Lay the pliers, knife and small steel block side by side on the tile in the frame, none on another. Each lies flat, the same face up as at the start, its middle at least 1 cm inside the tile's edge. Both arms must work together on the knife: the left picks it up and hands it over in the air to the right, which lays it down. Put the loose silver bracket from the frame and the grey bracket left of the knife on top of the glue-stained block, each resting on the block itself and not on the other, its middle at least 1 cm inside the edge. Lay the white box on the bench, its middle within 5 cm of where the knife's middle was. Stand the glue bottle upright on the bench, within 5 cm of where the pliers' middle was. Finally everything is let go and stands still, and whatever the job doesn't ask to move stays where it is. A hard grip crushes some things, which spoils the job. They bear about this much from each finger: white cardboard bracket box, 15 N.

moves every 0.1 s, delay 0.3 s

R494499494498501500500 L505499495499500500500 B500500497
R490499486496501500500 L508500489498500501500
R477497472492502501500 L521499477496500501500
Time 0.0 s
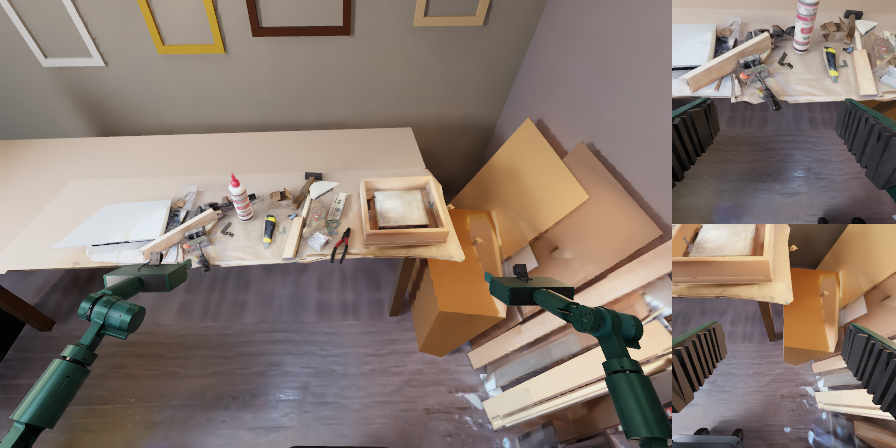C549 R614696368501568573600500499080e614644241 L383689378501564577600498500080e379644249 E500548

R466495461488504502500 L531499465493501501500
R459495454485504502500 L538498459492501501495
R456494450484504502500 L541498455491500501495
R454493449484505503500 L544499454491501501495
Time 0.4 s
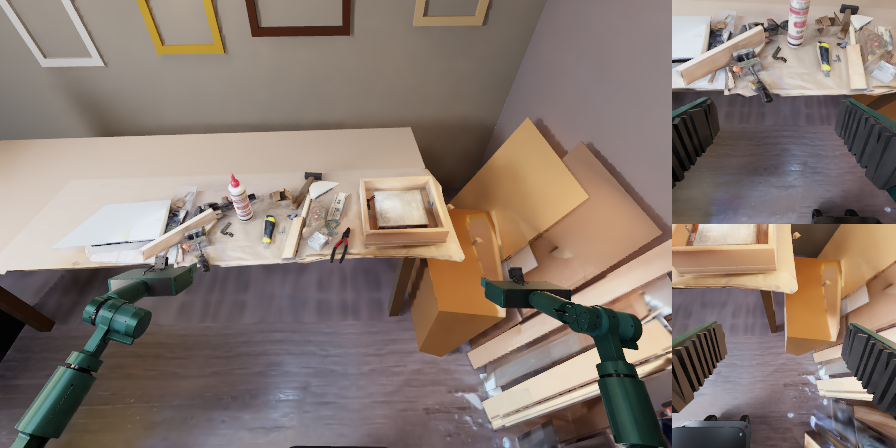C549 R604694357502576565600501496080e603644239 L392688369502568573600498500080e386644244 E500548

R455493449484505502500 L544499453491501501500e518496478
R454492449485505502500e472492493 L543498453491500500495e513496481
R454492449485505502500e481493495 L542497454491501501500
R455493450484503502495 L542498454491501501495
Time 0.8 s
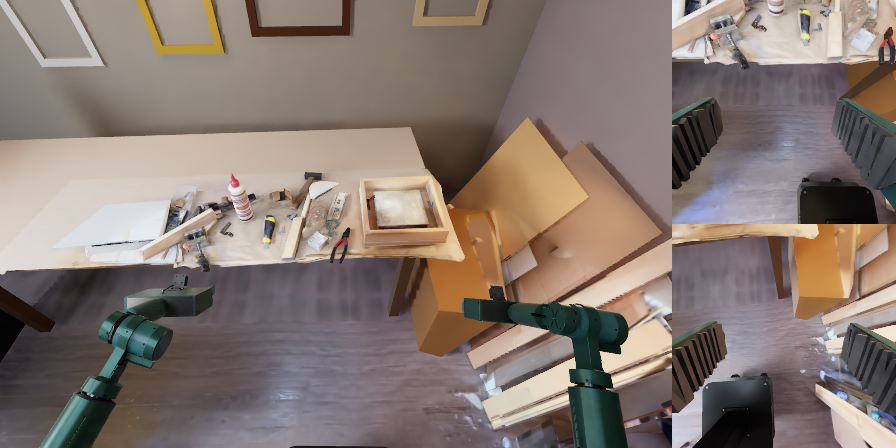C549 R587691339502588547599503490080e586643236 L409687352502576565600498500075e396643236 E500548

R456493450484504502495 L544498454492501501500e515494486
R455492450484504502500e478490497 L543497454491501501495e510495490
R455492450484505502500e486492499 L543497455491502501500
R456492451485504502500 L544497455492501501495
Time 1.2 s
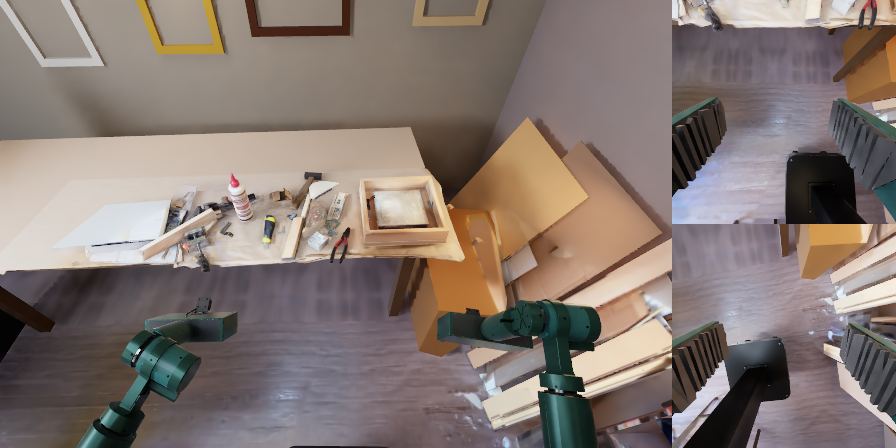C549 R567688317501597525598504483077e573638234 L428685332502584555600498500070e406641227 E500548

R455491451485504502500 L543497455492501501500e517492492
R458492454486504502500e501500508 L539497458492501501500e505498503
R461493458487503501500e503502510 L535498462493501501500
R474496470491501500500 L523499474495501501500
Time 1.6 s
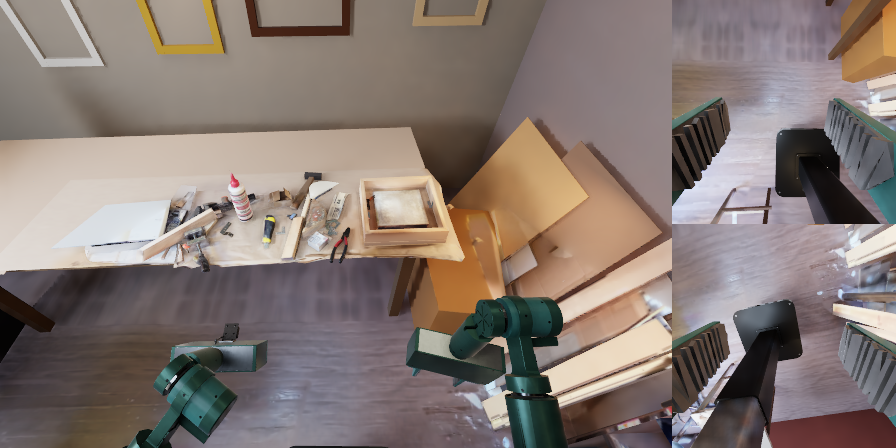C549 R546683296497600501597503475076e564634233 L447683312502590544600498500065e414637222 E500548

R485498482495501501500 L514500484497501501500e497503510
R494500491e504502503 L505501493e494504508
R499501498e505503504 L499502499
L497502499
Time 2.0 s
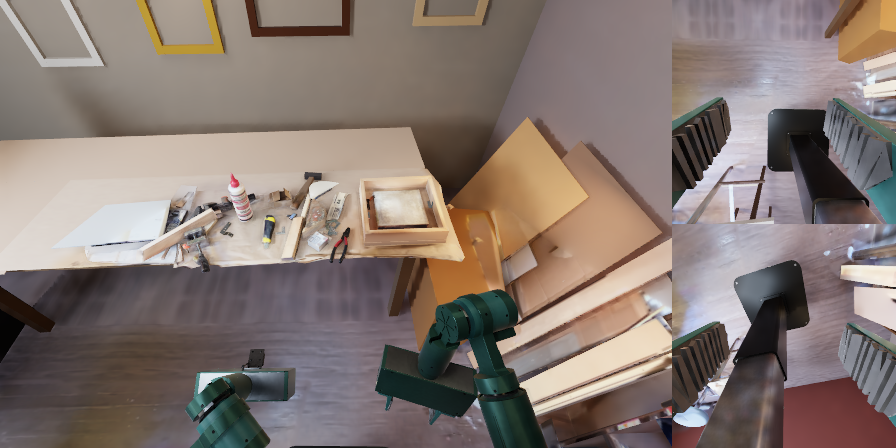C549 R532680281495599485596501470076e563633236 L460681298502594535600498500064e417636223 E500548

L498502499
L498502499
L498502499
hold
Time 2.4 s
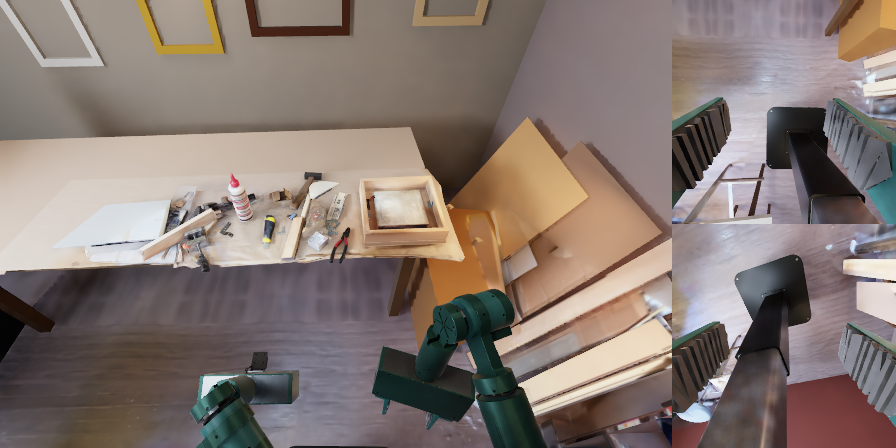C549 R531680280494598484595501470076e564634237 L461681297502594534600498500064e416637225 E500548

B505501500
B510502500
B515503501
B518504501
B519504500
B519504500
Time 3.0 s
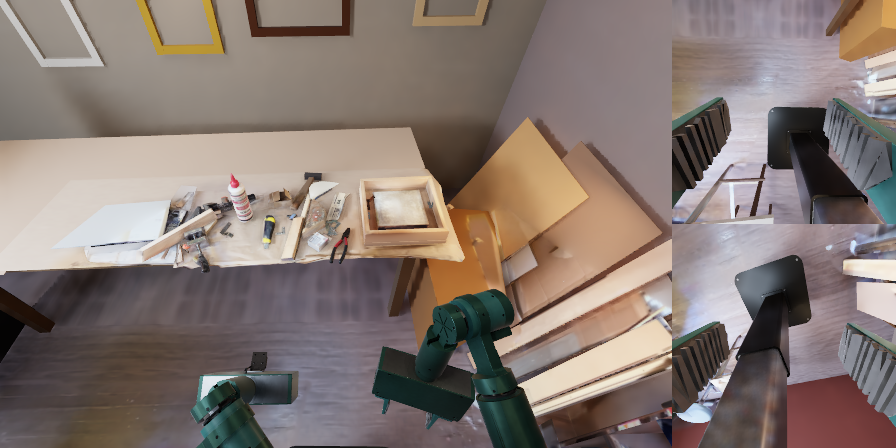C549 R530680281494598484595501470076e563634238 L461682298501594534600499500064e416637226 E500548

B518504501
B518504501
B518504501
B519504500
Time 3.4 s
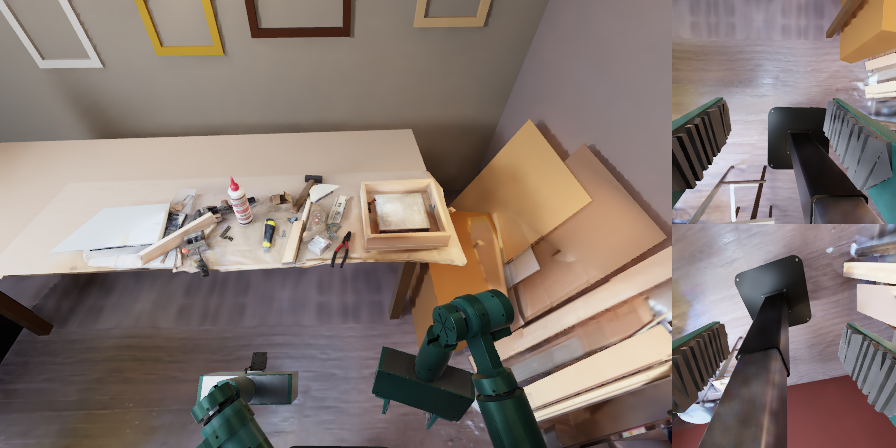C548 R534675287494598484596501472076e568629244 L464677302500594534600499502064e420632230 E500548

B519504500
B519504501
B519504501
B518504500
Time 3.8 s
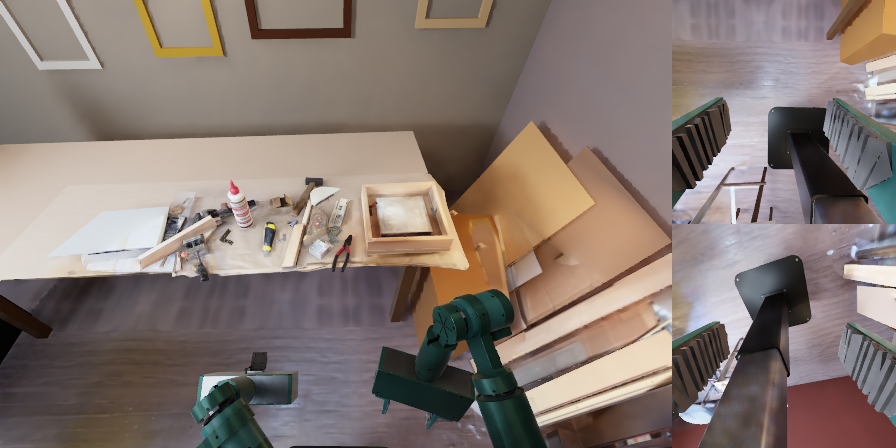C548 R529681285494598484595501470076e562634242 L459682302501594534600499500064e414638230 E500548

B518504501
B518504501
B519504501
B519504501
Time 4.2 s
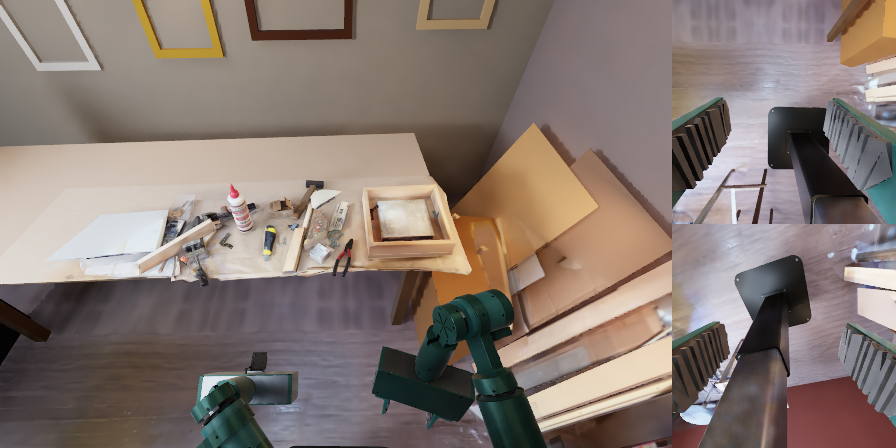C549 R533679285494598484596501471076e567633242 L464681301501594534600499501064e420636228 E500548

B519504501
B519504501
B518504500
B518504500
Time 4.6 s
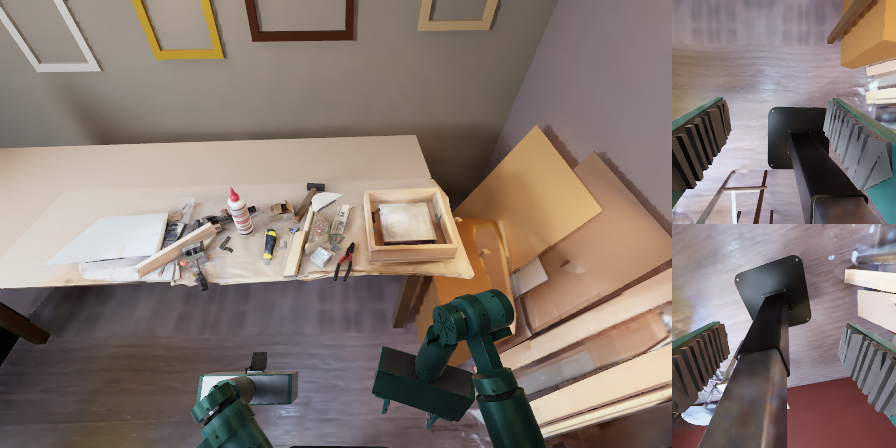C548 R534680281494598484595501470076e567633237 L464681297501594534600499500064e419637225 E500548

B518504501
B518504501
B519504501
B519504501
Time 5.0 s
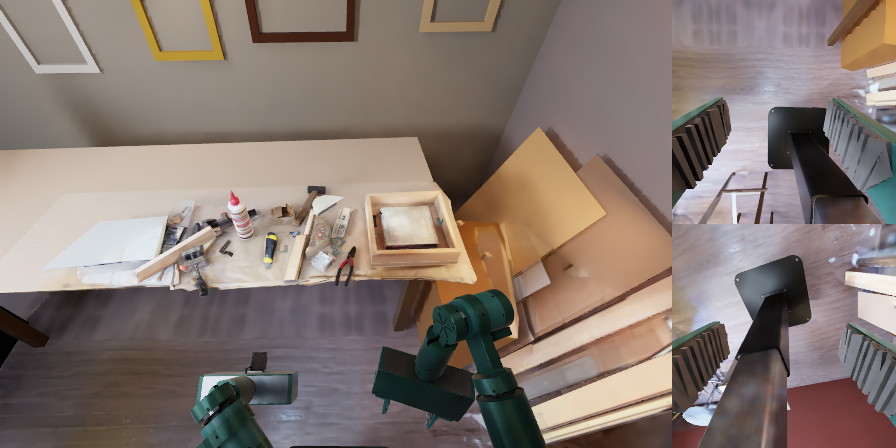C549 R538682282494598484596501471076e572635239 L468683299501594534600499501064e424639226 E500548

B519504501
B519504500
B519505501
B518505501
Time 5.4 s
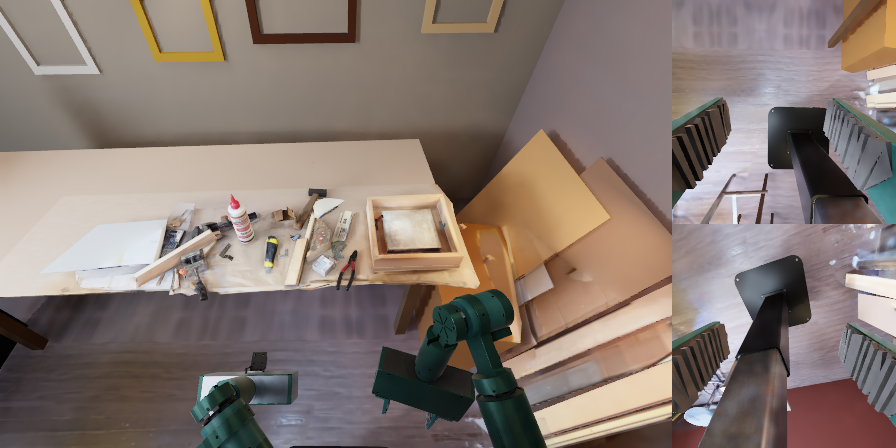C549 R528678284494598484595501470076e561631241 L458679301501594534600499500064e414634229 E500548

B518504501
B518504501
B519504501
B519504501
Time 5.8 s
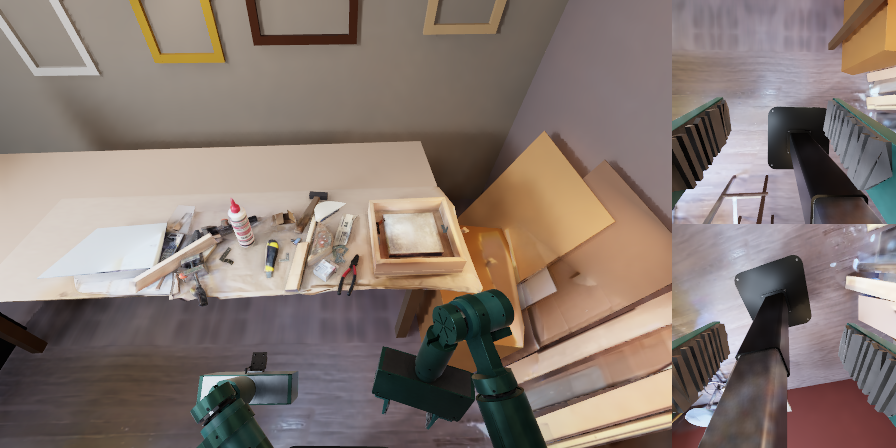C548 R532678284494598484596501470076e566631240 L462679300501594534600499501064e418635228 E500548

B519504500
B519504500
B518504501
B518504501
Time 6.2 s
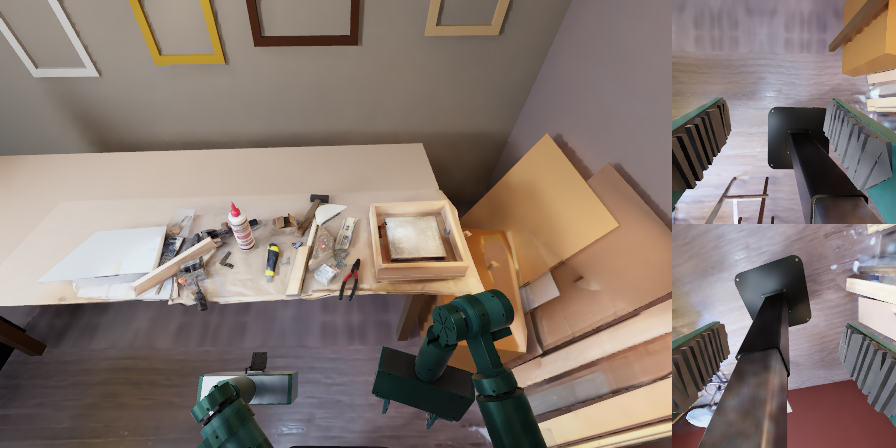C549 R535677286494598484595501469076e568631242 L466679303501594534600499499064e420634232 E500548

B518504501
B519504501
B519504501
B519504500
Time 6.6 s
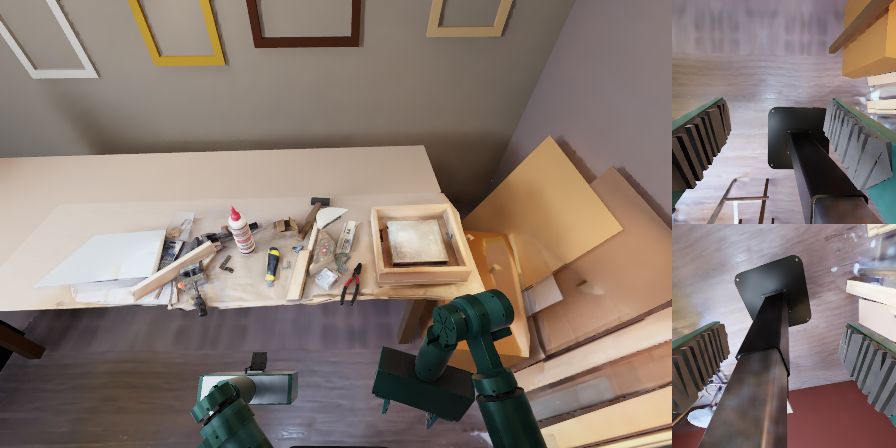C548 R527679287494598484595501469076e560632243 L457680304501594534600499500064e412636232 E500548

B519504501
B518504501
B518504501
B518504501
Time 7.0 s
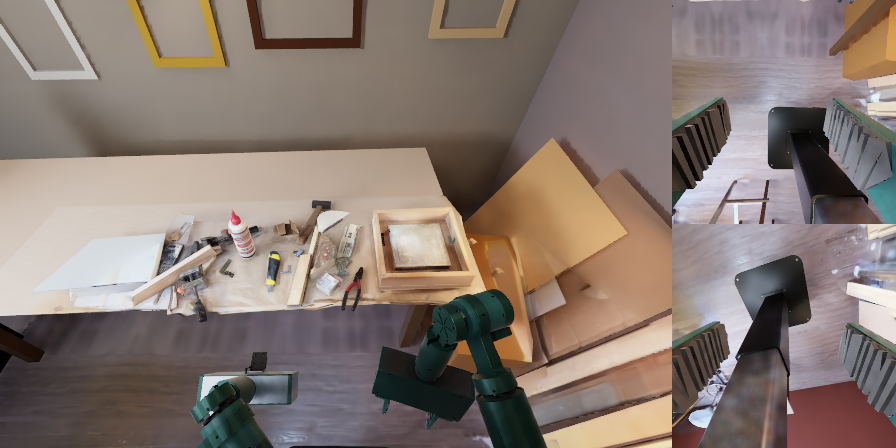C548 R533679286494598484596501471076e567632243 L463680302500594534600499502064e419636229 E500548

B519504500
B519504500
B519504501
B519504501
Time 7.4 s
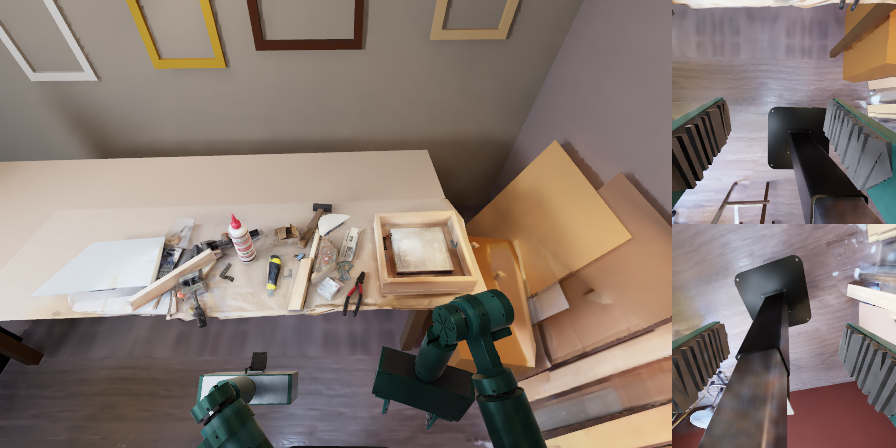C549 R532679284494598484596501471076e566633241 L462681300501594534600499501064e418636227 E500548

B518504501
B518504501
B518504501
B519504501
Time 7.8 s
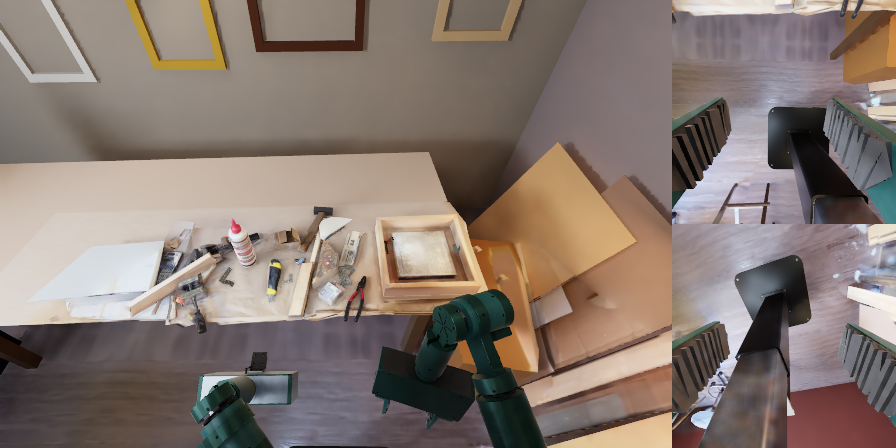C549 R530678286494598484595501470076e564632242 L461680303501594534600499500064e416635231 E500548

B519504501
B519504500
B519504501
B519504501
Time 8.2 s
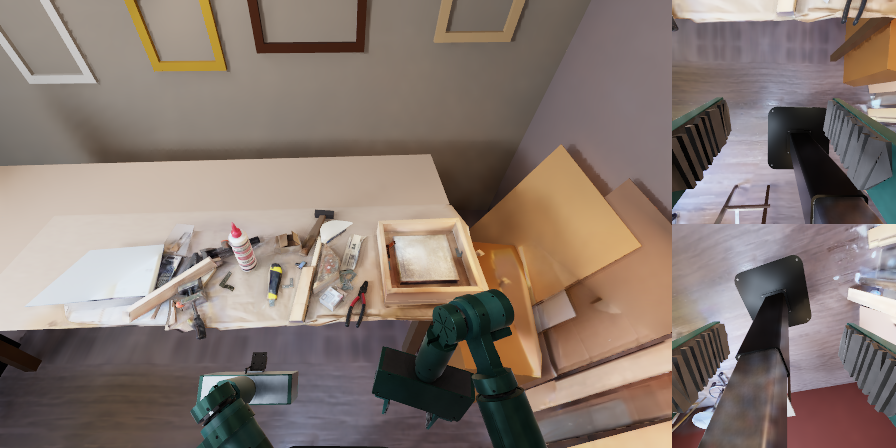C549 R535679283494598484595501469076e568632239 L465680300501594534600499500064e420636229 E500548

B518504501
B518505501
B518505500
B518504501
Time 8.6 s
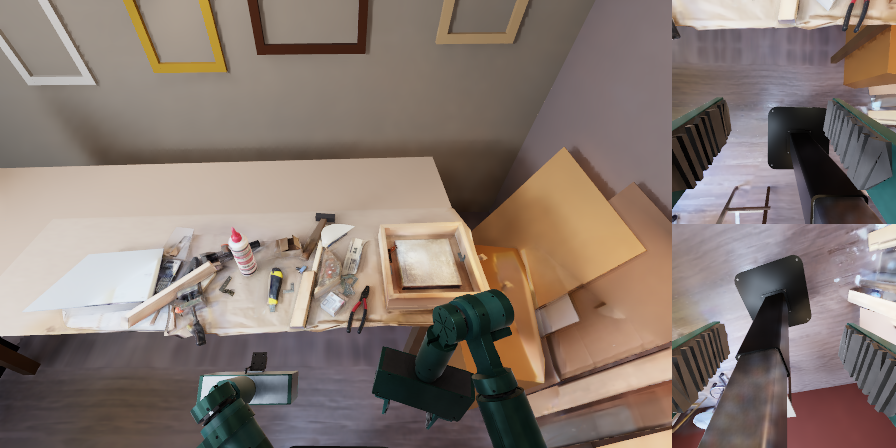C548 R531678284494598484595501470076e564631241 L461679301501594534600499500064e416635228 E500548

B519504501
B519504501
B519504500
B519504501
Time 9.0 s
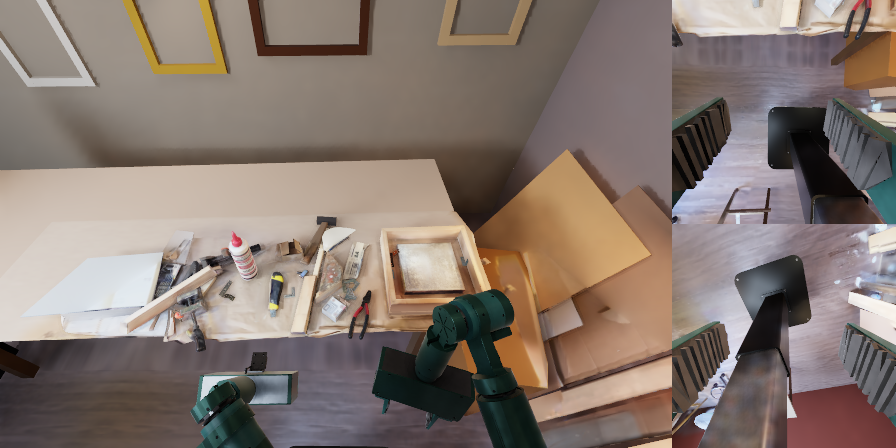C548 R533679286494598484596501471076e567633243 L463681302500594534600499501064e419636229 E500548

B519504501
B518504501
B518504501
B518504501
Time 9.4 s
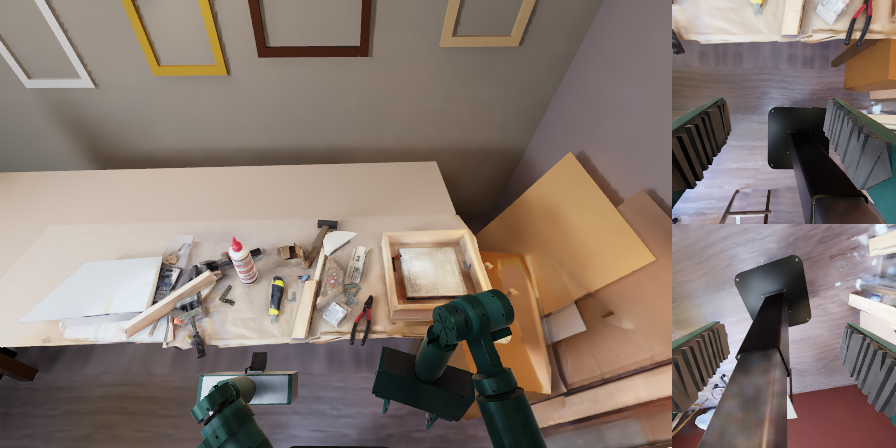C548 R534678286494598484596501471076e567632243 L464680303501594534600499501064e420635230 E500548

B519504500
B519504500
B519504501
B519504501
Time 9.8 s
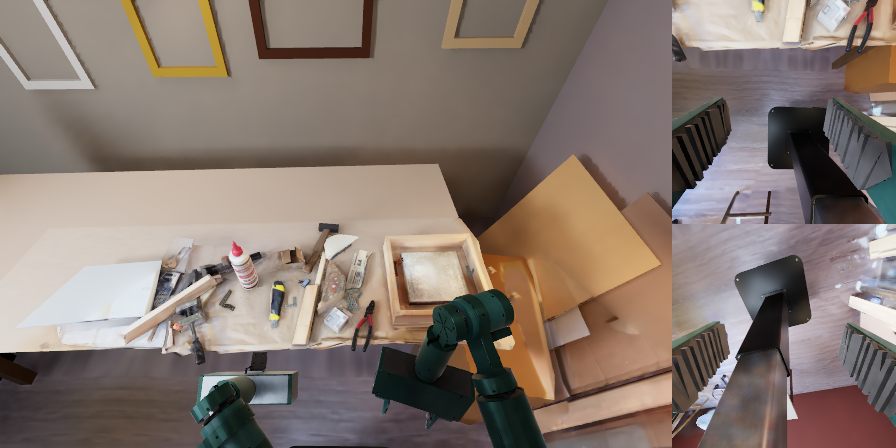C549 R535680286494598484596501470076e569634243 L466682303501594534600499501064e421637231 E500548

B518504501
B518504501
B518504501
B519504500
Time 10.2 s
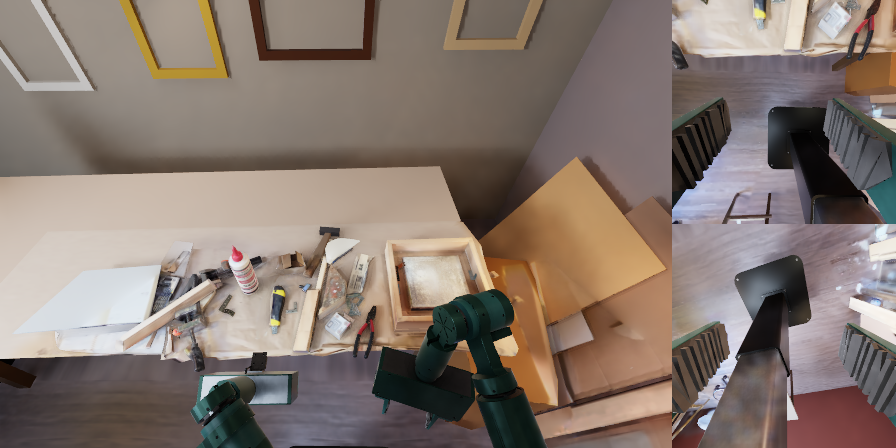C548 R537675287494598484596501471076e571629243 L468677303501594534600499501064e424632230 E500548

B519504500
B519504501
B519504501
B518504501
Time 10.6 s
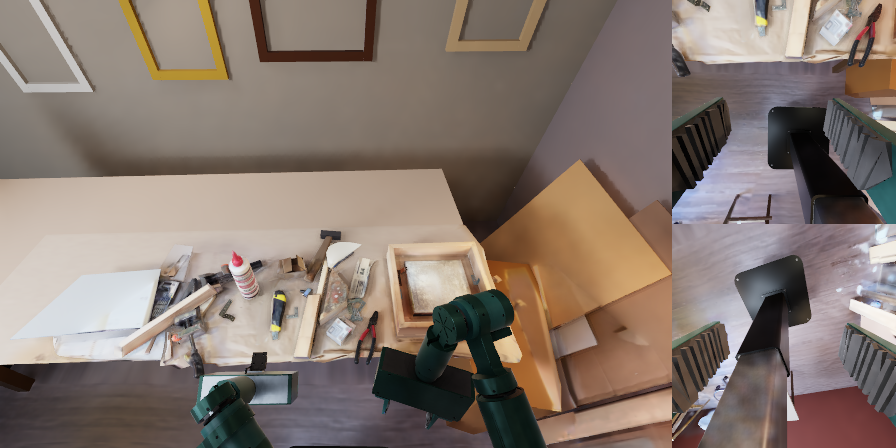C548 R531678285494598484596501470076e565631242 L461679302501594534600499501064e417635229 E500548

B518504501
B518504501
B519504501
B519504501
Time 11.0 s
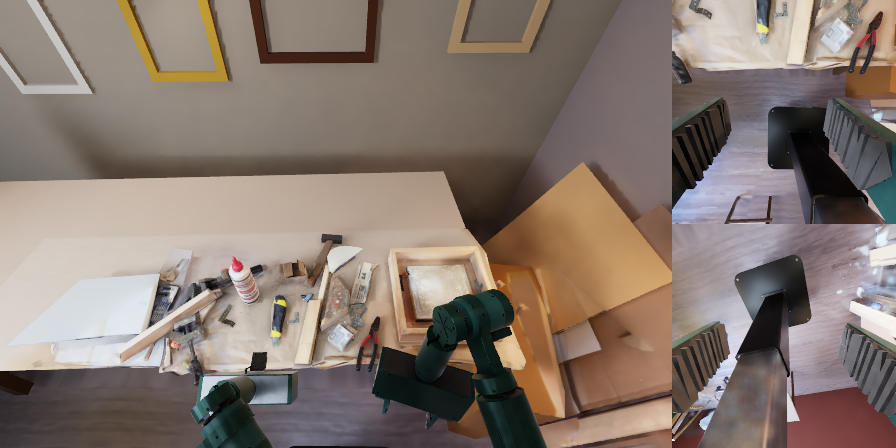C549 R532678284494598484596501471076e566632241 L462680300501594534600499501064e418635227 E500548

B519504501
B519504500
B519504500
B518504501
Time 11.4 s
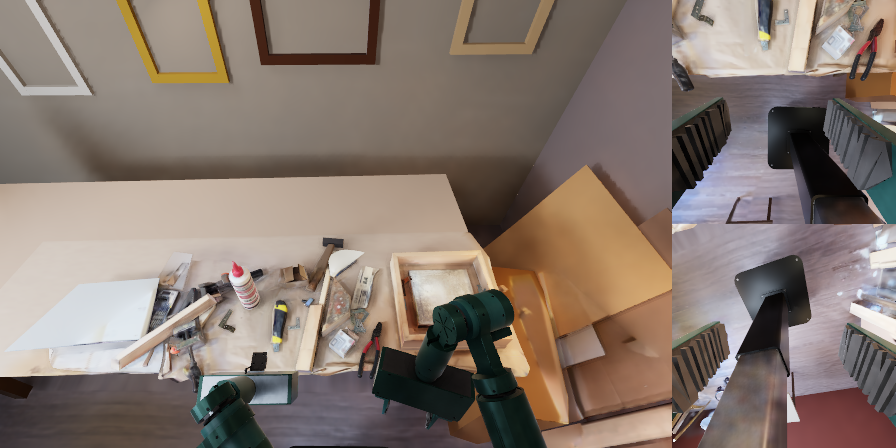C549 R533678284494598484596501471076e566632241 L463680300501594534600499501064e419635228 E500548

B518504501
B518504501
B518504501
B519504501
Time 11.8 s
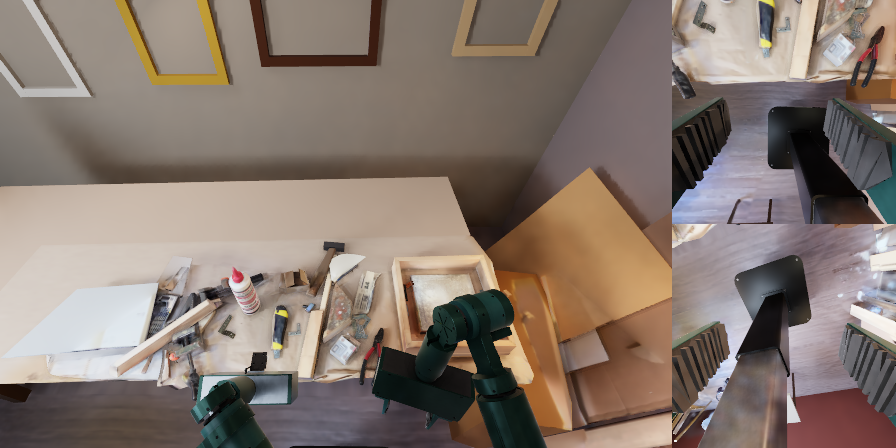C548 R528677283494598484595501469076e561631240 L459678301501594534600499500064e414634229 E500548

B519504501
B519504501
B519504501
B519504501
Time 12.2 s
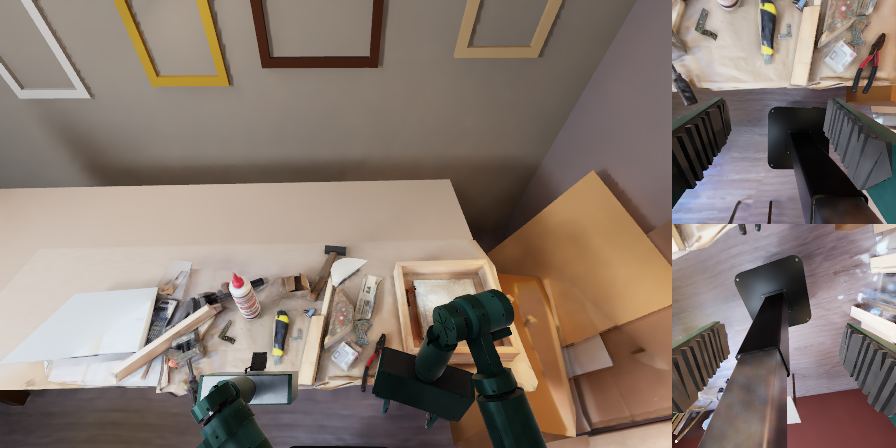C549 R534680282494598484595501470076e568634238 L464682298501594534600499500064e420637226 E500548

B518504500
B518505500
B518505501
B519504501
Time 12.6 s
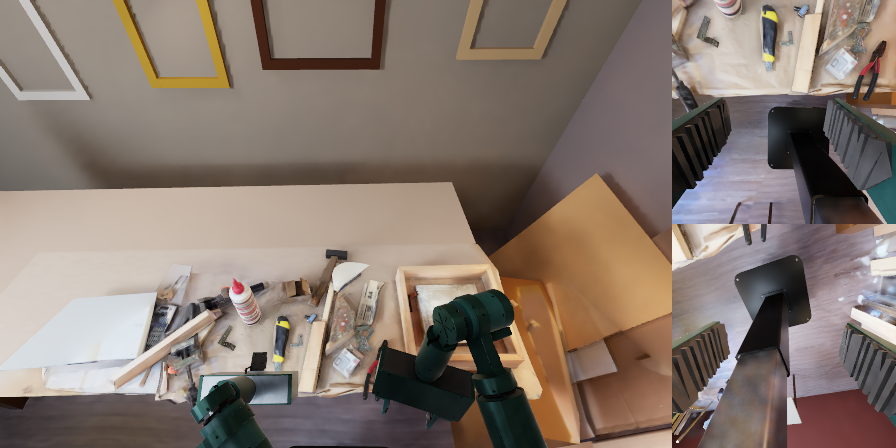C548 R535674286494598484596501471076e568628243 L465676303501594534600499501064e420631230 E500548

B519504501
B519504501
B519504501
B519504501
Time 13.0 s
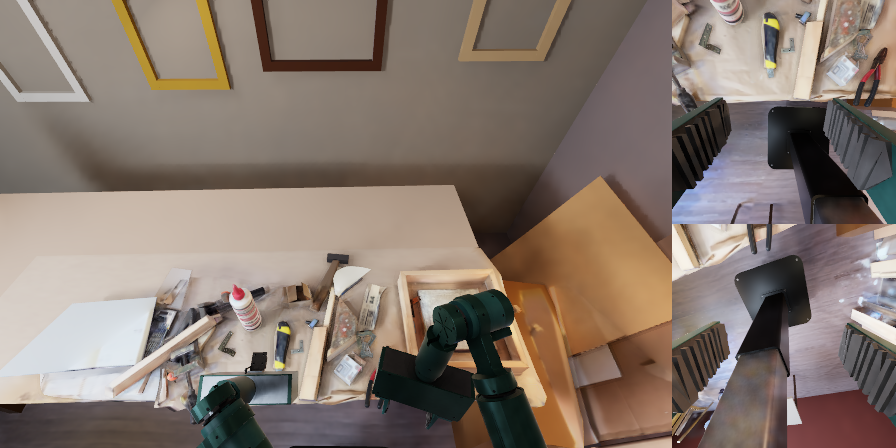C548 R532681285494598484595501470076e565634241 L462682301501594534600499500064e417638229 E500548

B518504500
B518504500
B518504501
B519504501
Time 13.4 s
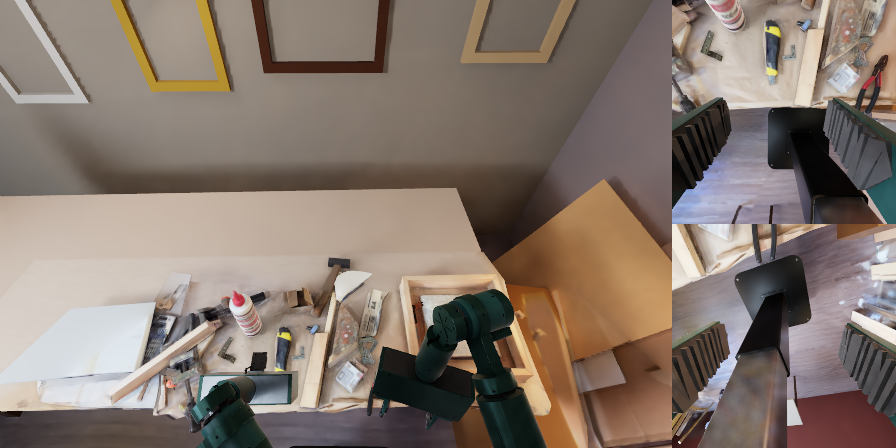C548 R537677285494598484596501472076e571630242 L467678301500594534600499502064e423634228 E500548

B519504501
B519504501
B519504501
B518504500
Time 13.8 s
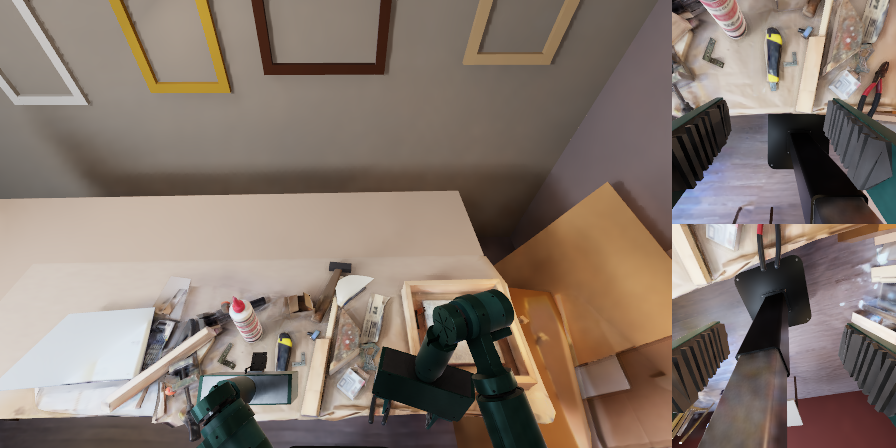C549 R533680284494598484596501471076e567633241 L463681300501594534600499501064e419636228 E500548

B518504500
B518504501
B519504501
B519504501
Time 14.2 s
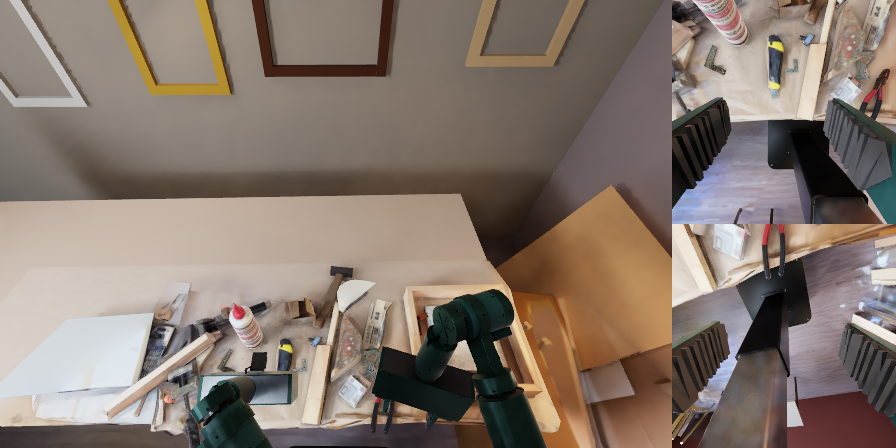C549 R531675285494598484595501470076e564628242 L461676302501594534600499500064e416632230 E500548

B519504501
B519504501
B518504500
B518504501
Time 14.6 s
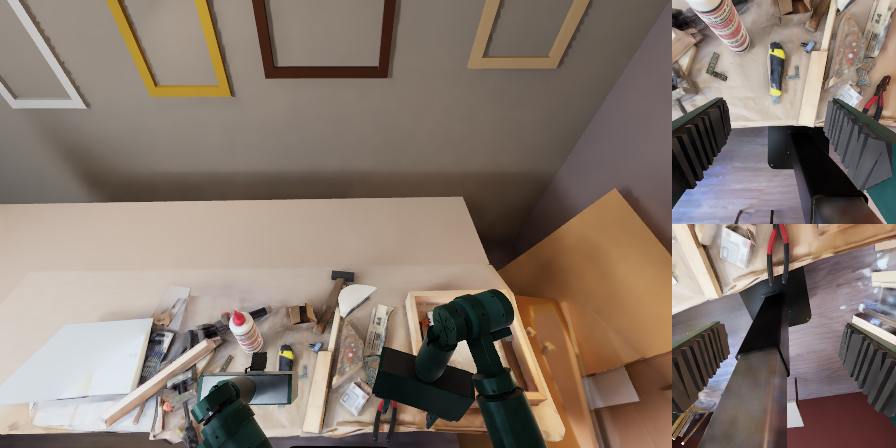C549 R533680283494598484596501471076e567634240 L464682299501594534600499501064e419637227 E500548

B518504501
B514503500
B509502500
hold
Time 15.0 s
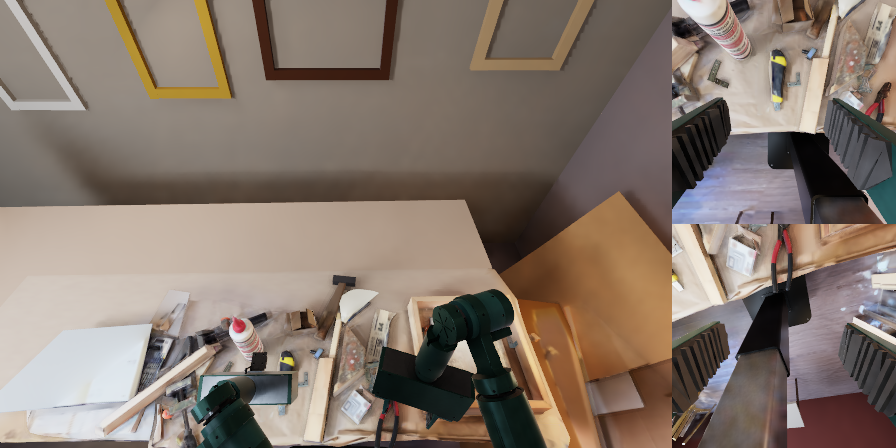C549 R532679284494598484595501470076e566632240 L463680301501594534600499500064e418636229 E500548

hold
hold
hold
R500507500e500507501 L499507500e499507500
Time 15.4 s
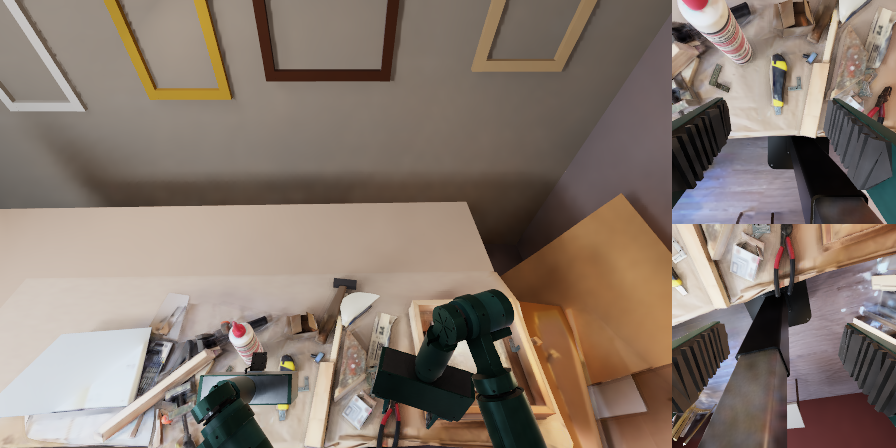C549 R532680283494598484596501470076e566634240 L462681300501594534600499501064e418637227 E500548

R500513500e500514501 L500514500e500514500
R500517500e500517501 L500517500e500518500
R500518500e500517500 L500517500e500518500
R500518500e499517500 L500518500e500518500
R501518500e499518501 L500518500e500518500
R500518500e500518501 L500518500e500518500
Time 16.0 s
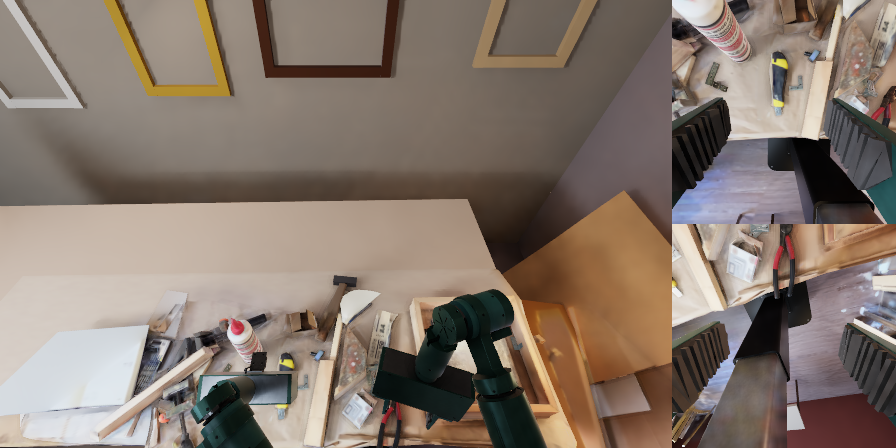C549 R534680285494598484596501471076e567634241 L464682301501594534600499501064e420637229 E500548

R500518500e500517501 L500518500e500517500
R500517500e500517501 L500517500e500517500
R500517499e499517501 L500517500e500518500
R500518500e499517500 L500518500e500518500
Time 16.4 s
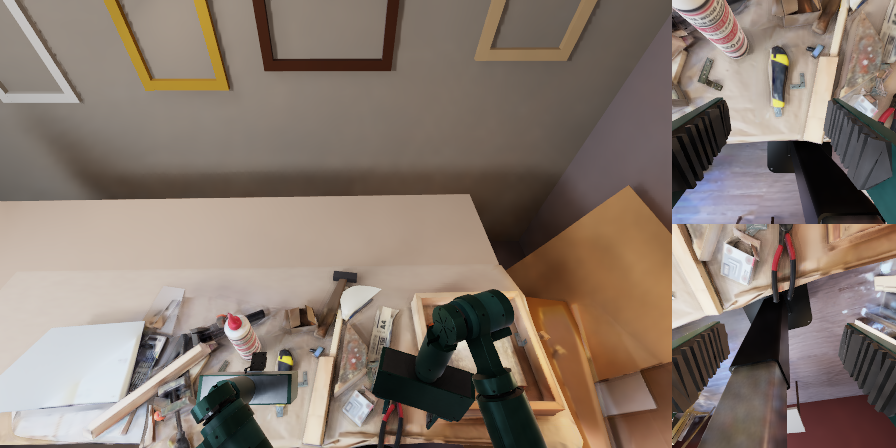C549 R535680282494598484596501472076e569633239 L465681297500594534600499502064e422637224 E500548

R500518500e499517501 L500518500e500518500
R500518500e500517501 L500518500e500518500
R500518500e500517501 L500518500e500518500
R500517500e500517501 L500517500e500517500
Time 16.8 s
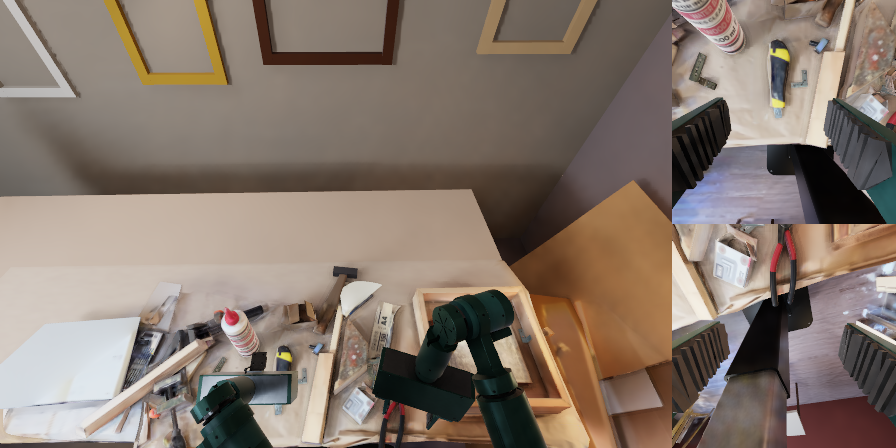C549 R532680283494598484595501470076e565634240 L462682300501594534600499500064e417637228 E500548

R500517500e499517501 L500517500e500518500
R500518500e499517501 L500518500e500518500
R500518500e500518501 L500518500e500518500
R500518500e500517501 L500518500e500517500
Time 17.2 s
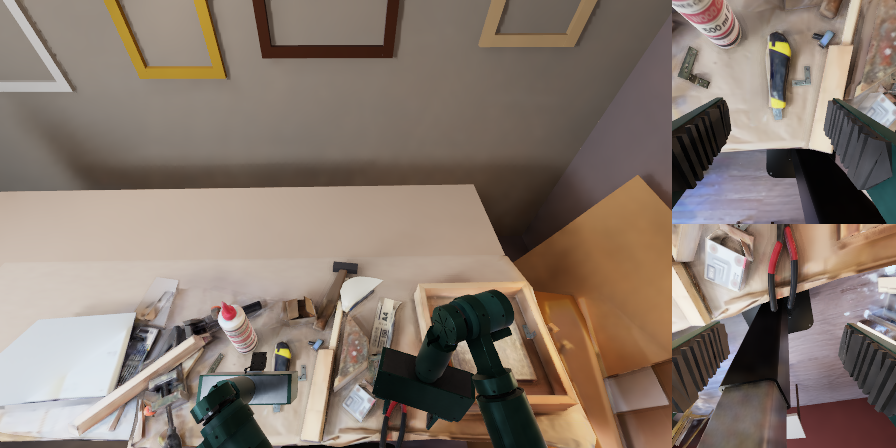C548 R533681283494598484595501470076e567634239 L463682300501594534600499500064e419638228 E500548

R500518500e499517501 L500518500e500517500
R500517500e499517501 L500517500e500518500
R500517500e499517501 L500517500e500518500
R500518500e499517501 L501518500e500518500
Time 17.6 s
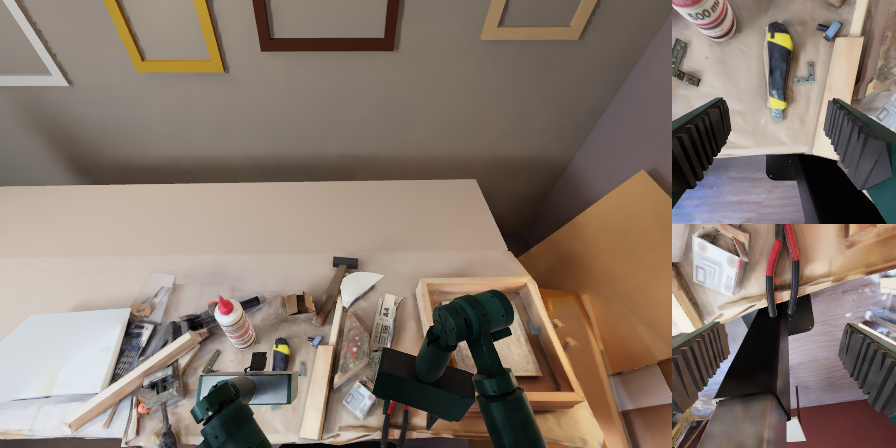C548 R532681281494598484595501470076e565635238 L461683298501594534600499500064e417638226 E500548

R500518500e500517501 L500518500e500518500
R500518500e500517501 L500518500e500518500
R500518500e499517501 L500518500e500518500
R500511500e499511501 L500511500e500512500
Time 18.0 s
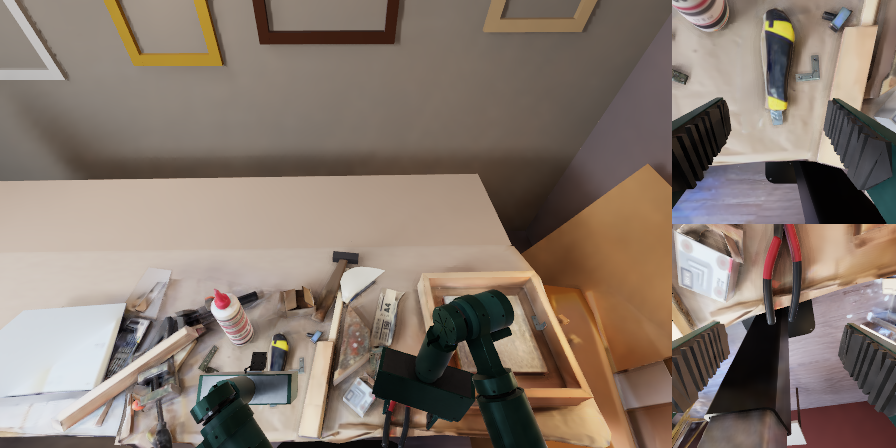C549 R531682281494598484595501470076e564635238 L461683298501594534600499500064e416638226 E500548

R500505500e500505501 L500505500e500505500
R500503500e500503501 L500503500e500503500
R500503500e499503501 L500503500e500504500
R500503500e498504501 L500503500e501505500
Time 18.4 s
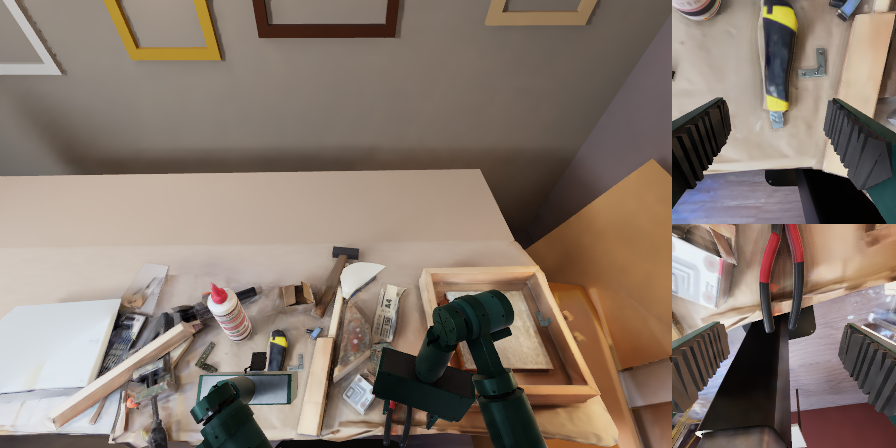C548 R530678285494598484596501471076e564631242 L460679302501594534600499501064e416635229 E500548

R500503500e498505501 L500503500e502505500
R500503500e499504501 L501503500e501504500
R500502500e499503501 L500502500e500503500
R500503500e499504501 L500503500e500504500
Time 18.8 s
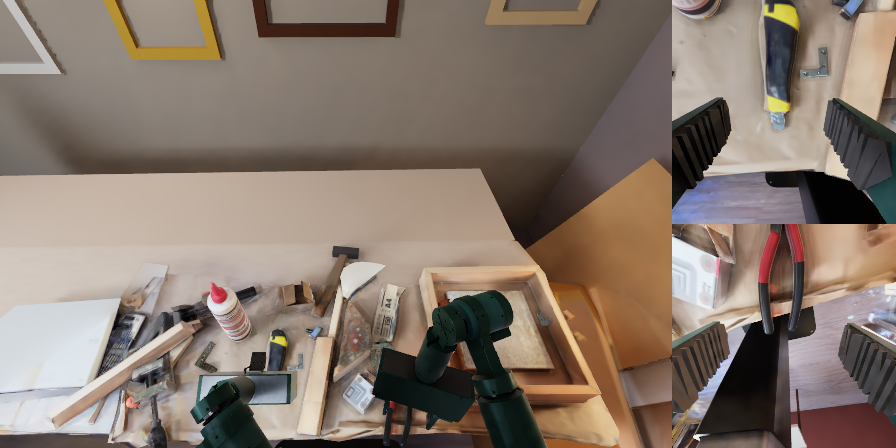C548 R531679285494598483596501471076e564632242 L460680302500594534600499501064e416635230 E500548

R500503500e498504501 L500503500e501505500
R500503500e497505501 L500503500e502506500
R500504500e499504501 L500504500e501504500
R500502500e499503501 L500503500e500503500
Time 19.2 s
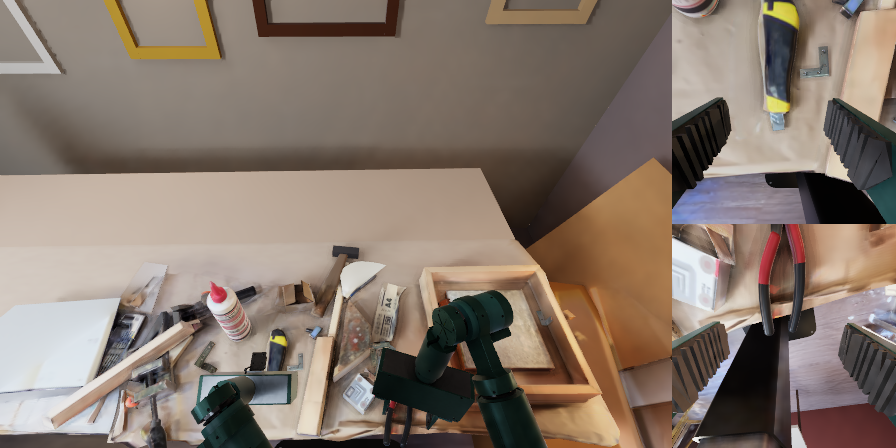C548 R531679285494598484596501471076e564632242 L460680302500594535600499501064e416635230 E500548

R500502500e498504501 L500502501e501504500
R500503500e498504501 L500502500e501505500
R500503500e498505501 L501503500e502506500
R500504500e499504501 L501504500e501504500
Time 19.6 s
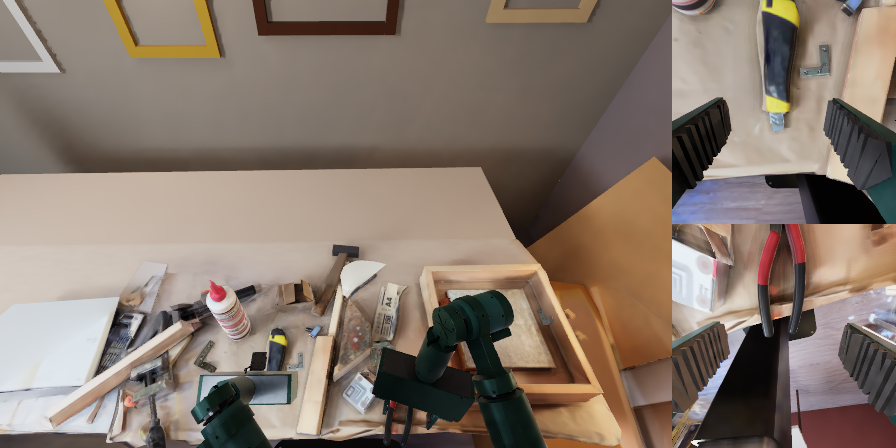C549 R532680285494599484595501470076e565633241 L461681302501594535600499500064e417637229 E500548

Re499502501 Le500502500
Re499502501 Le500502500
Re498502501 Le501502500
Re498502501 Le501502499
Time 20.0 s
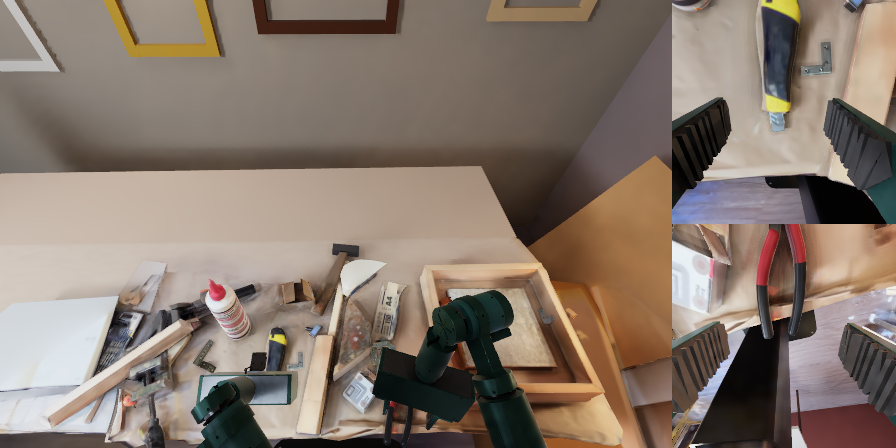C549 R532680285494598484595501470076e565633241 L461681301500594534600499500064e417637229 E500548

Re498502501 Le501502500
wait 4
R500507502 L499506506
R499514504 L498512512
R499522505499499499500e517509512 L497519516500501500500e482510525
R500528506e522512516 L498523517e477511530
R502526505 L498523515
R501522501 L499521510
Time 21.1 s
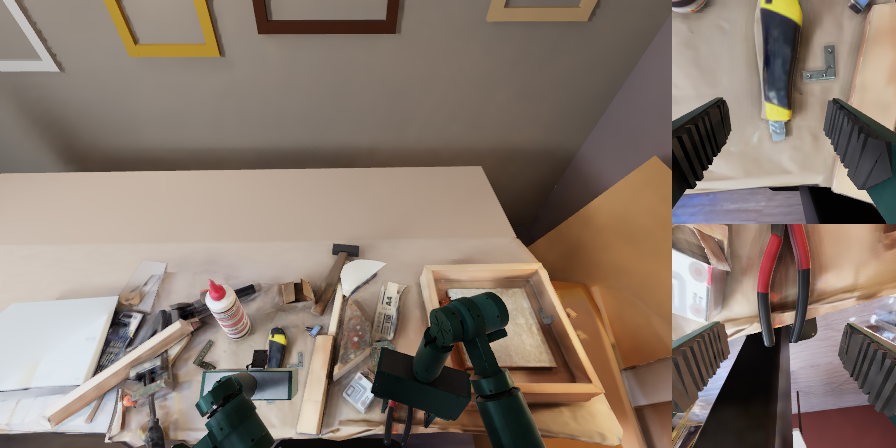C549 R531684286494598483595500470076e566634241 L461685304501594534600499500064e415638232 E500548

R500518501e517507508 L499518507e485505517
R500514500e520508512 L499514506e484505520
R501508501 L499508504
R501503500 L500503502
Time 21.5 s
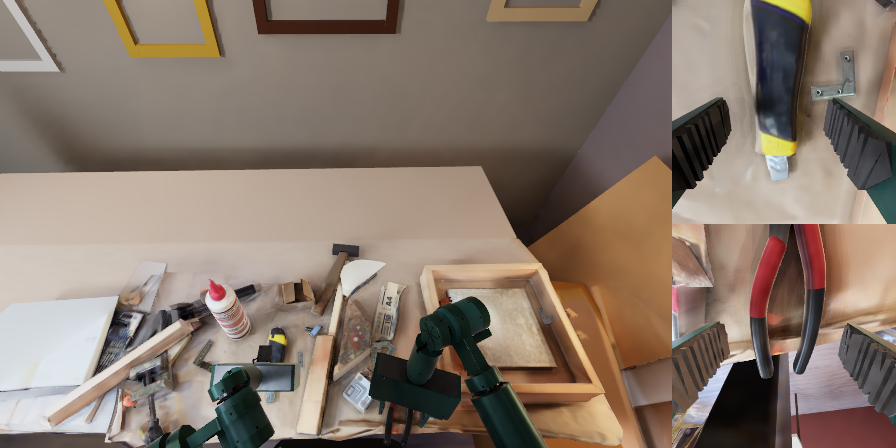C549 R531694287495598483596500471076e573637245 L461694310501594534600499499064e409640240 E500548

R500501500500500500463 L500502500500500500463
R500501500500500500463e513504511 L500501500500500500463e490502512
R500501500500500500473e514504511 L500501500500500500473e490502513
R501501501501499500484 L499501501500500500484
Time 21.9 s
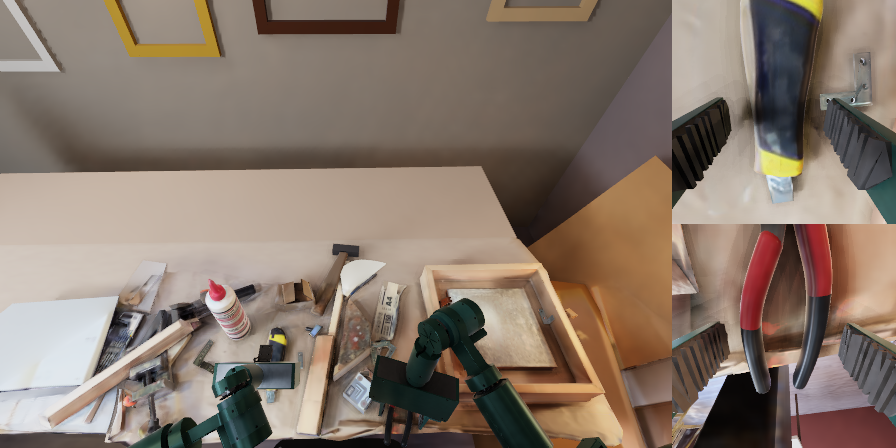C549 R532697287495598483596500471071e577639248 L460697311501594534600500499059e405641245 E500548

R500500500500500500486 L500500500500500500486
R500501499500500500486 L500500500500500500486
R500501499500500500486 L500501500500500500486
hold
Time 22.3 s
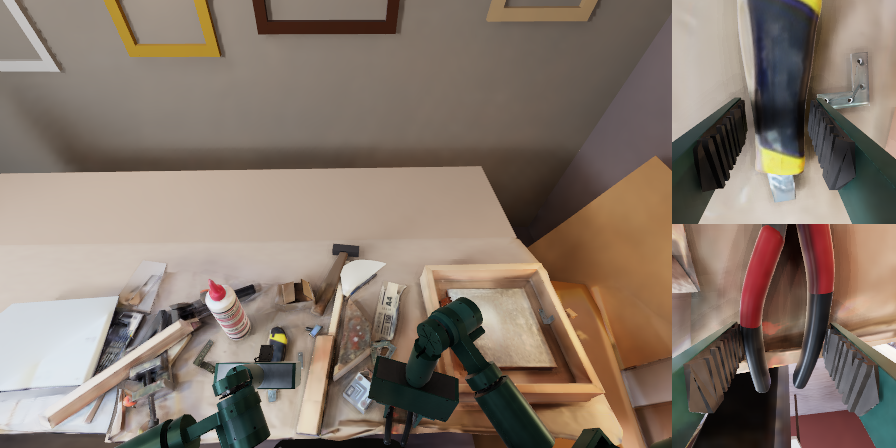C549 R531698287495598483596500472053e580639250 L461697311501594534600499499042e404642248 E500548

hold
R500492500 L500492500
R500483500 L500485500
R500465500 L501471500
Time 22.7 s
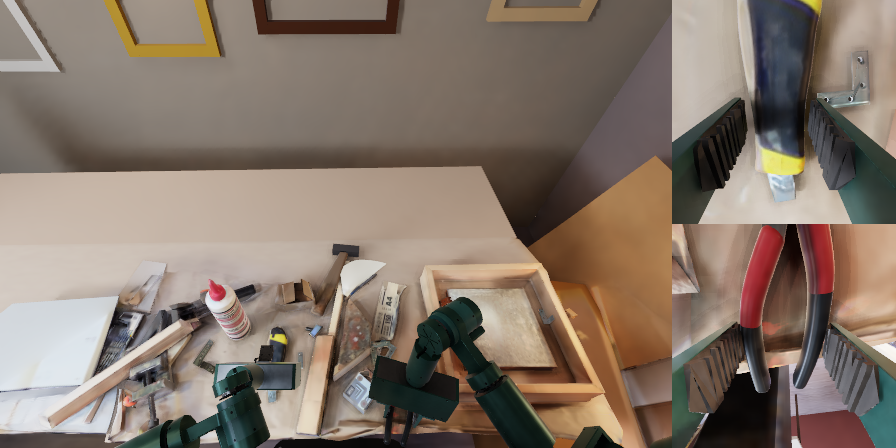C549 R531698287495598483596500471053e580639250 L461698311501594534600499499042e404642248 E500548

R499450500e496497523 L503458500e509499517
R506451504e501497530 L520461500e521495525
R513457510500498501490 L534467501
R528476519500496500490 L548475501
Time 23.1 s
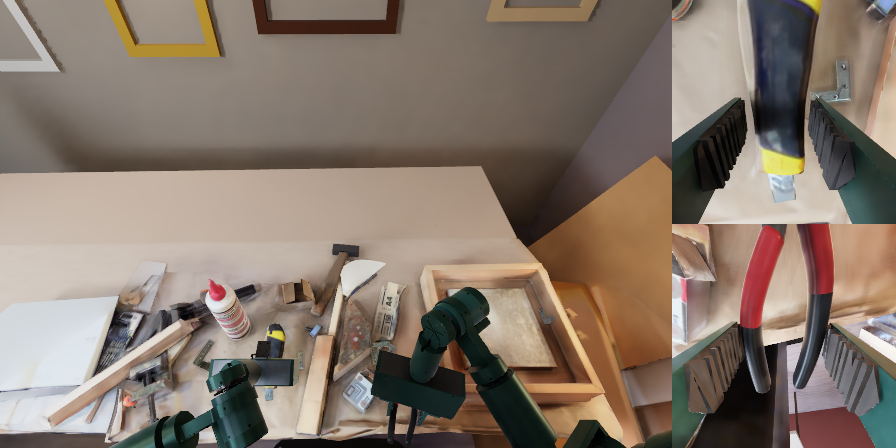C549 R531683286495598482596499471053e579638255 L461685311501594534600499499042e409641251 E500548

R541491527500494499490 L556483501
R550499531500494499490e541502532 L558485501e539480530
R553503534501493499490e548501532 L558485500e530473557
R556503534501493499490 L554487501
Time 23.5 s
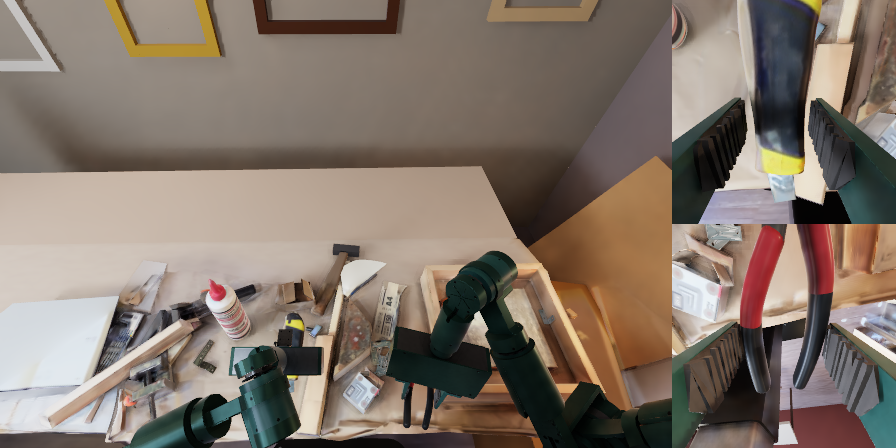C549 R540672292496598482597500475053e583638265 L476676311500594533600500499042e421636259 E500548

R556503533500494499490 L549488502
R557503531500494498490 L535491502
R557502529500494499490 L520494502
R557501527500493499490 L510496503
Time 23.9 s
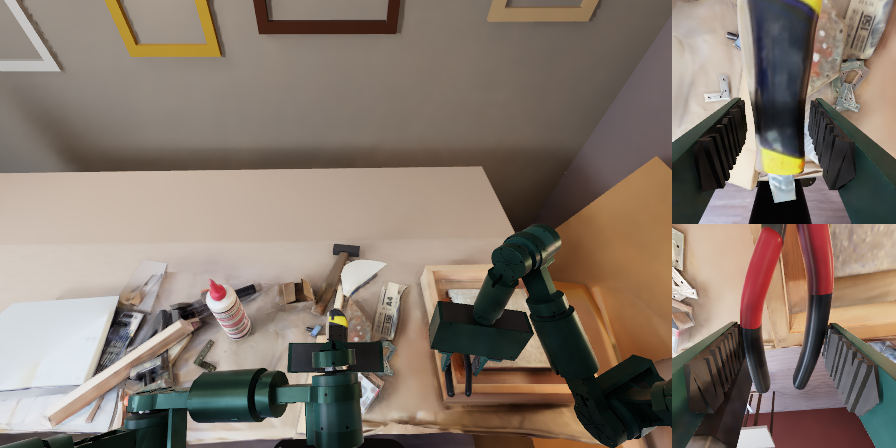C549 R563673306498598482599499486053e601638277 L501670310501594533600499500042e435624279 E500548

R559501527500493499490e553485513 L502499502
R557502525500494499490e551483510
R556501524500494499490 Le498495509
R542509517500496500490 Le498493511
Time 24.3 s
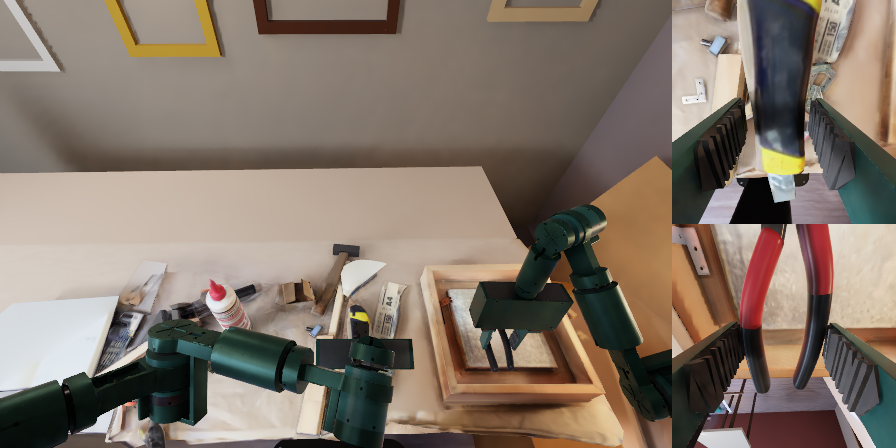C549 R587673318502598482600498496053e620634283 L509667310501594534600499499042e442611294 E500548

R526518511500498500490
R512520505
R503519501
R500511499 Le499494509
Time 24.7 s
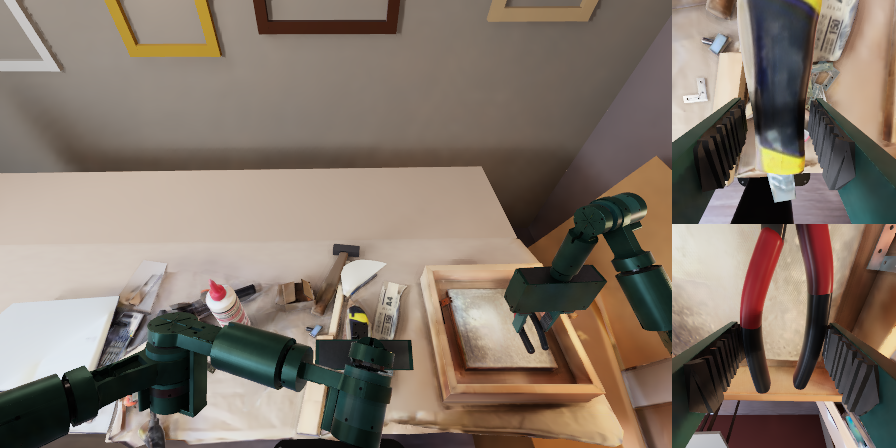C549 R608676327503598483600497504053e637628285 L509667310501594534600500499042e442610295 E500548

R500502499 Le499494508
hold
hold
hold
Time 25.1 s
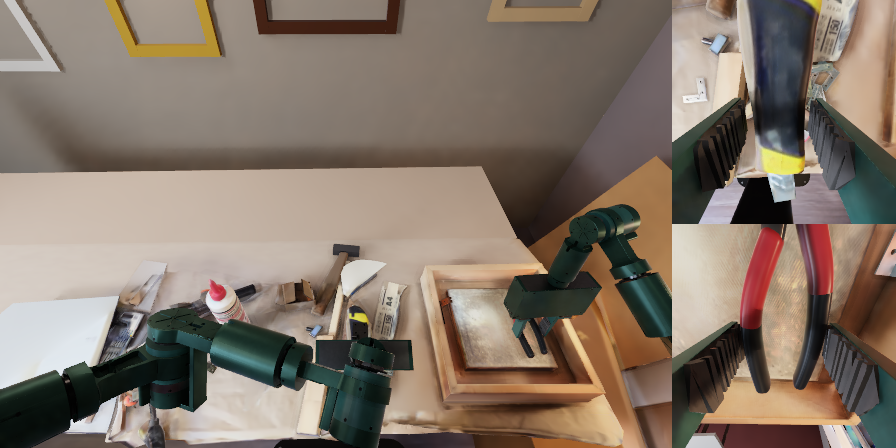C549 R610683327504598482600497505053e638629283 L509668310501594534600500499042e442609296 E500548

hold
hold
hold
hold
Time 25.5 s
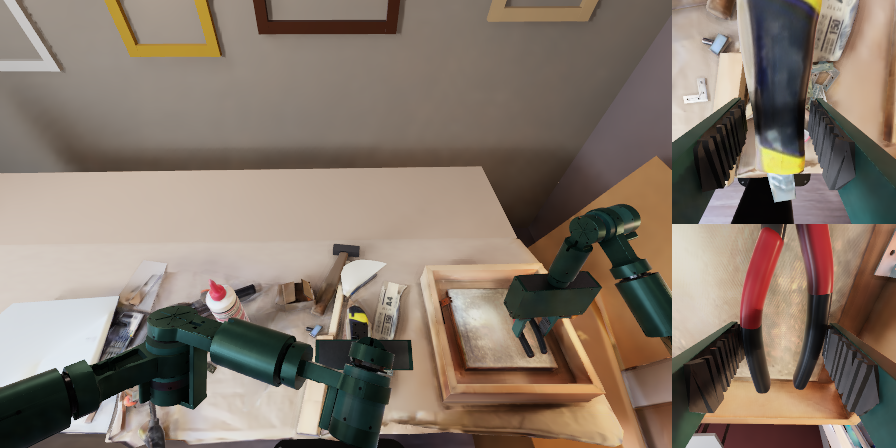C549 R610682327504598482600497504053e638629283 L509668310501594534600500499042e441608297 E500548

hold
R502505494
R504510488500501499490
R503507491
R501503497
R500501501501500500514
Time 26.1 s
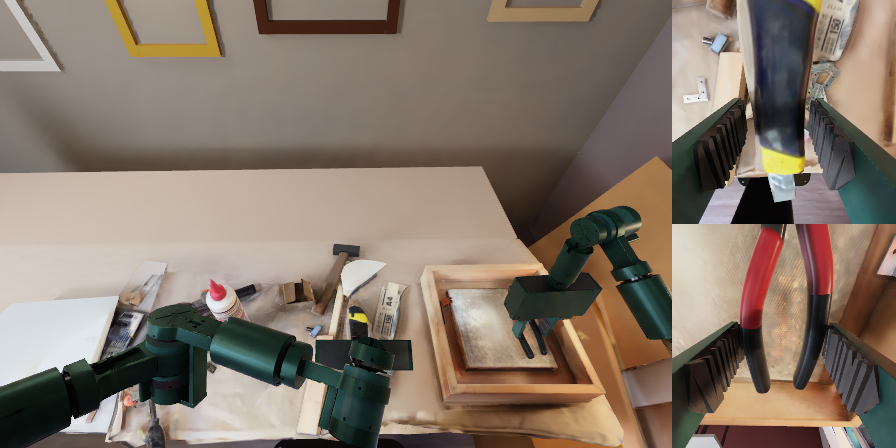C549 R610683326504598482600497505053e638629282 L509668310501594534600500499042e441608297 E500548

R500501500500500500513
R500492500500500500507
R500482500
R494470501
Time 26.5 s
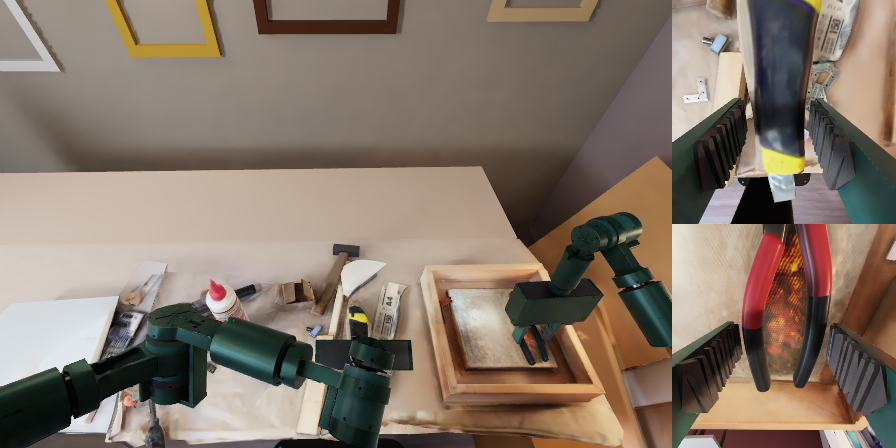C549 R610685324504598483600497505062e639630280 L509668310501594534600500499042e441608297 E500548

R488463501
R467473504500501501500
R448484507
R439489507500501501500
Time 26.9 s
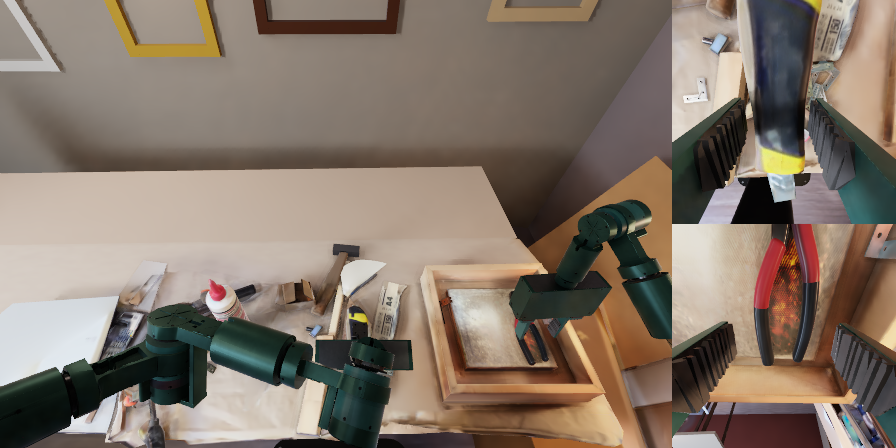C549 R608673324505598483600496504066e635629285 L509668310501594534600500499042e442608297 E500548

R436490507501501502500
R435489506500501502505
R434489505500501502505
R435486504
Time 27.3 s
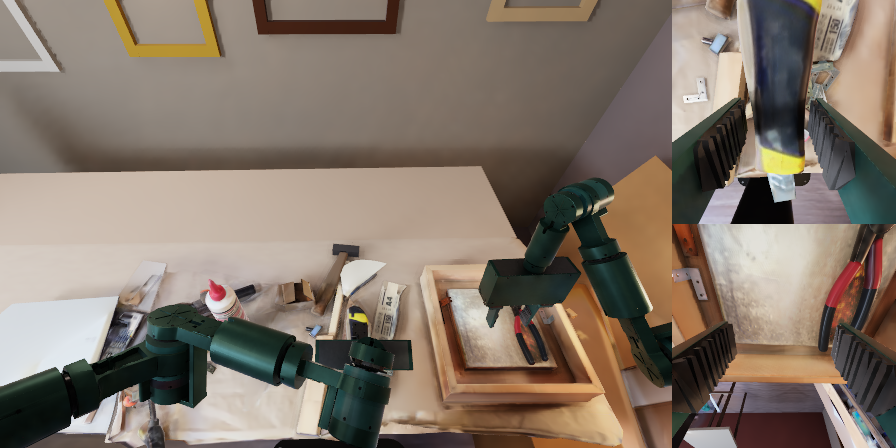C549 R587668327503599483600498502066e621628293 L509668310501594534600500499042e441608297 E500548

R434484502500501501500
R437480500
R437476497
R438477496
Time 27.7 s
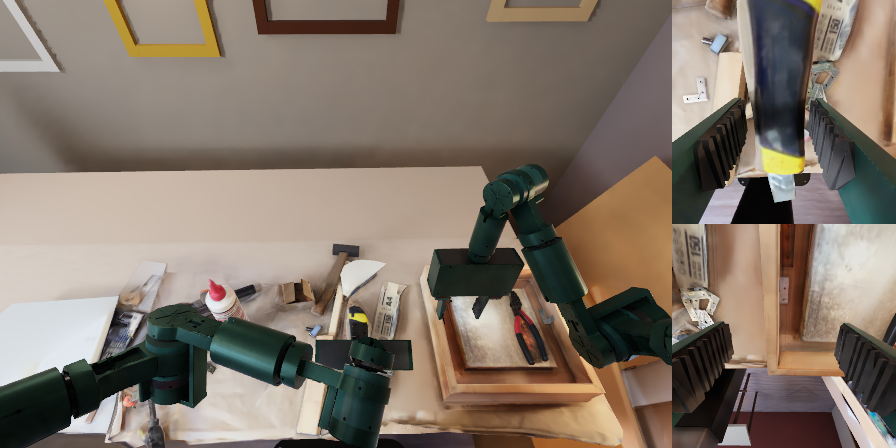C549 R556661329500598483600500500070e596624300 L509668310501594534600500499042e441608297 E500548

R437479496
R438488498
R439497499e462471503
R456500500e477477504
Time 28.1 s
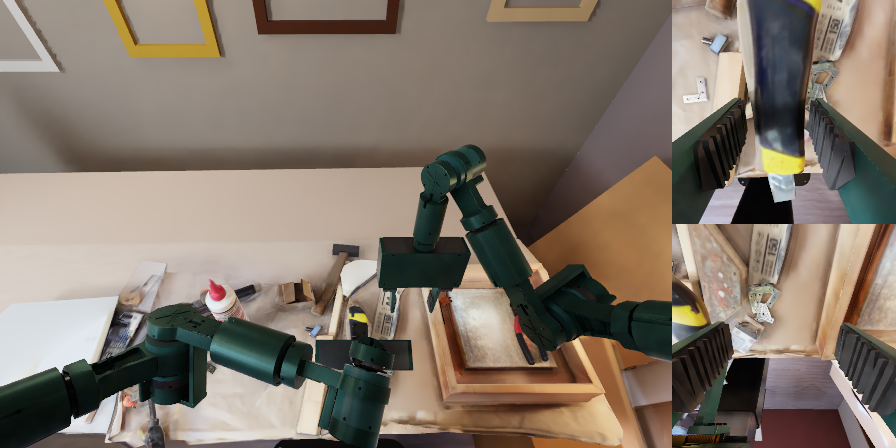C549 R533653328500598482600500499070e577616303 L509668310501594534600500499042e441608297 E500548

R474500501
R488500501
R497500500
hold
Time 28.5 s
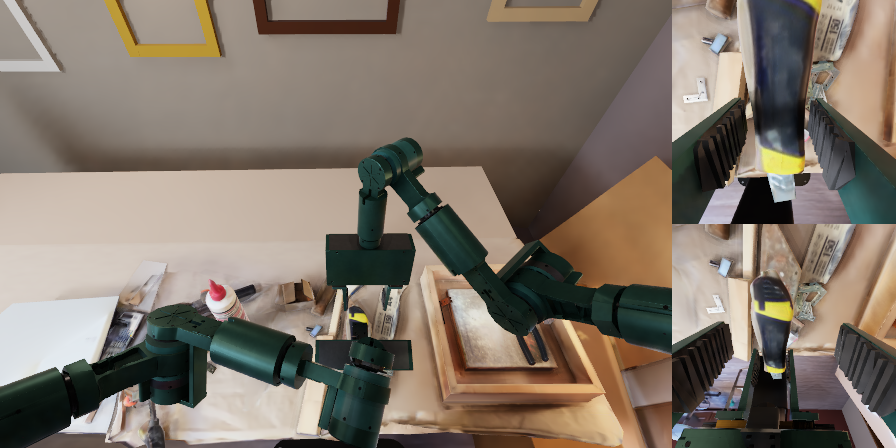C548 R512651328500598483600500500070e562605304 L509668310501594534600500499042e441608297 E500548

hold
R500508500
R500515501500499501500
R500521500
R500525499
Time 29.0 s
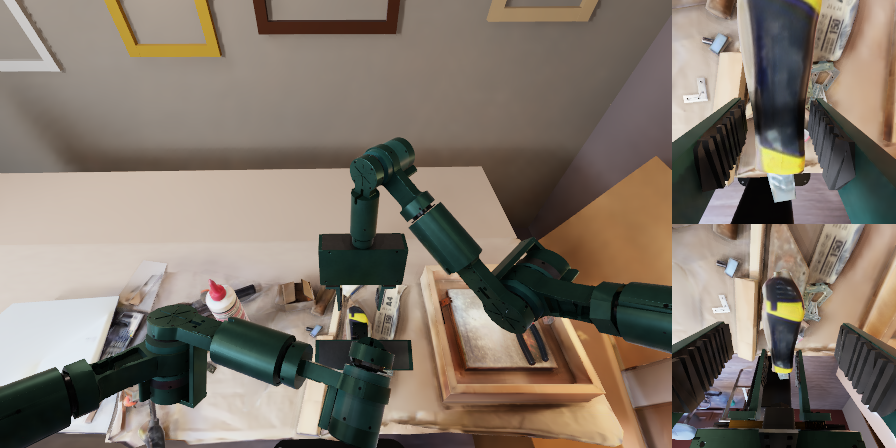C548 R509651328500598483600500500070e561604304 L509668310501594534600500499042e441608297 E500548

R500524498e509507501
R500522497e510506502
R501518497
R500514497
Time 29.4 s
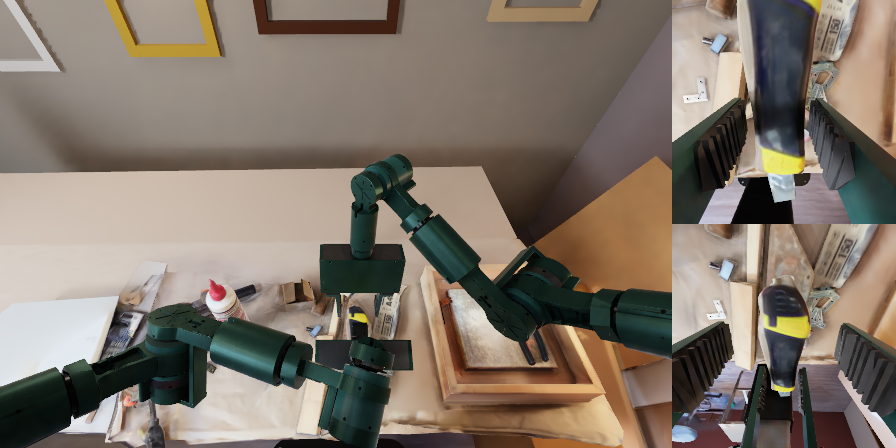C548 R509660328499598483600501500070e562607303 L509668310501594534600500499042e441608297 E500548

R500508498
R500503499
R500502500500500500465
R500502500500500500465e506498506
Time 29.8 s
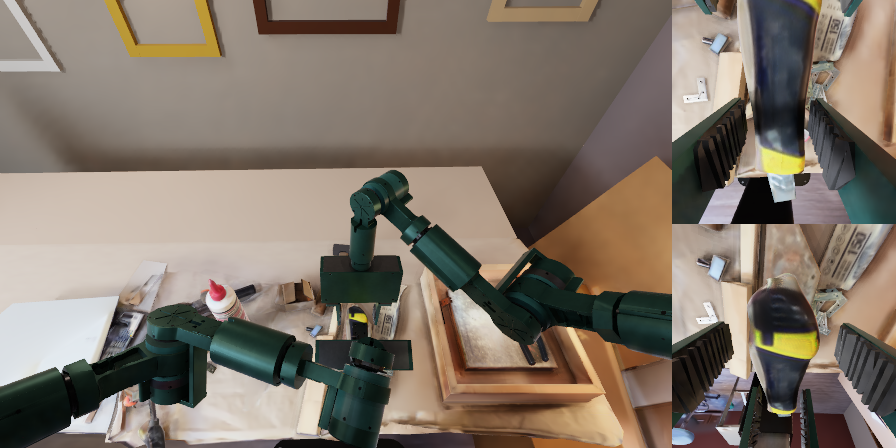C548 R509667327499598482600501501070e565609303 L509668310501594534600500499042e441608297 E500548

R500501500500500500474e506497507
R501500501500500500485
R500500501500500500486
R500500500500500500486
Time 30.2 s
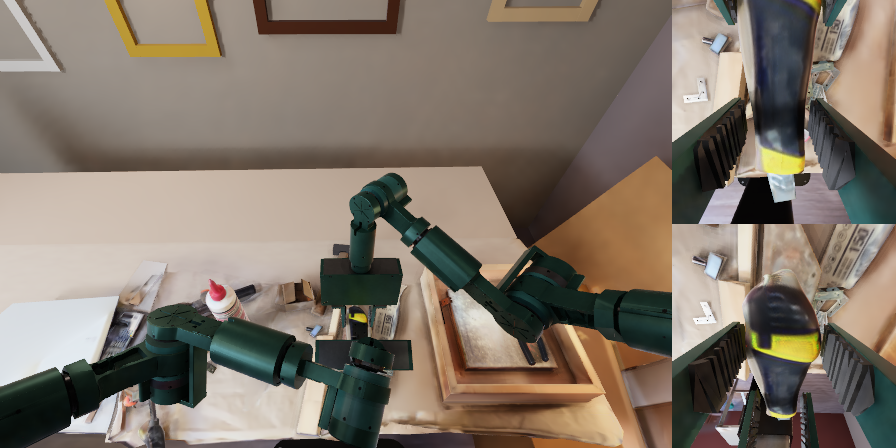C548 R509668327499598482600501500050e566609303 L509668310501594534600500499042e441608297 E500548

hold
hold
R500501500 L500500500500500500531
L500500500500501500531
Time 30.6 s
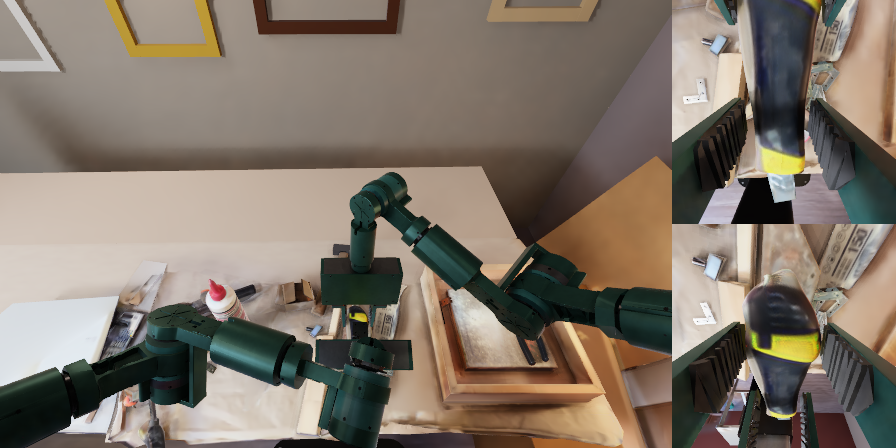C548 R509668327499598482600501500050e566609304 L509668310501594534600500498042e441608297 E500548

R500509500 L500500500500501500524
R500517500 L500500500500500500512
R508518501 Le500493508
R516516503 Le500491510
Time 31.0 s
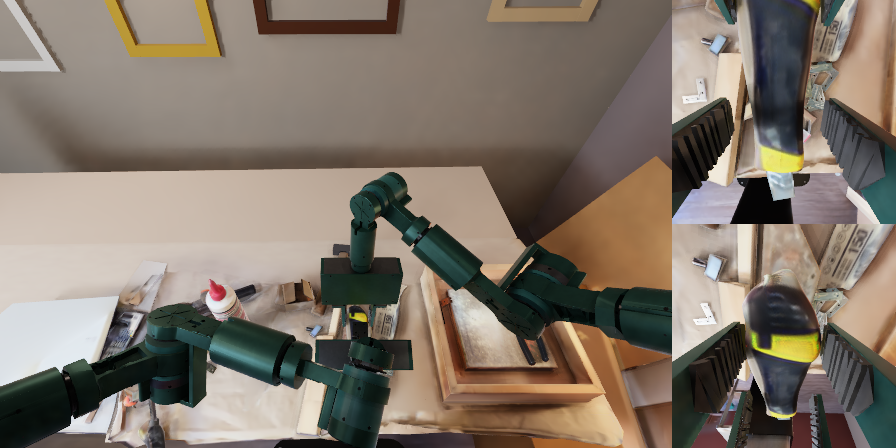C548 R509668327499598483600501500050e567609304 L509667310501594534600499499065e441608297 E500548

R535509507e533513507
R550501510e544515509
R559500512500500499490 L500503496499505500500
R562500512 L500506492497511501500
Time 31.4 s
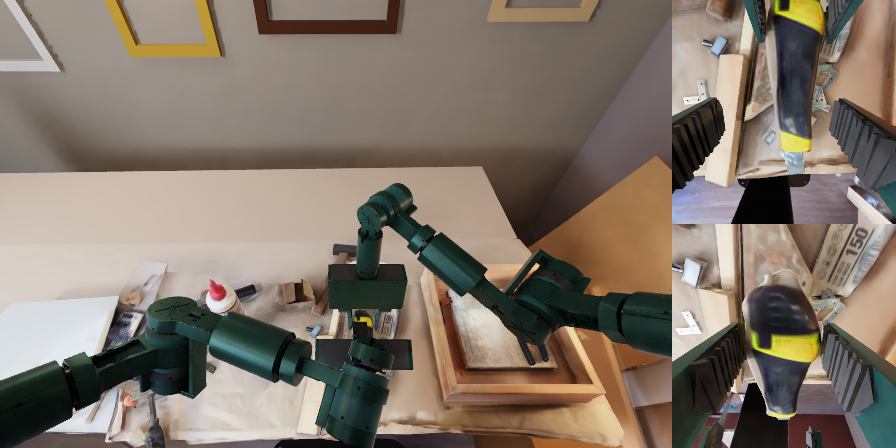C548 R515675328499598482600501500050e572613303 L509667310501594534600500498072e441606299 E500548

R564500513500501499490 L500513484495521502500e489497513
R564500513 L501517477493530503500e486498514
R564500513 L500518477492532503500
R562500513500500498490 L499518479492532503500
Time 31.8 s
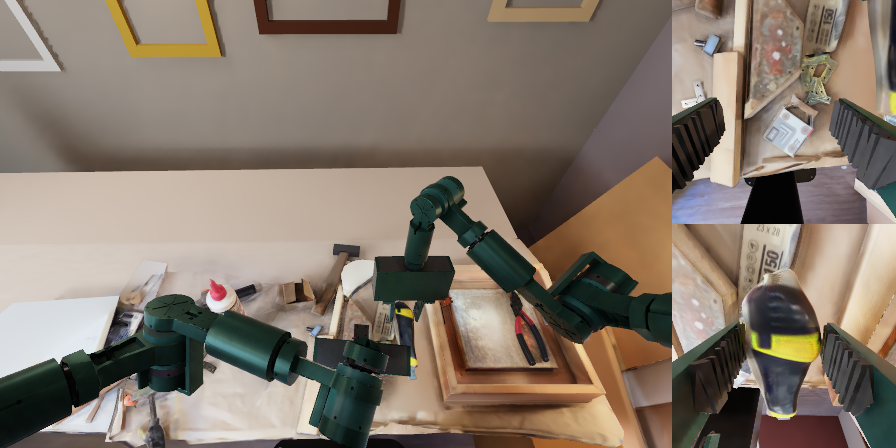C548 R544673335500599483600500500050e596617307 L511669306506595530598500480072e440605301 E500548

R563500513 L499516485494522502500
R564499513 L499513491496511502500
R560499512e540497493 L500515495498505501500
R559500512e537496493 L501519499
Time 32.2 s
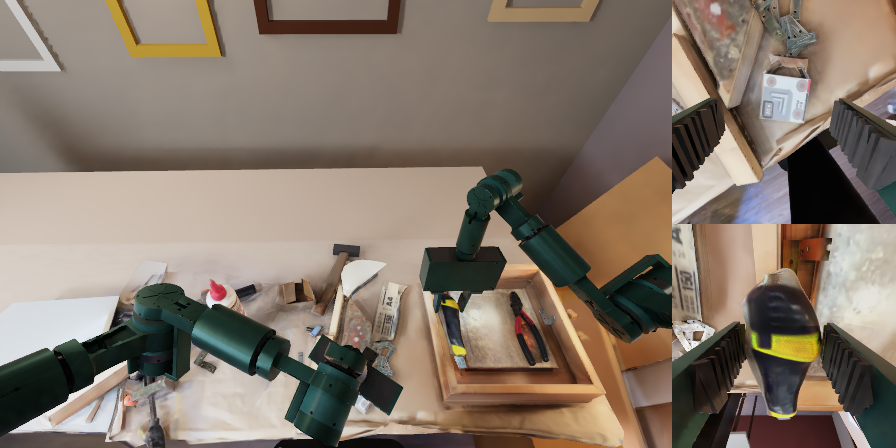C548 R567673339501599483600499501050e614618307 L511675298512598517582500442072e436606304 E500548

R540511508500502499490 L499512500
R523522504 L499503499
R509523501
R503520500
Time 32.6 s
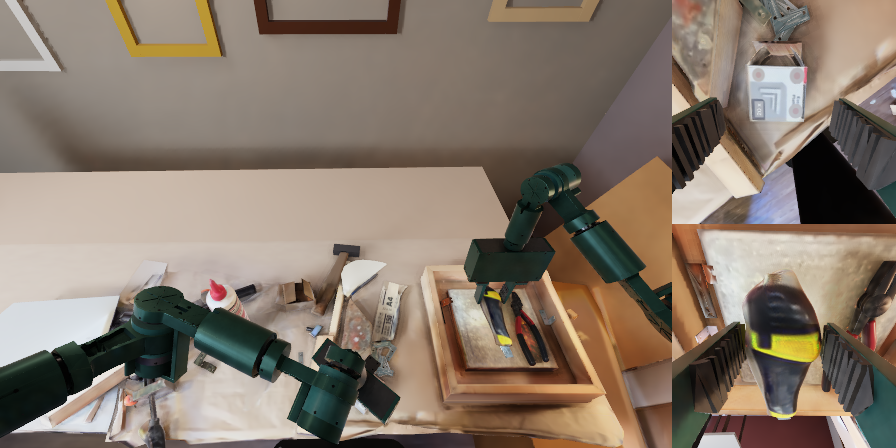C548 R593673345502599484600498499050e631617304 L511682297512598513577499436072e435607304 E500548

R501511500
R500503500
hold
hold
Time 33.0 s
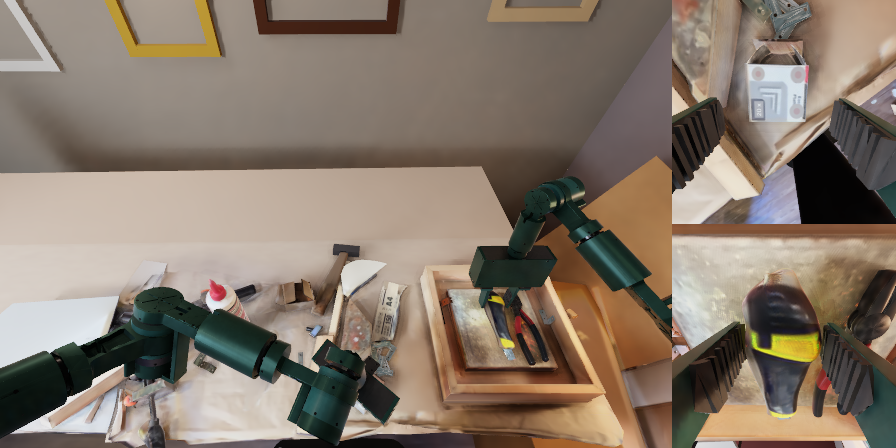C548 R595682344502599483600498498050e632619301 L510683296512598513577499436072e434608304 E500548

hold
R502506502500500500508 L501507501500499500500
R504510504500501500500 L501514503500498501500
R502507502 L502518504
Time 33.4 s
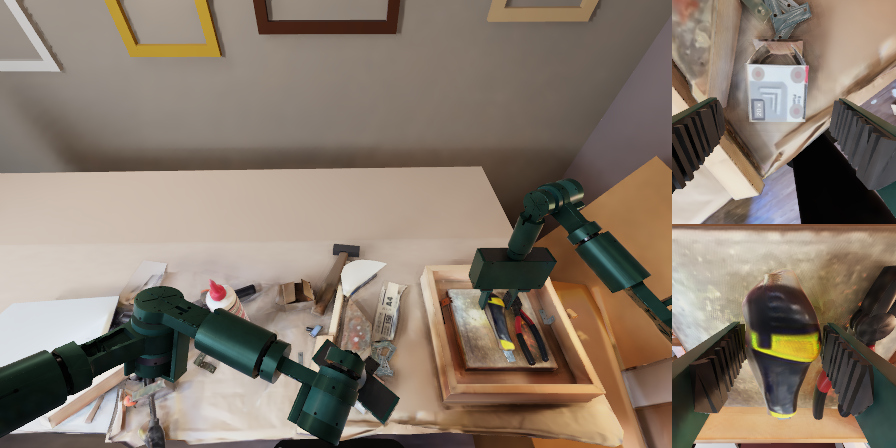C548 R595683344502598483600498498050e632619301 L510683296512598513577499436072e434608304 E500548

R501503500 L503521503500499500500
R500501500500500500514 L502521503
R500501500500500500511 L502520502
R500492500 L501516502
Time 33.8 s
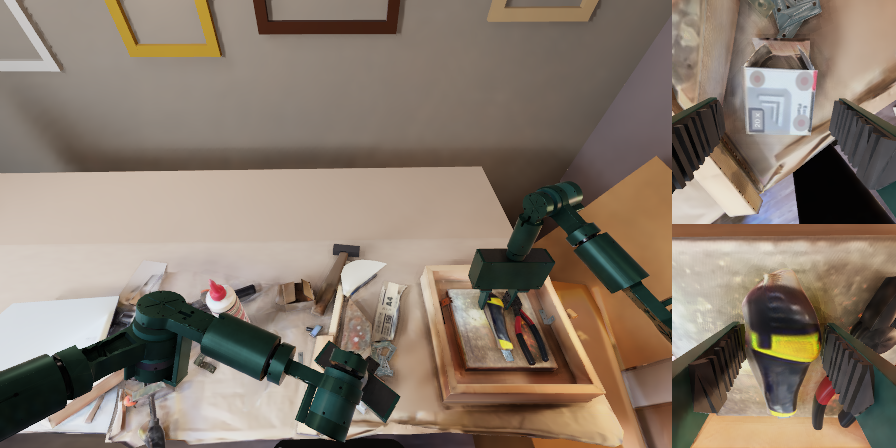C548 R596685345502599483600498498050e632619301 L511690298511598513579500438072e435609302 E500548

R500482500 L501513501
R496474501 L501508501
R493471502 L500503500
R492482503502492502500 L500501500500500500495
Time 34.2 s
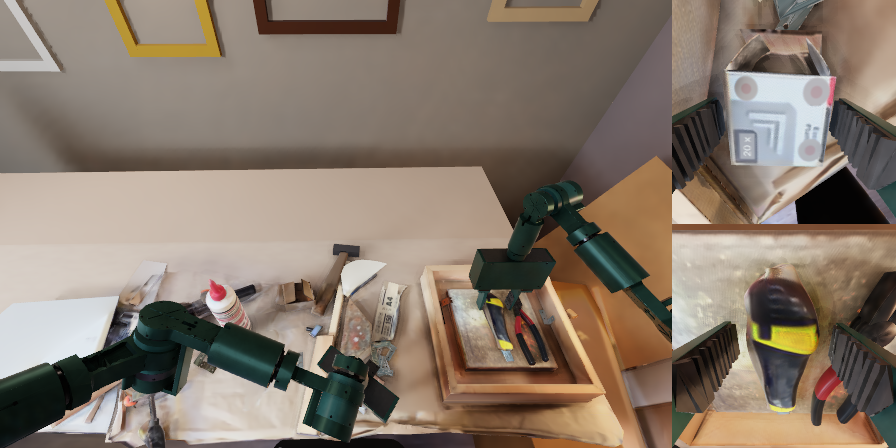C548 R596683345502598483600498499062e632619301 L512697299511598513579500438072e435611300 E500548

R493493502504483504500 L500501500500500500495
R489497502505474506495 L500501500500500500495
R486498503506468507495 L500500500500500500495
R483500504507467508495 L500500500500500500495
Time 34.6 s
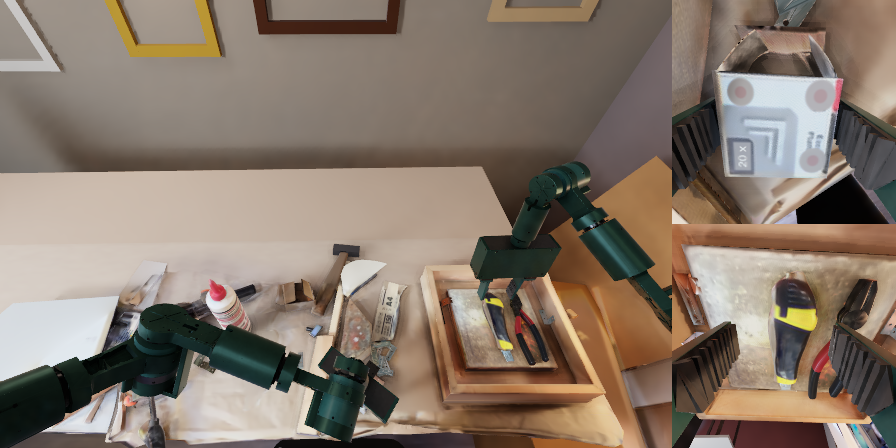C548 R593674346501599485600500507062e632616304 L512698299511598513579500438070e436612299 E500548

R481501504507466508495 L500501500500500500495
R480502504507466508495 L500501500500500500495
R480502504507466508495 L500500500500500500495
R480502504508466508495 L500500500500500500495e502496504
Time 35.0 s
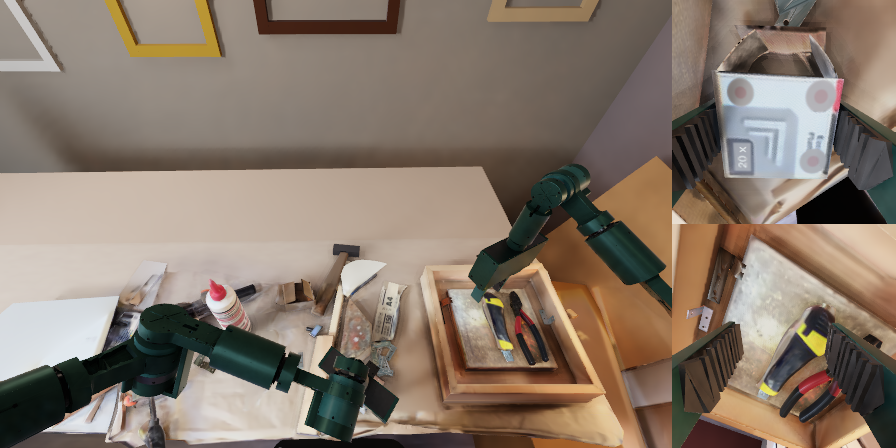C548 R586672348494600495580507560055e638613304 L513697299511598514579500439063e437610299 E500548

R480502503507466508495e503501497 L500500500500500500495e502496504
R482502503506468508495e502501498 L500500501500500500495
R483502503507469508495
R487504502505478505495 L500501499500500500508
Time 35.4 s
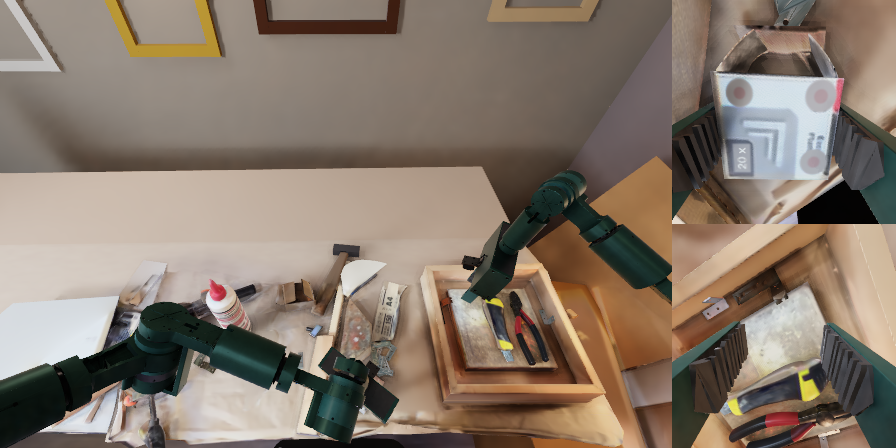C548 R578672350485599501543506590049e640612304 L513697299511598514579500438059e437610299 E500548

R491505501502488503495
R494511501501494502495
R495516500500499500495
R497510499500500500495
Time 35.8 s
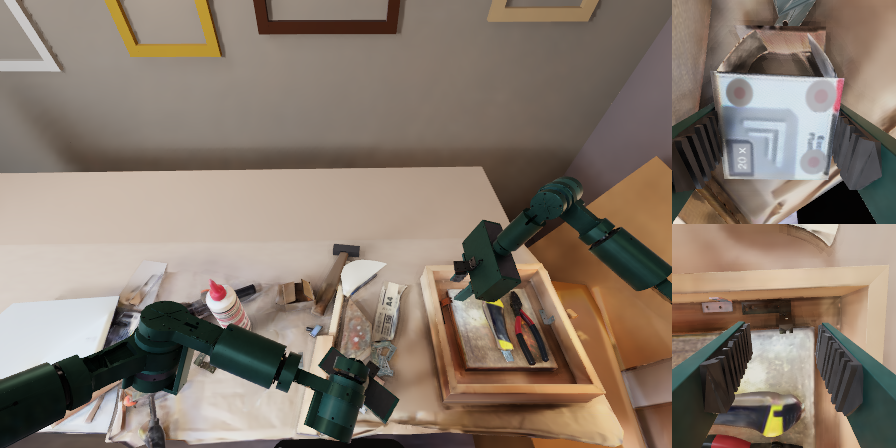C548 R572673351475597501505500600043e641612304 L513697299511598514579500438058e437610299 E500548

R499503500500500500495
R500501500500500500495
hold
hold
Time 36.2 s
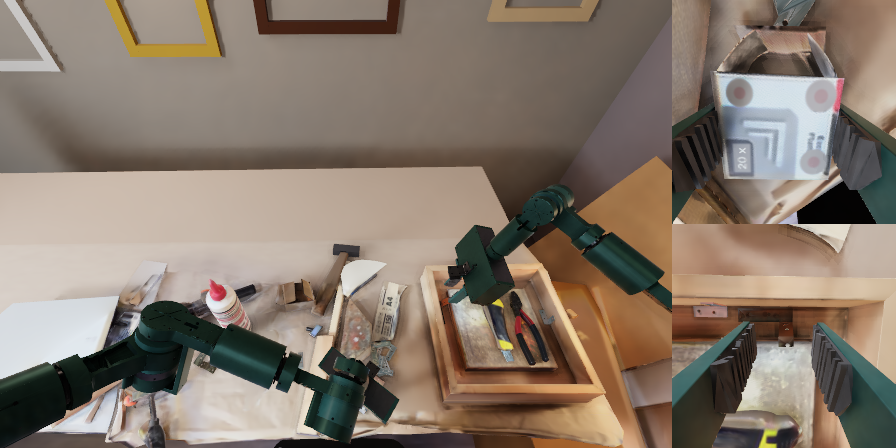C548 R570678351474597500501500600036e639614303 L513697299511598514579500438058e437610299 E500548

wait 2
R496507501
R492514501
R491520501
R491525501
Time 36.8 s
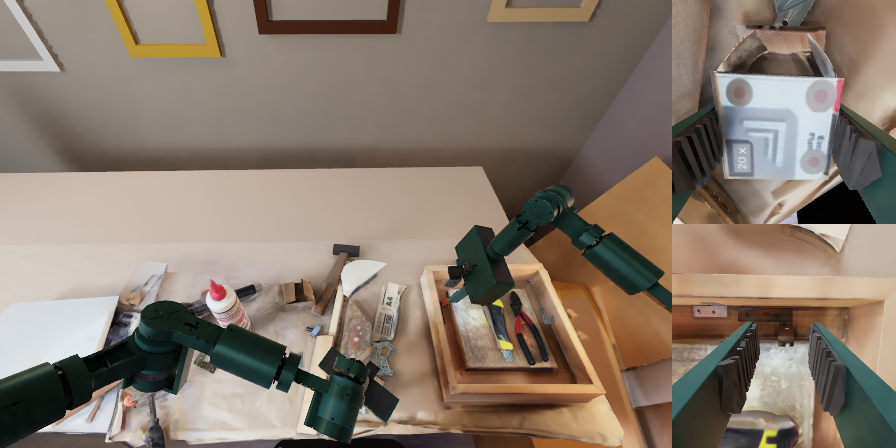C548 R569678351474597501501500600033e639614303 L513697299511598514579500438058e437610299 E500548

R495521500
R498516499
R500509499
R500503500
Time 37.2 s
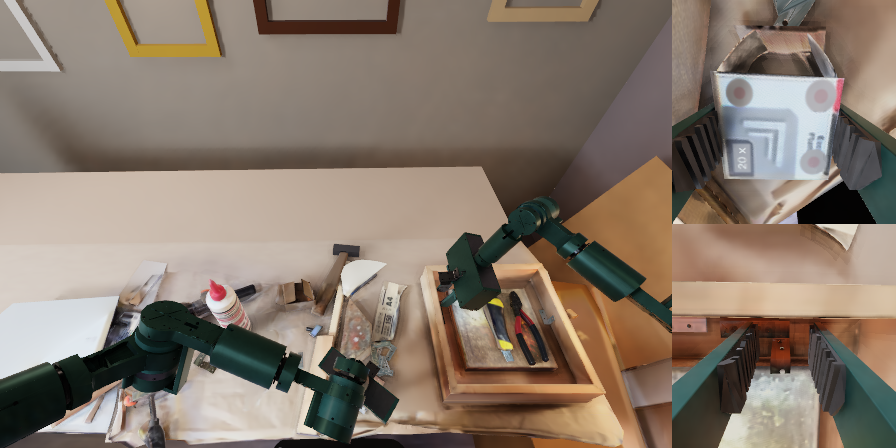C548 R565688352474596501502500600033e634618301 L512698299511598514578500438058e436611299 E500548

R500501500500499500472
R500501500500499500472
R500500500500500500482
R500500500500500500491
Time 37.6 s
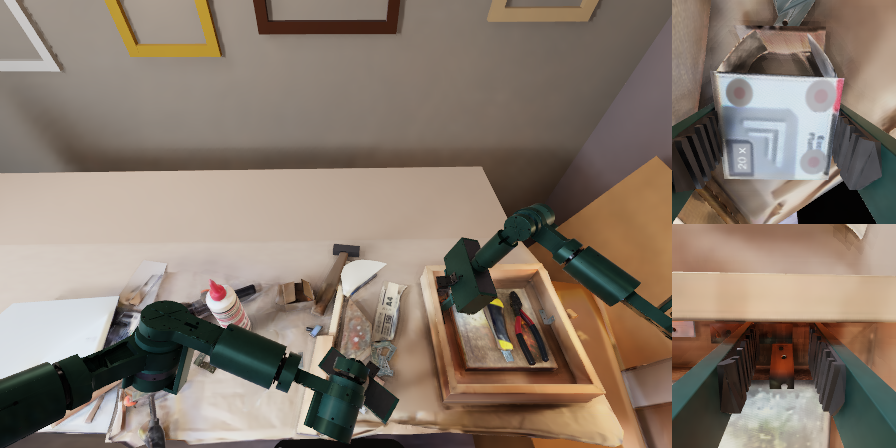C548 R565691351474596501502500600028e633619300 L512698299511598514578500438058e436611299 E500548

R500501500500500500491
R500501500500500500491
hold
R500492500 L498492497
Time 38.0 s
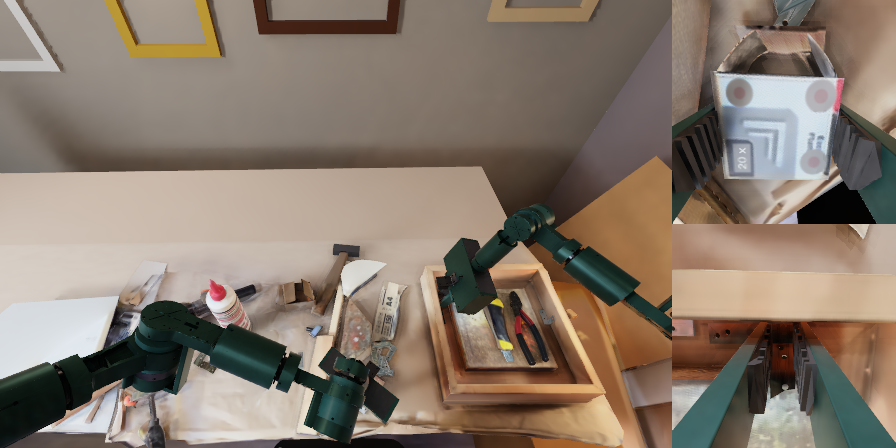C548 R565691351474596501501500600015e633619300 L512698299511598514578500438058e436611300 E500548

R501483500 L497485493
R502469500 L493473488
R502458501 L488463484
R491465496500501502490 L474474496501494500500
R481474491500502504490 L461488508502487499500
R464488481500502507490 L449499520503483498500
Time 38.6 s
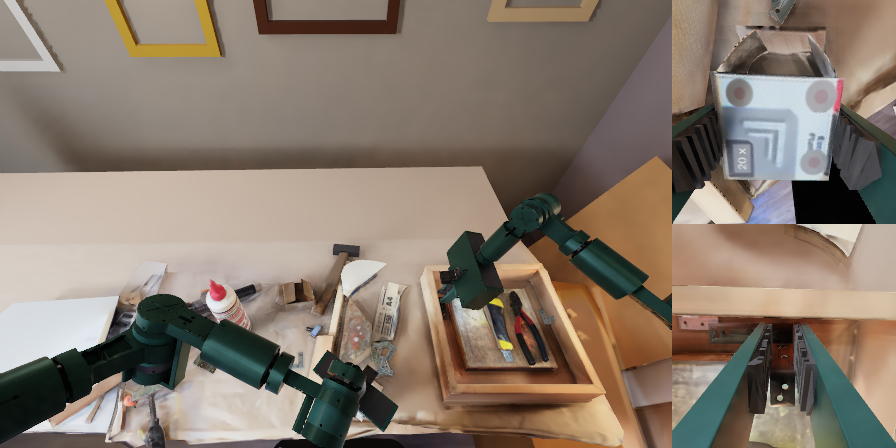C548 R566682351474597500501500600015e634617302 L509689294511599513578499438058e433610302 E500548

R451500474501503510490 L444506524503482498500e445523503
R446504470501504511490 L440509527503481499500e443523498
R445504470500504511490 L441509526503481498500
R443504469500504512490 L444509525503482498500
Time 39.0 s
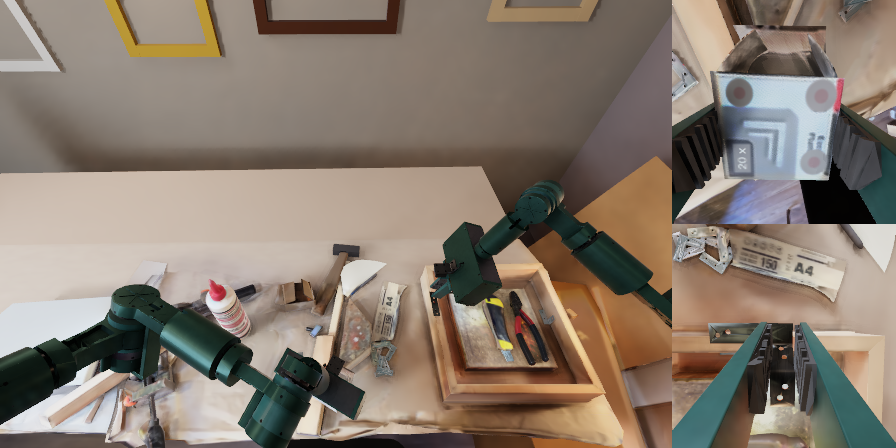C548 R554672346466594502504499600015e632617302 L492684299510598518589499455058e419613308 E500548

R444504470500504512490e472527470 L447510524503482499500
R442506474500504509490e465524472 L459514517498491501500
R440509477500503508490 L468517513494499503500e471501497
R451514488501501505490 L477515510494501503500e480501497
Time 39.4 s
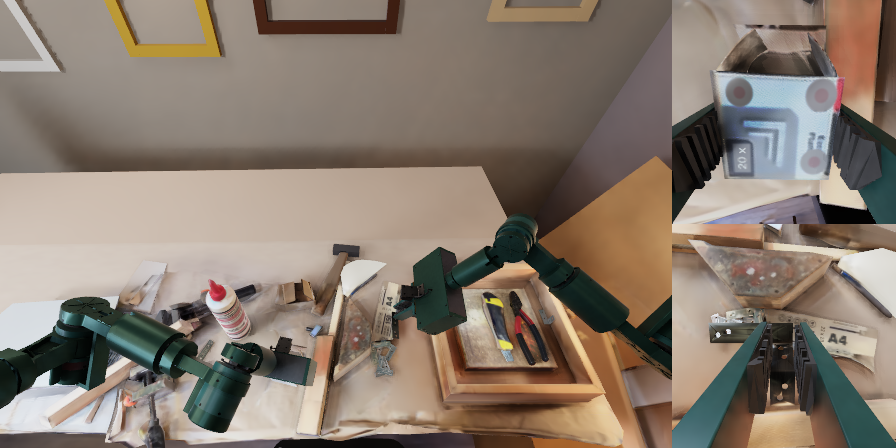C548 R530674333451587505511500599015e623627293 L468688310507597525598497482058e396620307 E500548

R461518498 L483514506495501502500
R478518500 L491508503
R493517500 L497502501
R499510499
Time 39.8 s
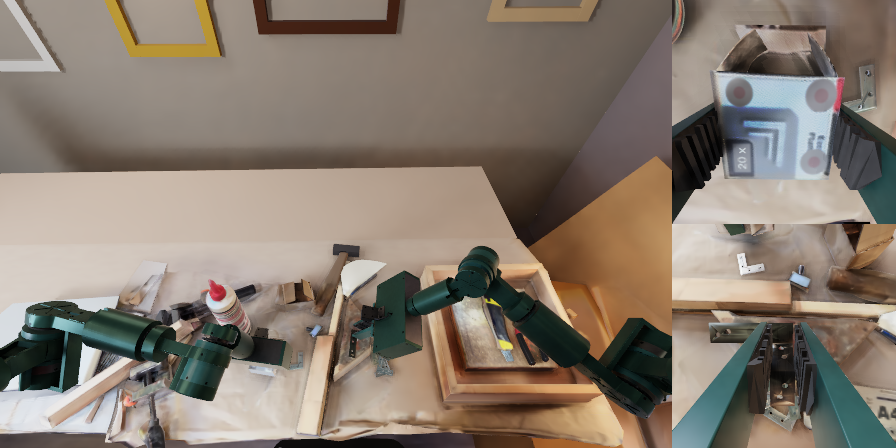C548 R508679326443582508515501599015e609634284 L456694316503598519599500486058e385621306 E500548

R500503500
hold
hold
hold
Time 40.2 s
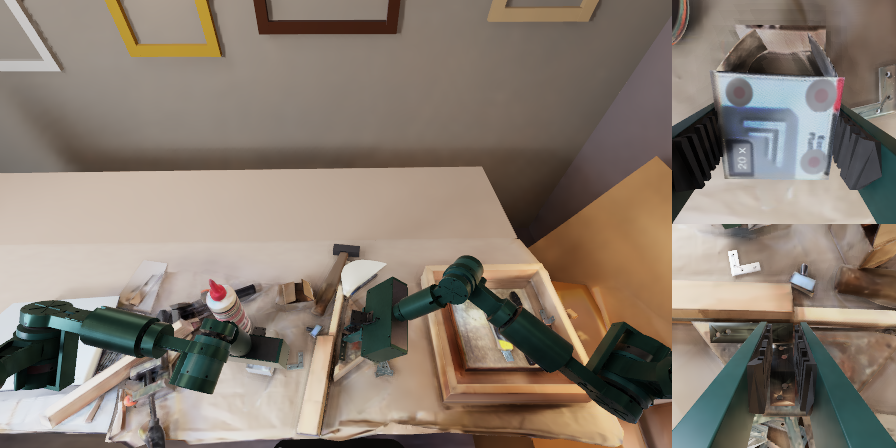C548 R505683327443582508514501599015e606634284 L455694317502598518599500487058e384619306 E500548

R499504499 L500504500
R497508498 L499508500
R498506498 L499506500
R500502499 L500502500
R500501500500500499514 L500501500499501500514
R500501500500500499510 L500501500499501500514
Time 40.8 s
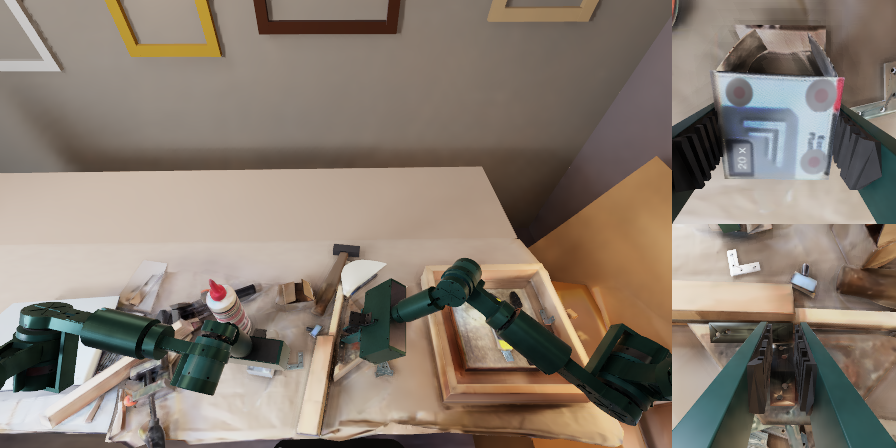C548 R504684326443582508514500599015e606634283 L455696316503598517599500487058e384620305 E500548

R500493500500500500505 L500500500500500500507
R500484500
R496482502500502499500 L501492500
R493482504500503498500 L503484501
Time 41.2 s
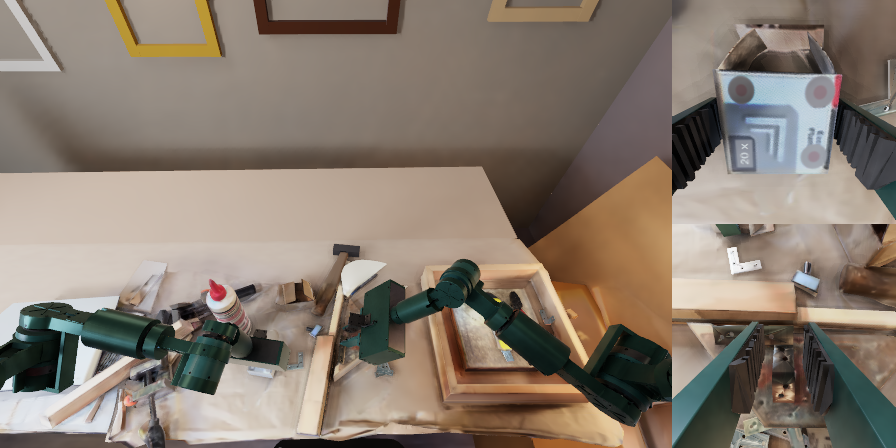C548 R504685326443582508514500599026e605634283 L455696316503599517599500485071e384619305 E500548

R480489510498510493510 L498484500502502498500
R468497515496517488510 L492486497504503497500
R461500517496520487514 L477485494510510492505
R458500518496521486510 L465484492517516486505
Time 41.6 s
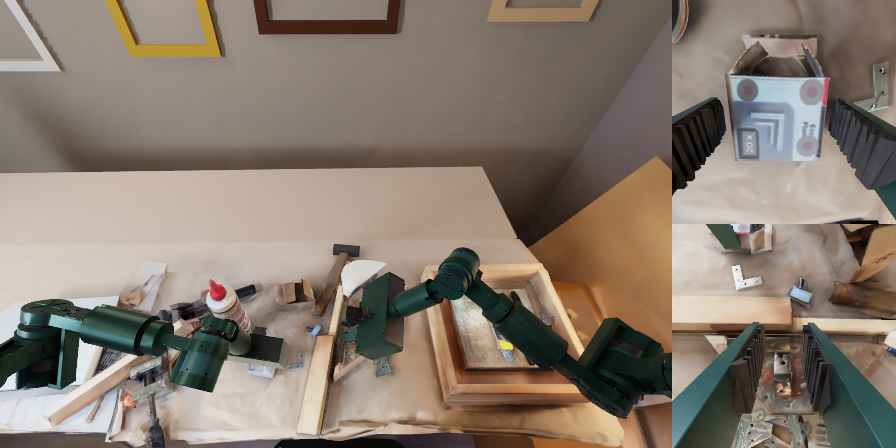C548 R501678328448585511523501597031e596631286 L456691316505598518599498484071e379618305 E500548

R467504511497513491506 L460481497517516486506e410492454
R479506506499505496500 L460479502515514488500e415480451
R490513503500502498500 L471480503514513490500
R492515501e498494507 L477482506513514493500
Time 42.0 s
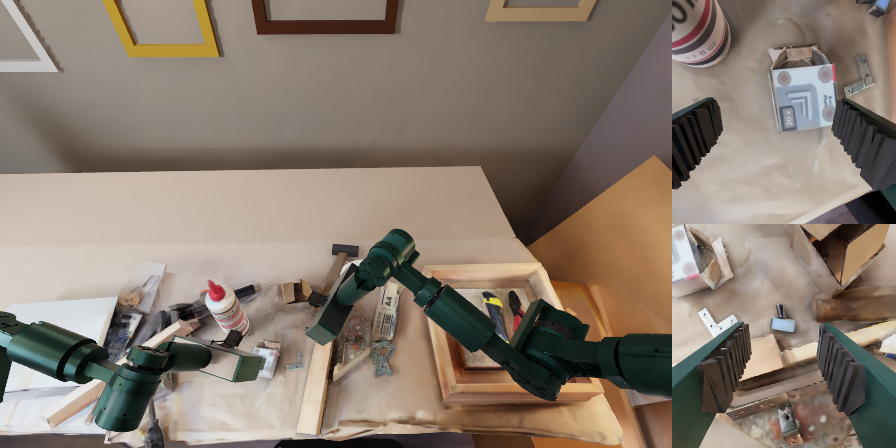C548 R485680335467593516547501588046e571624289 L445686314523592532594488467077e360618299 E500548

R496510500e503495510 L474473514517519492500
R500503500 L470461521522524490500e439439459
L467458524522524490500e451442453
L469458524521524490500
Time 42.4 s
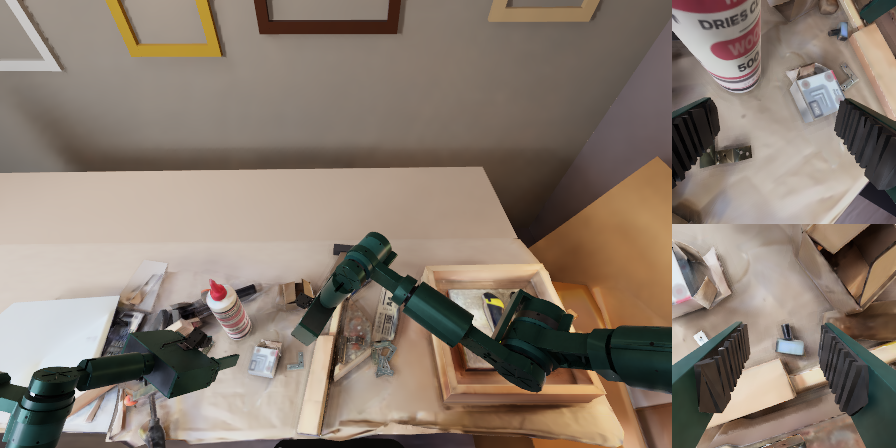C548 R482684335470594516549500587047e566619291 L435675317546578543581484444080e332605282 E500548

L479471515516518494500
Re504496509 L478486506510513498500e500519444
Re504496509 L487495501504506499500
L496501499
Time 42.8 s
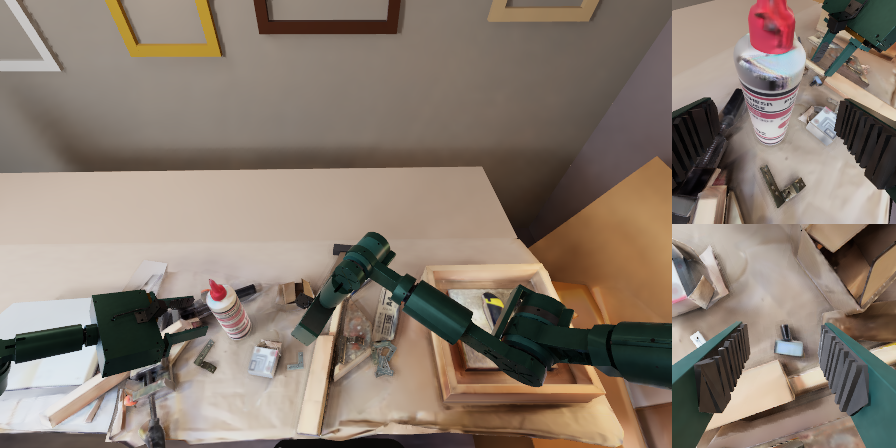C548 R482684336470594517549500587047e567618292 L425656328571553546557495418080e314588264 E500548

hold
hold
hold
hold
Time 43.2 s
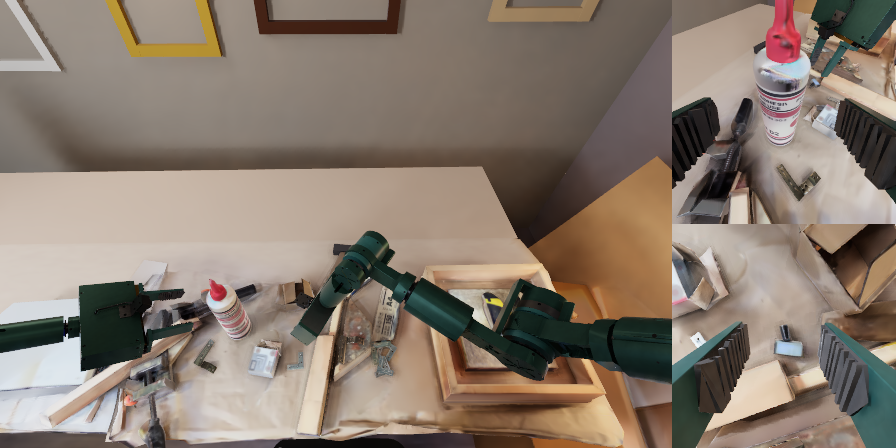C548 R482684336470594517550500587047e568617294 L420654329575550543550499413080e315592251 E500548

hold
hold
hold
R501503501 L507503503
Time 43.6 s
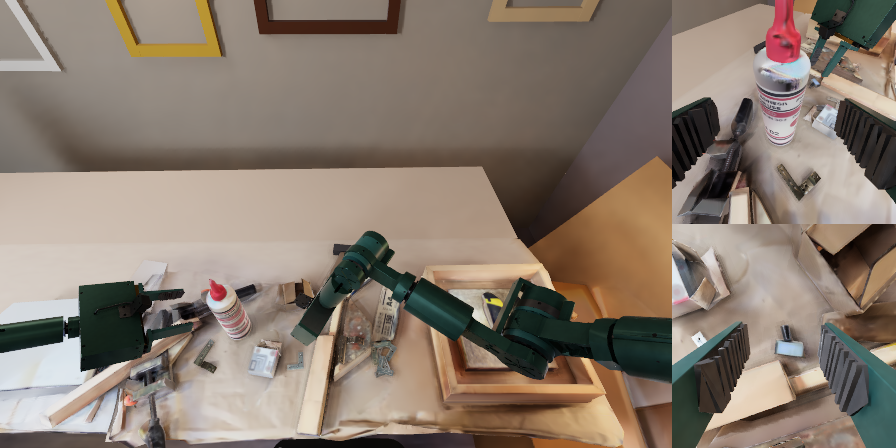C548 R482684336470594517549500587047e568617294 L420654329575550543550499413080e315593252 E500548

R502506502500501500500 L514506506
R503512502 L520509511
R504517503499502500500 L524511513
R503517502 L522510513
R502514501e504499504 L518509512
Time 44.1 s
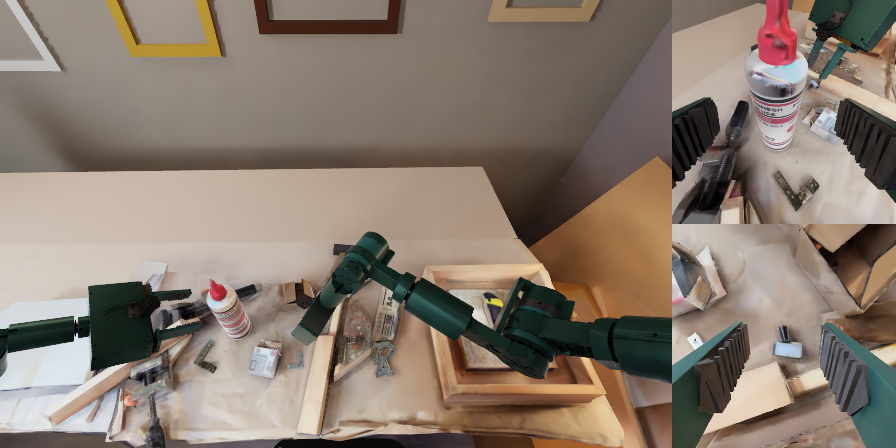C548 R482686336470594517550500587047e568617294 L425656330576550542550498413080e316594256 E500548

R501514500e504499505 L517509511
R501514501 L517510511
R500510500 L514508509
R500507500 L512505508
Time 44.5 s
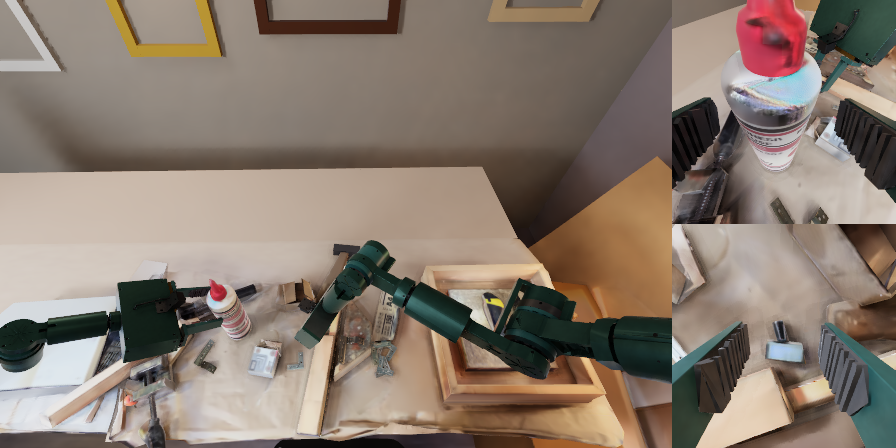C548 R483693337470594517551501586047e568617294 L433661334576550542550499413080e320598267 E500548

R500504500 L507503505
L502501502
R500501500501500500474 L500501500501499500461
R500501500500500500474e503498505 L500502499501500500461
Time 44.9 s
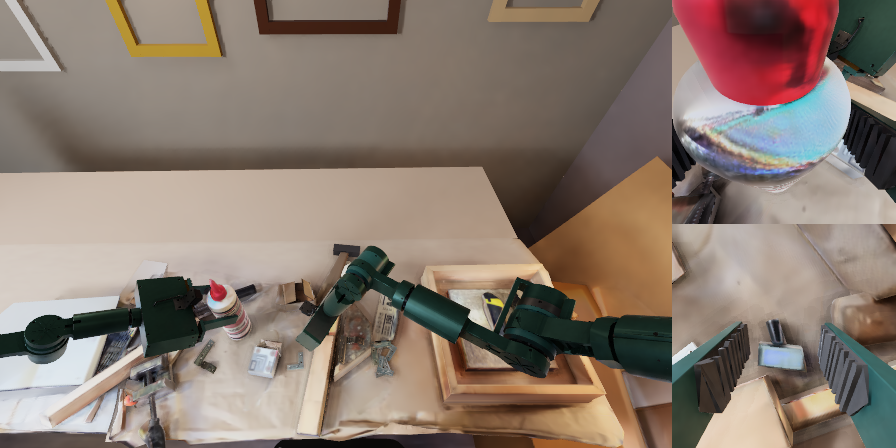C548 R483696337470594517552501586047e568617294 L439664338576550542549500413080e324601273 E500548

R500501500500500500483e503497506 L499501500500500500471
R500500501501500500487 L500500500499500500482
R500501500500500500487 L500500500500500500485
R500501500500500500487 L500500500500500500485
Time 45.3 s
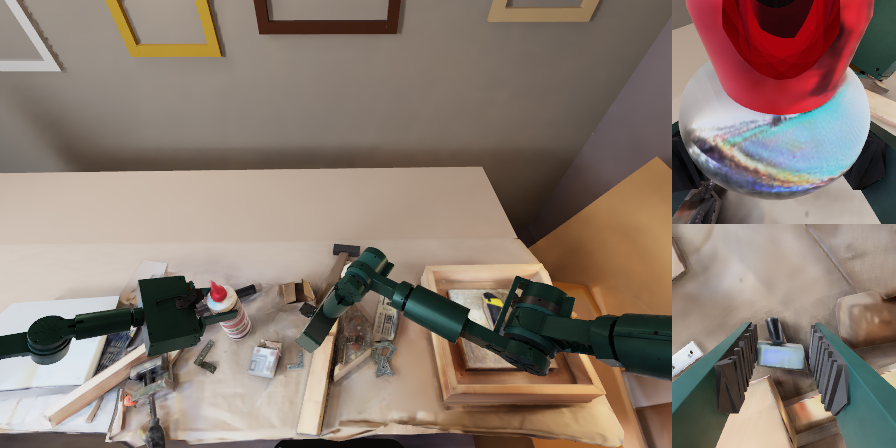C548 R483697337470594517551501586035e569617295 L439664338575549544550500413059e325602273 E500548

L500501500500500500485
hold
hold
hold
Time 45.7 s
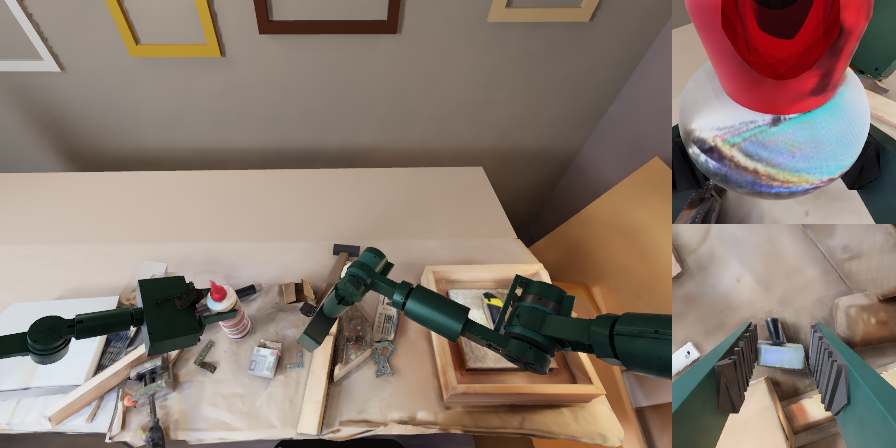C548 R483697337470594517551500586035e569617295 L439664338575549544550500413057e324602273 E500548

hold
R500491500 L500492500
R500482500 L500483500
R501463500 L503470498
R503449500 L505462497
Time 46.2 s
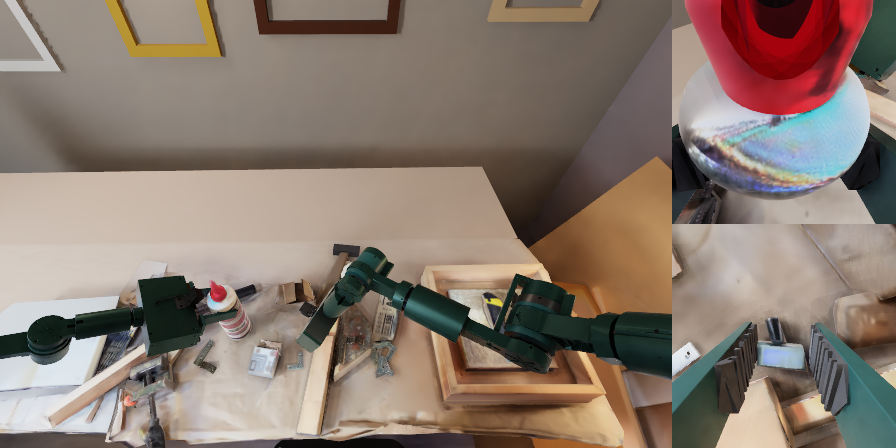C548 R483696337471594517551500586035e569616296 L439664338575549543550500413057e324600274 E500548

R518457500500498500490 L520474485500502500490
R532469500500496500490 L532487475500504500490
R549484500500495500490 L543493466500505500490
R563496500500495500490 L547495463500505500490
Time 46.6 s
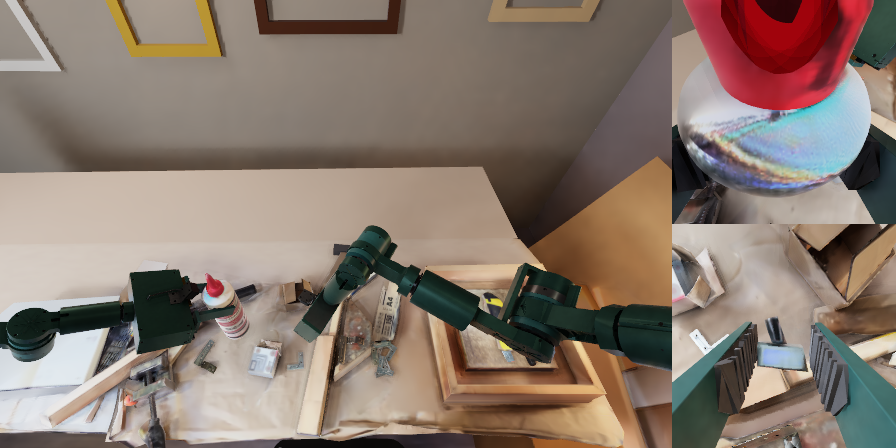C548 R485680337470594517551500586035e574616299 L442653335576550542549500413057e323589285 E500548

R566499499500494500490 L550497462499506499490
R568500500500494499490 L553497462500507499490e542535520
R568499500500494499490 L555497467500506500490e549537518
R567499500500494499490 L558498468499506499490
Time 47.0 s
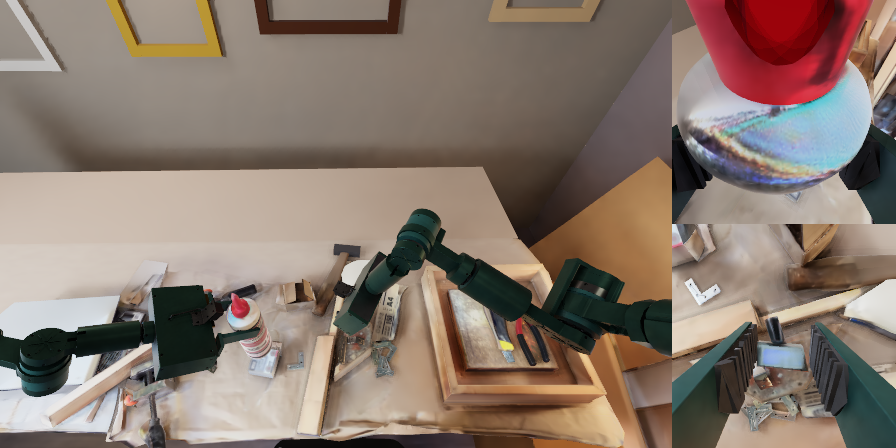C548 R506673337468594515544501590035e594619303 L460650320578550536543499410057e333594296 E500548

R568499500500495500490 L560499473500504499490
R568499500500495500490 L560499479
R569501499500495499490e563487485 L564498482
R569503499500495499490e561483481 L564500486e567525496
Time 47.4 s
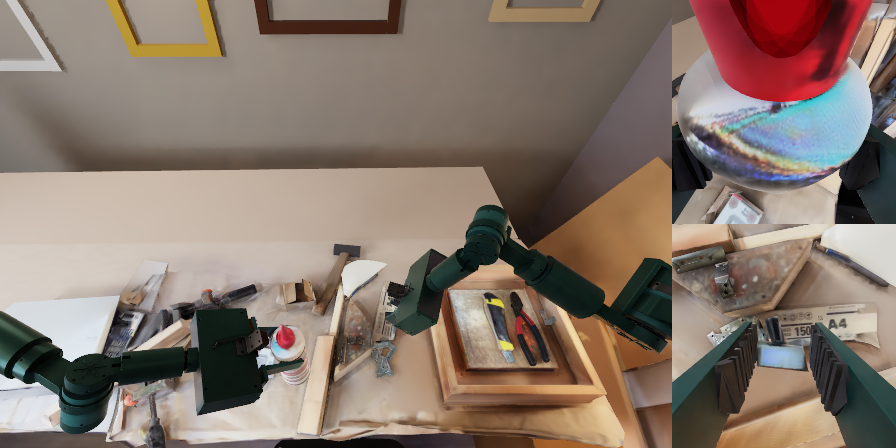C548 R535672336468594512535500594035e622619303 L483650306581551530535499406057e355608305 E500548

R566506498 L564500491e564521490
R566508498 L564501492
R551514498 L563500492
R535519498 L559501494
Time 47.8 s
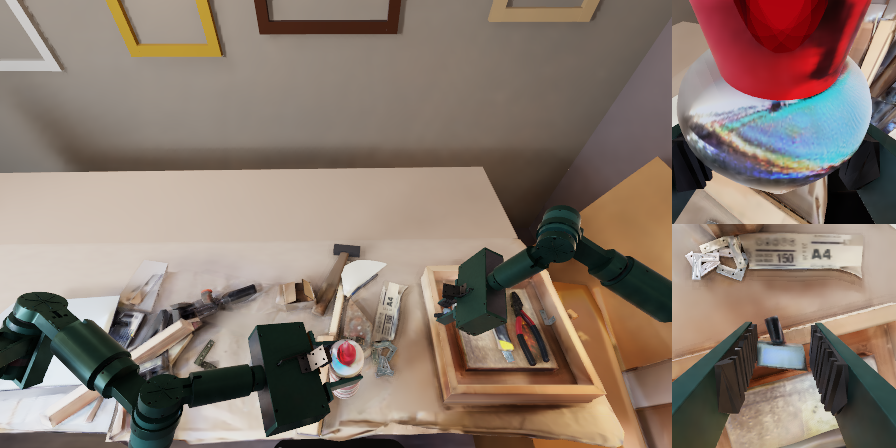C548 R563673335467594509528501596035e648613297 L509650300581551530534501406057e384617307 E500548

R517520499 L541510495e534507485
R505522498 L524520497e515512481
R500512499 L510522497
R499503499 L502519499
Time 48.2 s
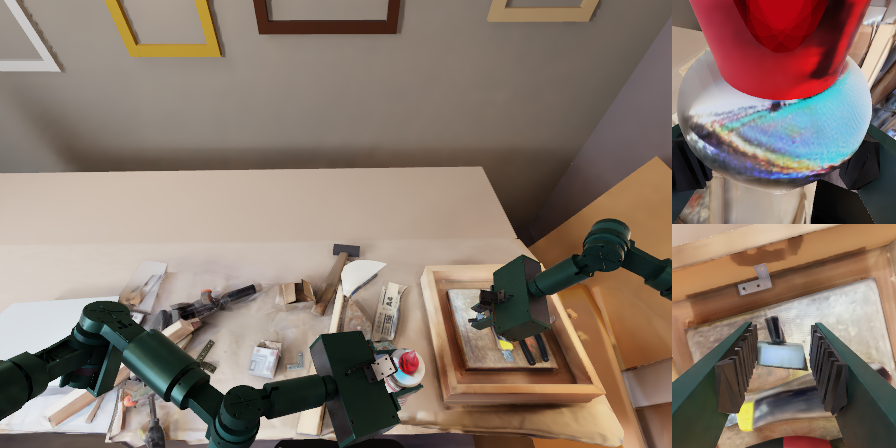C548 R581679334467594509528500596035e664606289 L534652297581550529534500406057e408620304 E500548

L501510499
hold
hold
hold
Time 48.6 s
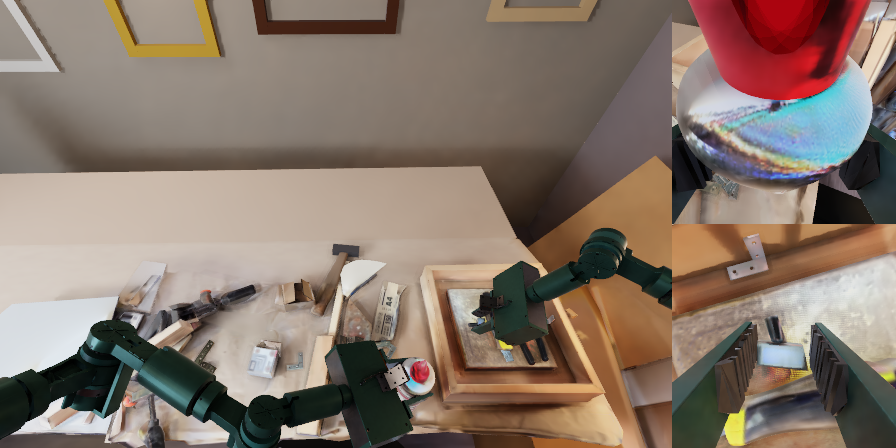C548 R582683334467594509528501596035e664607287 L538661297581550529534500406057e410623298 E500548

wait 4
R501505501 L500505501
R502509501501500499490 L500510501
R501506500 L499507500
R500503500 L499502499
R500501501500500500514 L500500500500500500525
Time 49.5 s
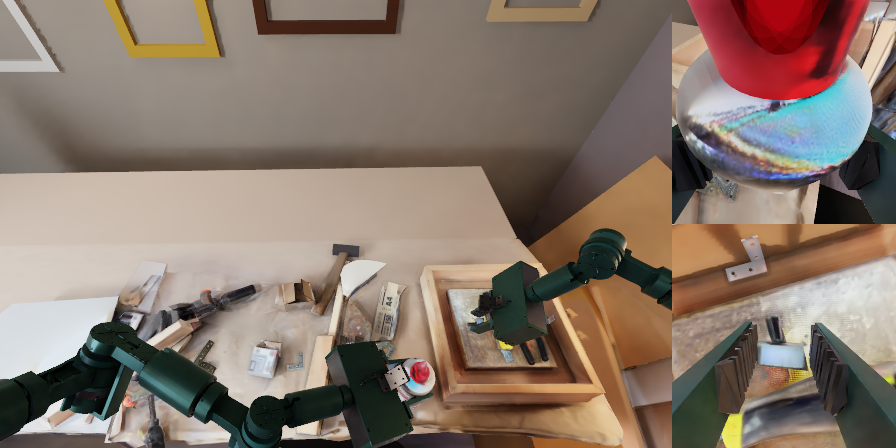C548 R582684335467594510528500596035e664608287 L538663297581550530534500406057e410624298 E500548

R500501500500500500511 L500501500500500500525
R499491500500500500505 L500501500500500500517
R499480500 L500500500499500500506
R505463500 L492500497
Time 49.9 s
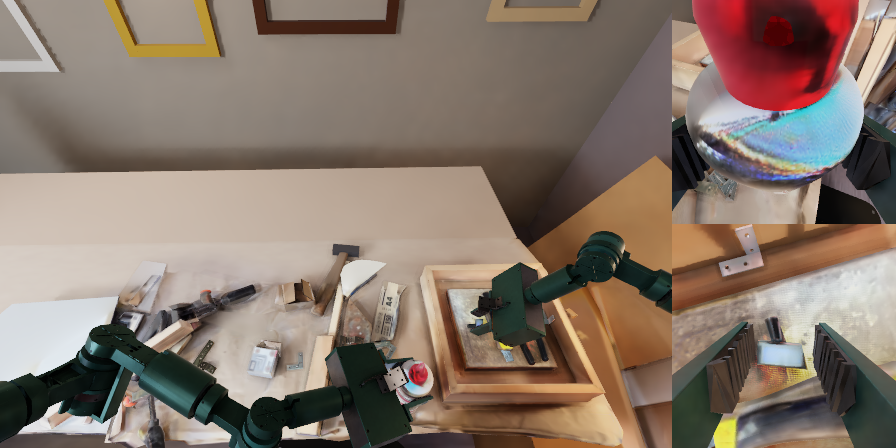C548 R582685335467594510528499596043e664608287 L538663297582550529534500406069e410624297 E500548

R511450500 L485500494
R512461501 L468501492
R512476501 L454501489
R507489501 L445507497500505507493
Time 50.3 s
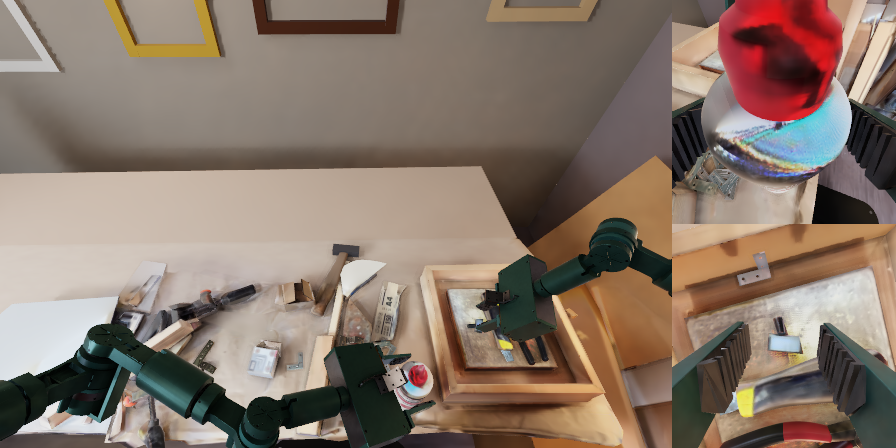C548 R584674334467594510527500596045e666603289 L537662296582549529534499406080e407624298 E500548

R501498501 L441511505500511512493
R500500500 L440512511499511513491e450472529
L440513514499511513493e451469525
L440512514499511512490
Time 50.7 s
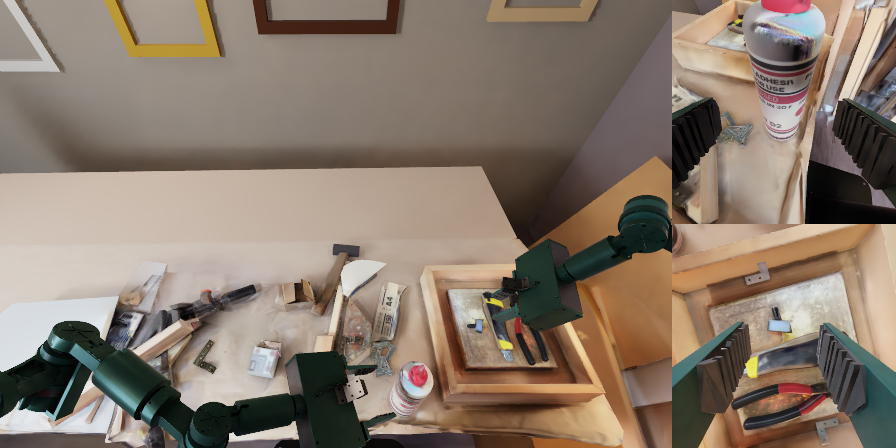C548 R587664334468594510527499596045e671595290 L517663293581554524528501404076e391623301 E500548

L440512515499511512492
L440512516499510513490
L440511516500510513492
L441510516500511512490e470455512
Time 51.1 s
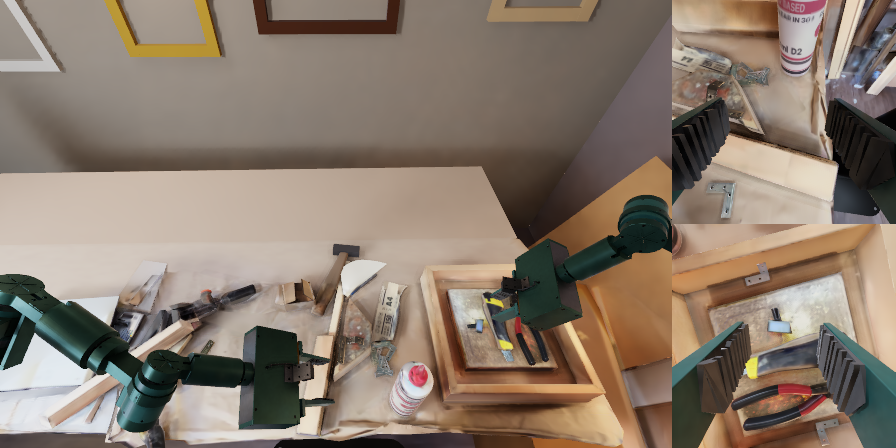C548 R587664334468594510527499596045e671595290 L488670298570571508507504400064e370605314 E500548

Re502494502 L441511515499510512492e475456509
Re502493503 L442511514499509512490
L442510515500510513492
L441510514499511512489
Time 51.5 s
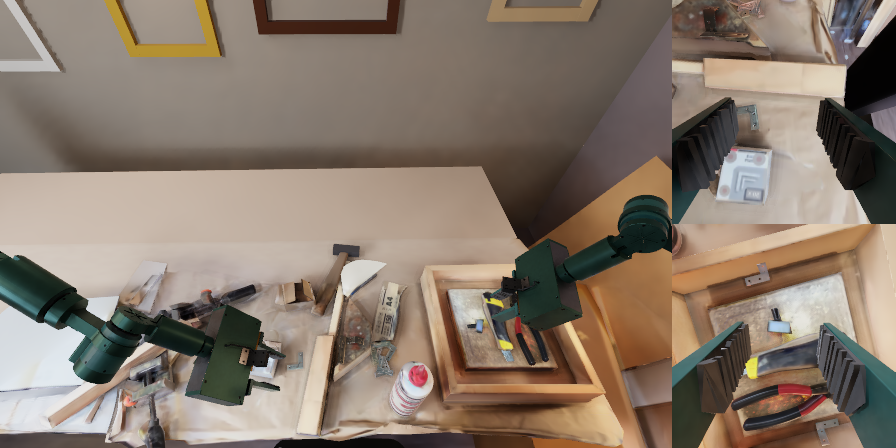C548 R587664334468594510527499596045e671595290 L466674303558581498491504401053e359587321 E500548

L443509515500511512492
L446509516501509512491e503465507
L449511513501509511493e505474505
L465509510503505508500
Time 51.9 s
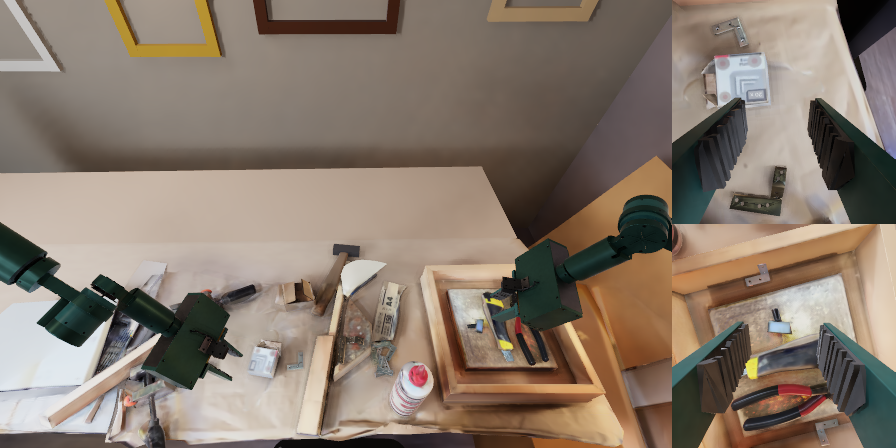C548 R587664334468594510527499596045e672594291 L440679308540591489473500404040e355567326 E500548

L480508508505502506500
L491504503502501503500
hold
hold
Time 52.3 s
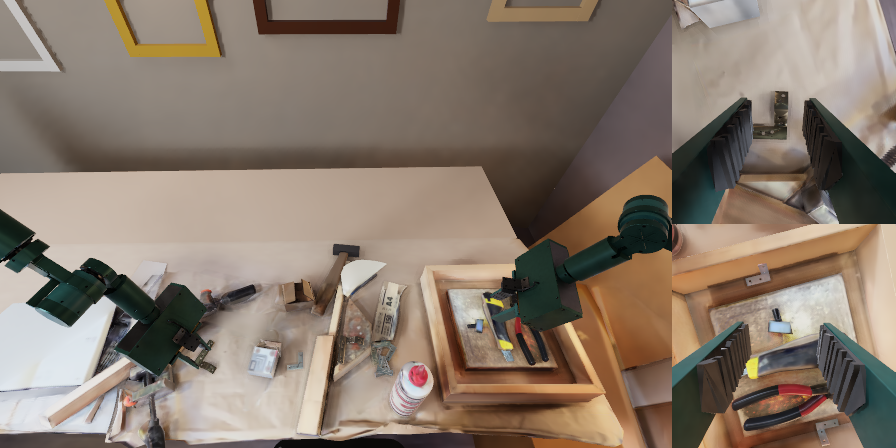C548 R587664334468594510527499596045e672594291 L421684314524596490463500407034e356558328 E500548

hold
hold
L503509499500501499500
L507518497
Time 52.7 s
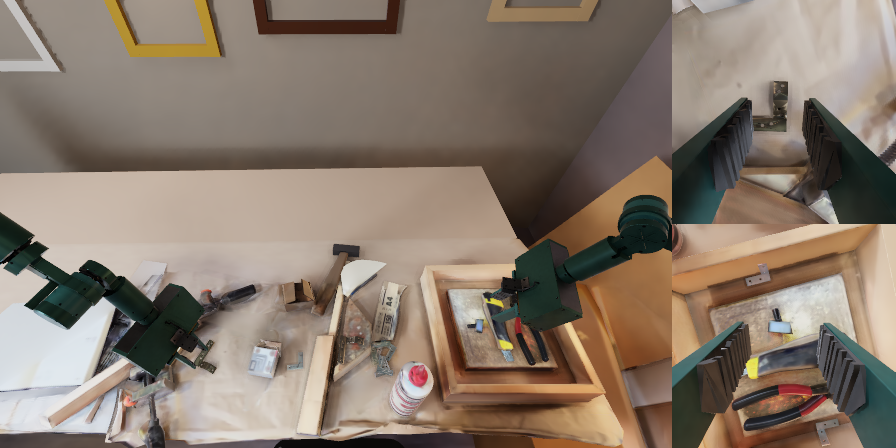C548 R587664334468594510527499596045e672594291 L420684314524597490463499407033e356559328 E500548

L507522495
L507524495501501500500
L506520496
L504516497
L502510498
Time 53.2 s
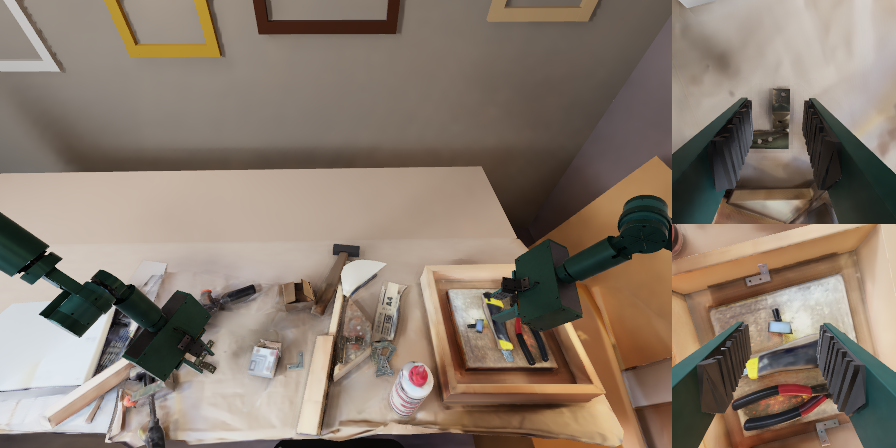C548 R587664334468594510527499596045e672594291 L423691313525596490462500408033e358565328 E500548

L501504499
L501501500500500500473
L500501500500500500473
L500501500500500500482
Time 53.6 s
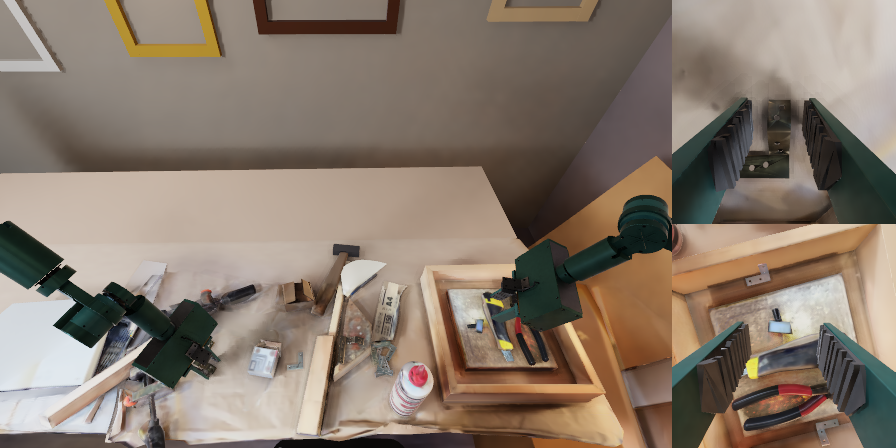C548 R587664334468594510527499596045e672594291 L425697313524597491461501408033e359571327 E500548

L500500500500500500491
L500500500500500500491
L500500500500500500491
L500491500
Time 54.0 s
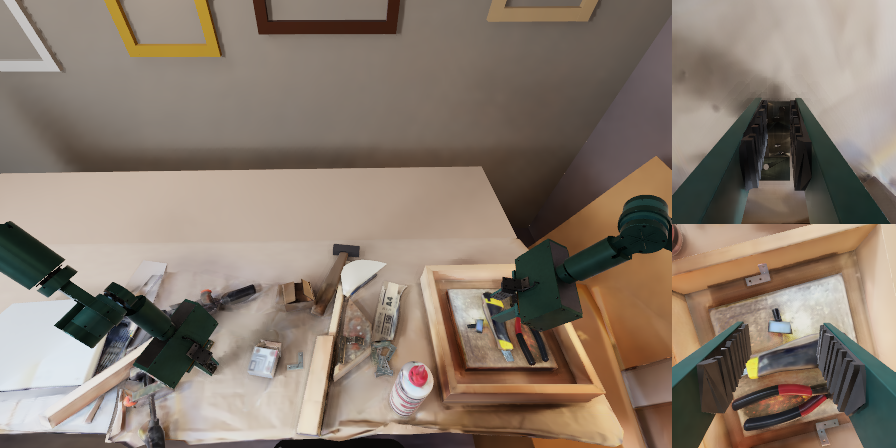C548 R587664334468594510527499596045e672594291 L425697313524597491462501408015e359571328 E500548

L500481500
L504467502
L506456503
L527464509500498499490
L545478514500496499490
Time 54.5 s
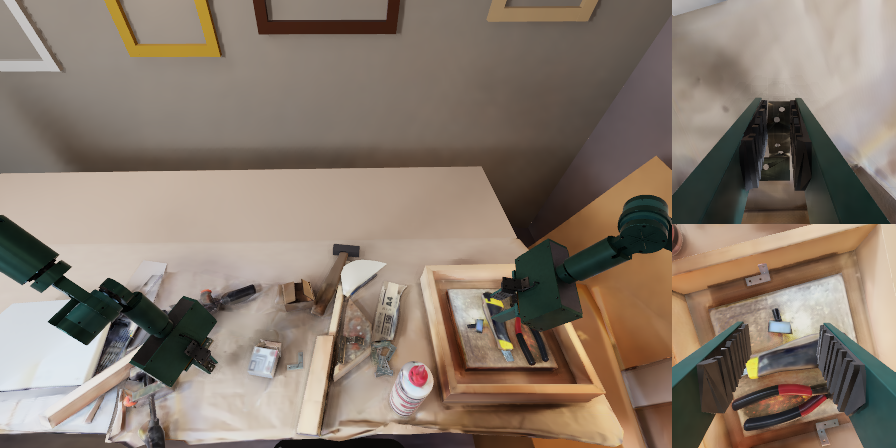C548 R587664334468594510527499596045e672594291 L425691312524596490461501408015e360567328 E500548

L557489515500495498490
L563497515500495498490e551504512
L565499514499496498490e554506509
L564499513499496498490
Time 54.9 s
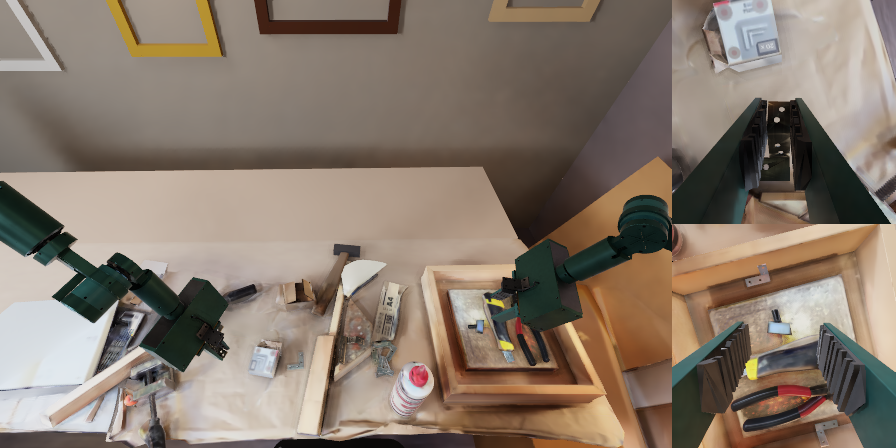C548 R587664334468594510527499596045e672594291 L439678316526596491465501406016e370557332 E500548

L564499515499495499490
L565499514499495499490
L565498515500495498490e548512494
L565499515500495498490e541521491
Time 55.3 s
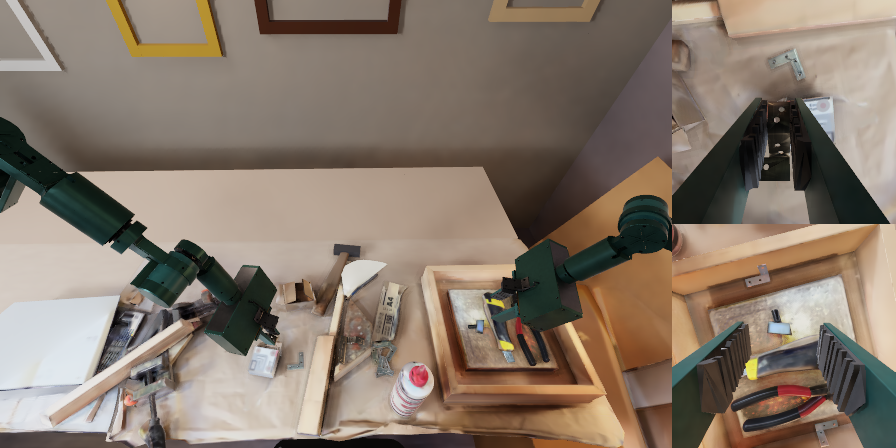C548 R587664334468594510527499596045e672594291 L469678324529595492473500404015e395558335 E500548

L564499513499495498490
L564499512499495498490
L551504509499495499490
L537509508499496499490e526530484
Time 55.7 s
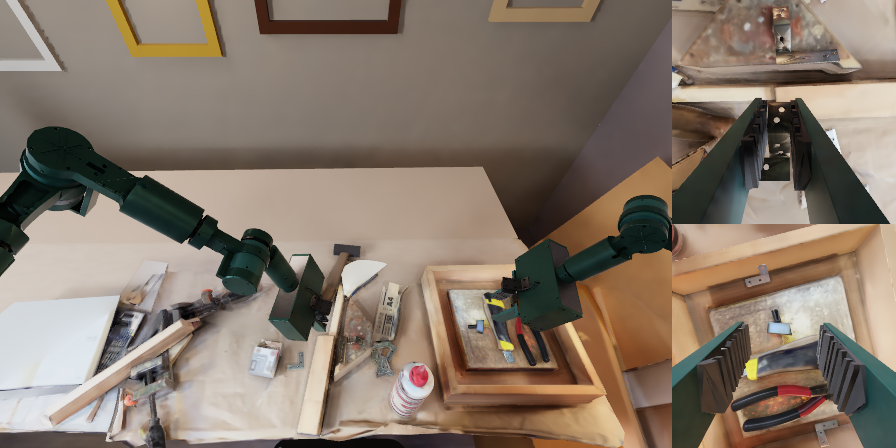C548 R587664334468594510527499596045e672594291 L494677331532594495480502402015e414562333 E500548

L519516501e513529488
L505520498
L500512499
L500503498
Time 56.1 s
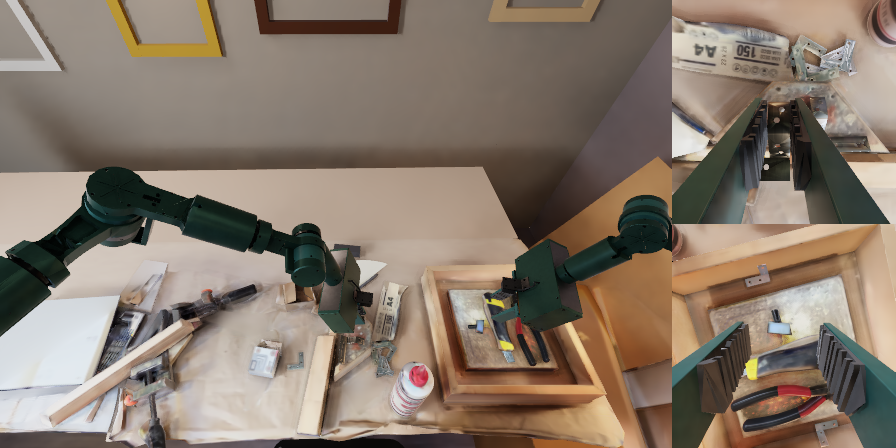C548 R587664334468594510527499596045e672594291 L514679335535594496486501401015e428572326 E500548

hold
hold
hold
hold
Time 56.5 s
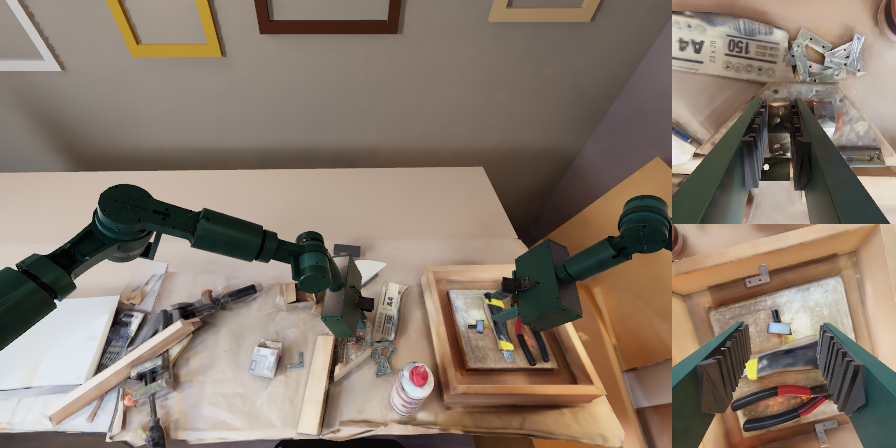C548 R587664334468594510527499596045e672594291 L514683334534594495486500401015e429577324 E500548

L500506501
L501512502501501501490
L501509500
L501503498
L500501500500500500514
L500501500500500500508
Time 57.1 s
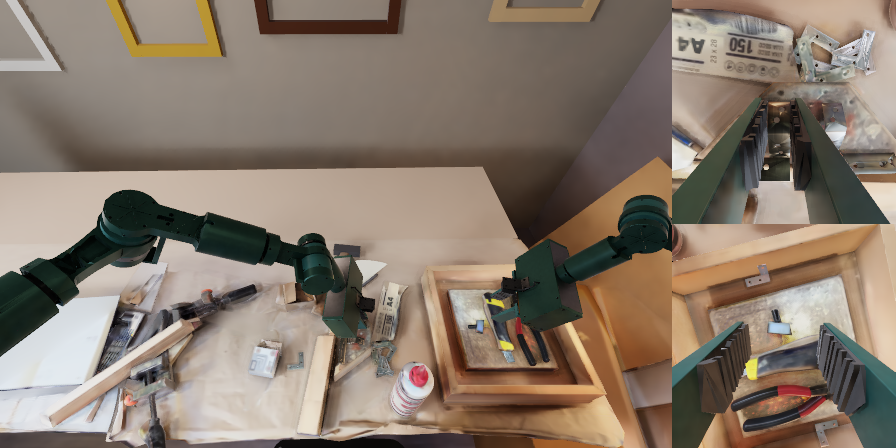C548 R587664334468594510527499596045e672594291 L515685335534594496485501401015e430578324 E500548

L500494500
L500487500
L497473499e487485510
L494461498e481477514
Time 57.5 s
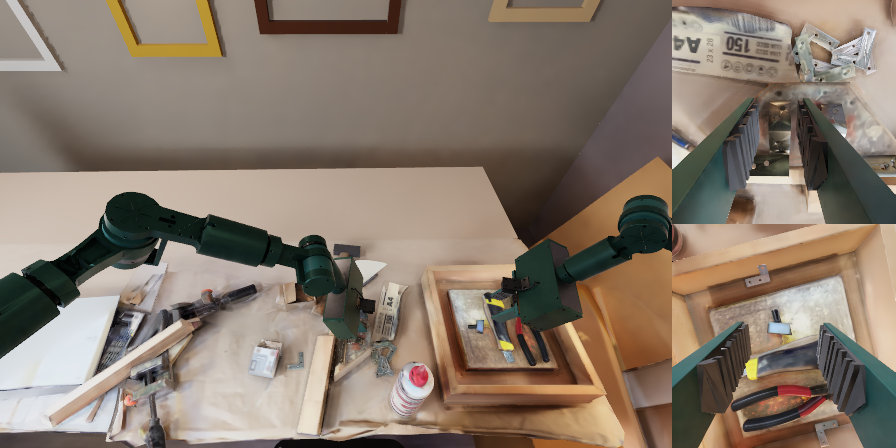C548 R587664334468594510527499596045e672594291 L514685334534594496485501401024e430577324 E500548

L484463494
L474468490
L479478494
L487487495
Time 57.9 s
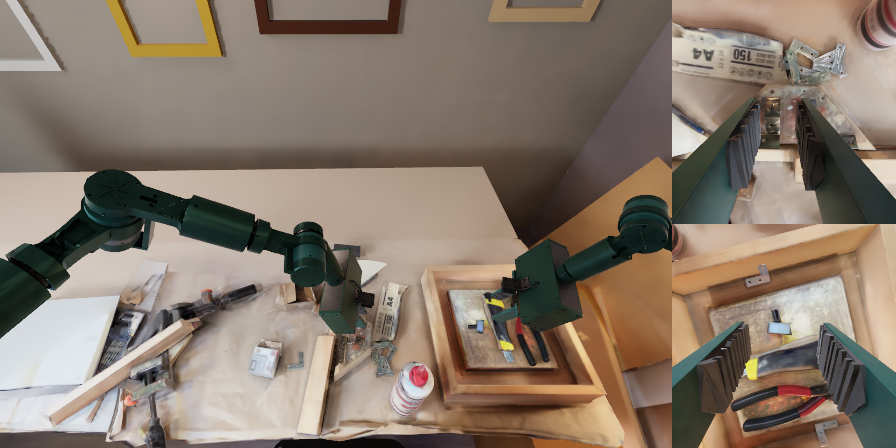C548 R587664334468594510527499596045e672594291 L512674332534594495485500401024e425571328 E500548

L494494499
L499498500
hold
hold
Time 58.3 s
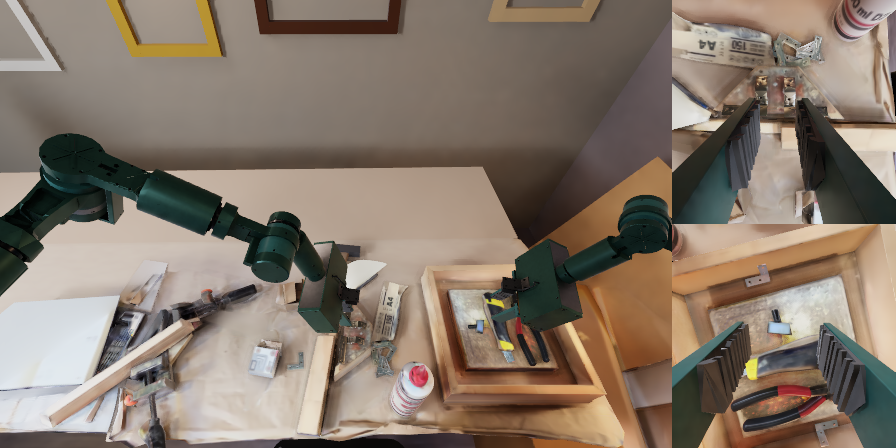C548 R587664334468594510527499596045e672594291 L505665329534594495485501401024e417562332 E500548

hold
hold
hold
hold
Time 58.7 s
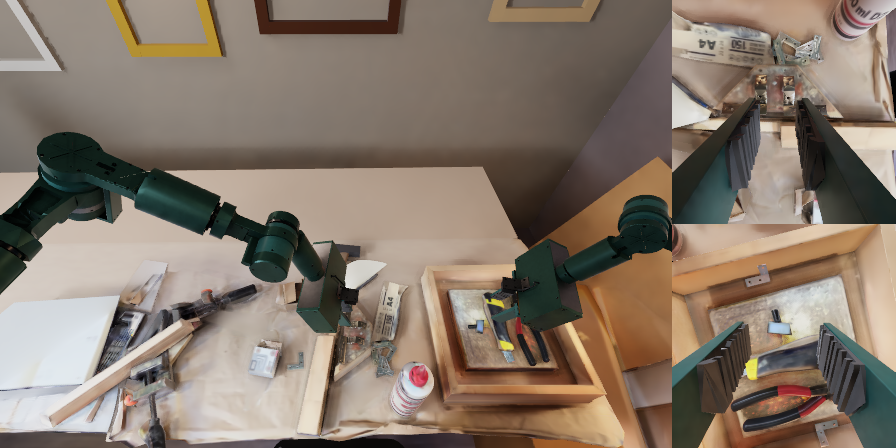C548 R587664334468594510527499596045e672594291 L504665329534594496485501401024e417562332 E500548

hold
hold
hold
hold
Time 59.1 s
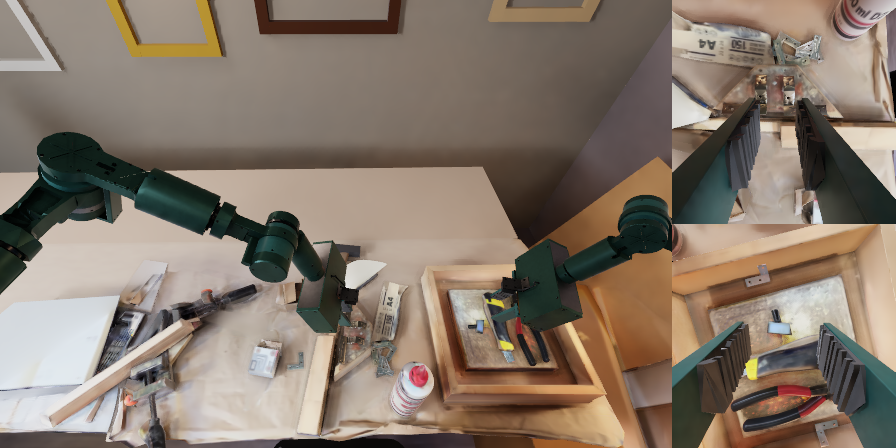C548 R587664334468594510527499596045e672594291 L504665329534594496485501401024e417562332 E500548

hold
hold
hold
hold
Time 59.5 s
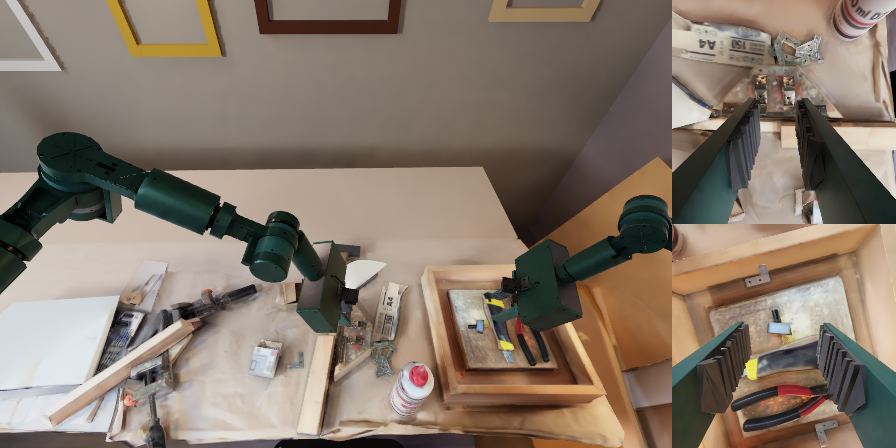C548 R587664334468594510527499596045e672594291 L504665329534594496485501401024e417562332 E500548

done
